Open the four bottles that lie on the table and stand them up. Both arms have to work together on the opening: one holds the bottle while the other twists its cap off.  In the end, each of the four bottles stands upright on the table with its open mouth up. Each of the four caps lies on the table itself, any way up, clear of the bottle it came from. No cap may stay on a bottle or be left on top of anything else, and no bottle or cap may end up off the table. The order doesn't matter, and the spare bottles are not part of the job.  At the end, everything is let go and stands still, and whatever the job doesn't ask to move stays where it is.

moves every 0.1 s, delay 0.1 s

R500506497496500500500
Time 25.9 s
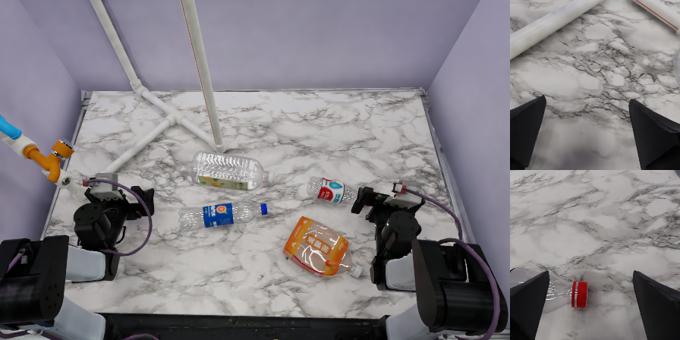C559 R576707354518518597597510480089 L414709362510523597598483494090

R500511495492500501500
R499503492489497496500
R498492491487493491500
R503473488487486479495
R509460487487480470495
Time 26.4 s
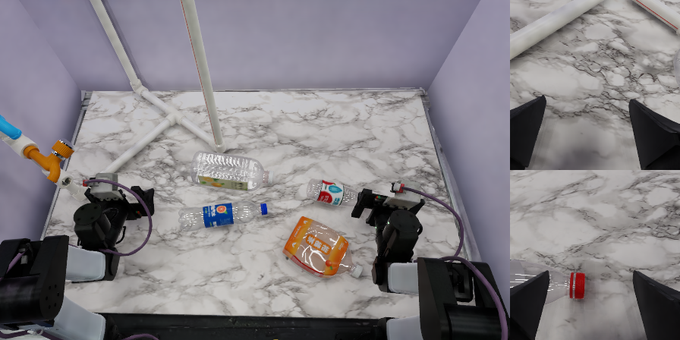C559 R576707351517526595598505481089 L414709362510523597598483494090

R513464477484476463490
R512478467478472461493
R502505454469468464490
R494522446463465468494
R482533436460461476490
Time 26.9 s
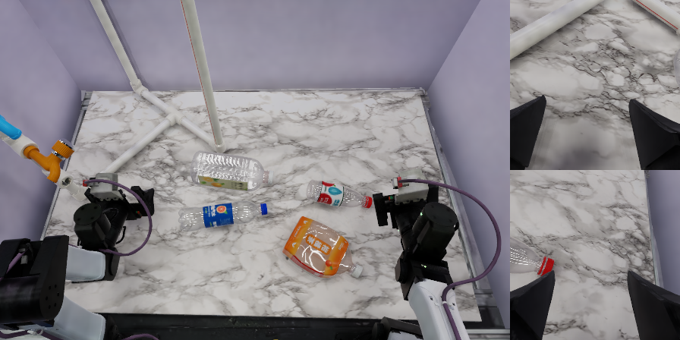C559 R582692342507536593593465507076 L414709362510523597598483494090

R473537429459459483493
R464535420458457493490
R457531414458456500494
R454519416461459508490
R454511420464463513493
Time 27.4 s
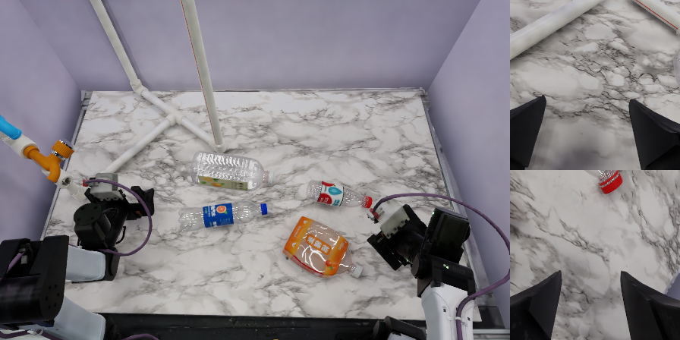C559 R575703319481576563572468561062 L414709362510523597598483494090

R462501439473472514495
R470496456480480513500
R480492474489488510500
R486490486495493508500
R490490493499496506500
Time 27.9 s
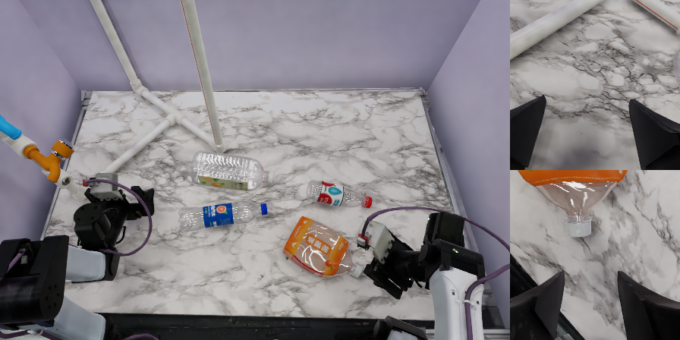C559 R565706302459586530554497584056 L414709362510523597598483494090

R492490496500497505500
R492491498500498505500
R493491499500499505500
R494492500500499504500
R496495499
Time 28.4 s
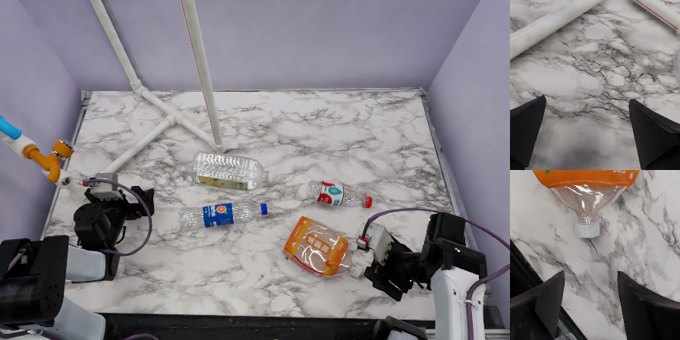C559 R564704301456585528552498585056 L414709362510523597598483494090

R497498499
hold
hold
hold
hold
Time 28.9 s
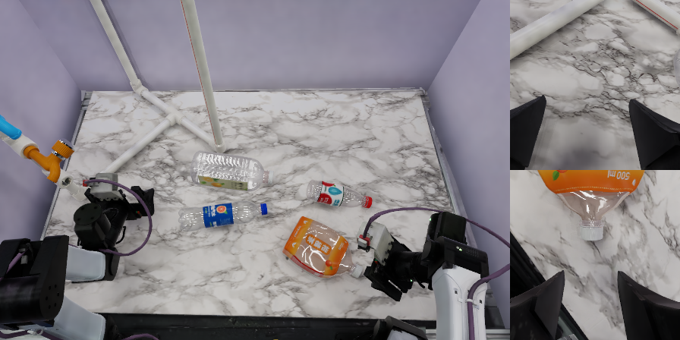C559 R563703300454584528552500586056 L414709362510523597598483494090

R501501503501501499500
R501502505501502499500
R499506509502503499500
R497511513503504499500
R491518512502503499500
R488525509500503500500
R487527506499503500500
R490525506500504499500
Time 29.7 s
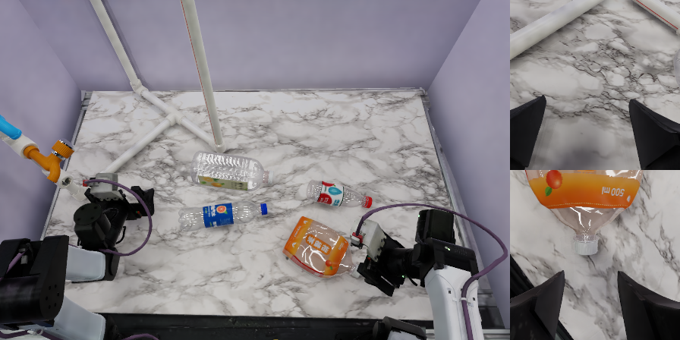C559 R559706304453583529551498586056 L414709362510523597598483494090

R493524507500504499500
R495524507500504498500
R497523506499504498500
R496523505499504497500
R498521502499503497500
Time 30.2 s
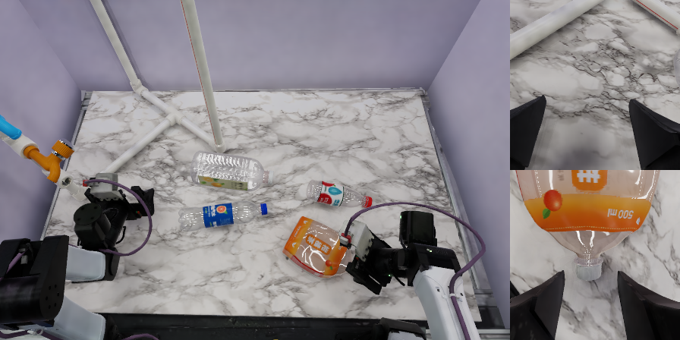C559 R555713306452583529550499586056 L414709362510523597598483494090

R499519499498503497500
R502515499498503497500
R503513498499503497500
R503511498499503497500
R504511497499503497500
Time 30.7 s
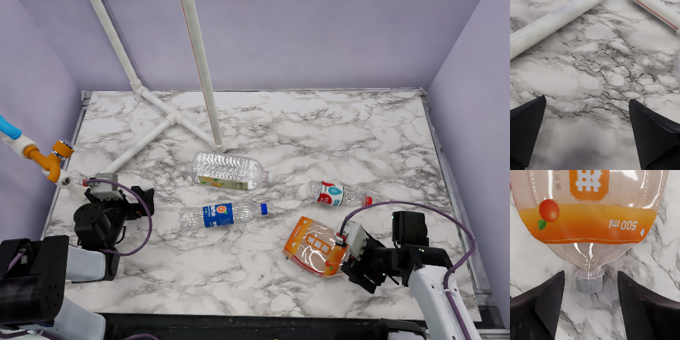C559 R553715307451583528550500586056 L414709362510523597598483494090

R504510497499503497500
R504510497499502497500
R503508497499502497460
R503504499500501498460
R502501501500501499460
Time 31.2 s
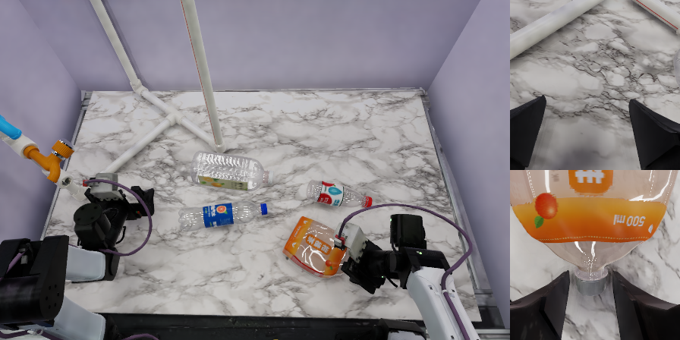C559 R554718306453584528552500586038 L414709362510523597598483494090

R502500501500501499471
R501500500500500499472
R501500500500500499472
R500499495498500500490 L503497500501502502500
R500497490496500500490 L506495501502503504500
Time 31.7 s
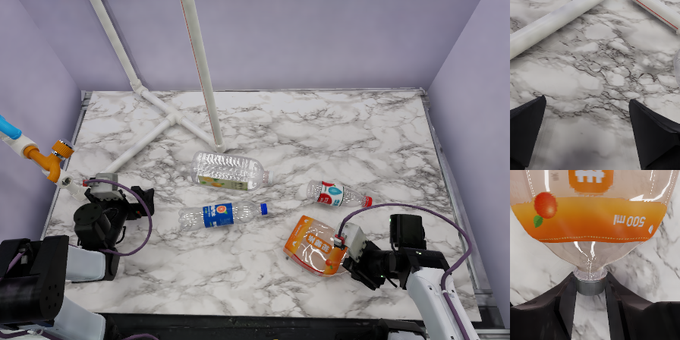C559 R554718306454584528552500585029 L414709362510523597598483494090

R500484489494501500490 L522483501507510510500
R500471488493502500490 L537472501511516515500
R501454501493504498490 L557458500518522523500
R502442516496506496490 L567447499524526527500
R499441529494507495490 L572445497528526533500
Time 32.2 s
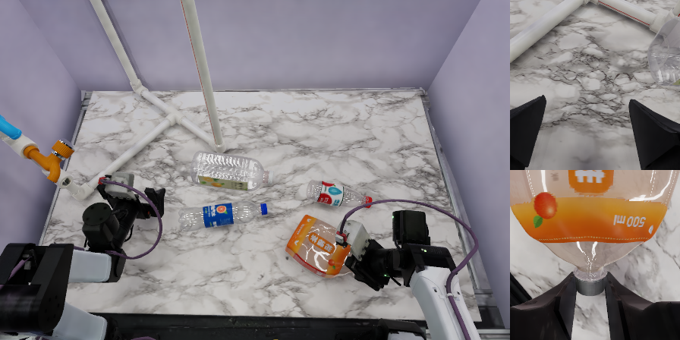C559 R555711305457586526554501584029 L426704362523517596597496477090

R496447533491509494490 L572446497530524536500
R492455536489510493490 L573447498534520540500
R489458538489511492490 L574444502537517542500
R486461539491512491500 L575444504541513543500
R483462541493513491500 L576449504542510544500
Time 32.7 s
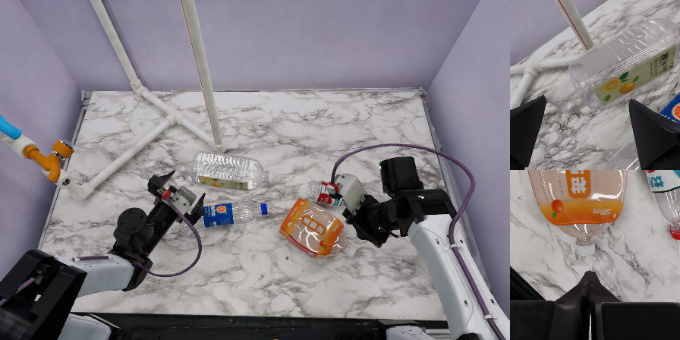C559 R552692322466591524560502580000 L457690357553503585575545451090

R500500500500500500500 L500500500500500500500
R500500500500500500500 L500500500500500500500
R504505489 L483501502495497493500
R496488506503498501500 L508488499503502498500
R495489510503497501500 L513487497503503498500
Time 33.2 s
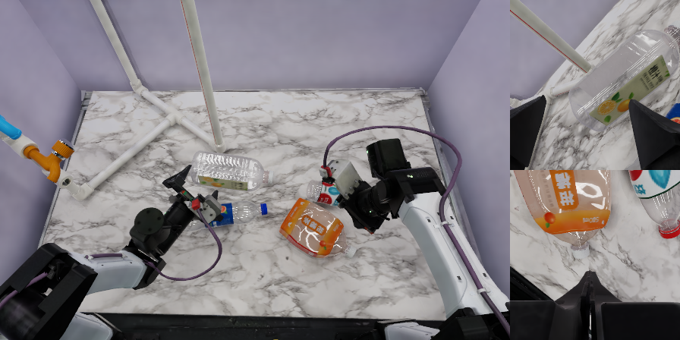C559 R551690326472593522564502576000 L465689356557502582564563455090

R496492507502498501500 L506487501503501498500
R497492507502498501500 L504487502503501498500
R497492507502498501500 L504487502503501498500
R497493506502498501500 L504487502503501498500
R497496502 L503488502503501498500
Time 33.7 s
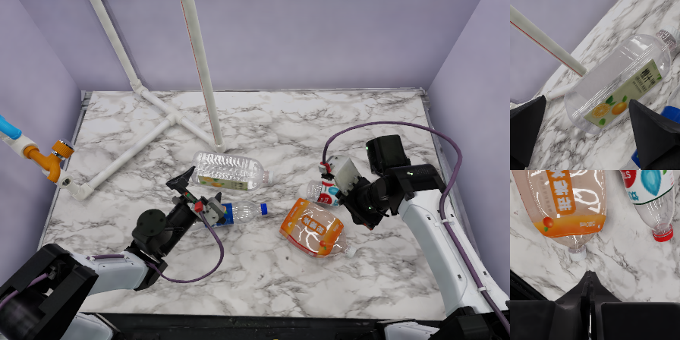C559 R551688328471593523564500577000 L467688356558502582563563454090

R498499499 L503490501503501498500
R499500498 L502494500
R499500498 L501497500
L501497500
L501497500
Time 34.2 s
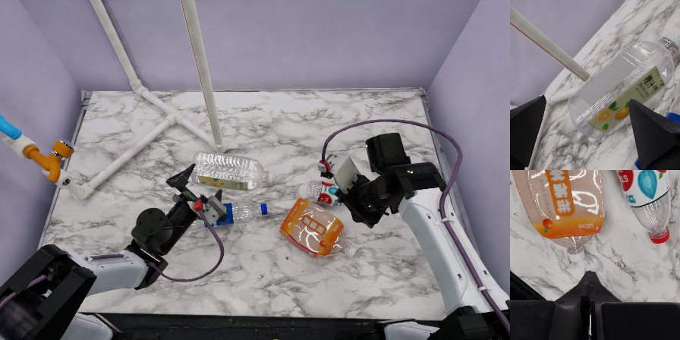C559 R551688328471593524563500577000 L467686356558500581564563455090

L501497500
L501498500
hold
hold
hold
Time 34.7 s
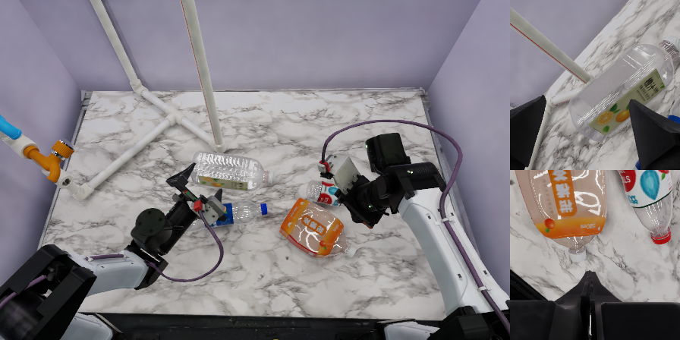C559 R550688328470593523563501578000 L467685356558498581564563455090

hold
L500502500
L499502500
R501502500502496501500 L499502500
R501503500504493503500 L500502500
R511514491507488506531 L500502500
R520525482510484509531 L499502500
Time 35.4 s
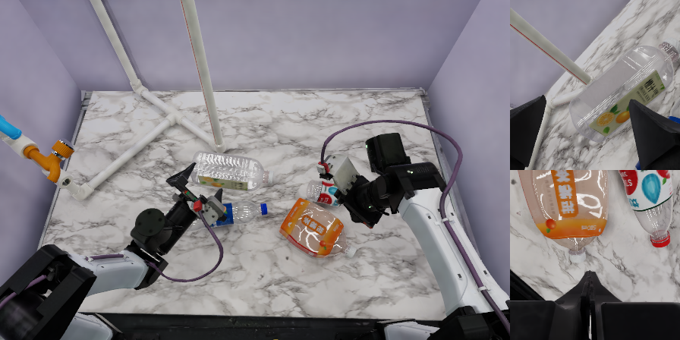C559 R550688328468592523559501580002 L467685356559498581564563455090

R530539466510488510540 L499502500
R530543459511492509526 L499502500
R518535467509495507521 L500502500
R509525478507497505509 L500502500
R501513493505496503500 L500502500
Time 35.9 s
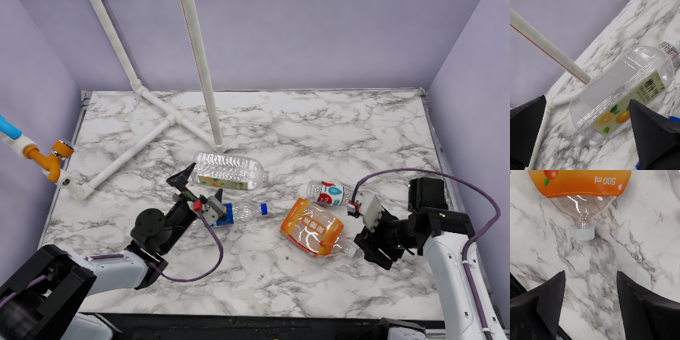C559 R561700314459587527556501583055 L467685356559498581564563455090

R498509498503497503500 L500502500
R499507498502498502500 L500502500
R499507497 L500502500
R499508495
R498508495
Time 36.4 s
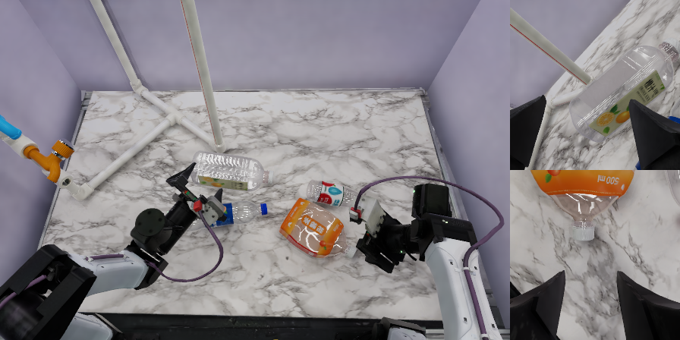C559 R561701314456585529553498585055 L467685356559498581564563455090

R498506495
R499502498
hold
hold
hold
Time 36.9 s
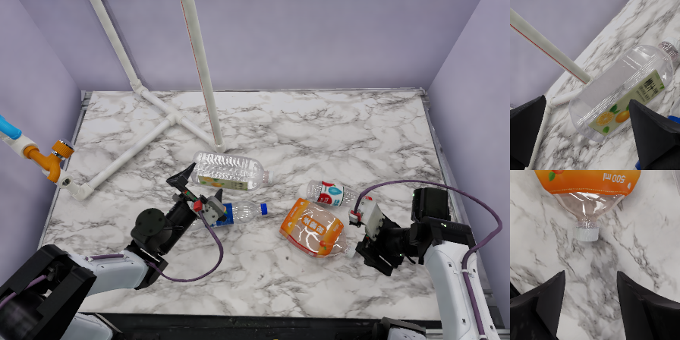C559 R561703313455585529553498585055 L467685356559498581564563455090

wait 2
R500501502500502500500
R500502504
R497507507501504500500
R494512509501505500500
R489518508500505500500
R486520508500504499500
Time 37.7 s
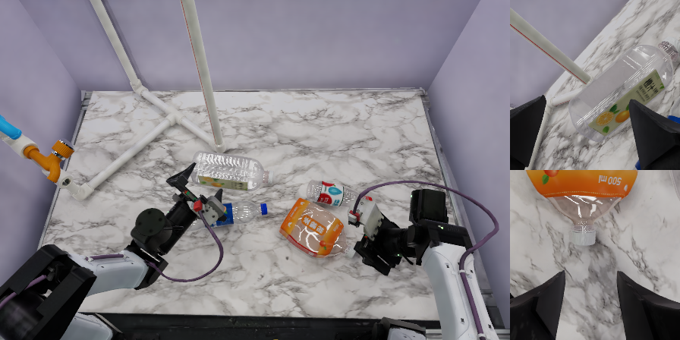C559 R560705314455584531554498584055 L467685356559498581564563455090

R487520509500504499500
R490519510500504498500
R494518511500505498500
R495518512499505497500
R496518509499504497500
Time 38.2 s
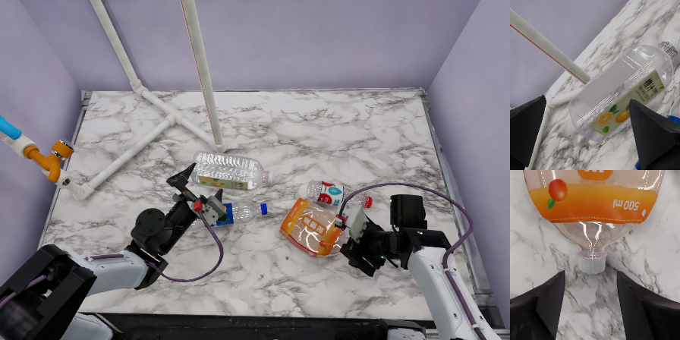C559 R554713316454583531554498584055 L467685356559498581564563455090

R496517507498503497500
R498513505498503497500
R500510503498503497500
R502506503499503497500
R503505502499503497500
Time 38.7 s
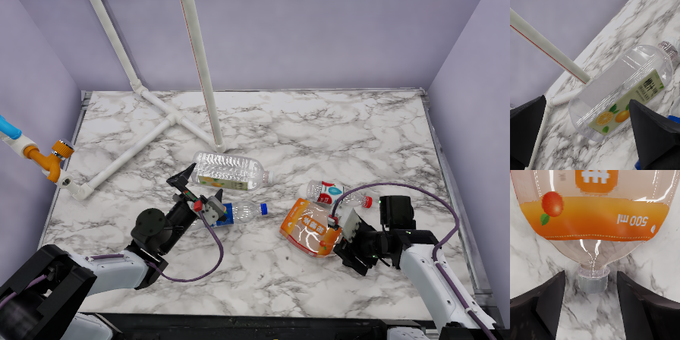C559 R551717317454583530554499584055 L467685356559498581564563455090

R503504501498503497500
R503504501498503497500
R503504501498503497500
R503504501498502497500
R503503501498502498460
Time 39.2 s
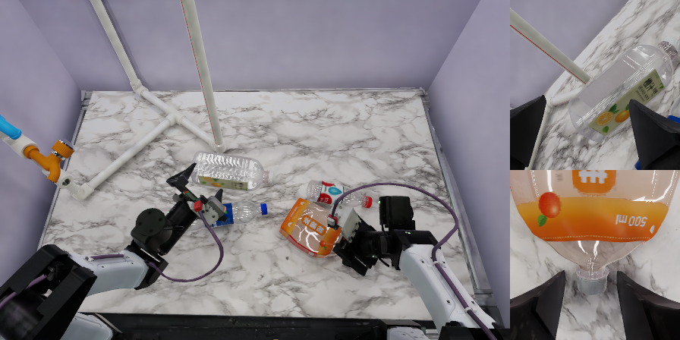C559 R552717317455584530554499584055 L468685356559498581564563455090

R502502501499502498460
R501500501500501499460
R501499502501501499472
R501499501501500499472
R501499501501500499472
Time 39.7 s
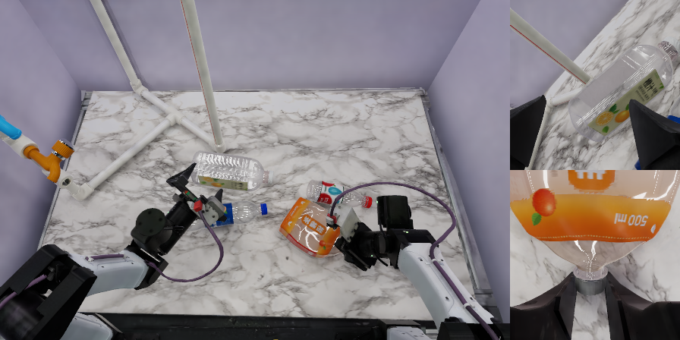C559 R552718317456585529556500583029 L468685356559498581564563455090

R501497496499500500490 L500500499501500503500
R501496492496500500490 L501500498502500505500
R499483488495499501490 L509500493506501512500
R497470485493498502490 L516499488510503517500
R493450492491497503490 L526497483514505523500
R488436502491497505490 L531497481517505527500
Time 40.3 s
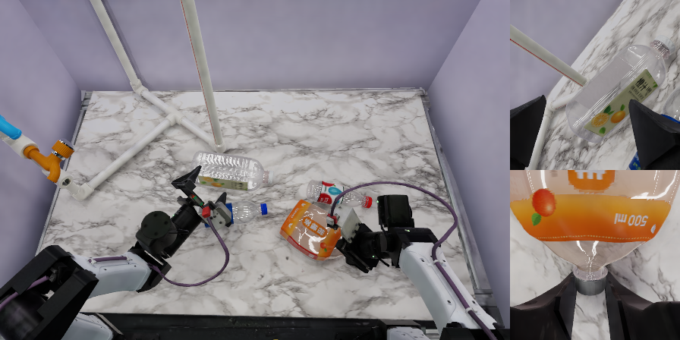C559 R552715315457586526556503583029 L472686353562500579557569455090

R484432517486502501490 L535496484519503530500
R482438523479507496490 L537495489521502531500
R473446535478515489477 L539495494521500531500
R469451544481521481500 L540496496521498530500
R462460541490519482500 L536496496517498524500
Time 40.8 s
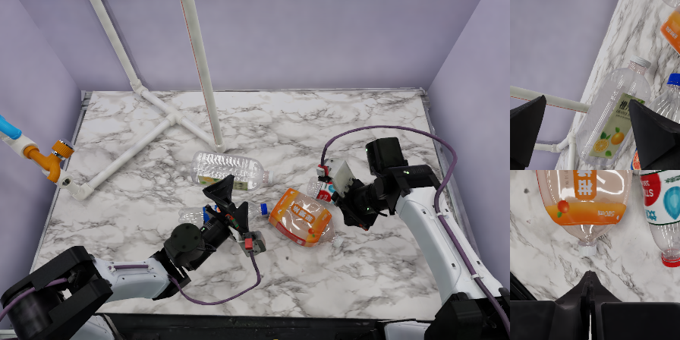C559 R545691331461591518558509581000 L489685345569503573528591469090

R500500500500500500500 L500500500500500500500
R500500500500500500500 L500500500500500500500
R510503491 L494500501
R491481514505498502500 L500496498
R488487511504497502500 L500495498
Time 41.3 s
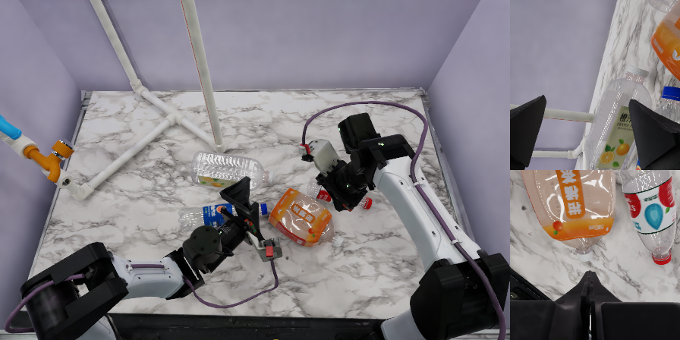C559 R541687337471594516564507576000 L495685344568505573520595474090

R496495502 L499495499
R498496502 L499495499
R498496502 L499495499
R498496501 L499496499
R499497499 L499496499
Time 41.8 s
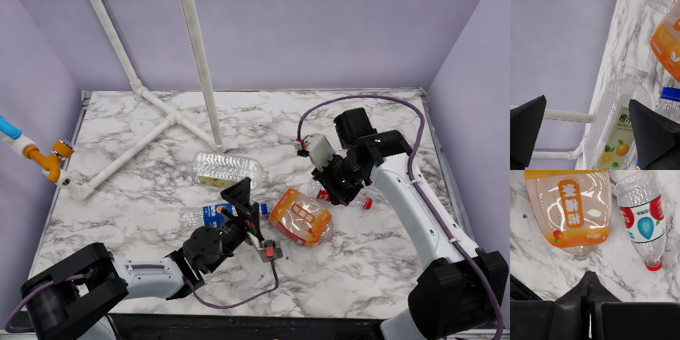C559 R539686339470594518563506577000 L495685344569505573520595474090

R499498498 L499496499
R499499498 L499496499
L499496499
L499496499
L499496499
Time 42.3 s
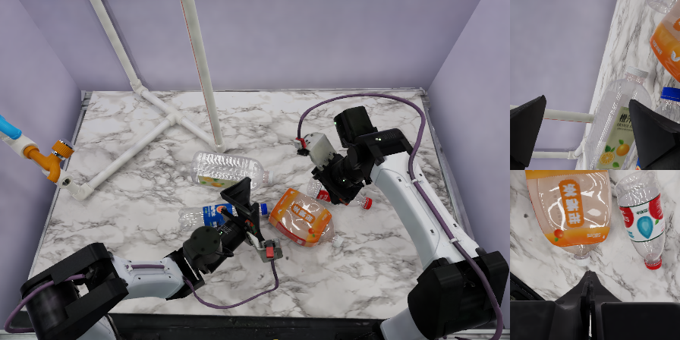C559 R539685339470594517563506577000 L495685344569505573520595475090

L499497499
hold
hold
L499503500
L499503500
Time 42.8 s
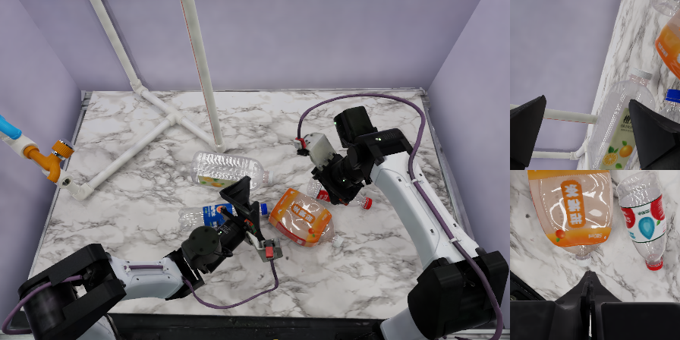C559 R539685339469594517563507577000 L495684344569504573521595476090

R501501502503497502500 L498499500503498501500
R501502503506495504500 L496494501506497501500
R512511496511492507525 L496494500510495503500
R524520487515489509525 L496497498512494505500
R538532469517491509540 L499506496509495507500
R541536461519492509526 L501517496506496508500
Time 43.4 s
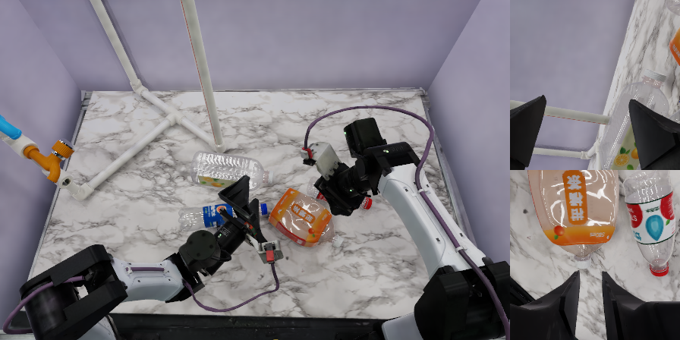C559 R543691334463591518559508580026 L495680343567497574521597485090

R531537462516494507526 L500518499502497507500
R521535466512496504512 L499515501501497505500
R509521485509496503505 L498511502500497503500
R503512496507496502500 L498510502499498502500
R500504503506497501500 L499512502498498502500
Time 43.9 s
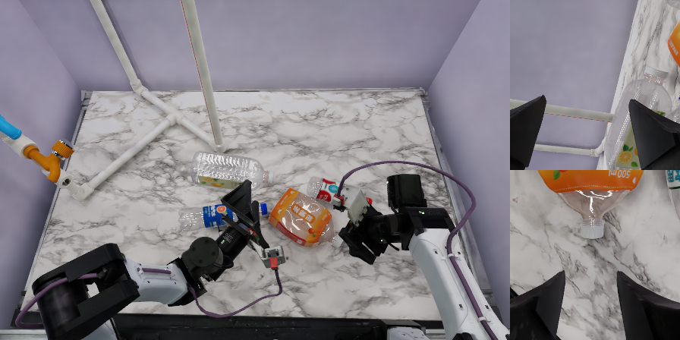C559 R553703319457586527558503581055 L495681342566495575517598491090

R500503503505498501500 L499513502498499503500
R500504500503498500500 L500513502498499503500
R499505499 L500508501
R500504498 L500504501
R500502499
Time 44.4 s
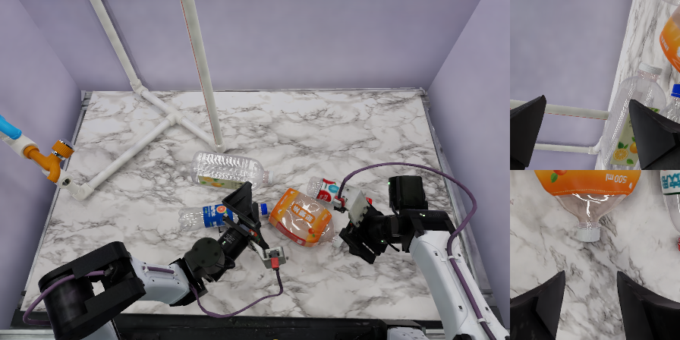C559 R553703320456585529556500583055 L495684342565498576515598490090

hold
hold
hold
hold
hold
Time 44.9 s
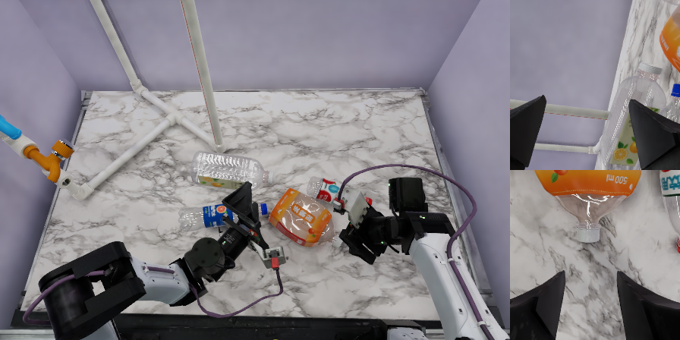C559 R553703320456584531556499583055 L495684342565498576515598490090

R500502502500501500500
R500502504501502500500
R496507508502503500500
R493512510502503500500
R489518510501503500500
R487523510
R488524509
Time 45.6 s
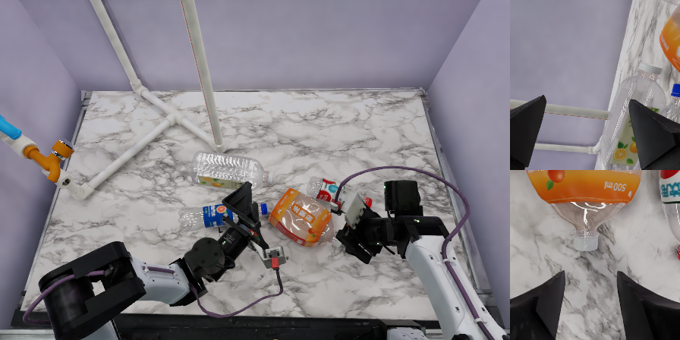C559 R551707321455583533556497583055 L495684342565498576515598490090

R490524509499503499500
R492520511500504499500
R493519513501504498500
R494518510500503498500
R494517508499503498500
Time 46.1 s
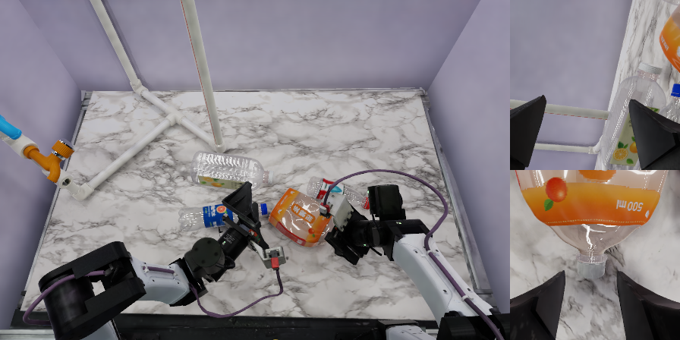C559 R547715323454583532555499583055 L495684342565498576515598490090

R497513505498503498500
R498510503498503497500
R500506502499503497500
R501505501499503497500
R502505501498503497500
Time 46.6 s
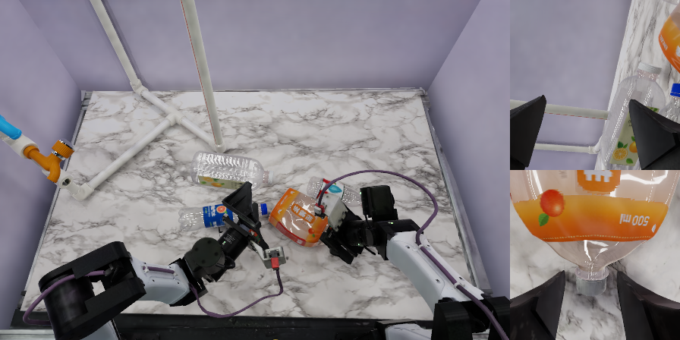C559 R545718324454583531555499584055 L495684342565498576515598489090

R503504501498503498500
R502504501498503498500
R502504501498503498500
R502503501499502498460
R502502501499502498460
R501500501500501499460
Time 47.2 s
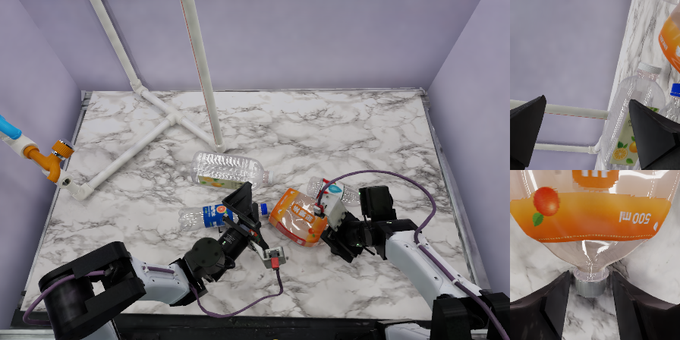C559 R545719324456584531557500582037 L495684342565498576515598489090

R500500501500500499471
R500499501500500499472
R500500501500500499472
hold
hold
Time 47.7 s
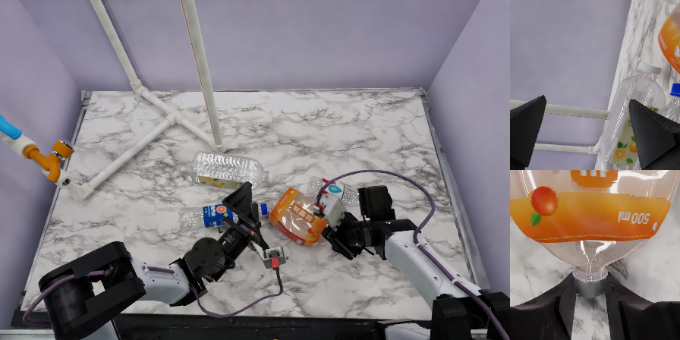C559 R545719324456585531557499582029 L495684342565498576515598489090

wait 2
R501499498
R501498496498500500490
R501491495
R502485494
R501479496
R500473501501500501490
R499475504503499501490
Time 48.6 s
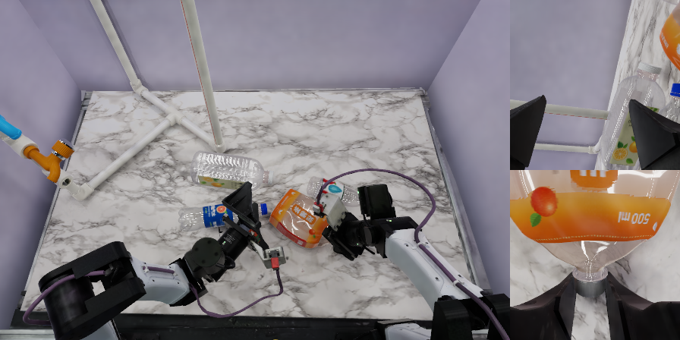C559 R546718323458586528557501582029 L495684342565498576515598489090

R498479504504499502490
R498486501503499502490
R498489500502499502490
R498489502503499502490
R498489503503499502490
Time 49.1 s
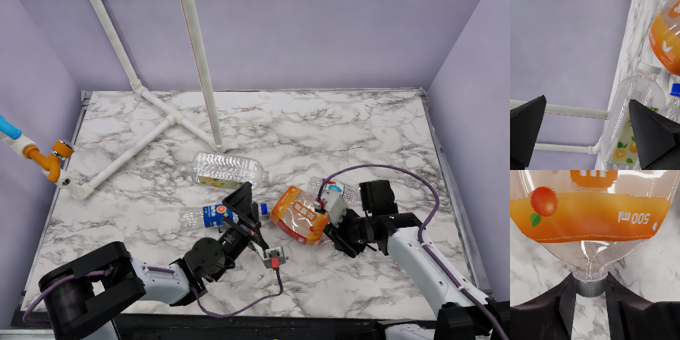C559 R546715323458586529558501582029 L495684342565498576515598489090

R498488503504499502490
R498489503503499502490
R498492503503499502490
R498496501
R497500499
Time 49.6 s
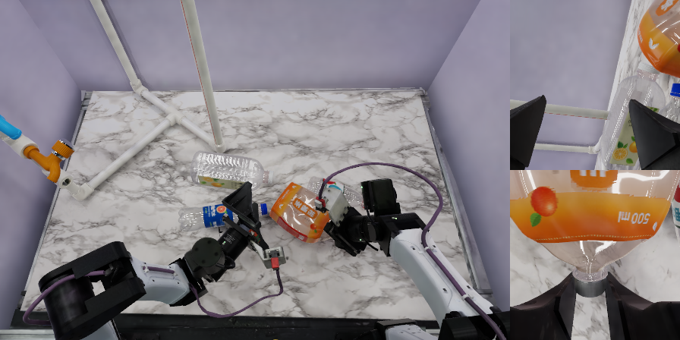C559 R546712324458585531558498582029 L495684342565498576515598489090

R497501499
R498501499
hold
hold
hold
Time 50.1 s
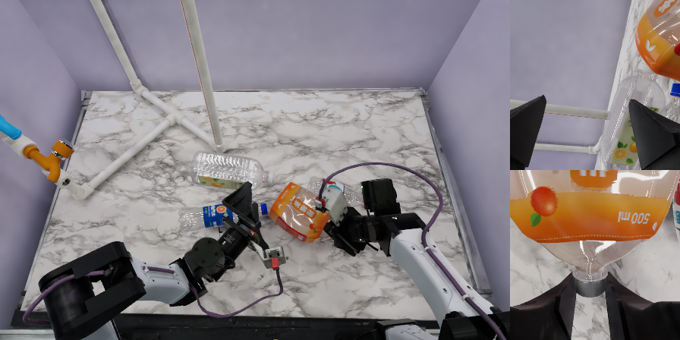C559 R545712324456584531557499582029 L495684342565498576515598489090

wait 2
R500500497498500499490
R500499493497499499490
R501491489495498500490
R502482486495498501490
R504468489494499502490
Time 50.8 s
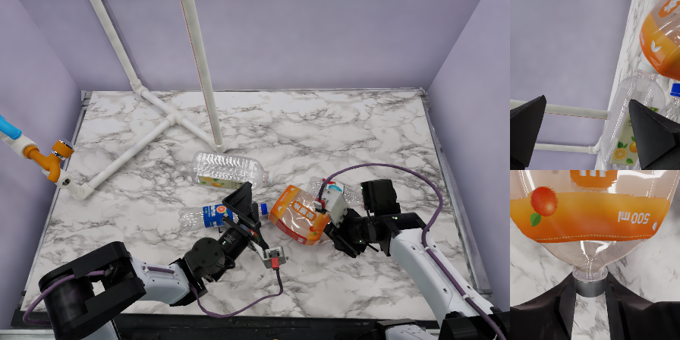C559 R545711322456585528556502583029 L495684342565498576515598489090

R505460491494501501490
R505454500491505497490
R502455505487509492490
R491455520485513485490
R483459531483517478490
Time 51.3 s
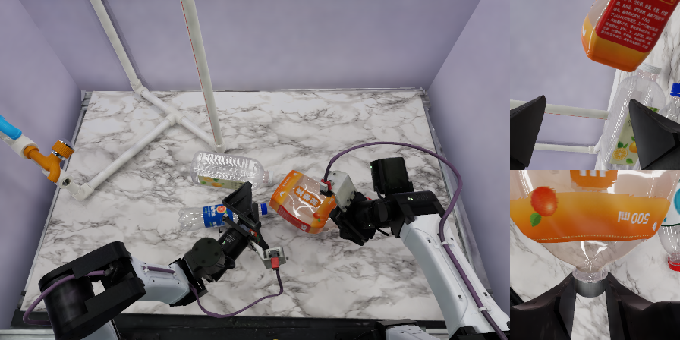C559 R545693326457586527557503582029 L495684342565498576515598489090

R469469536487516478490
R463476537492515479490
R475489522496513484490
R487496512497510488490
R503502502497509491490
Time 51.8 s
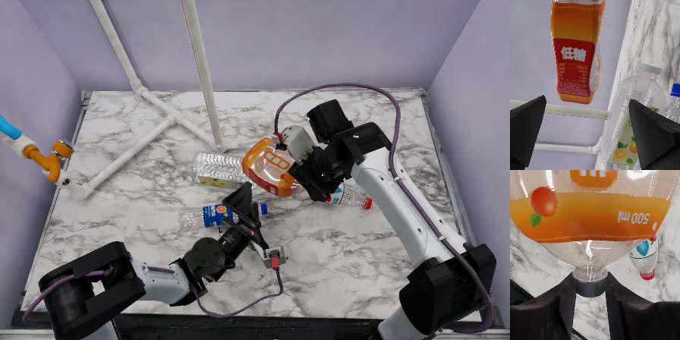C559 R528681342473594522561499579029 L495684342565498576515598490090

R509502500498508493490
R508502501499507494490
R508503501499506495490
R507503502499505495490
R507502502499505496490
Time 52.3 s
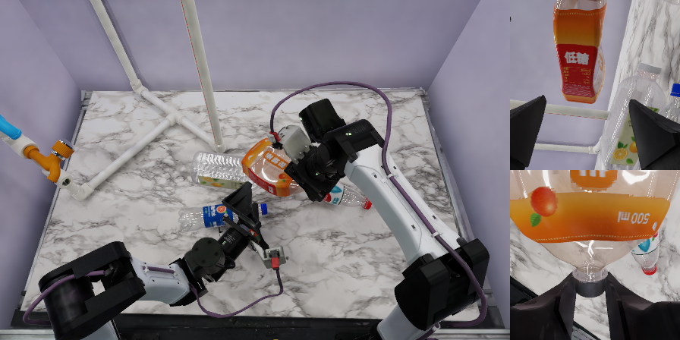C559 R528680342477595521564498576029 L495684342565498576515598490090

R505502502499504496490
R504501502500503497490
R502500501
hold
hold
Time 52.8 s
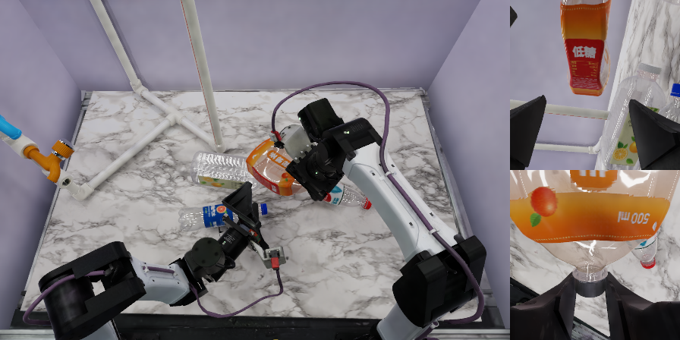C559 R530681342482596521567496574029 L495684342565498576515598490090

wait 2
L502501501
L503503502499501501500
L510503508498501501500
L515504514497502502500
L522503521497502502500
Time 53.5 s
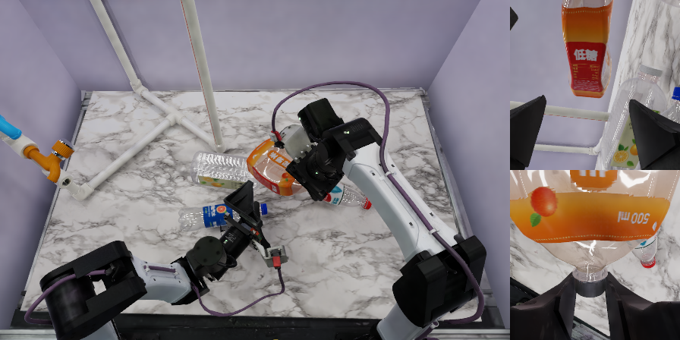C559 R530681342482596521568496574029 L497684343565498576515598490090

L524504526497502502500
L524506530497502502500
L524508530497502502500
L523508529497502501500
L523508528497502501500
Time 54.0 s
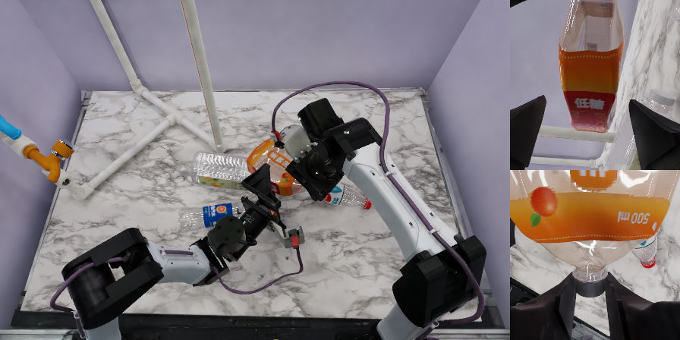C559 R530681342482596521568496574029 L507682353565498576515598490090

L519506523497502501500
L515505519498502500500
L508506511498502500500
L504506506498502500500
L501507503497502500500
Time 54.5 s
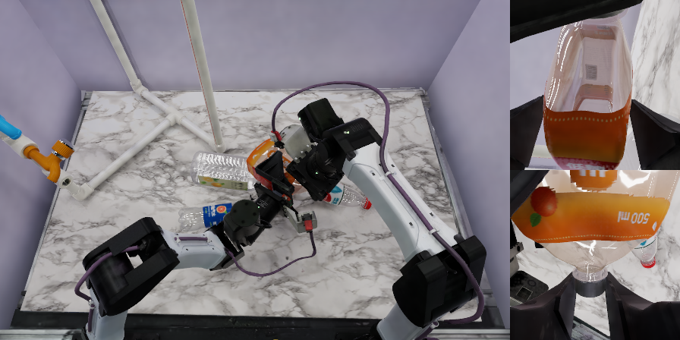C559 R530681342482596521568496574029 L513682361565497576515598490090

L501505502498502500500
L500504502
L500504502
L500503502498501500460
L500503501498501500460
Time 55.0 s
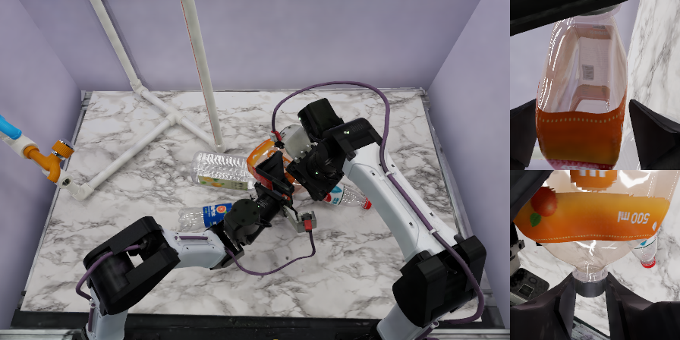C559 R530681342482596522568496574029 L513683361566498576515598489085

L501502500499501500460
L501501500499501500460
L501500500500500500460
L500500500500500500460
L500500500501500500460
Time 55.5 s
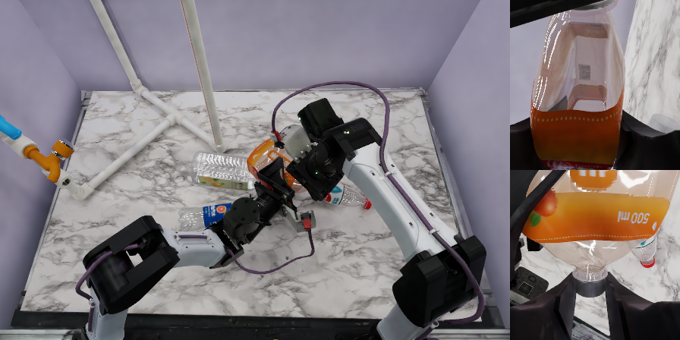C559 R530681342482596522568496574029 L514683361566500575515598487043

L500500499501500500460
hold
R499500500500500501531
R500500499499500501531
R501497495498500500530
R503493492497500500500 L500497500
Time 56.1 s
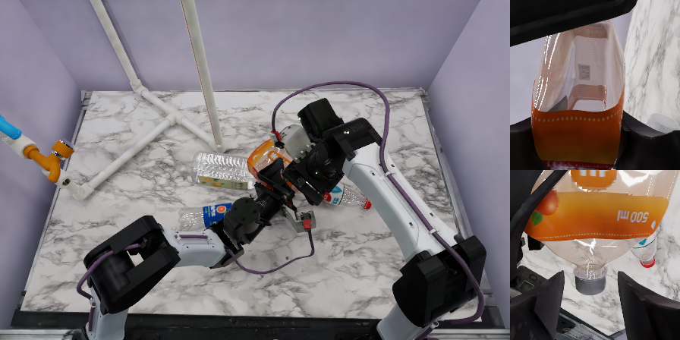C559 R530681342482596522568496574058 L514684361566500575515598487043

R499483495499504506500 L500495499
R495474498500508511500 L500495499
R491471507502517523500 L500495499
R488470514504526533500 L500495499
R491473518503533541500 L500496500
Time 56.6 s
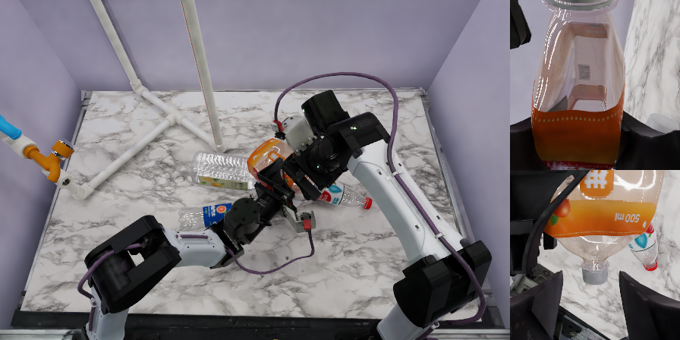C559 R528674344473593526572502569060 L514684361566500575515598487043

R491478520502536546500 L500497499
R492482518499534550500 L500498499
R493483520498533553500 L500498500
R497480517497530555500
R499477513497527557500
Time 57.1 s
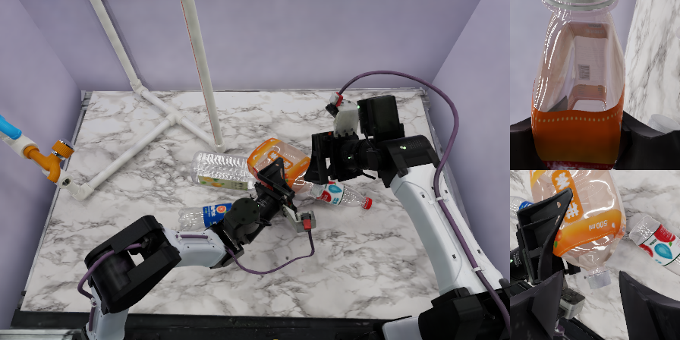C559 R529668349447571547585541533060 L514684361566499575515598488043

R504478503495523558500
R508481494493519558500
R513494480489515555500
R515505469487512552500
R513518464486508542500
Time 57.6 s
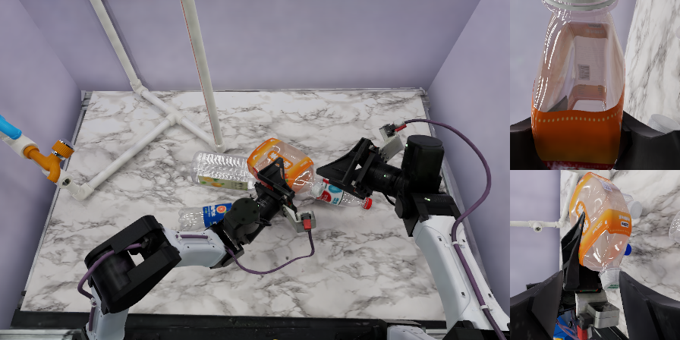C559 R535669346432536564549587502060 L514684361566499575515598488043

R511524464487506533500
R505512477493502520500
R502503488497500512500
R499496495501499506500
R500498497501499504500
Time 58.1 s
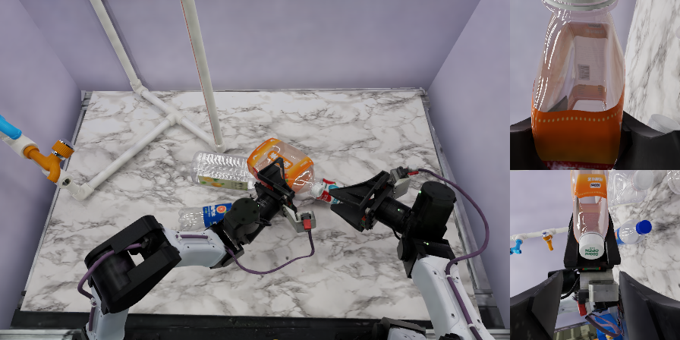C559 R538676336429522567518597487060 L514684361566499575515598488043

R500502497
R500505496
R501506496
R501506497
R501503499
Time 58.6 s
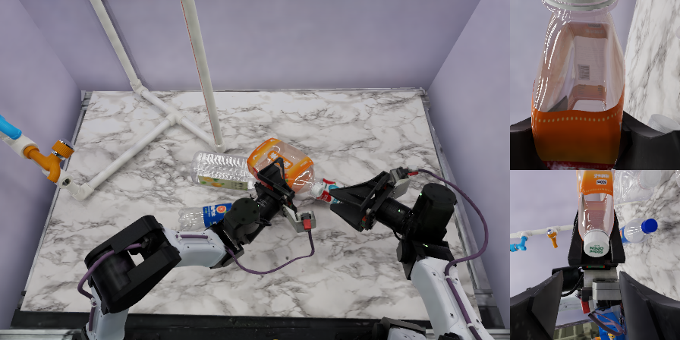C559 R538675336428519566515598488060 L514684361566499575515598488043

hold
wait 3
R500501502500501499500
R500500505501502499500
R497502510
R493503516501504499500
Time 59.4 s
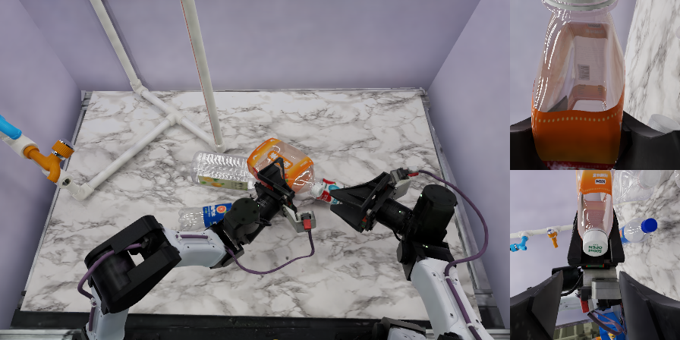C559 R538675336428519567515598489060 L514684361566499575515598488043

R487507520500504500500
R481508522
R482508520499502500500
R484507517499502499500
R491504513
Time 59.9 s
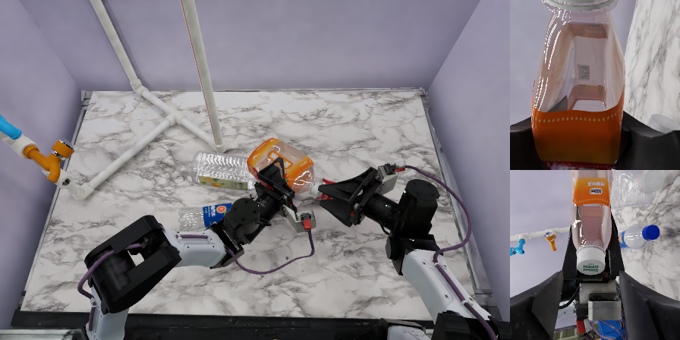C559 R532679340427520566515598487060 L514684361566499575515598488043

R495499511
R499497510502502499500
R500497509
R499498508
R499496507
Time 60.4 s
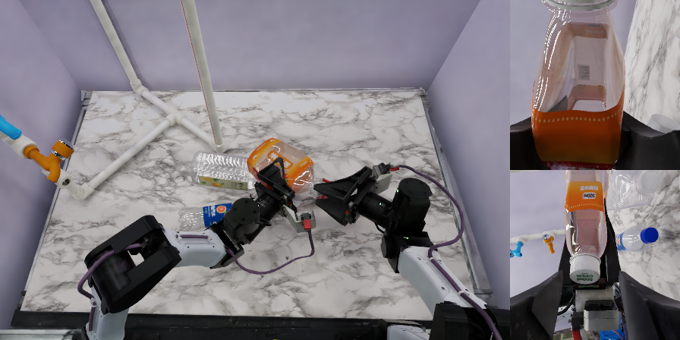C559 R531680342427520566515598486060 L514684361566499575515598488043

R499496507503501498460
R500497506505501497460
R501499505514498488460
R502505503522496479472 L500498499
R503505503537492466472 L500498499
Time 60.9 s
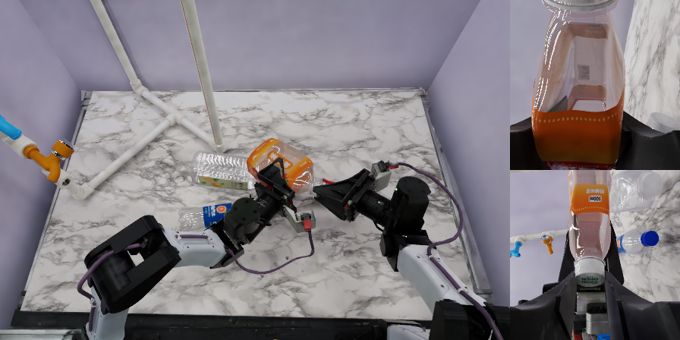C559 R530680343428520566518598491029 L513684362566500575514598488043

R504505504548490456472 L500497499
R505504504555488450490 L501497499
R506503504559488446490 L501497499
R507502505561487445490 L502497498
R508500505562487444490 L502497499
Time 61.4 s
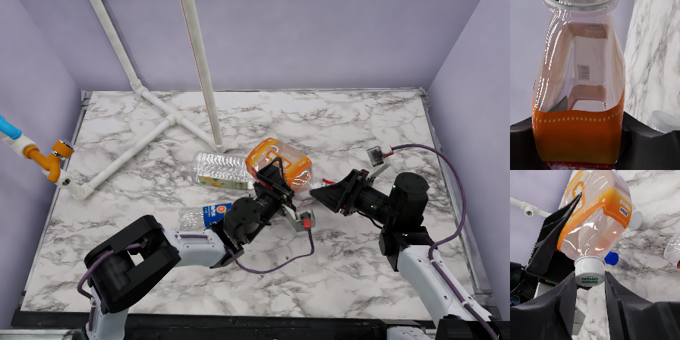C559 R530680343428519566558569544029 L513684362565500576514598488043

R507499505561487445490 L502498499
R507499505561488446490 L501498499
R507501500554488452490
R508505495547489457490 L502502498
R513508489534492467490 L504505497
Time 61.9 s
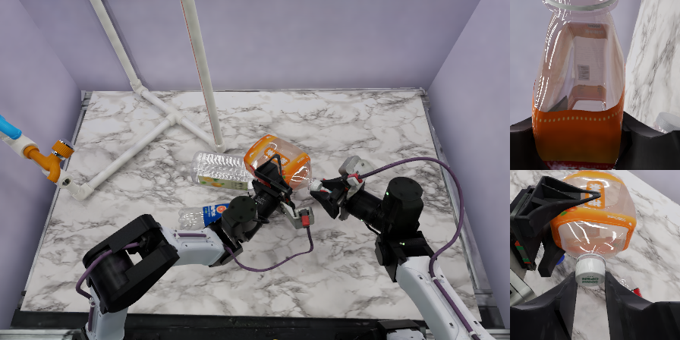C559 R529677344426517565564486576029 L512682363565497576517598489043

R516509485523495476490 L503507497498501502490
R517508486513498484490 L502507498498500503490
R516507489508500490490 L499508500498499503490
R511509492503500494490 L498508501498498503490
R505515492499499497490 L496506503499498502490
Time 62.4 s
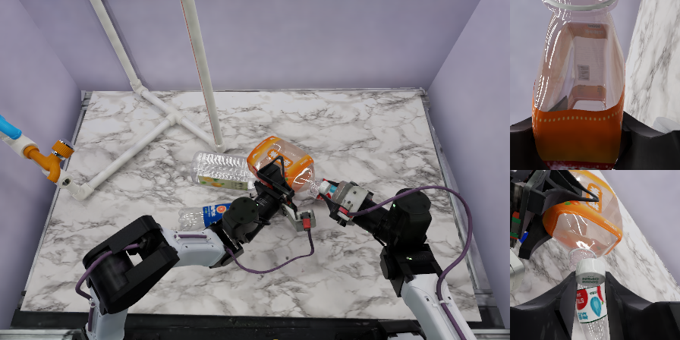C559 R534673341428516568553450568029 L514682361567498574517598488043

R502518491496498498490 L496505503
R501518491496498498490 L496504503
R501516491496498499490 L496503502
R501516491496499499490 L497503502
R500514492496499499490 L497503502
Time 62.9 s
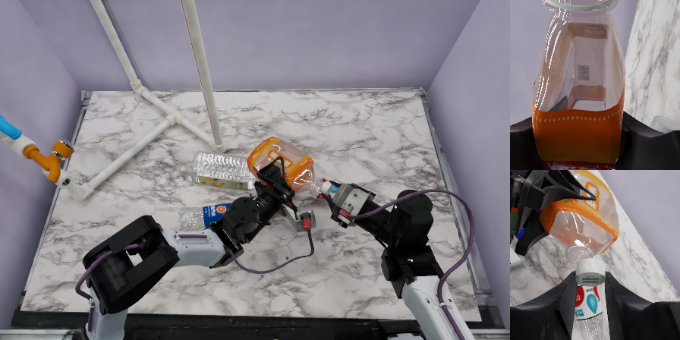C559 R535675341429517568552448568029 L514683361567499574516598488043

R500509495497499499490 L497503502
R500503498 L498503502
L499503501
L500502500
L500502500
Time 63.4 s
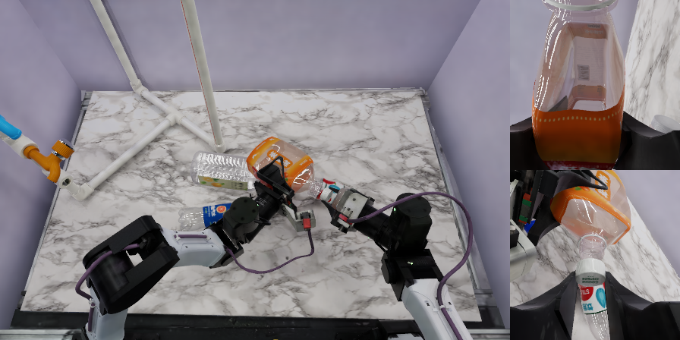C559 R535678339428520567551450570029 L514683362566499575516598488043

R500498501 L500503500
R500498501 L500502500
R500498501 L500503500
R500498501 L500503500
R500498501 L500502500
L501502499
L500502499
R502502497499500500490 L502506501496502499490
R503506494497499499490 L504509503492503498490
R517512494492504494490 L505508514483504491490
R529518495488509490490 L507505526475505484490
R542521500482515482490 L509494547469501473490
R550520505479519476490 L511486560466496465490
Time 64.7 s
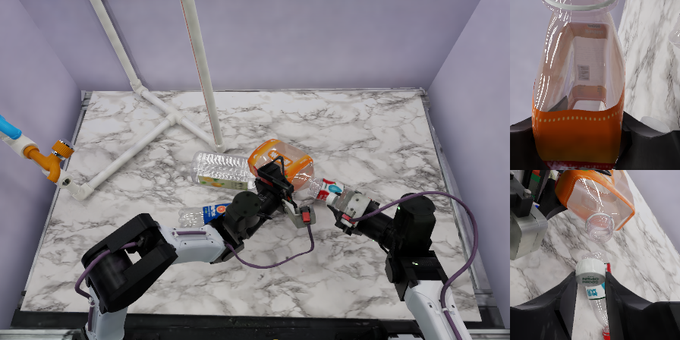C559 R540682337432529568552454572029 L514685365567504574521594475043

R552525501474519471490 L520494567463491458490
R553534494469517468490 L527509568459489455490
R551544481465513467490 L536529567458485450490
R549544472463509466490 L539540567457480446490
R544543463463505467490 L539546557464479447490
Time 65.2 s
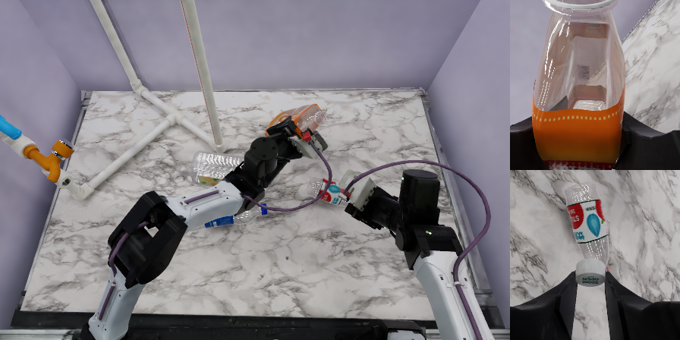C559 R556689338459566563553460575029 L525679392559501581566556451043

R541541458462501467490 L538549546471480451490
R536538453462497469490 L527546526481486464490
R532536452462494470490 L519539514488491476490
R525534458467493475490 L510528502493495486490
R520532465472492479490 L509512499497498491490
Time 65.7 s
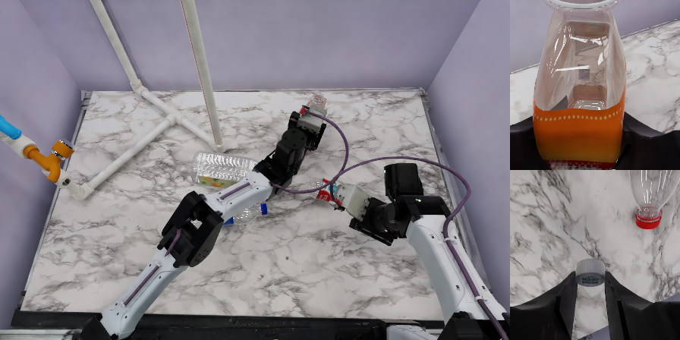C559 R567705325486596525543483589029 L536699408542503591590508458043

R513531477481493485490 L507502498499499493490
R509533484488495490490 L506499499500500495490
R506531484491496493490 L506500499500500496490
R505529484492497495490 L506501498501500496490
R504519488495498496490 L506501498500500497490
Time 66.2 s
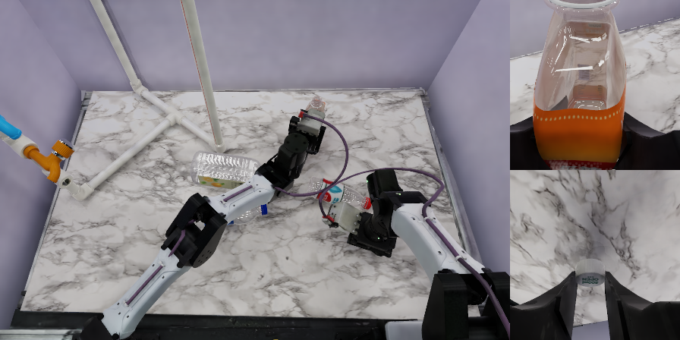C559 R570716318497600504537497593029 L537702408541504591591503459043

R503512492496498497490 L506501498500500497490
R502507492497498497490 L506501498
R502505493497498497490 L506501498
R502505491496498497532 L506501498500501498540
R502505491496498497532 L506501498500501498540
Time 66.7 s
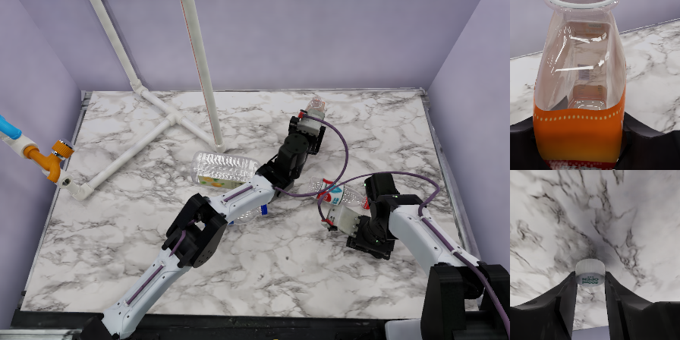C559 R570719318497600504537497593029 L537702408540503591591503460043

R502505490496498497530 L505501498500501498540
R502505491496498498500 L504500498500501498512
R502503493497499498500 L502497499500500499507
R502501496 L500495500501500499505
R501500497 L499496501
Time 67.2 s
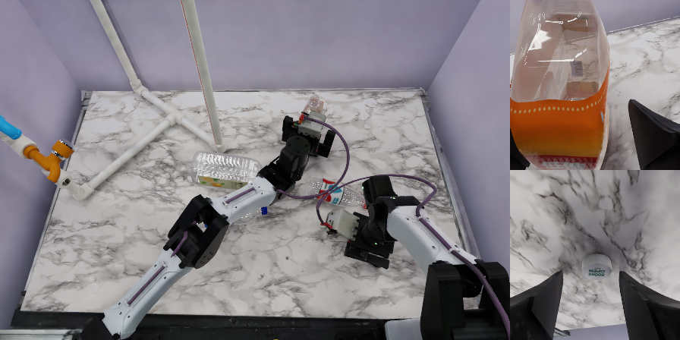C559 R571720316499600501535499594060 L538704407541503591591501459088

R500500497 L499497501
R500500497 L499497501
R500500498 L499498501
L499498501
L499498501
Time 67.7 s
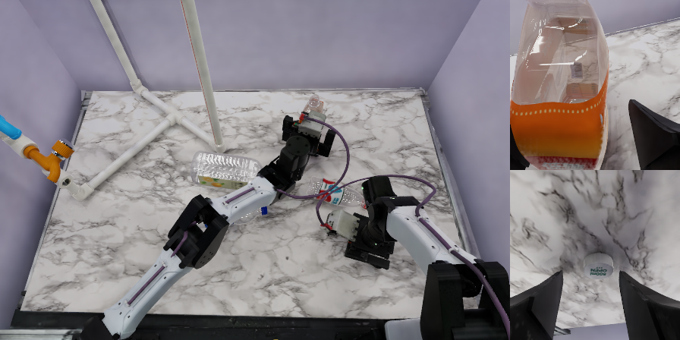C559 R571720316500600501535500594060 L539703407541503591591501459089

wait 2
R500498497498500500500 L499498500
R500496494 L498496500
R500486493497500500500 L496486499499500501500
R500477495 L493475499498500502500
R500470502 L491459497
R500464511505500500500 L490441495
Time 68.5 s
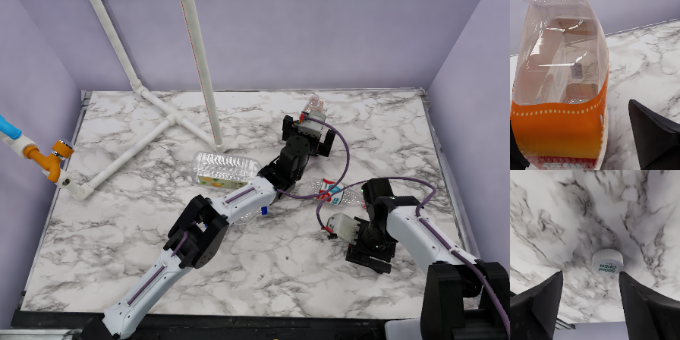C559 R571719312500600495535505594060 L538703407541503591591501459089

R499469515507500501500 L491425491501500499500
R500478513506500501500 L491419489503500497500
R500485509505500500500 L488437482502500498500
R500489509504500500500 L486458477501499499500
R499489510505500500500 L481486468495500507500
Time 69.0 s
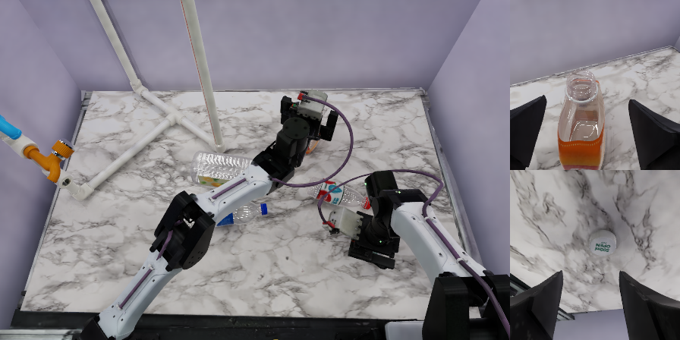C559 R571713313500600496535503594060 L536680405541499591591500459089

R499489510505501501500 L481498460493501512500
R499489511505501501500 L472503446487505524500
R499489511505501501500 L463502436482509534500
R499490510505501500500 L449502429478513542500
R500494507504500500500 L439505426476516547500
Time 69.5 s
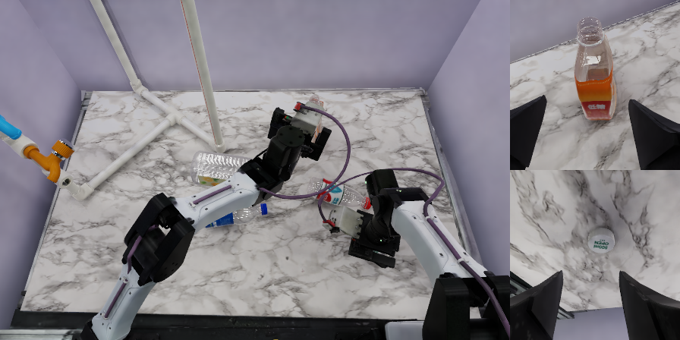C559 R571711314500600498535502594060 L526682389541520589589514456089

R500497503 L431522423473520550500
L427542421469522553500
L423557420465525554500
L420561418462526553500
L417555416459528550500
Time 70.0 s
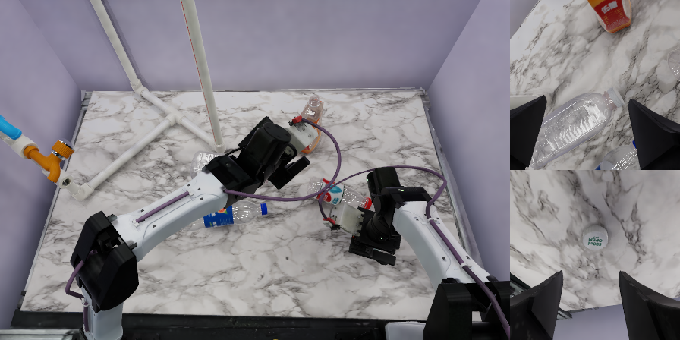C559 R571710315500600500535500594060 L505682367537561571562540433089

L413545414458529547500
L418530423460526540500
L425519430462523533500
L444509446471516523500
L460501461479511515500
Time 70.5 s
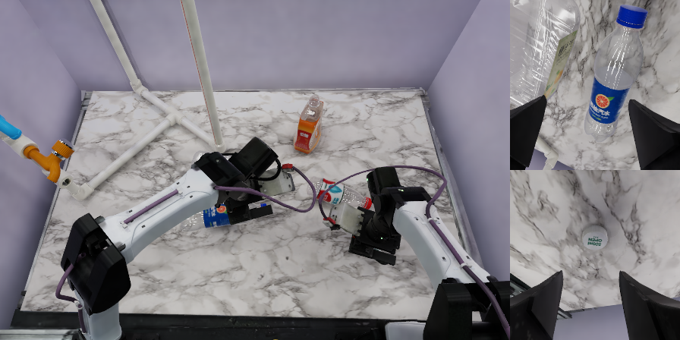C559 R571710315500600500535500594060 L481696346513594532521529407089

L475496475487506508500
L483494482491504505500
L486494487493502503500
L488494488494501502500
L488494489494501502500
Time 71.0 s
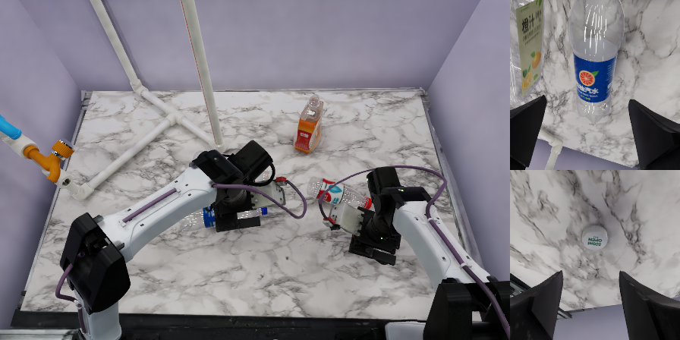C559 R571710315500600500535500594060 L476697341506597522512521403089

L489494489495501502500
L490494490495501502500
L492495492497501501500
L495495494
L498496497
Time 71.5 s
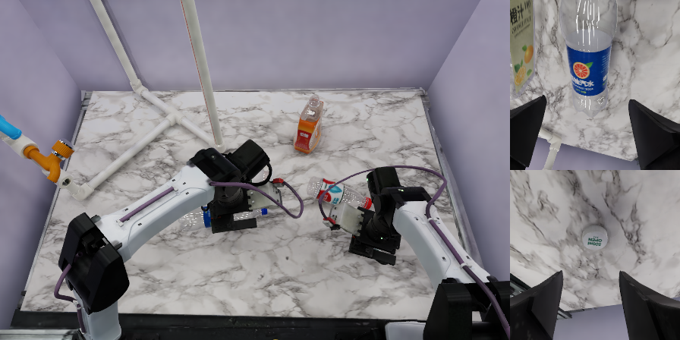C559 R571710315500600500535500594060 L474696339505598518511517402089

hold
L500503500
L500504500
L500504500
L500504500
L500504500
L499504499
L499504499
L499504499
L501506501
R500501499 L502508502
L503517506
L505526509498500501500
L505539512
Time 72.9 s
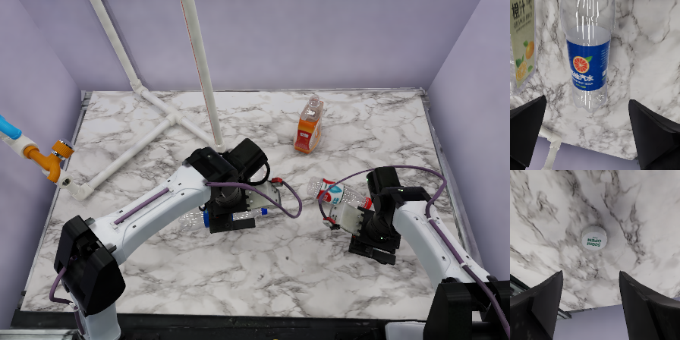C559 R571710316500600500535500594060 L473695339506598518511517402089

L505547513497500502500
L504550512497500501500
L505547511
L504542508499500500500
L502537506498500501500
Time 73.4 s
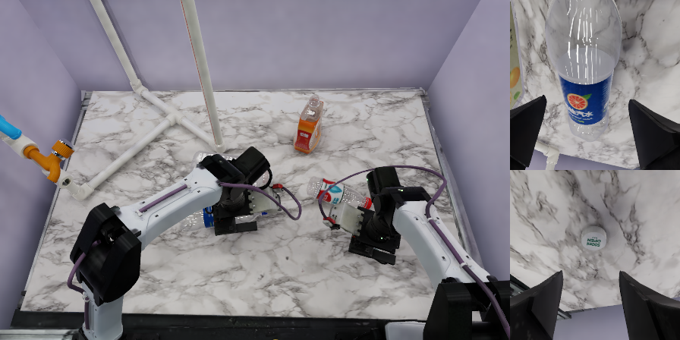C559 R571710316500600500535500594060 L474710341502599514511514402089

L502527505
L501520503
L500514502
L500510501
L500509501
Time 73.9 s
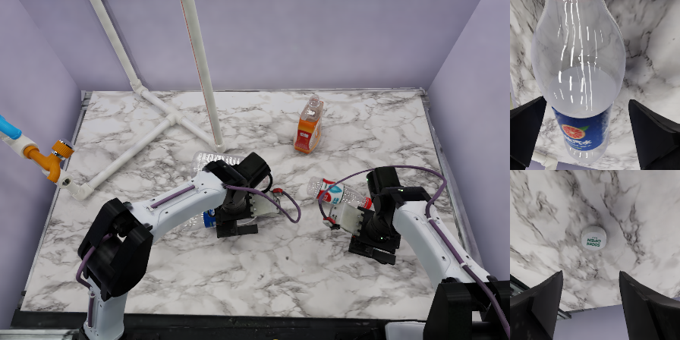C559 R571710316500600500535500594060 L474716342502599514511513401089

L500509501
L499508501499500501460
L500508501499500501460
L499508500499500501460
L499507500499500500460
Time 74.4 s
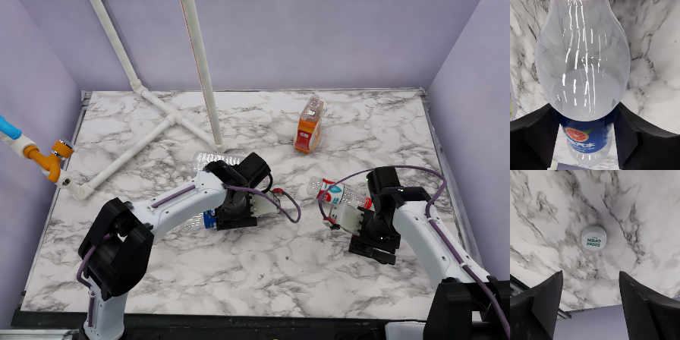C559 R571710316500600500535500594060 L474716343502599514511514402052

L499507500499500500460
L499506500499500501460
L500506500499500501460
R495499500499506503500 L498503498498500501490
R489498500499511506500 L496500495497500502490
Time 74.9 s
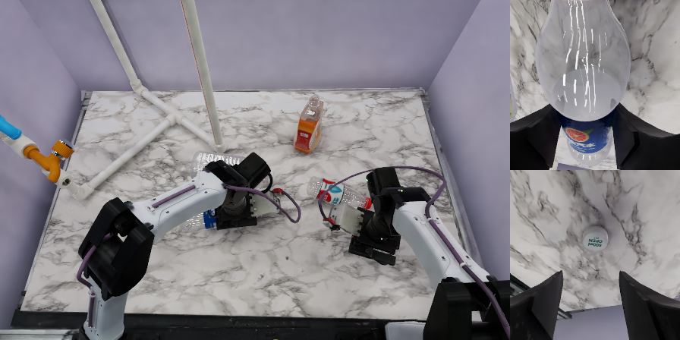C559 R571710315500600500535500594060 L474717343502599514511513401050

R472493508497522512500 L498487498499500500490
R456488517496532518500 L500474500501500499490
R439479530494540523500 L505458508509499492490
R428473537493545526500 L510443515517498485490
R421468535489546528500 L507434516525497478490
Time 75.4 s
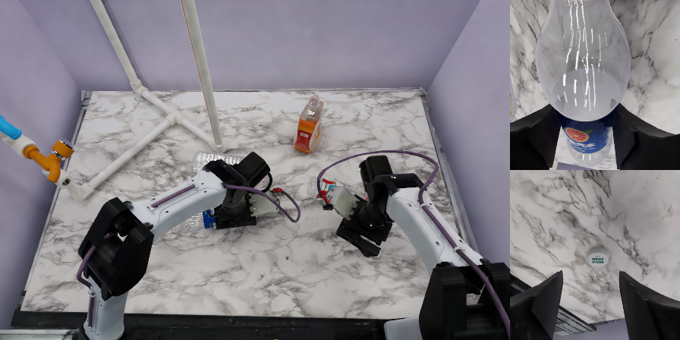C559 R561708321488599501557507582060 L474716343502599514511514402050

R417466532486546529500 L502429512530496473490
R415463527481545529500 L495434508532495472490
R414460525478544529500 L493442509532494472490
R412455523474542529500 L493451510530494474490
R410451521472541529500 L492455511530493475490
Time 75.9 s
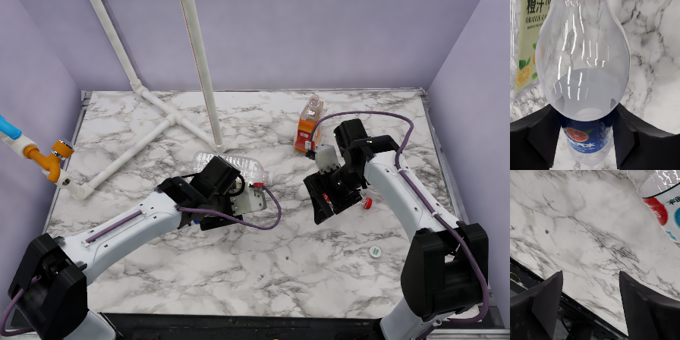C559 R534697336460592503583534544060 L469702342524589539520534408050

R409445516468538529500 L490456512529491476490
R408441513465536529500 L488457512529491476490
R410436508462532528500 L485459512527489478490
R413434505461528527500 L483463511525489480490
R426441501467519522500 L485468509521490484490
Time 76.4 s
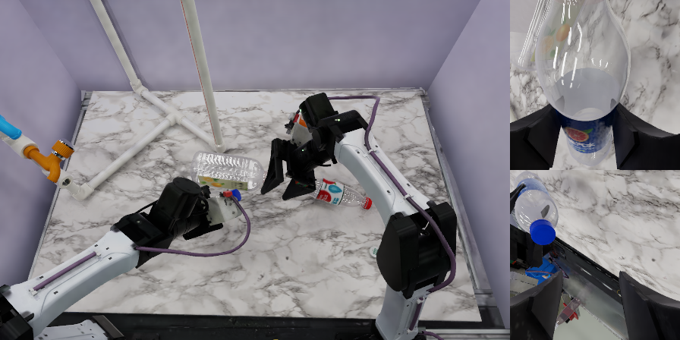C559 R502681343435576499576565495060 L460699341537572559535548420050

R440449499474513518500 L486473507517491487490
R462465501483507513500 L493473508514493489490
R480477501489505509500 L498472509512494491490
R490486504493503507500 L502471510510495492490
R494489505496502505500 L503472510509496493490
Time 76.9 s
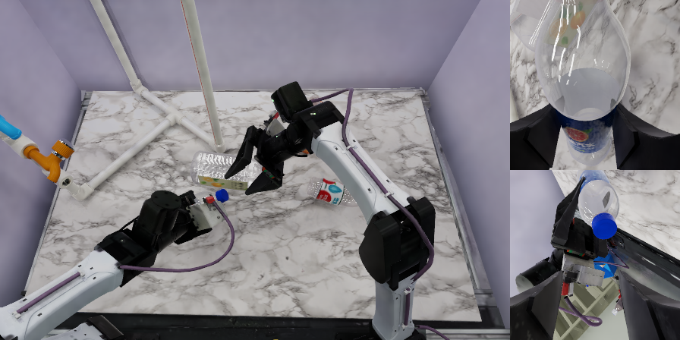C559 R485669343424565492564571470060 L455699340539563567543552426050

R495490505498501505500 L503474508508496493490
R495491506499500505500 L503474508508496493490
R496492505499500505500 L502475507508497494490
R497494504500500504500 L502481506506498496490
R498496501 L502488504504499498490
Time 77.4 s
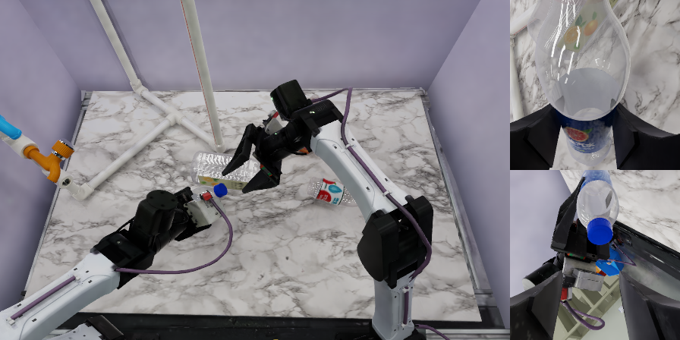C559 R483667344422562491561572467060 L455694342540558571548554430050

R499498501 L502495502
L502498501
L503498501
L503498501
L502498501
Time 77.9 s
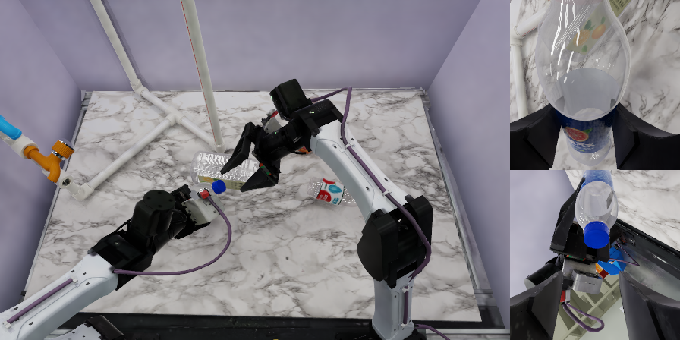C559 R483666344421561491560573467060 L455692343539556573549555432050

L502499501
hold
hold
hold
hold
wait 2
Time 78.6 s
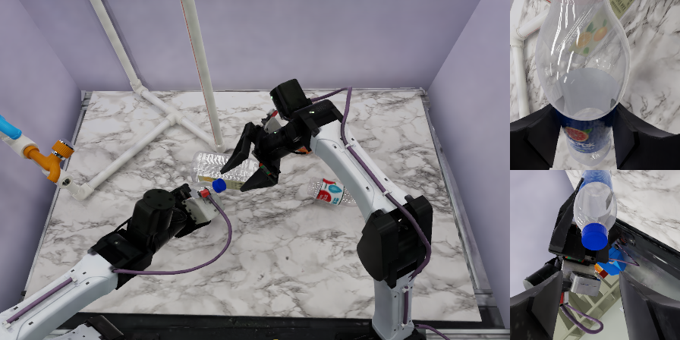C559 R483666344421560491560573467060 L455692343539555574550555433050

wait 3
R501502500501499499500
R500503501
R495507504502498500500
R491512508502498500500
R484518509502498500500
R478524510
R477525506
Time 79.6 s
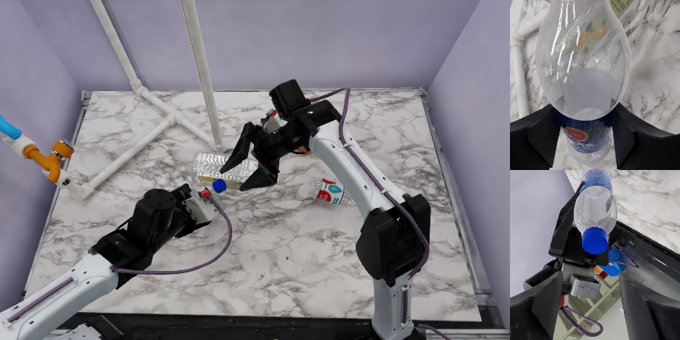C559 R482668345421560491560574468060 L455692343539555574549555432050

R477523500500498500500
R483519498
R489516500
R493513502
R495512502
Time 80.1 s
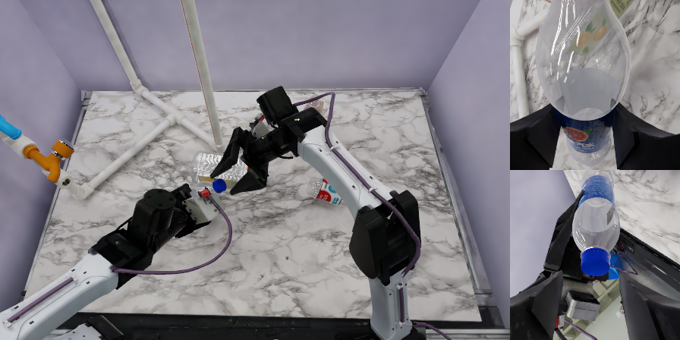C559 R476672345420559491559575471060 L455692343539555574549555432050

R495511501
R495511501498500498500
R496511501498500497500
R496511501498499497500
R498508500501498498460
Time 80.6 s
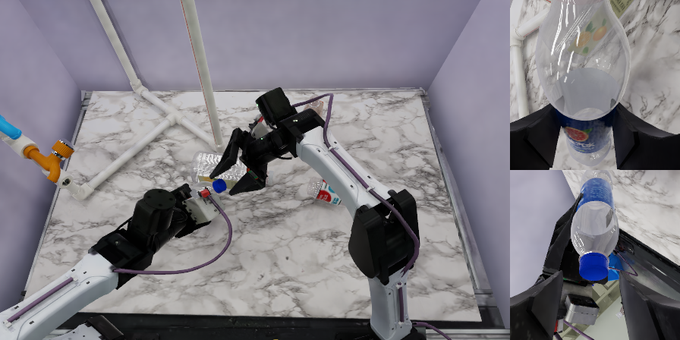C559 R476674345421560490560574470060 L455692343539555574549555432050

R500502500503497500460
R502496499515489502460
R504497498525481504471 L499498502
R504497499542469506471 L499498501
R504498500554459508471 L499498501
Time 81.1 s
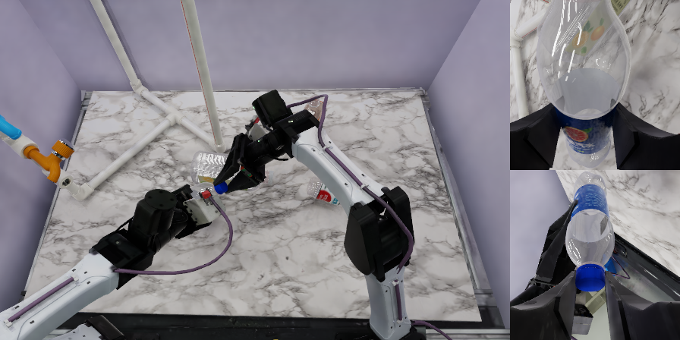C559 R475676346421561490561576480029 L456692343539556573548555432050

R503499501563453509490
R503500502567450509490
R503501503568449509490
R503500505569449509490
R504498506569450509490 L501497501
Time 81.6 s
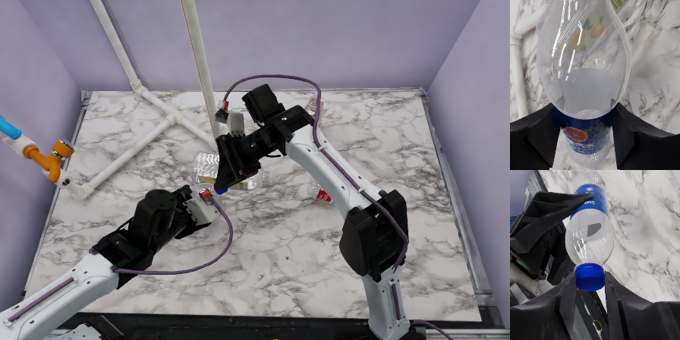C559 R474676346420559489542568560029 L455693342538557573548555432050

R505496506569451509490 L502496502
R508492503562456509490 L504494503502501497490
R511489498555461508490 L505494503502501497490
R516485499542471506490 L505494503502501497490
R519483499531479504490 L504495502502501497490
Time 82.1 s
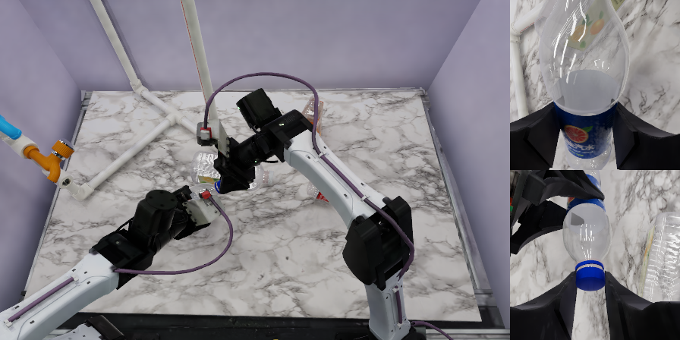C559 R475676346421560487494513599029 L455693342538557573548555432050

R518483501521487502490 L502496502
R517485501513493501490
R515488499508496500490 L499502498
R514489499505498500490 L498503497
R513490499503499500490 L498503497
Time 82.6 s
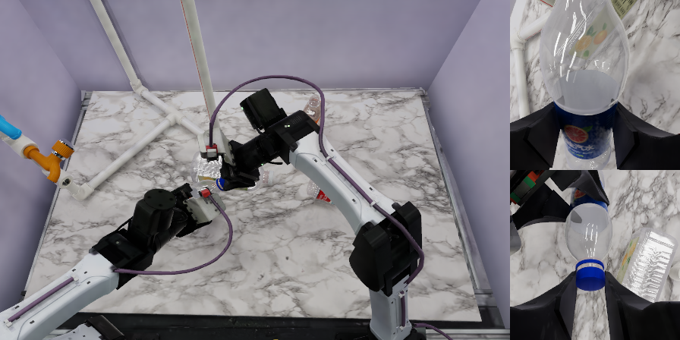C559 R476674346421560488479492597029 L456691343540554574549555433050

R513489499 L498503498
R513489499 L497503498
R512489499 L497503498
R511489499 L497503498
R508491498 L497503498
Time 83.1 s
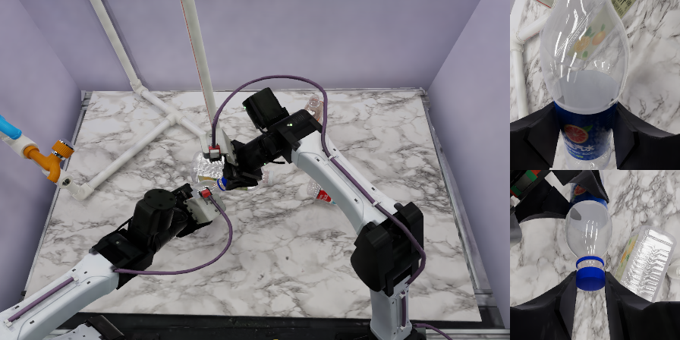C559 R478673346421561488479491597029 L457691343541554573549555432050

R501493497 L496504498
R497496496 L497505499498499502490
R496498498 L497505498498500502490
R496500499 L497505498498500502490
R497500500 L498504498
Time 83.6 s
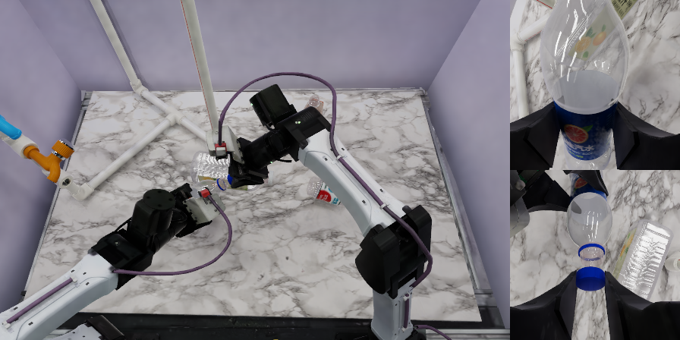C559 R481671346421561489479490597029 L456691343541554574550554432050

R497500500 L498503499
R497500500 L499502500
R498500500
R498500500
R498500500
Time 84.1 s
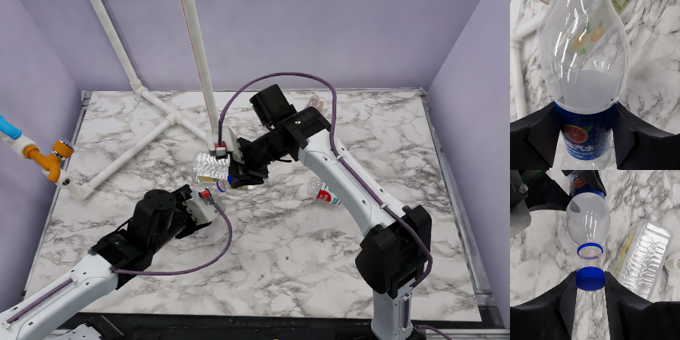C559 R480671346421561489479490597029 L456692342540556573549554432050

R498500500
hold
hold
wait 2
R503501499500500499490 L500494509504496497490
R507501498500499498490 L499488516507493493490
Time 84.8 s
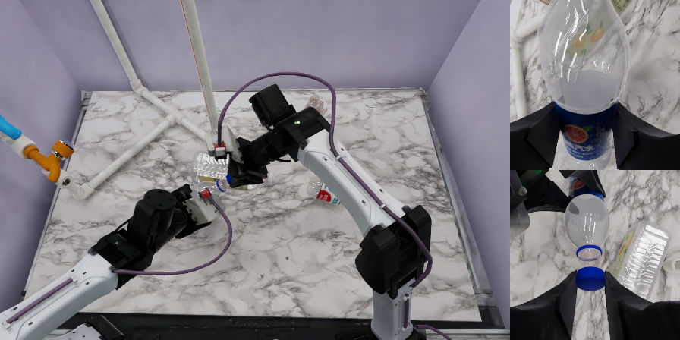C559 R480671346421560490479489597029 L456692343540555573549554432050

R515502498503499494490 L492478535514483484490
R523504498506498490490 L485468551520474476490
R530513495510496483490 L471467561524466468490
R534521491514495478490 L460469564526462463490
R537532487516492474490 L449470559529462459490
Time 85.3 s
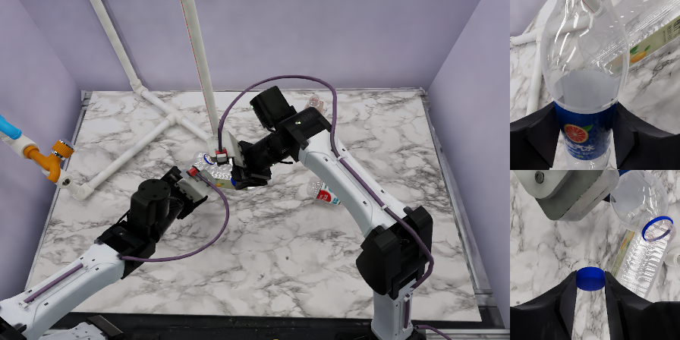C559 R484673345426567491476487596029 L451687357528538588572552454050

R538541484516489470490 L441473551530463457490
R538546486517486468490 L435478540531466458490
R541550490518484466490 L431480532532468459490
R545552492518482465490 L439490520528475467490
R546550495519480464490 L448500511523480474490
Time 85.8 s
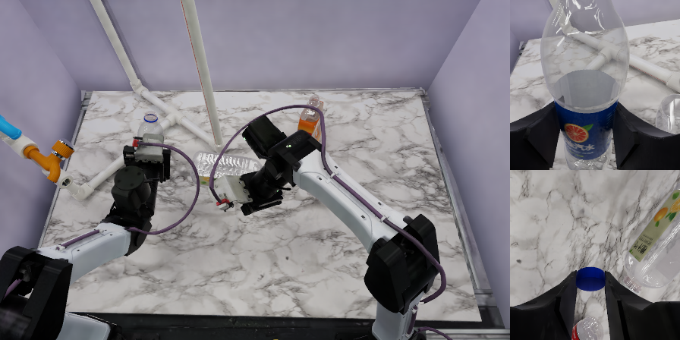C559 R494689337453588492456484588029 L427683378492507599598520506050

R543547499519479467490 L469509501516489483490
R540546500518478468490 L485515497510495489490
R532543502514482475490 L496516493506499494490
R525541503511485481490 L499515492503500496490
R517536505508491487490 L499513492502500497490
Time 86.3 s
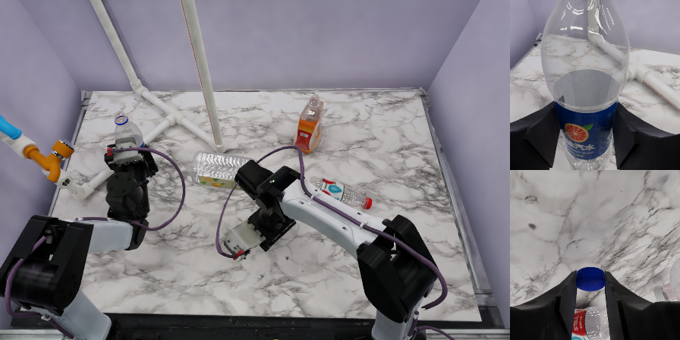C559 R507709330489599497432495573029 L417688382478497598598502522050

R513534505505494491490 L499512492
R510527504503497492490 L499511492
R509523502501498493490 L499511492
R509518501499498493490 L499509491
R509514500499498493490 L499508491
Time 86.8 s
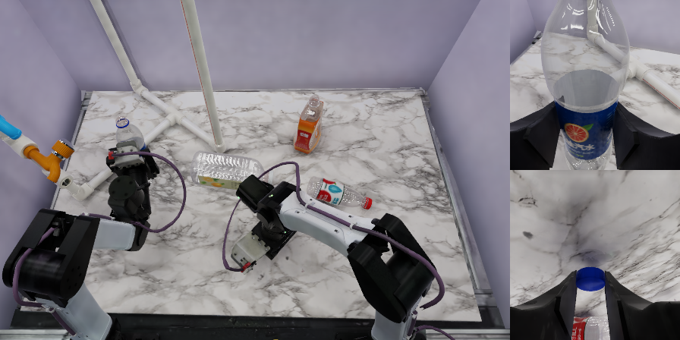C559 R510717330494600501428495569029 L417690382478495597598500522050

R509511500499498493490 L499508491
R509510500499499493490 L499508492
R510510499498499493533 L499509492499500499540
R510510498498499493533 L499509492498500499540
R509509498498499494531 L499508493499500499538
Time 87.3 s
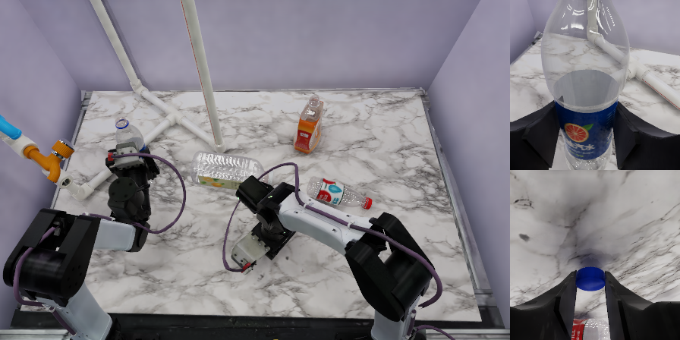C559 R510719331495600502427495568044 L417690382478495597598500522068

R507505498499499495500 L500504496499500499505
R505501498499500497500 L500501498
R504499498
R502499498
hold
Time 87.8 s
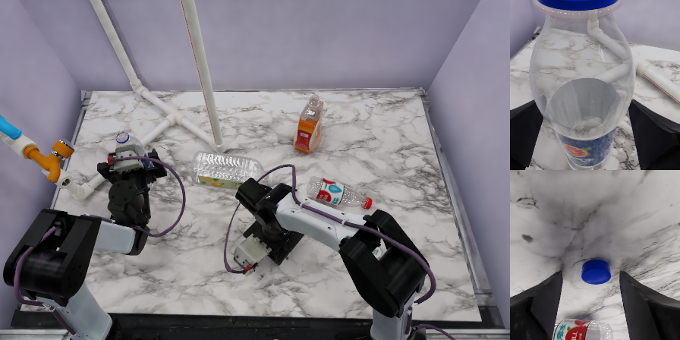C559 R512721331500600501426499568061 L416692380478496597598499522089

hold
hold
hold
hold
hold
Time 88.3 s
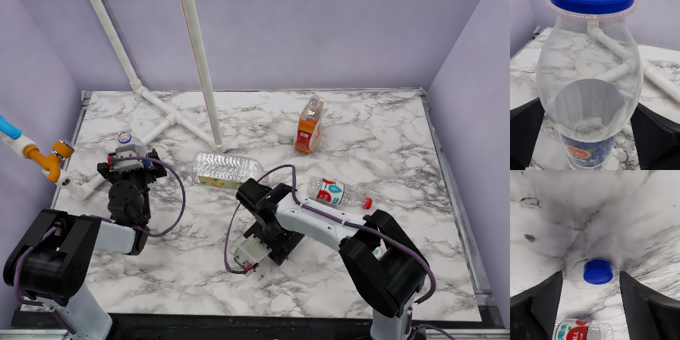C559 R512721330500600500426500568061 L416692380478496597598499522089

hold
hold
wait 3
R501498499499500500500 L500500498
R503496497498500499500 L500499496499499501500
R504487496498501499500 L502496489
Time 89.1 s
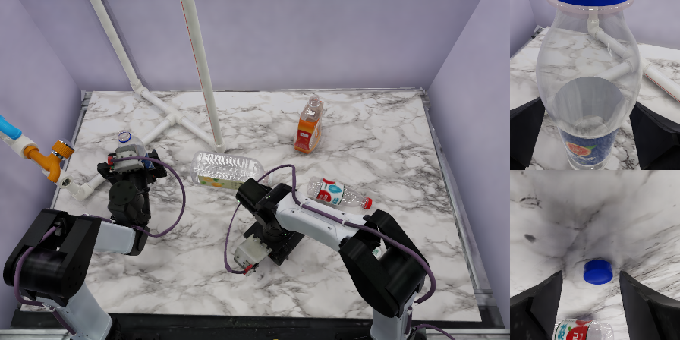C559 R512721330500600500426500568061 L416692380478497598598499522089

R504478496498503499500 L503491484
R503469500500513501500 L506486476499499500500
R503464503502522504500 L509483473
R508467505502537505500 L513483469497501501500
R514471504502549506500 L514486468495501502500
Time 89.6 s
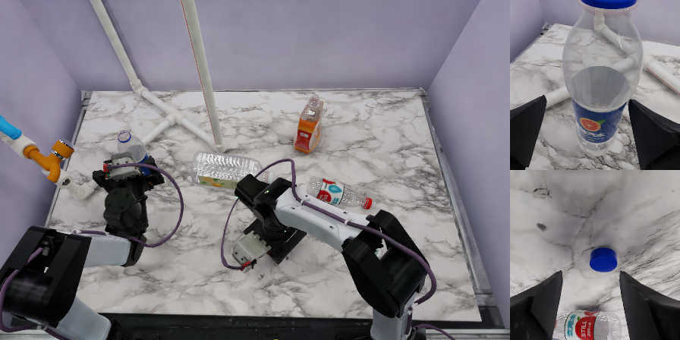C559 R513716329502600498433503574061 L416689372476498597597500524089

R517476505501558506505 L522492472491506504500
R519480504500562506505 L530496477489510506500
R516480502500564506506 L540505487484517509500
R513480501500564506500 L547514493480521512500
R510480501500565506500 L554515499478525514495
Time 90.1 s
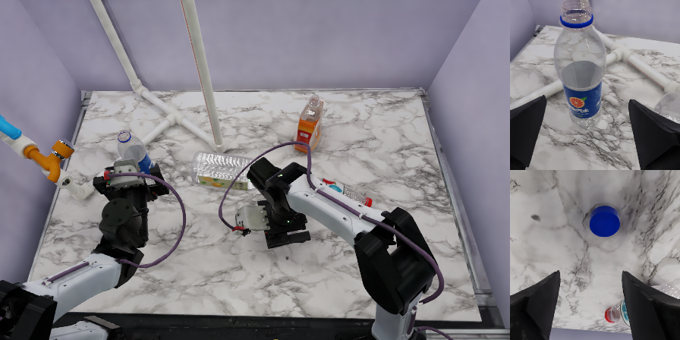C559 R521711330500600497490503599066 L424682362485503599599503515089

R508480502500565507500 L561508504480529514495
R505480504500565507500 L564500503482531514494
R504480504500565507500 L564497501483532514500
R501479506500565507506 L564495497484532514500
R500479508500565506506 L564494496484533514500
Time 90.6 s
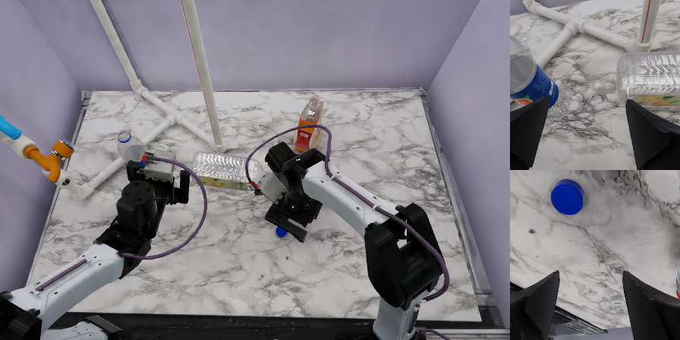C559 R526709330496600497560505580068 L443684362513524596597518483083

R499479510500565506507 L563496494485534514495
R499478513500565506500 L562499493484534514495
R499479515499565506500 L562501490484535514494
R499478517499565506500 L563499488485536514500
R499478520499565506500 L563497487487537512495
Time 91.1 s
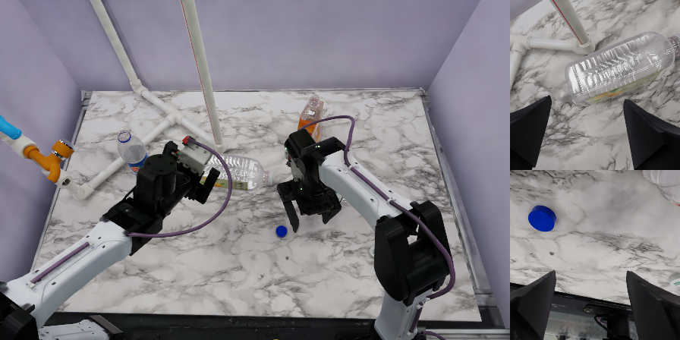C559 R528706333493600497598507519075 L464680361540542581581525447077

R500479522499565506500 L562497486488537511500
R502479524499565506506 L562497485488538510500
R504479526499565506506 L562497484489538509500
R506478529499565506507 L562497482490539507495
R509477531499565506500 L561498480490539505495
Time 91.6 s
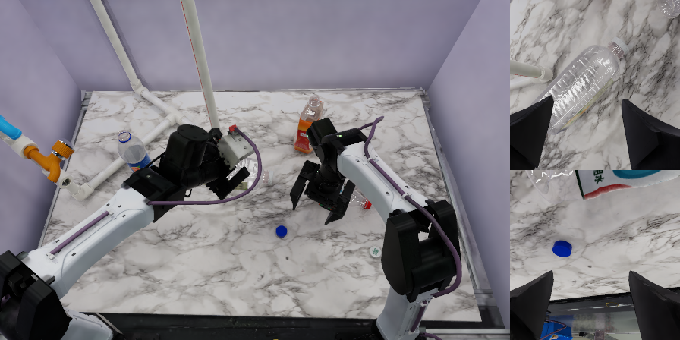C559 R530703339490599499585508447081 L484676359561557555551525418073

R512476533499565506500 L561500479490540503494
R515477533498565506500 L561501479491540502500
R518477533498564506500 L560504478491540500500
R521478533498564506500 L559506477492540498500
R523479531498558506506 L555507479493536496500
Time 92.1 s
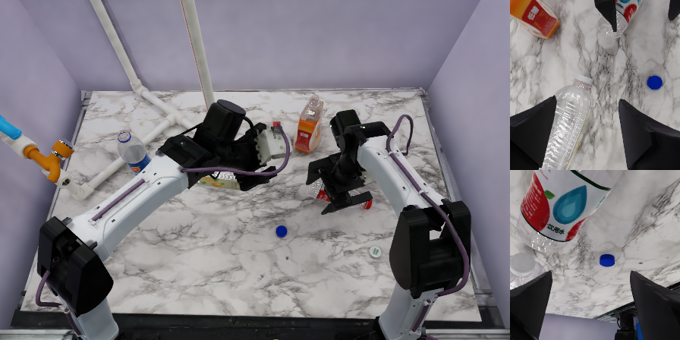C559 R536701348487599501527505404083 L505676356574563523514519403067

R524479528499552505506 L551508482494532495500
R519481521501537504505 L539506485495524495500
R514483516502525503500 L529503487497518496500
R508485510503515502500 L518501487497513497500
R504485508503509502500 L513498488498510497500
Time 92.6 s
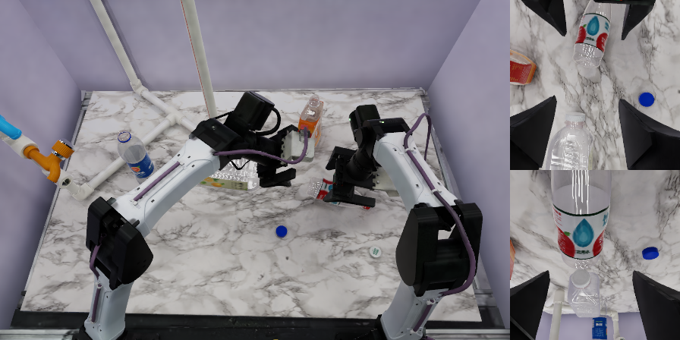C559 R543699355486599504479501402089 L518679355578562500489514402067

R503486506504506502500 L512497489498508497500
R503486506504505501500 L511499489498507497500
R503487505504504501500 L511499490498506497500
R504487505504504501500 L511499490498506497500
R503487505504503501500 L510499492498506497500
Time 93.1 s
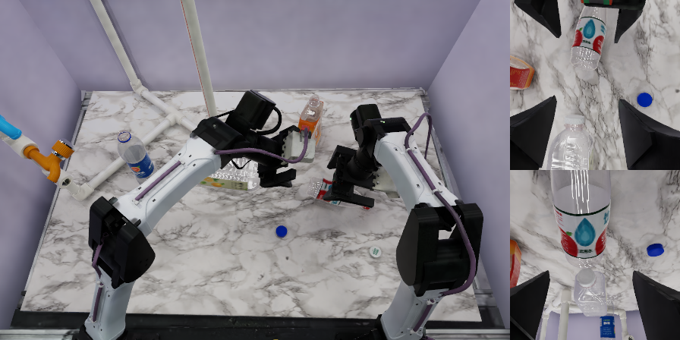C559 R543698355486599504474500403089 L519678354579561497486514402067

R502488504504502501500 L507500494499504498500
R501492503 L503501497
hold
R500502500
R500503500
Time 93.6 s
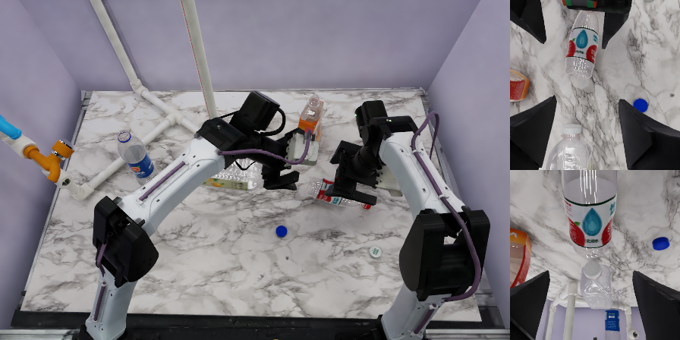C559 R544694357485599509472504404089 L521678352580560493482513403067

R500503500
R500503500
R500503500
R500503500
R500503500
R500503500
R500503500
R500503500
R500503500
R500503500 L499498501
R500503500 L500498502
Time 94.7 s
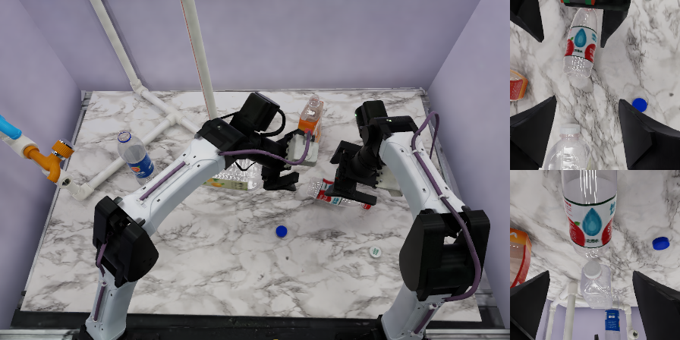C559 R544694357485598509472504404089 L521679352580560492482512403067

R500503500 L500498501
R500503500 L500497502
R500503500 L500497501
R500503499 L500497501
R500502499 L500498501
R500502499 L500498501
L500498501
R500503501 L499498501
R500505502 L499498501
R499514505 L499498501
R498521508499500499500 L499498501
R496531508
R495539507498499498500 L500498500
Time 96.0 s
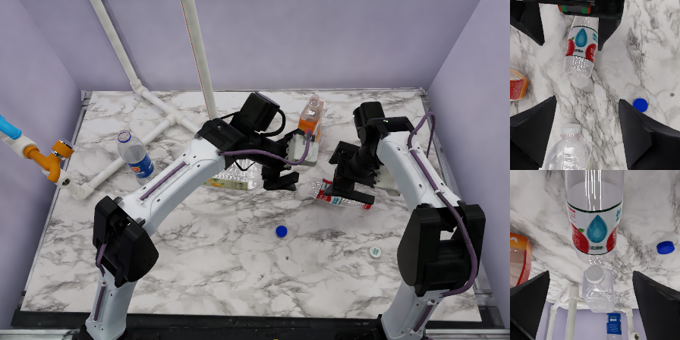C559 R544698359485599508472503404089 L521679352580560493482513403067

R494542503498499498500
R494540503
R494534500499500499500
R493529499498500499500
R495518499
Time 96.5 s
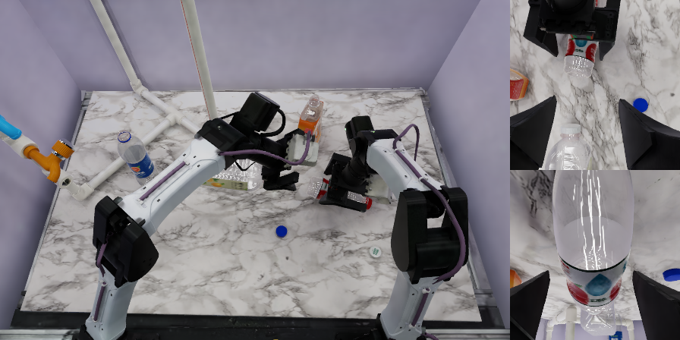C559 R543713359485599503472499404089 L521679352580560493482513403067

R495512498
R496506497
R497503497
R497501497
R497501496
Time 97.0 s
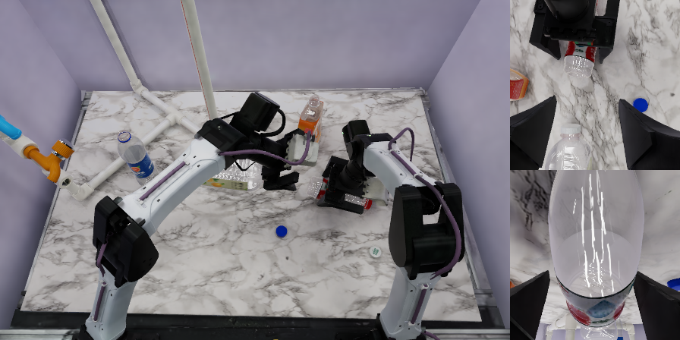C559 R543717359485599503472499404089 L521679352580560493482513403067

R497502496499500499460
R497502496499500499460
R497501496499500499460
R499500497499500499460
R501500498499500499460
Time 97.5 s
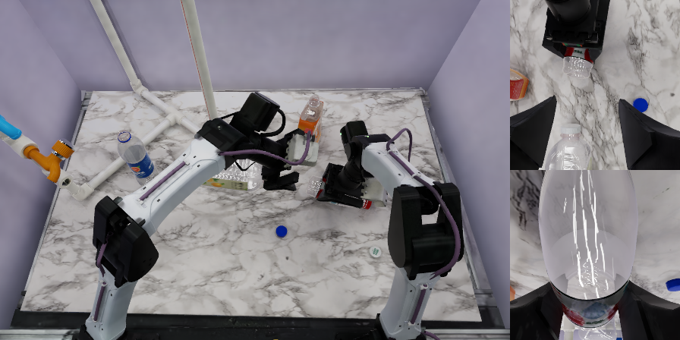C559 R541717359485599503472498404049 L521679352580560493482513403067

R502500499499500499460
R502500499500500499460
R502497496498500499490
R502495493497500499490
R503482495500497498490
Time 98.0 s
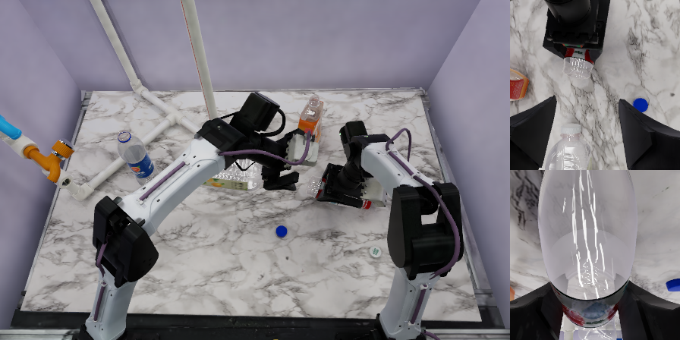C559 R541718358486599502472498404049 L521679352580560493482513403067

R503469498503494498490
R509460509513482495490
R514451520524471493490
R523457522531460489490
R530467520533452485490
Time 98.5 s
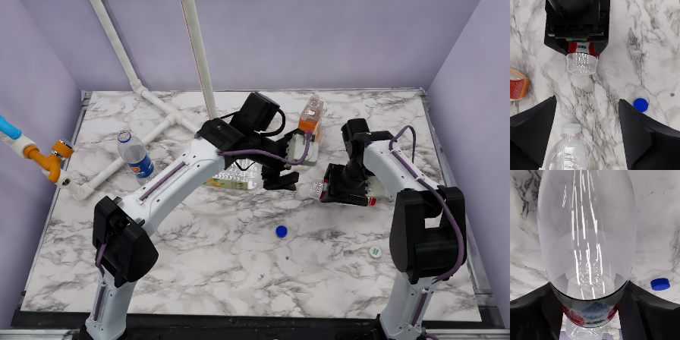C559 R543712357490599504486503401049 L521679352580560493482513403067

R535481516532448480490
R538492511530446476490
R534493512529445474490
R532490514530444472490
R529485518531444471490
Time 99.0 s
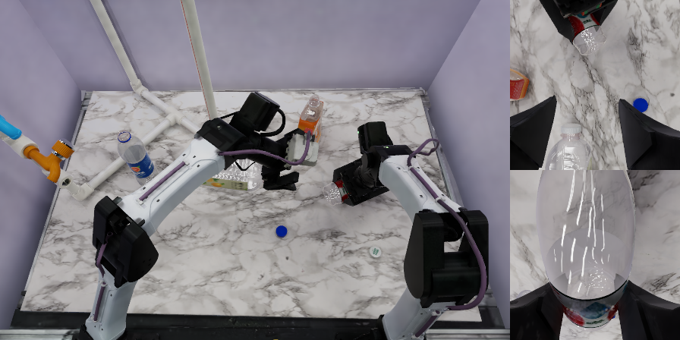C559 R553711355498596528544526414049 L521679352580560493482513403067

R527483519532444470490
R523482520532445469490
R520481521532445469490
R515479522532446468490
R510476524532446468490
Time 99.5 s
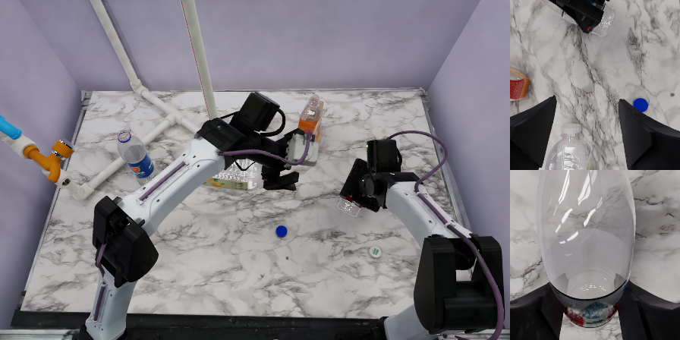C559 R560713353501587549591520464049 L521679352580560493482513403067

R503473524533446468490
R498471524534445469490
R491468523536445469490
R486466522537446469490
R479464521539446470490
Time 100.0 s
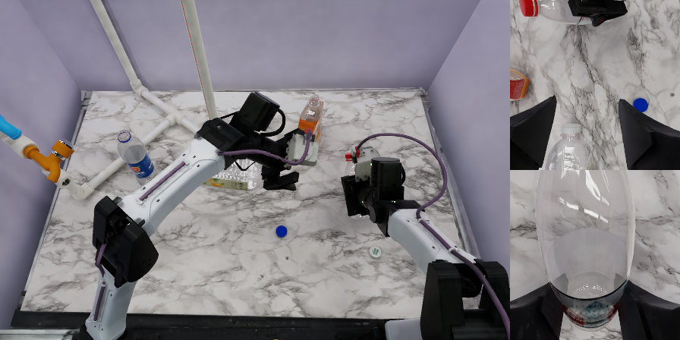C559 R562713352492575566596489524049 L521679352580560493482513403067

R473461520540446470490
R471463515538452474490
R471464511535458478490
R476468511529469486490
R481470512523479491490
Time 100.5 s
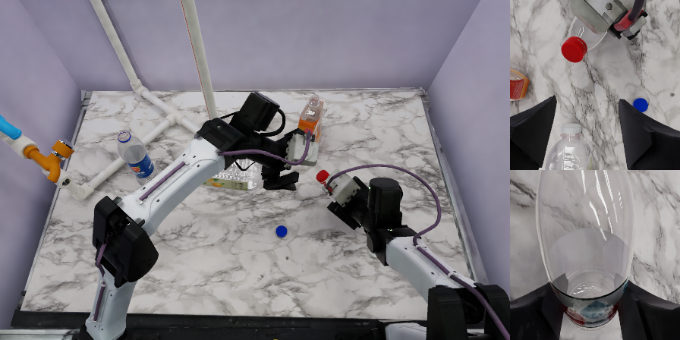C559 R556711350474562574564454561049 L521679352580560493482513403067

R487472514518486496490
R489473514515490498490
R491474513514493500490
R492476513513494500490
R493476512512494501490
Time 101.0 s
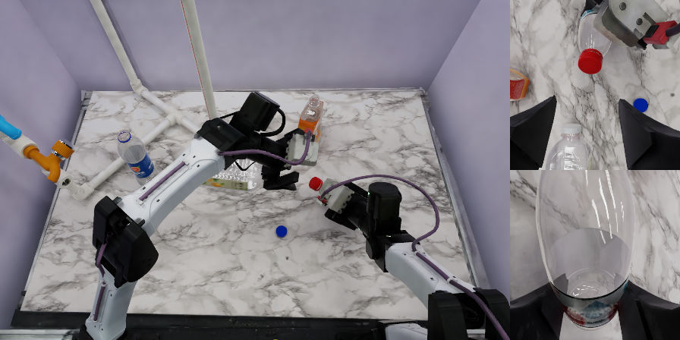C559 R554710350469558575554446564049 L521679352580560493482513403067

R493477512511495501490
R494478511510495501490
R496483509508497501490
R498489506505498500490
R500494504
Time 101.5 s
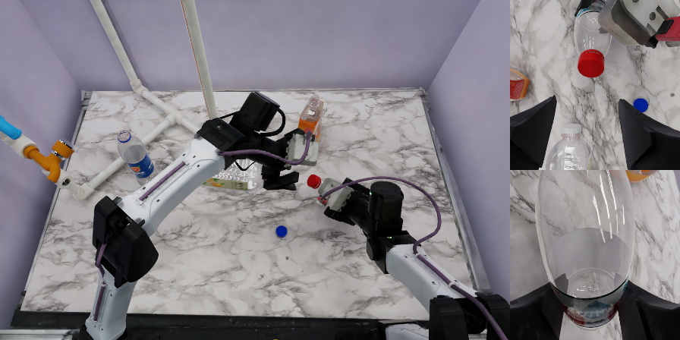C559 R552705352465551578551441562049 L521679352580560493482513403067

R501498502
R501499502
hold
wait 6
L501500503503501500500
L503500506507501501500
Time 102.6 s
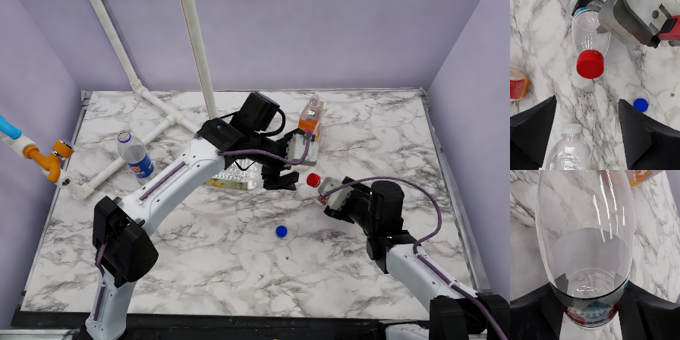C559 R551704353464550579550439561049 L521679352580560493482513403067

R501502499 L509503505512502501500
R501503499 L514507503516504502500
R501503499 L521513498514505502500
R501503499 L523520494510504502500
R501502499 L521525495506503503500
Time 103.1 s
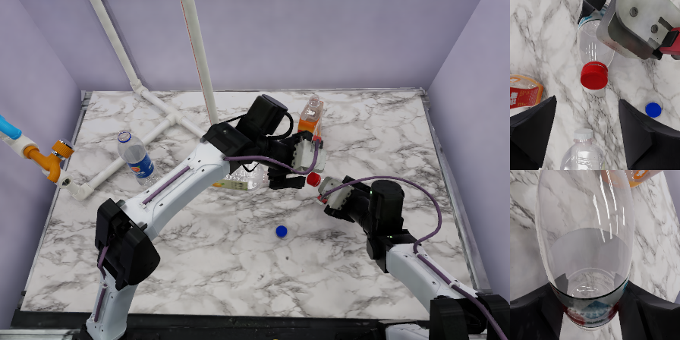C559 R552704354464550579550439561049 L526678352580560498478525406067

R501503499 L517530499502501503500
R500502499 L511530502500501503500
R500502499 L507531504499500503500
R500502499 L505532504498500504500
L504532504498500504500
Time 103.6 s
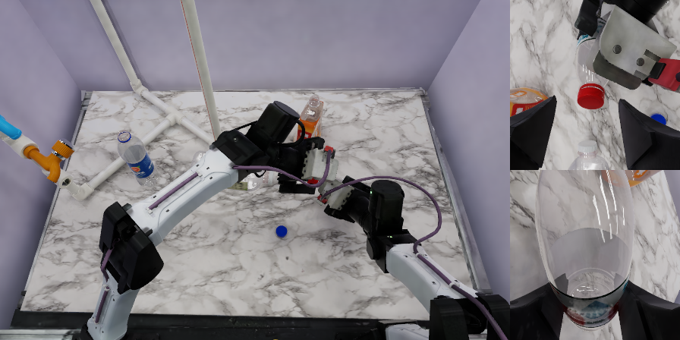C559 R552704354465550579551439561049 L530677350581559499477531408067

L503532503497500504500
L503532503497500504500
L503531502497500504500
L502529501497500504500
L500522499496499504460
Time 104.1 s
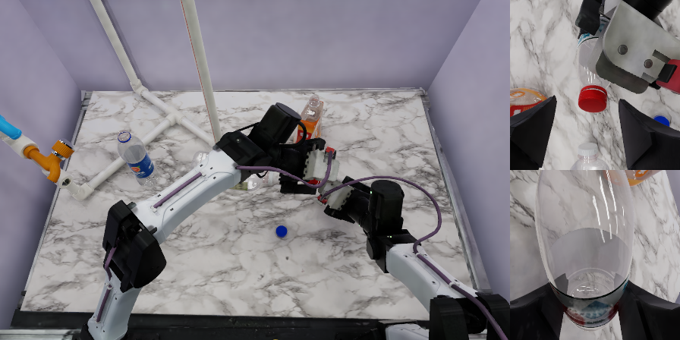C559 R552704353465550579551439561049 L531681351580560499477530408067

L498512497495498502460
L497504495484489501460
L496502492473481501469
L497500491457469501470
R500498501 L498497492446460500470
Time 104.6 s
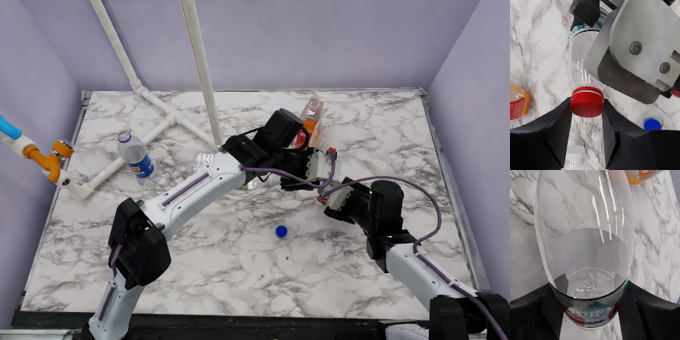C559 R552705353464552578550440563049 L531686350578563499484518403031

R500495503 L499494495438454499490
R499494503503500501490 L500492494433450498490
R498493504503500501490 L501490496430448497490
R498493503503500502490 L501489498429447496490
R498493503503500502490 L501488500430448496490
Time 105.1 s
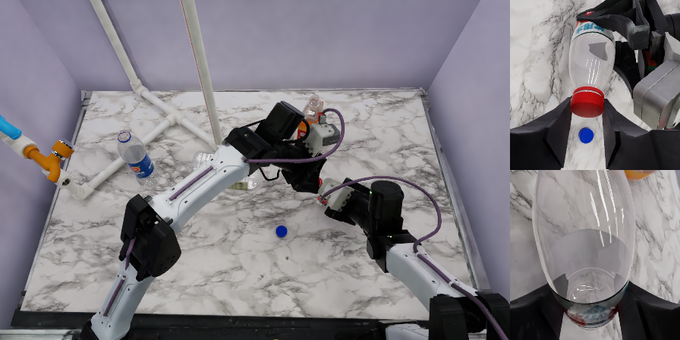C559 R553706352466553578550441563049 L532687350578563499532459415031

R497494503503500502490 L501488501431449496490
R498495502 L498490501438454497490
R498497501 L494493500443459498490
R498499499 L488493499456469499490
R497497500 L482488498467477501490
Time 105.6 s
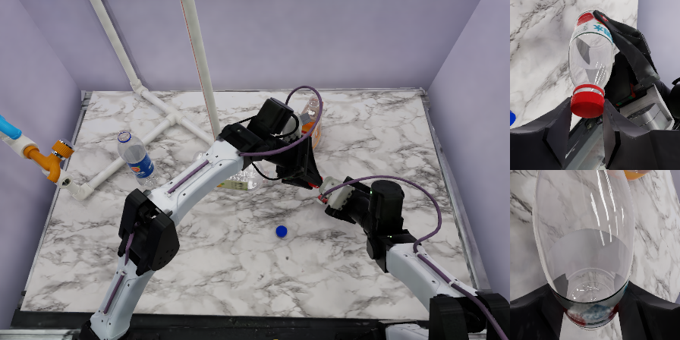C559 R553705353467552579551440561049 L532686350579561498560422484031

R496496501502498501490 L482485498479485501490
R498496501 L481484498487489502490
R500498500 L482486499492493502490
L484488499494495502490
R503501499 L486490500496496502490
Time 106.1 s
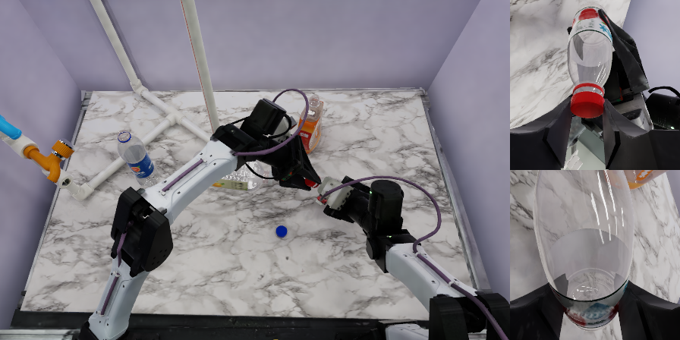C559 R551704354463550579550440562049 L531684350579561497561421509031

R503503498 L486491500496497502490
R503503498 L486491499497497502490
R504503498 L486491499497497502490
R503503498 L487491499497497502490
R503503498 L489492500498498502490
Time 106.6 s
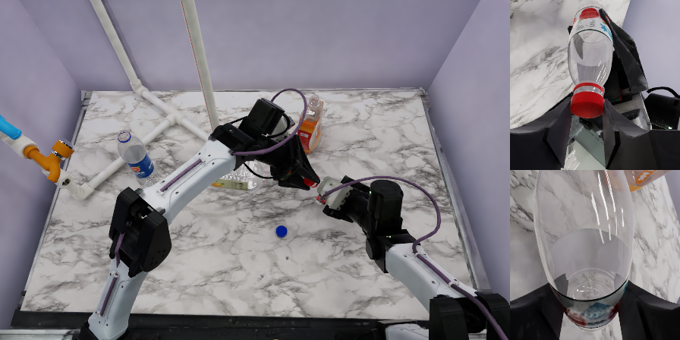C559 R550703354463549579550439561049 L529683350579561498561422512031

R503505498 L494495500
R504507498497502499490 L497498500
R504507498497502499490 L498498501
R504507498497502499490 L498498501
R504507498497502499490 L499498501
R504507498498502499490 L499497501
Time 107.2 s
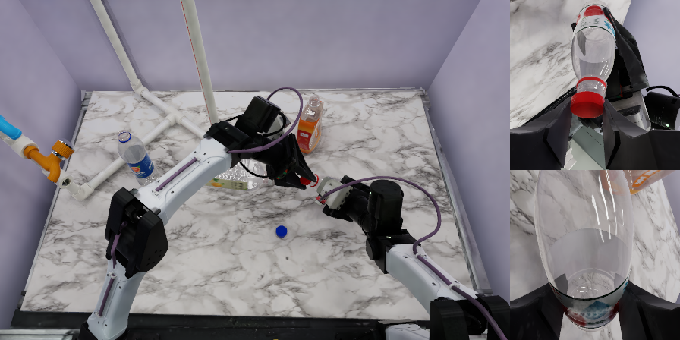C559 R550703354462548579550439561049 L527682350578562498562423514031

R504506498 L500498501
R499506497 L504495502503501497490
R496505497498498500490 L508493500504502496490
R496505497498497500490 L509493500504502496490
R496505497498497500490 L509493499504502496490
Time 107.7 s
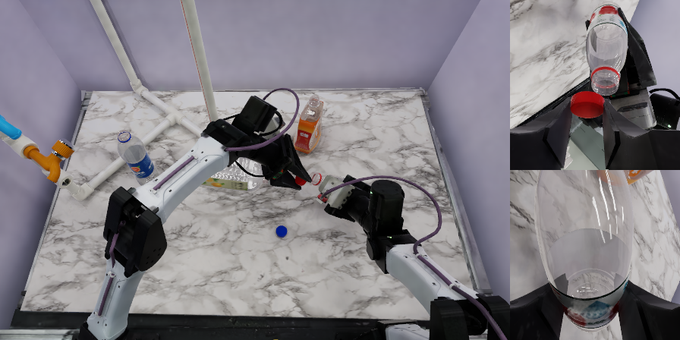C559 R552703354466549581552438559049 L525683351576565497564425517031

R496504497498497500490 L507494499503502497490
R496504497498497501490 L505495500502501498490
R496503497 L503497499
R497502498 L502498498
R498502499 L502498498
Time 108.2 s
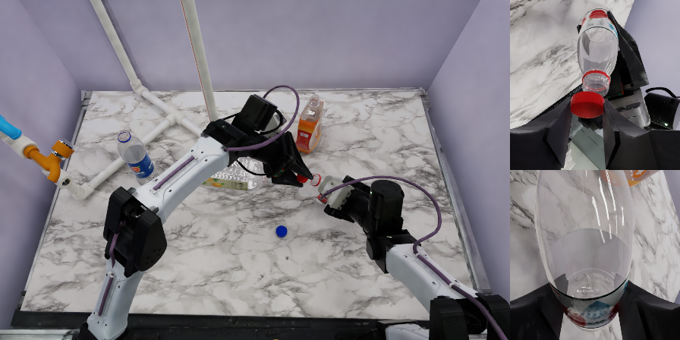C559 R552704354465550579551439561049 L526682352578563499563423515031

L502498497
L501498498
L501498498
hold
hold
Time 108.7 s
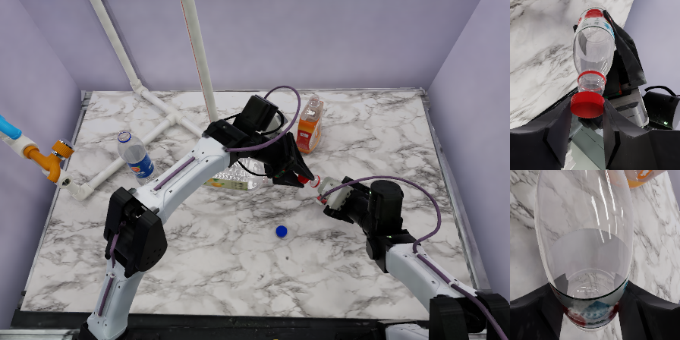C559 R551704353464550578551440562049 L526682351578563499562423514031

hold
R497495505502501505490 L497499499499500500490
R493491510502501510490 L494499498498500501490
R489483529502501524490 L489506494495496508490
R487474548503502537490 L484514490491493514490
R492463571504500549490 L485531480487488524490
R494451586507497556490 L489546471484485532490
R506452585509491555490 L493556460483482539490
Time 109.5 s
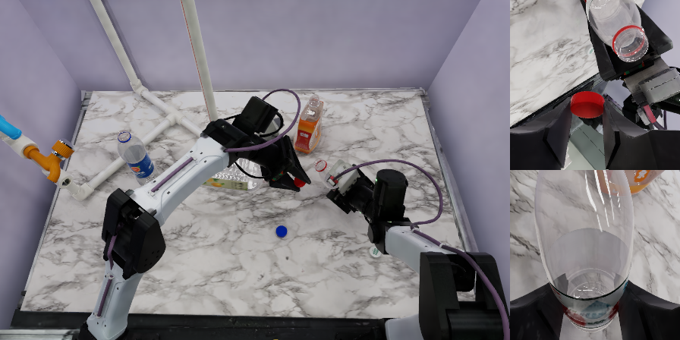C559 R551707364453542578569463562049 L524684348571570498569430520031

R516458576509486552490 L495560453483481542490
R523475555509485539490 L491565451485479545490
R525489539508487528490 L485572452487476549490
R513495520507490516490 L482574453491476548490
R503498511506492509490 L482569453495477547490
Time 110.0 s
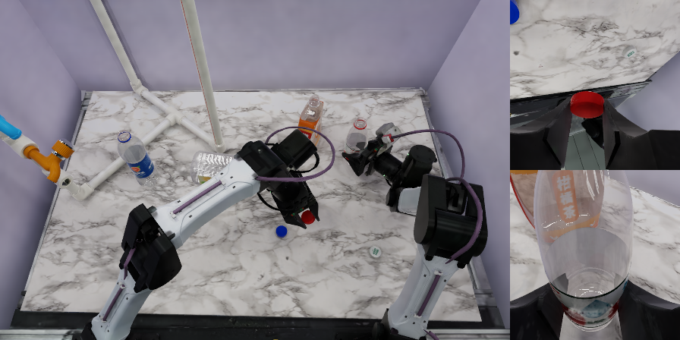C559 R563708390437509577577500564049 L527695327540592497585464538031

R497496506506495504490 L486563462499482537490
R497495506506497502490 L491557473502487528490
R497497506504498501490 L485558487501490521490
R498499506 L480560496500492519490
R499499506 L474559502498492518490
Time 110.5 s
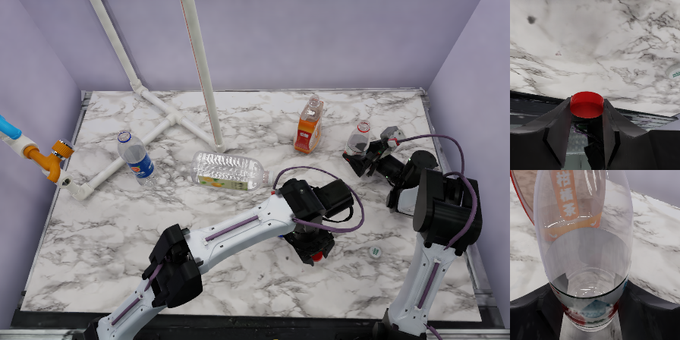C559 R563710390432502574574501568049 L530705311516599500588486546031

R499500506 L476552504499494516490
R500500506 L480543504499495513490
R500500506 L481538505499496512490
R500500506 L482535504499496512490
R500500506 L481534504499496512490
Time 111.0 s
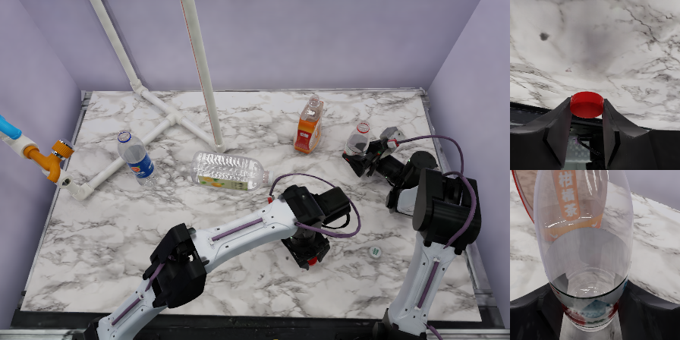C559 R563710390431501573573499569049 L528712310510599500587491549031

R500500505499501502540 L481534504499496512532
R500500503499501501540 L481534504499496512532
R501500502499501501539 L482531503499496511531
R501497502500501500505 L486523503499497509500
R501496502 L491510503499498505500
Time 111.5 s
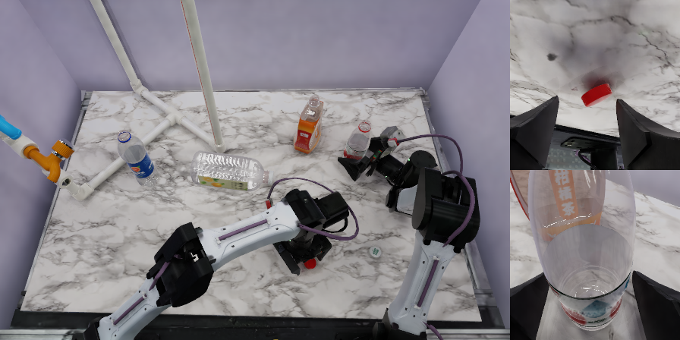C559 R563711391431501573573501569088 L525719311503600500586498551062

R501496502 L496499503
R501496502 L498495501
R501496502 L499495500
R501496501 L499495500
R501496501 L500495500
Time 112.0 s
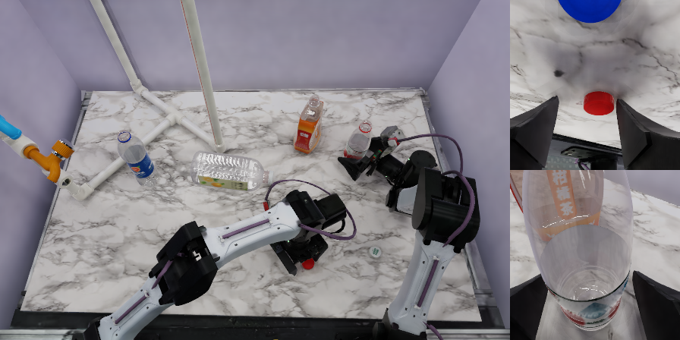C559 R564711391432502573573502568089 L523722312500600499585501552062

R500496500 L502496500
R500496500 L504496500
R500496500 L504498500
R500496500 L504499500
R500496500 L503499500
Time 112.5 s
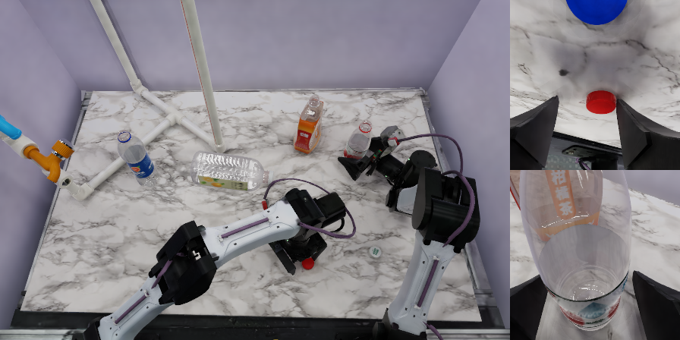C559 R564711391432502573573502568089 L523721312499600499585501552062

R500496500 L503500499
R500496500 L502501499
R500497500 L502501499
R500497500 L502501499
R500498500 L502501499
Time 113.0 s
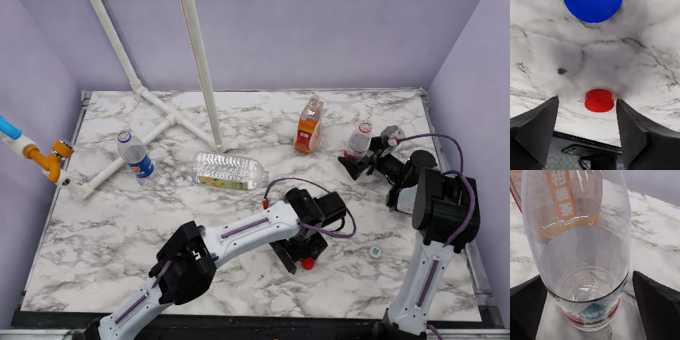C559 R564711391432501573573502568089 L523721312499600499585501552062

hold
hold
hold
hold
hold
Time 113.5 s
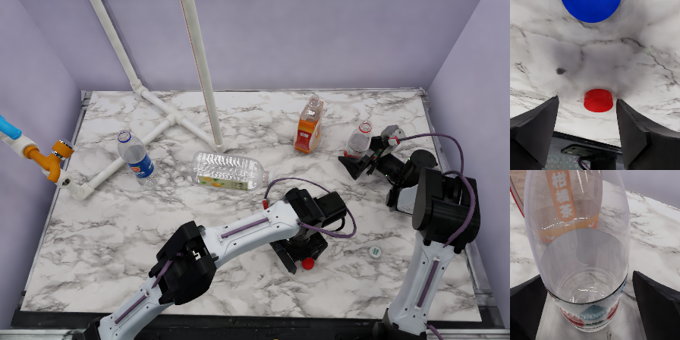C559 R564711391432501573573502568089 L523721312500600499585500552062

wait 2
R500499498 L497499498
R501499496500499500500 L494497497499500502500
R506495490 L493488496499502503500
R510491483499498500500 L491479495498504503500
R516487475498497500500 L490466500499515500500
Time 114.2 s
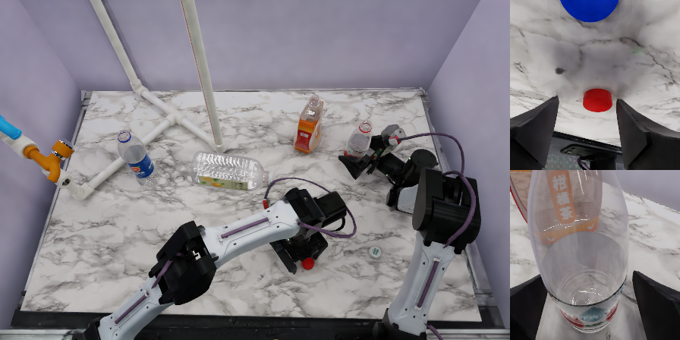C559 R564709391432501573573501568089 L523720312500600500585500552062

R522487468496497501500 L488460507501525497500
R523485463493498503500 L478460517503539495505
R521485460490499506500 L468460529504548493505
R509486455484499512500 L458460539506554493507
R498487453478499517500 L455454545509558491500
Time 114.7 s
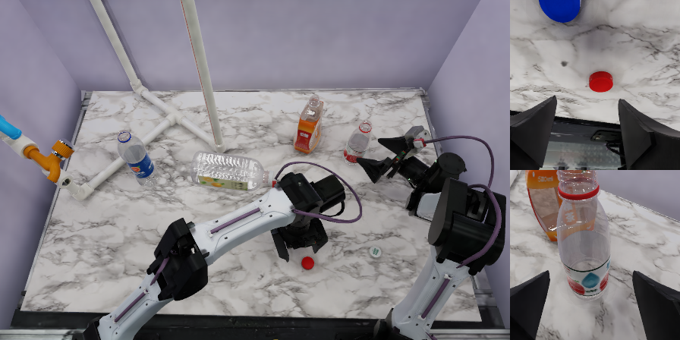C559 R574698382434501575575502566089 L520711318504600501598496522067

R481492450472498521495 L454451546512561490507
R470496449469497524495 L455450544513563490505
R463500450467496525493 L455452544515564491506
R459503451466495526500 L454457546516564492500
R456504453465494526495 L451463546516564494506
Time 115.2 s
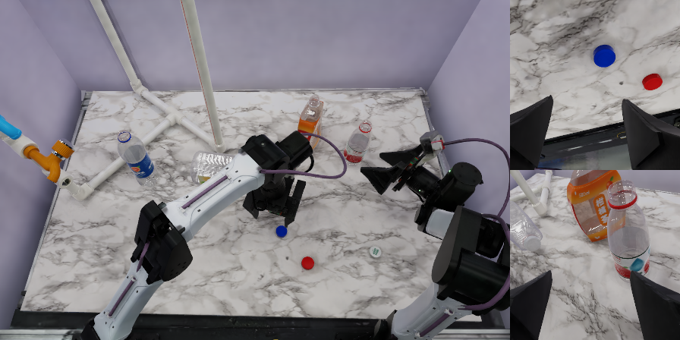C559 R568689366434504575572531562083 L504702337513599504590490458075

R453504453466493525500 L451465548517564495500
R454503454466492524495 L452468548517564496507
R455503455466492523500 L454470548518564497500
R456503456466491522494 L456472547518563497506
R456504455465490521500 L457473545517562498500
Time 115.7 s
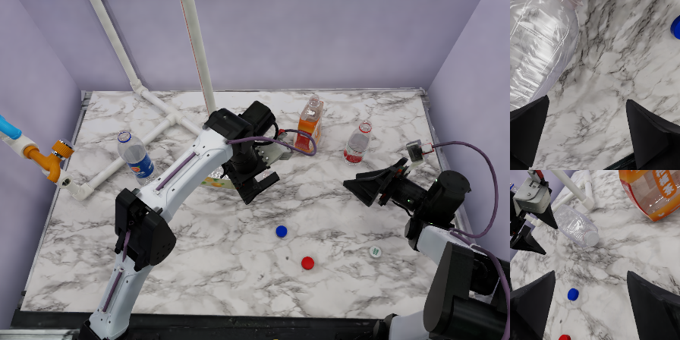C559 R552684352427507568555564554076 L485699357518598506542498409084

R460504458469490518495 L461475539515553498505
R464504461472490515500 L465477534513545498500
R474507470479492511500 L477479522510531497500
R482510478484493508500 L487480512507521496500
R490513485487496506500 L496480504505513496500
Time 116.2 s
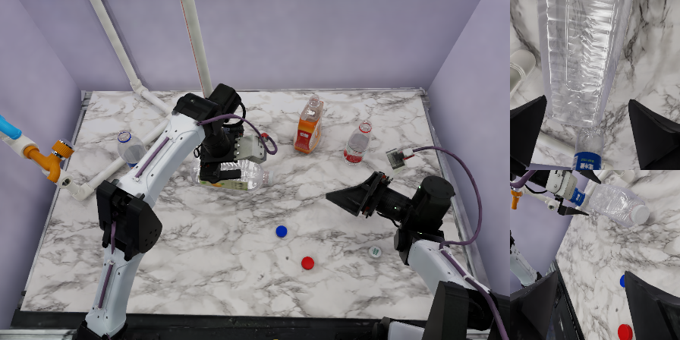C559 R539679341419508558539582542071 L470698371520598507493509401089

R494514489489496505500 L502480499503508495500
R495513490491497504500 L502480497503505495500
R495513491492497503500 L502480497502503495500
R495513491493497503500 L502480497502502495500
R495513491493497503500 L501480496502502495500
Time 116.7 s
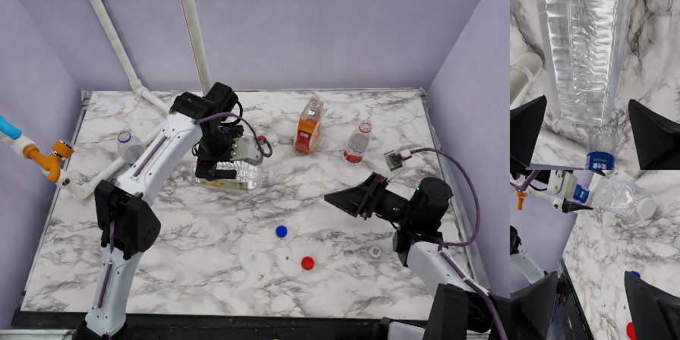C559 R538680339419509557537585539071 L470698372520598507485510402089

R496511493494497502500 L501481497502501495500
R498507496496498501500 L500483498502501496500
R499505499 L499491498
R500503500 L499502499
R500502501 L500508500
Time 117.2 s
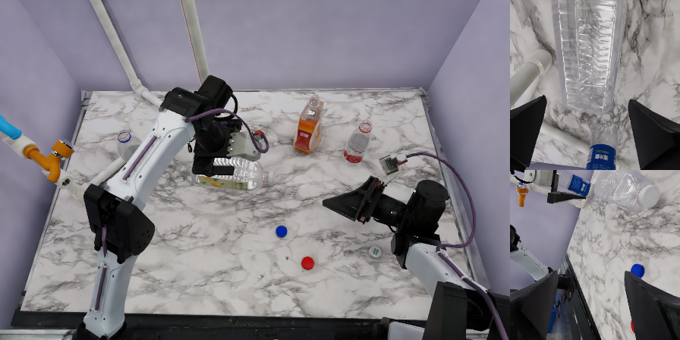C559 R536682337417510555534587535071 L470691372526596510484514402089

L500508500
L500508501
L501508501
L501507502
L500507501
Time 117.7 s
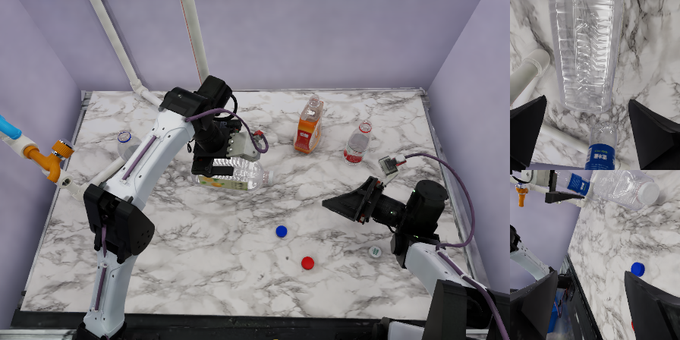C559 R536683337417510555533588534071 L470691371526596509484513402089

L500507501
L500505501
L500503501
hold
hold
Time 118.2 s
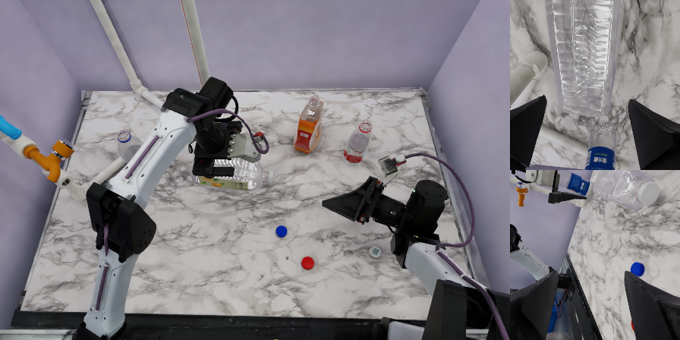C559 R536683337417510555533588534071 L470693372525596508484512402089

hold
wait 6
L499501499
L499503499499500502500
L501510501498501503500
L502517504497501503500
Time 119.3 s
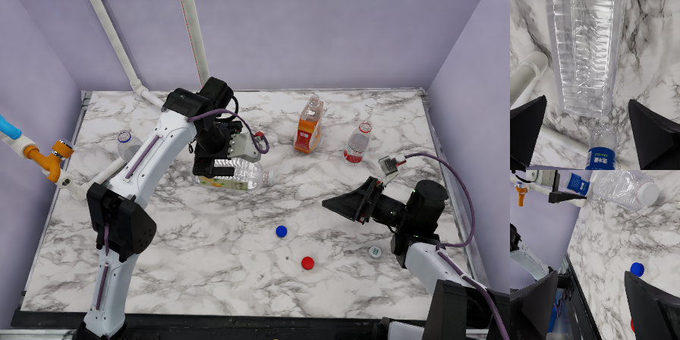C559 R536683337417510555534588534071 L470693372525596508484512402089

L504526507498501503500
L506530508498501503500
L506529506499501503500
L507528505
L507528504500501502500
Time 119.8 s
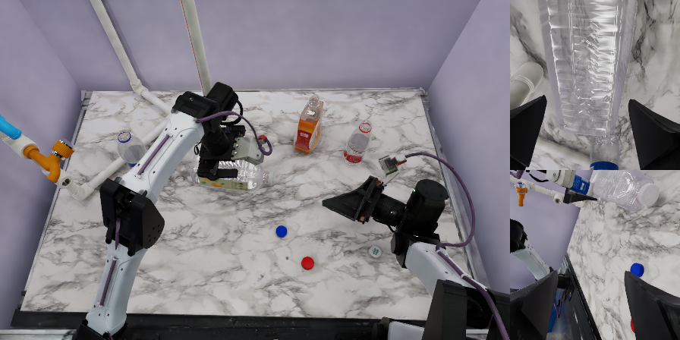C559 R536683337417510555534588535071 L471702374523597504484508402089

L507529502
L507531500
L507533498498501503500
L506529497498501503500
L506523497498501502500
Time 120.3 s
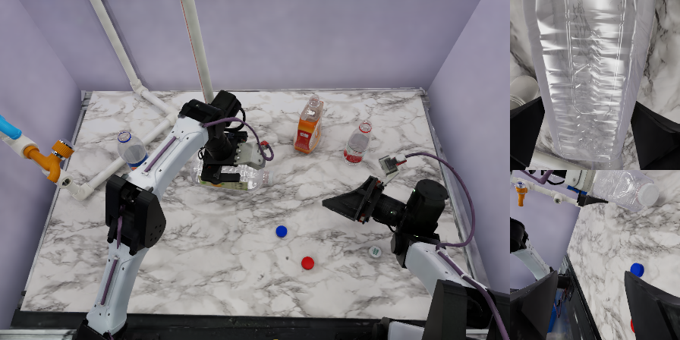C559 R536683337417510555534588535071 L472710375522597503484507402089

L504516496
L503512496
L503511495
L502511495
L502511494
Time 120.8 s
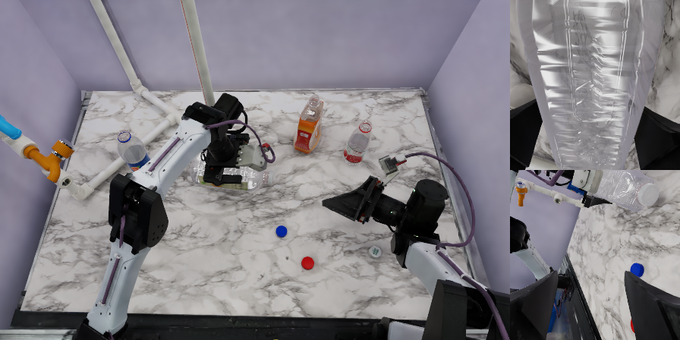C559 R536683337417510555534588535071 L473712376522597503483507402089

L502511494
L502509495
L502504498
L501501500500500501460
L499501500500499501460
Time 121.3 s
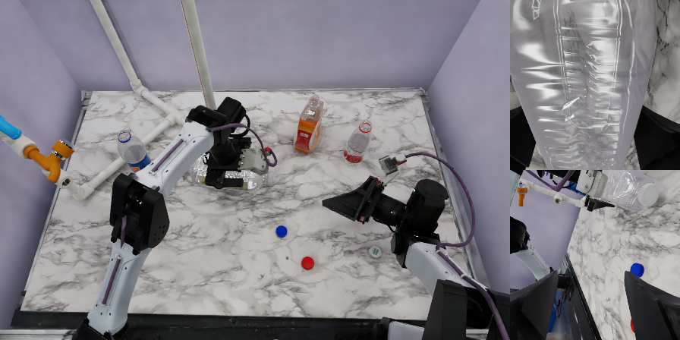C559 R536683337417510555534588535071 L474714374521598502482505402084

L498501500500499501460
L499500500500500501460
L499500500500500501460
L499500500500500501460
L497498497
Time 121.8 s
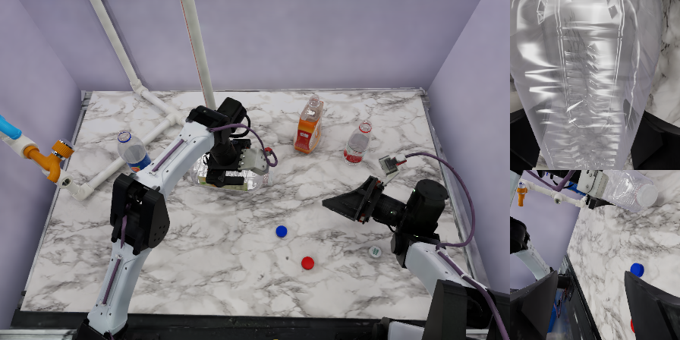C559 R536683337417510555534588535071 L474715374521598502483506402078

L496495495498500501490
L496482493
L496468492499500500490
L504451495505501497490
L512439499511502493490
L534434501520509487490
L554424504530516480490
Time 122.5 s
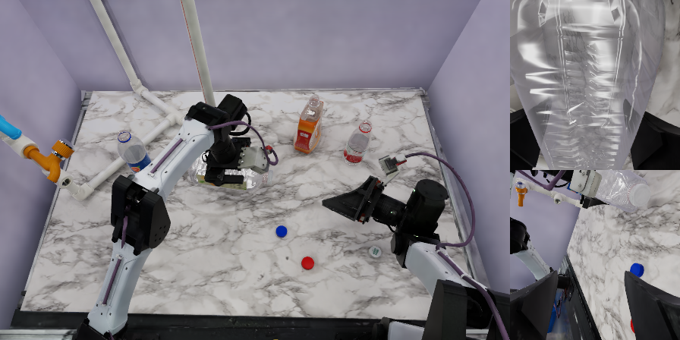C559 R536683337417510555534588534071 L474710373520598502482506402077

L571425495536524475490
L582430489540530472490
L571447481533528475490
L558459477526525479490
L538465489519516483490
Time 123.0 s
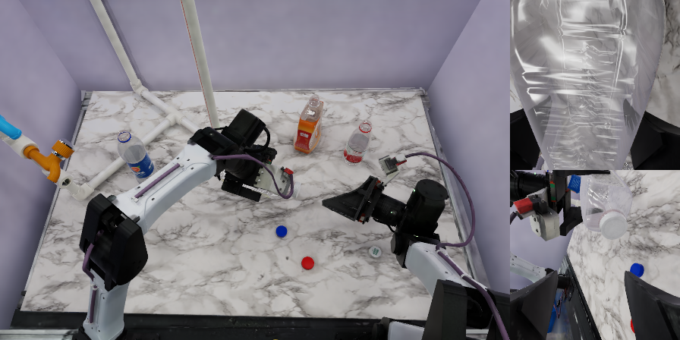C559 R536683337417510555534588534071 L493697362540590520461536415077

L524467499514510486490
L515465509511506488490
L511465509509504489490
L509467506507504491490
L507468505507503491490
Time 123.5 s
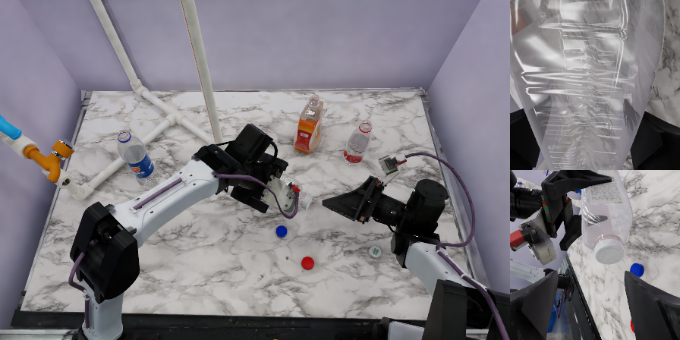C559 R536683337417510555534588534071 L500697359547585523456545422077

L506470504506503492490
L504476504505502494490
L501488502502501497490
L499501501
L499507501
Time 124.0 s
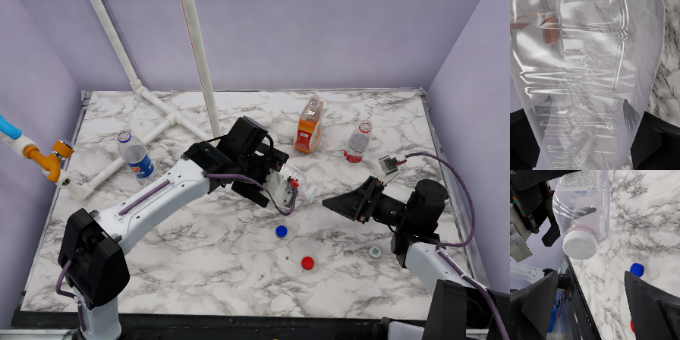C559 R536683337417510555534588534071 L502687360555579526458554427077

L499507500
L499507500
L499507500
L499507500
L499507500
L499507500
L499506500
L499506500
L499504500
hold
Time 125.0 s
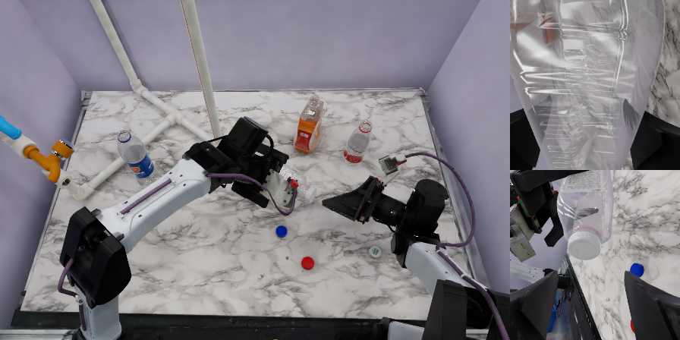C559 R536683337417510555534588534071 L502689360555580526458553426077

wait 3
R499500501500501500500
R499500503500502500500
R493498506501504500500
R489497508502505499500
R481498509502504500500
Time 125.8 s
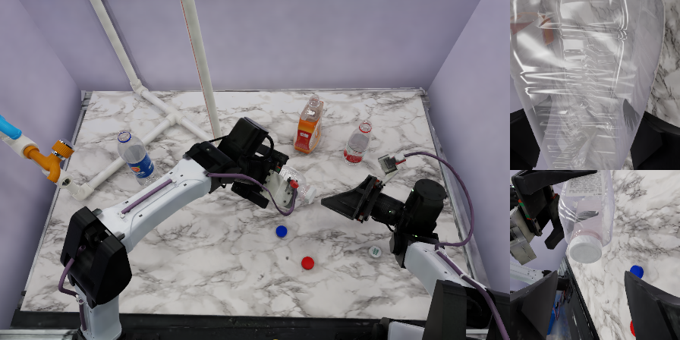C559 R535682338418510556535587535071 L501689360554580525457552426077

R478499510
R479502510500502500500
R482506509498501501500
R490507508497501501500
R495503507
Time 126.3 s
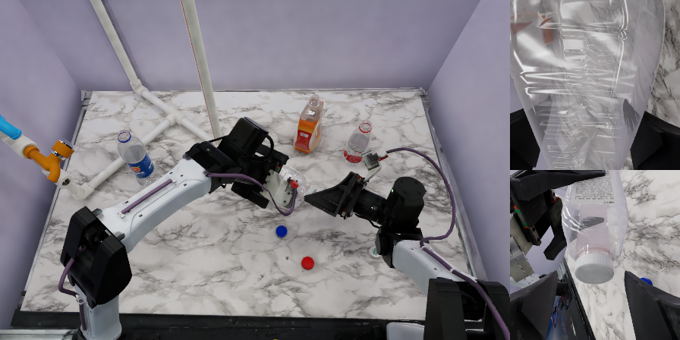C559 R526683341417511555535586536071 L501689360554580525457552426077

R499499506
R500497505
R500498504
R500499503
R500499503
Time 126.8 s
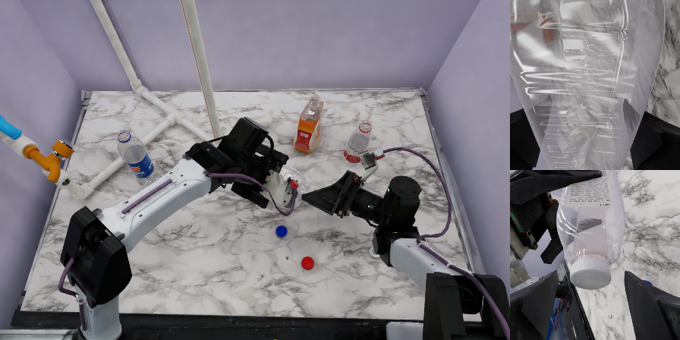C559 R526683342418511556535587535071 L501689360554580525457552426077

R500500502
R501501502502500499460
R501502501503500497460
R502504502514499490460
R502506502525497483461
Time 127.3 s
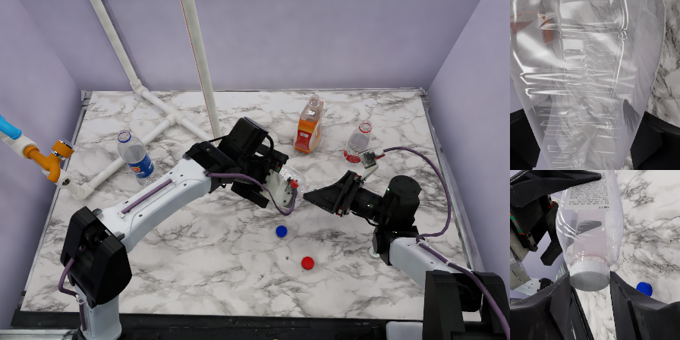C559 R526683342418511556535587535039 L501689360554580526457552426077

R503505503543496472462
R504503503557494463462 L502499499
R505500504569494456490 L502499498
R505498504575493453490 L502499497
R505497504577493452490 L502501496
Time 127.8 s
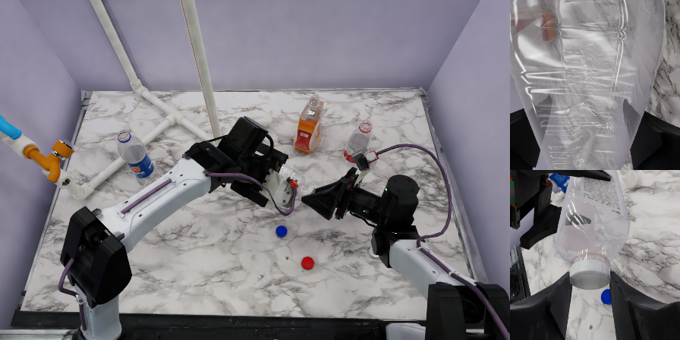C559 R525683343418511556553550568039 L501689361553580528457554428077

R505497502579493451490 L502503495497500499490
R504498500579493451490 L503503493
R503496498577492452490 L502503494
R503499494568492458490 L502503495
R504501490560491463490 L501502497
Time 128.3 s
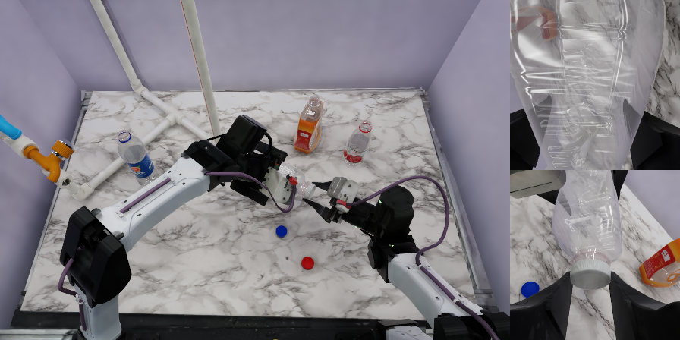C559 R525682344418511556547458578039 L501688362554580527459553426077

R509502487544494473490 L501502498
R514503484531496480490
R515502486520498488490
R515502487513499492490
R510504490507499495490 L499501502
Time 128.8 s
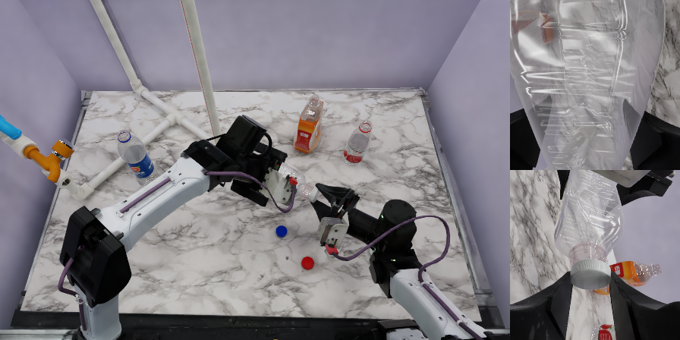C559 R529680341418509556525417550039 L501689360555580525459552425077

R505510490501498497490 L499500503
R501514490498497498490 L499500503
R501516490497498499490 L499500503
R501516490496498499490 L499500503
R501516491496499499490 L500500502
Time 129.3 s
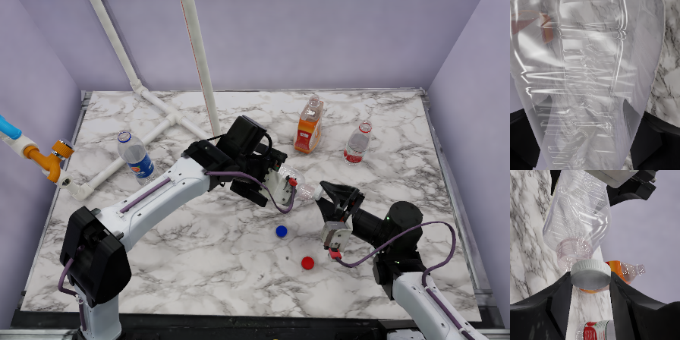C559 R530678341418508557523413545039 L501689360554580525458552425077

R501513492497499499490
R500509494
R500505496
R500502498
hold
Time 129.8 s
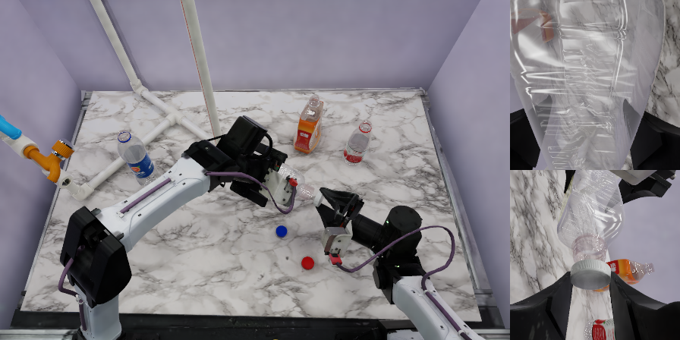C559 R530682339418510556521414547039 L501689361554580526458552426077

hold
hold
hold
hold
R502503498498499500490 L508496505500497494490
R504507495496499499490 L517491509501494488490
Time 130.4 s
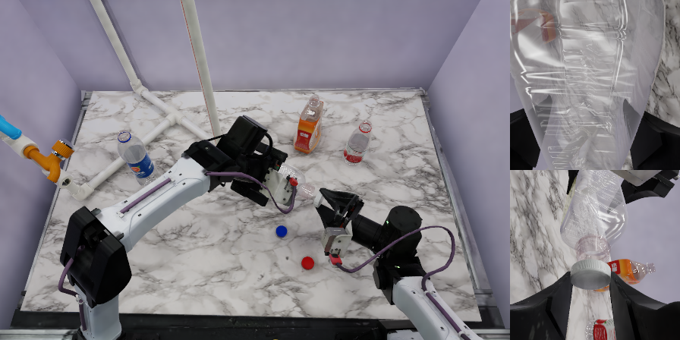C559 R530682338418510556521415547039 L501688361554580526459553426077

R509519493488503498490 L538483517501490474490
R513529492481506496490 L557478522499486461490
R511543489471509492490 L575476520494487450490
R509554489463513487490 L586474518491488443490
R506557482460512480490 L588473510486493439490
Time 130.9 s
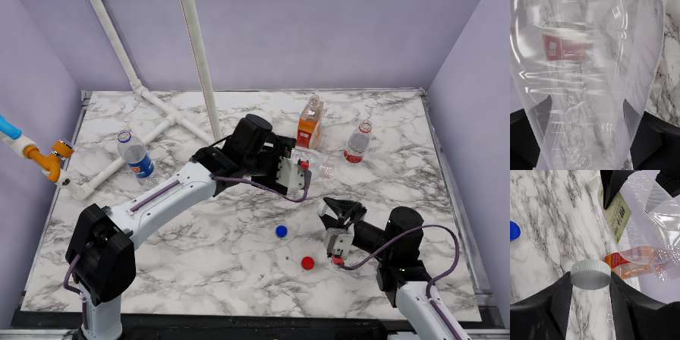C559 R533691335421523556522424561039 L515685367572560536487562422077

R504554475461510475490 L586469503483497437490
R511551465462508469490 L579468492479503436490
R519550456462507465490 L573467484477508436490
R529541450465505461490 L561477473475514441490
R536532446468502458490 L552487465475518445490
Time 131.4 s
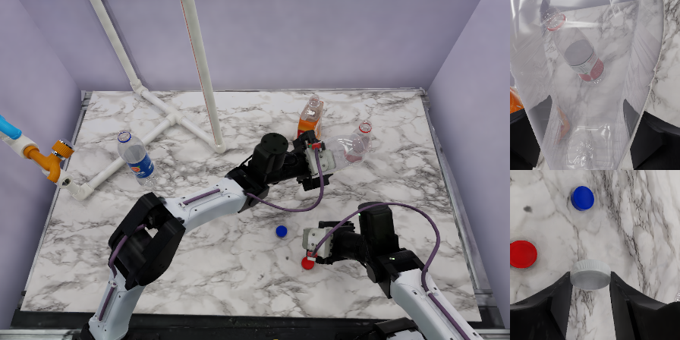C559 R533708324437566541510455589038 L544686367594513532526535410077

R543520445472499456490 L537499466480517457490
R548510445474497454490 L526504471485515467490
R548499453480494456490 L515495482493510477490
R546491461484492459490 L508487491498507483490
R535494477490493469490 L505491495500504490490
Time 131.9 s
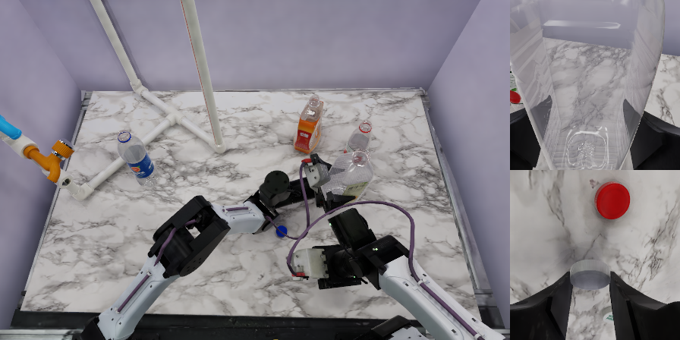C559 R544715305475596511490486599038 L556699357597484520520501402077

R523499490495494477490 L504494497501503493490
R515510496497497485490 L504496499501502496490
R510517498498498490490 L504498499501502497490
R509518496498499493490 L504499499500502498490
R508516495498499494490 L504499499
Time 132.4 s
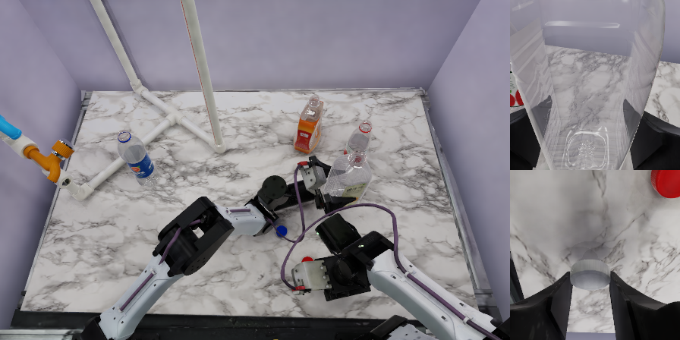C559 R550717299495600501482498598038 L556699356596478519519500402077

R505509498499499496490 L504499499
R503504501500499497490 L504499500
R502502501500500497490 L504499500
R503502499500500497490 L503499499
R503502499500500497533 L502500499500501500514
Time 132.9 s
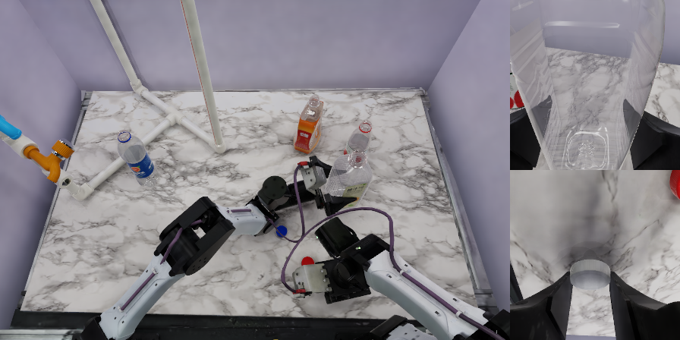C559 R551720299497600500482499598038 L556699356596477518518500402077

R503502499500499497533 L501500499500501500513
R503501499500499497532 L501500500500501500513
R502501499
L500498501
L500498501
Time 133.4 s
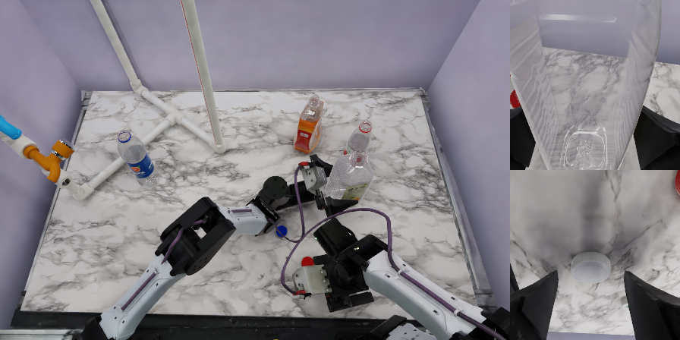C559 R551720298499600500481500598070 L557699355596477516516499401089

L500499501
L499499501
L499498501
L500498501
L500498501
L499498501
L499498501
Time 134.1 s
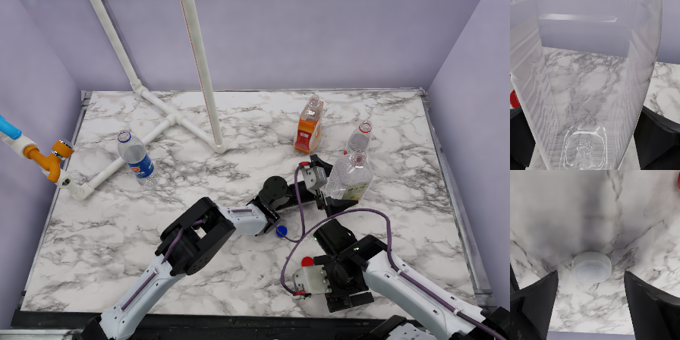C559 R552720298500600500481500598070 L557700355596477516516499401089

L499498501
L499498501
L499498501
L500498501
L500498501
L500498501
L500498501
R502498497498500499500 L500497501500499500500
R504496494497500498500 L500496501499499501500
R504487493496500498500 L500487501
R504477493497500498500 L500478501498500502500
R500470500500500500519 L500460500500500501500
R495465508503500502519 L499442498501500499500
R495471509504500503514 L491431496504501496500
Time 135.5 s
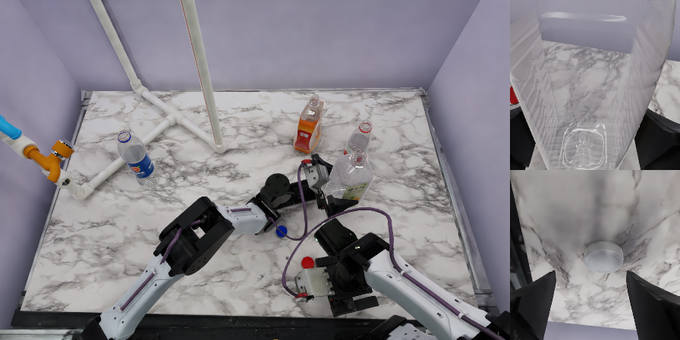C559 R553717296502600496481504598082 L557699356597481517517497401089

R496480507503501502500 L483433493505501495500
R498487504 L469458490503501497500
R498490504 L461482488
R497490506 L462497492499500501500
R496490507503500502500 L467498498499499501500
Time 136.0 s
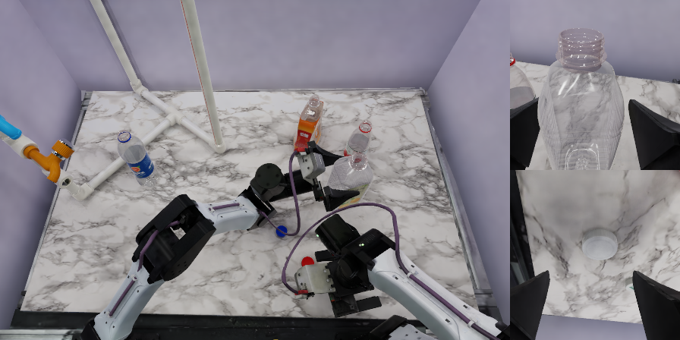C559 R553713296501600497481503598089 L551681353596478515516499401089

R496490507503500502500 L479492499
R496491506503500502500 L487486496
R498494504 L492484495502501497500
R500498501 L493486496502501497500
L493487496502501497500
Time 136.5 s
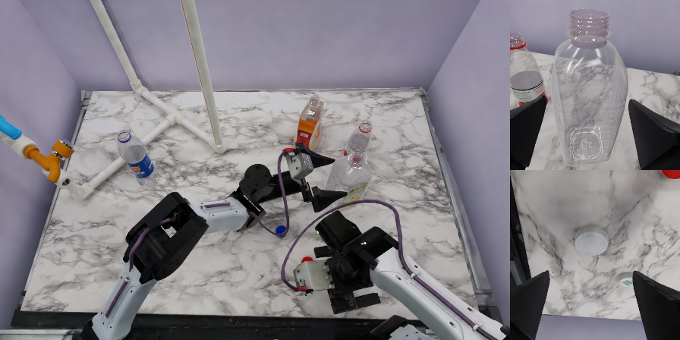C559 R551710298500600500481500598089 L546683353596480517517498402089

L493488496502501498500
L494489497
L495490499
L497494501
L499501501
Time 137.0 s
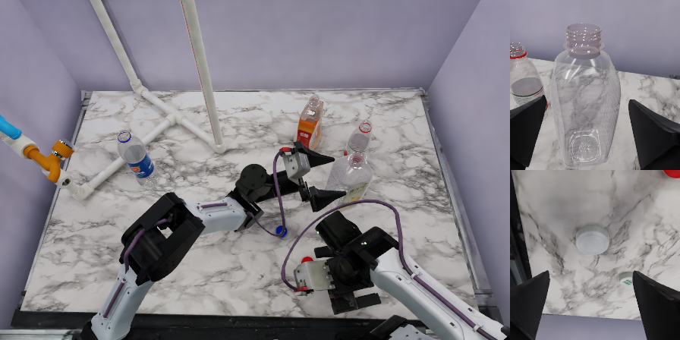C559 R552710298500600500481500598089 L545679352596477516516500401089

L500506501
L501506500
L501506500
L501506501
L501505500
L501505501
L501505501
L501505501
L501505501
L501505500
L501505500
L501504500
L500504501
L500504500
L500503500
L500503500
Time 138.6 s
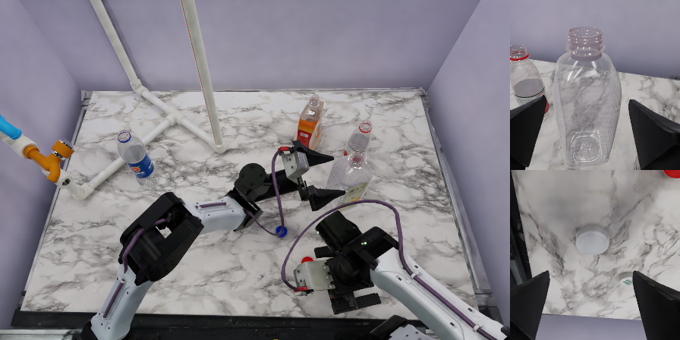C559 R552710298500600500481500598089 L544679353596477516516500401089

L500503500
L500503500
L500503500
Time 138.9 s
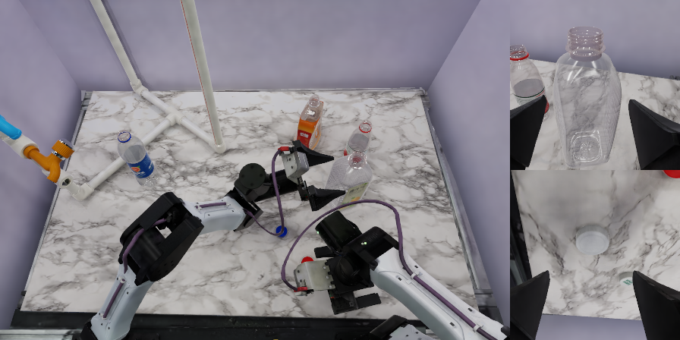C559 R552710298500600500481500598089 L544679353596477516516500401089

done
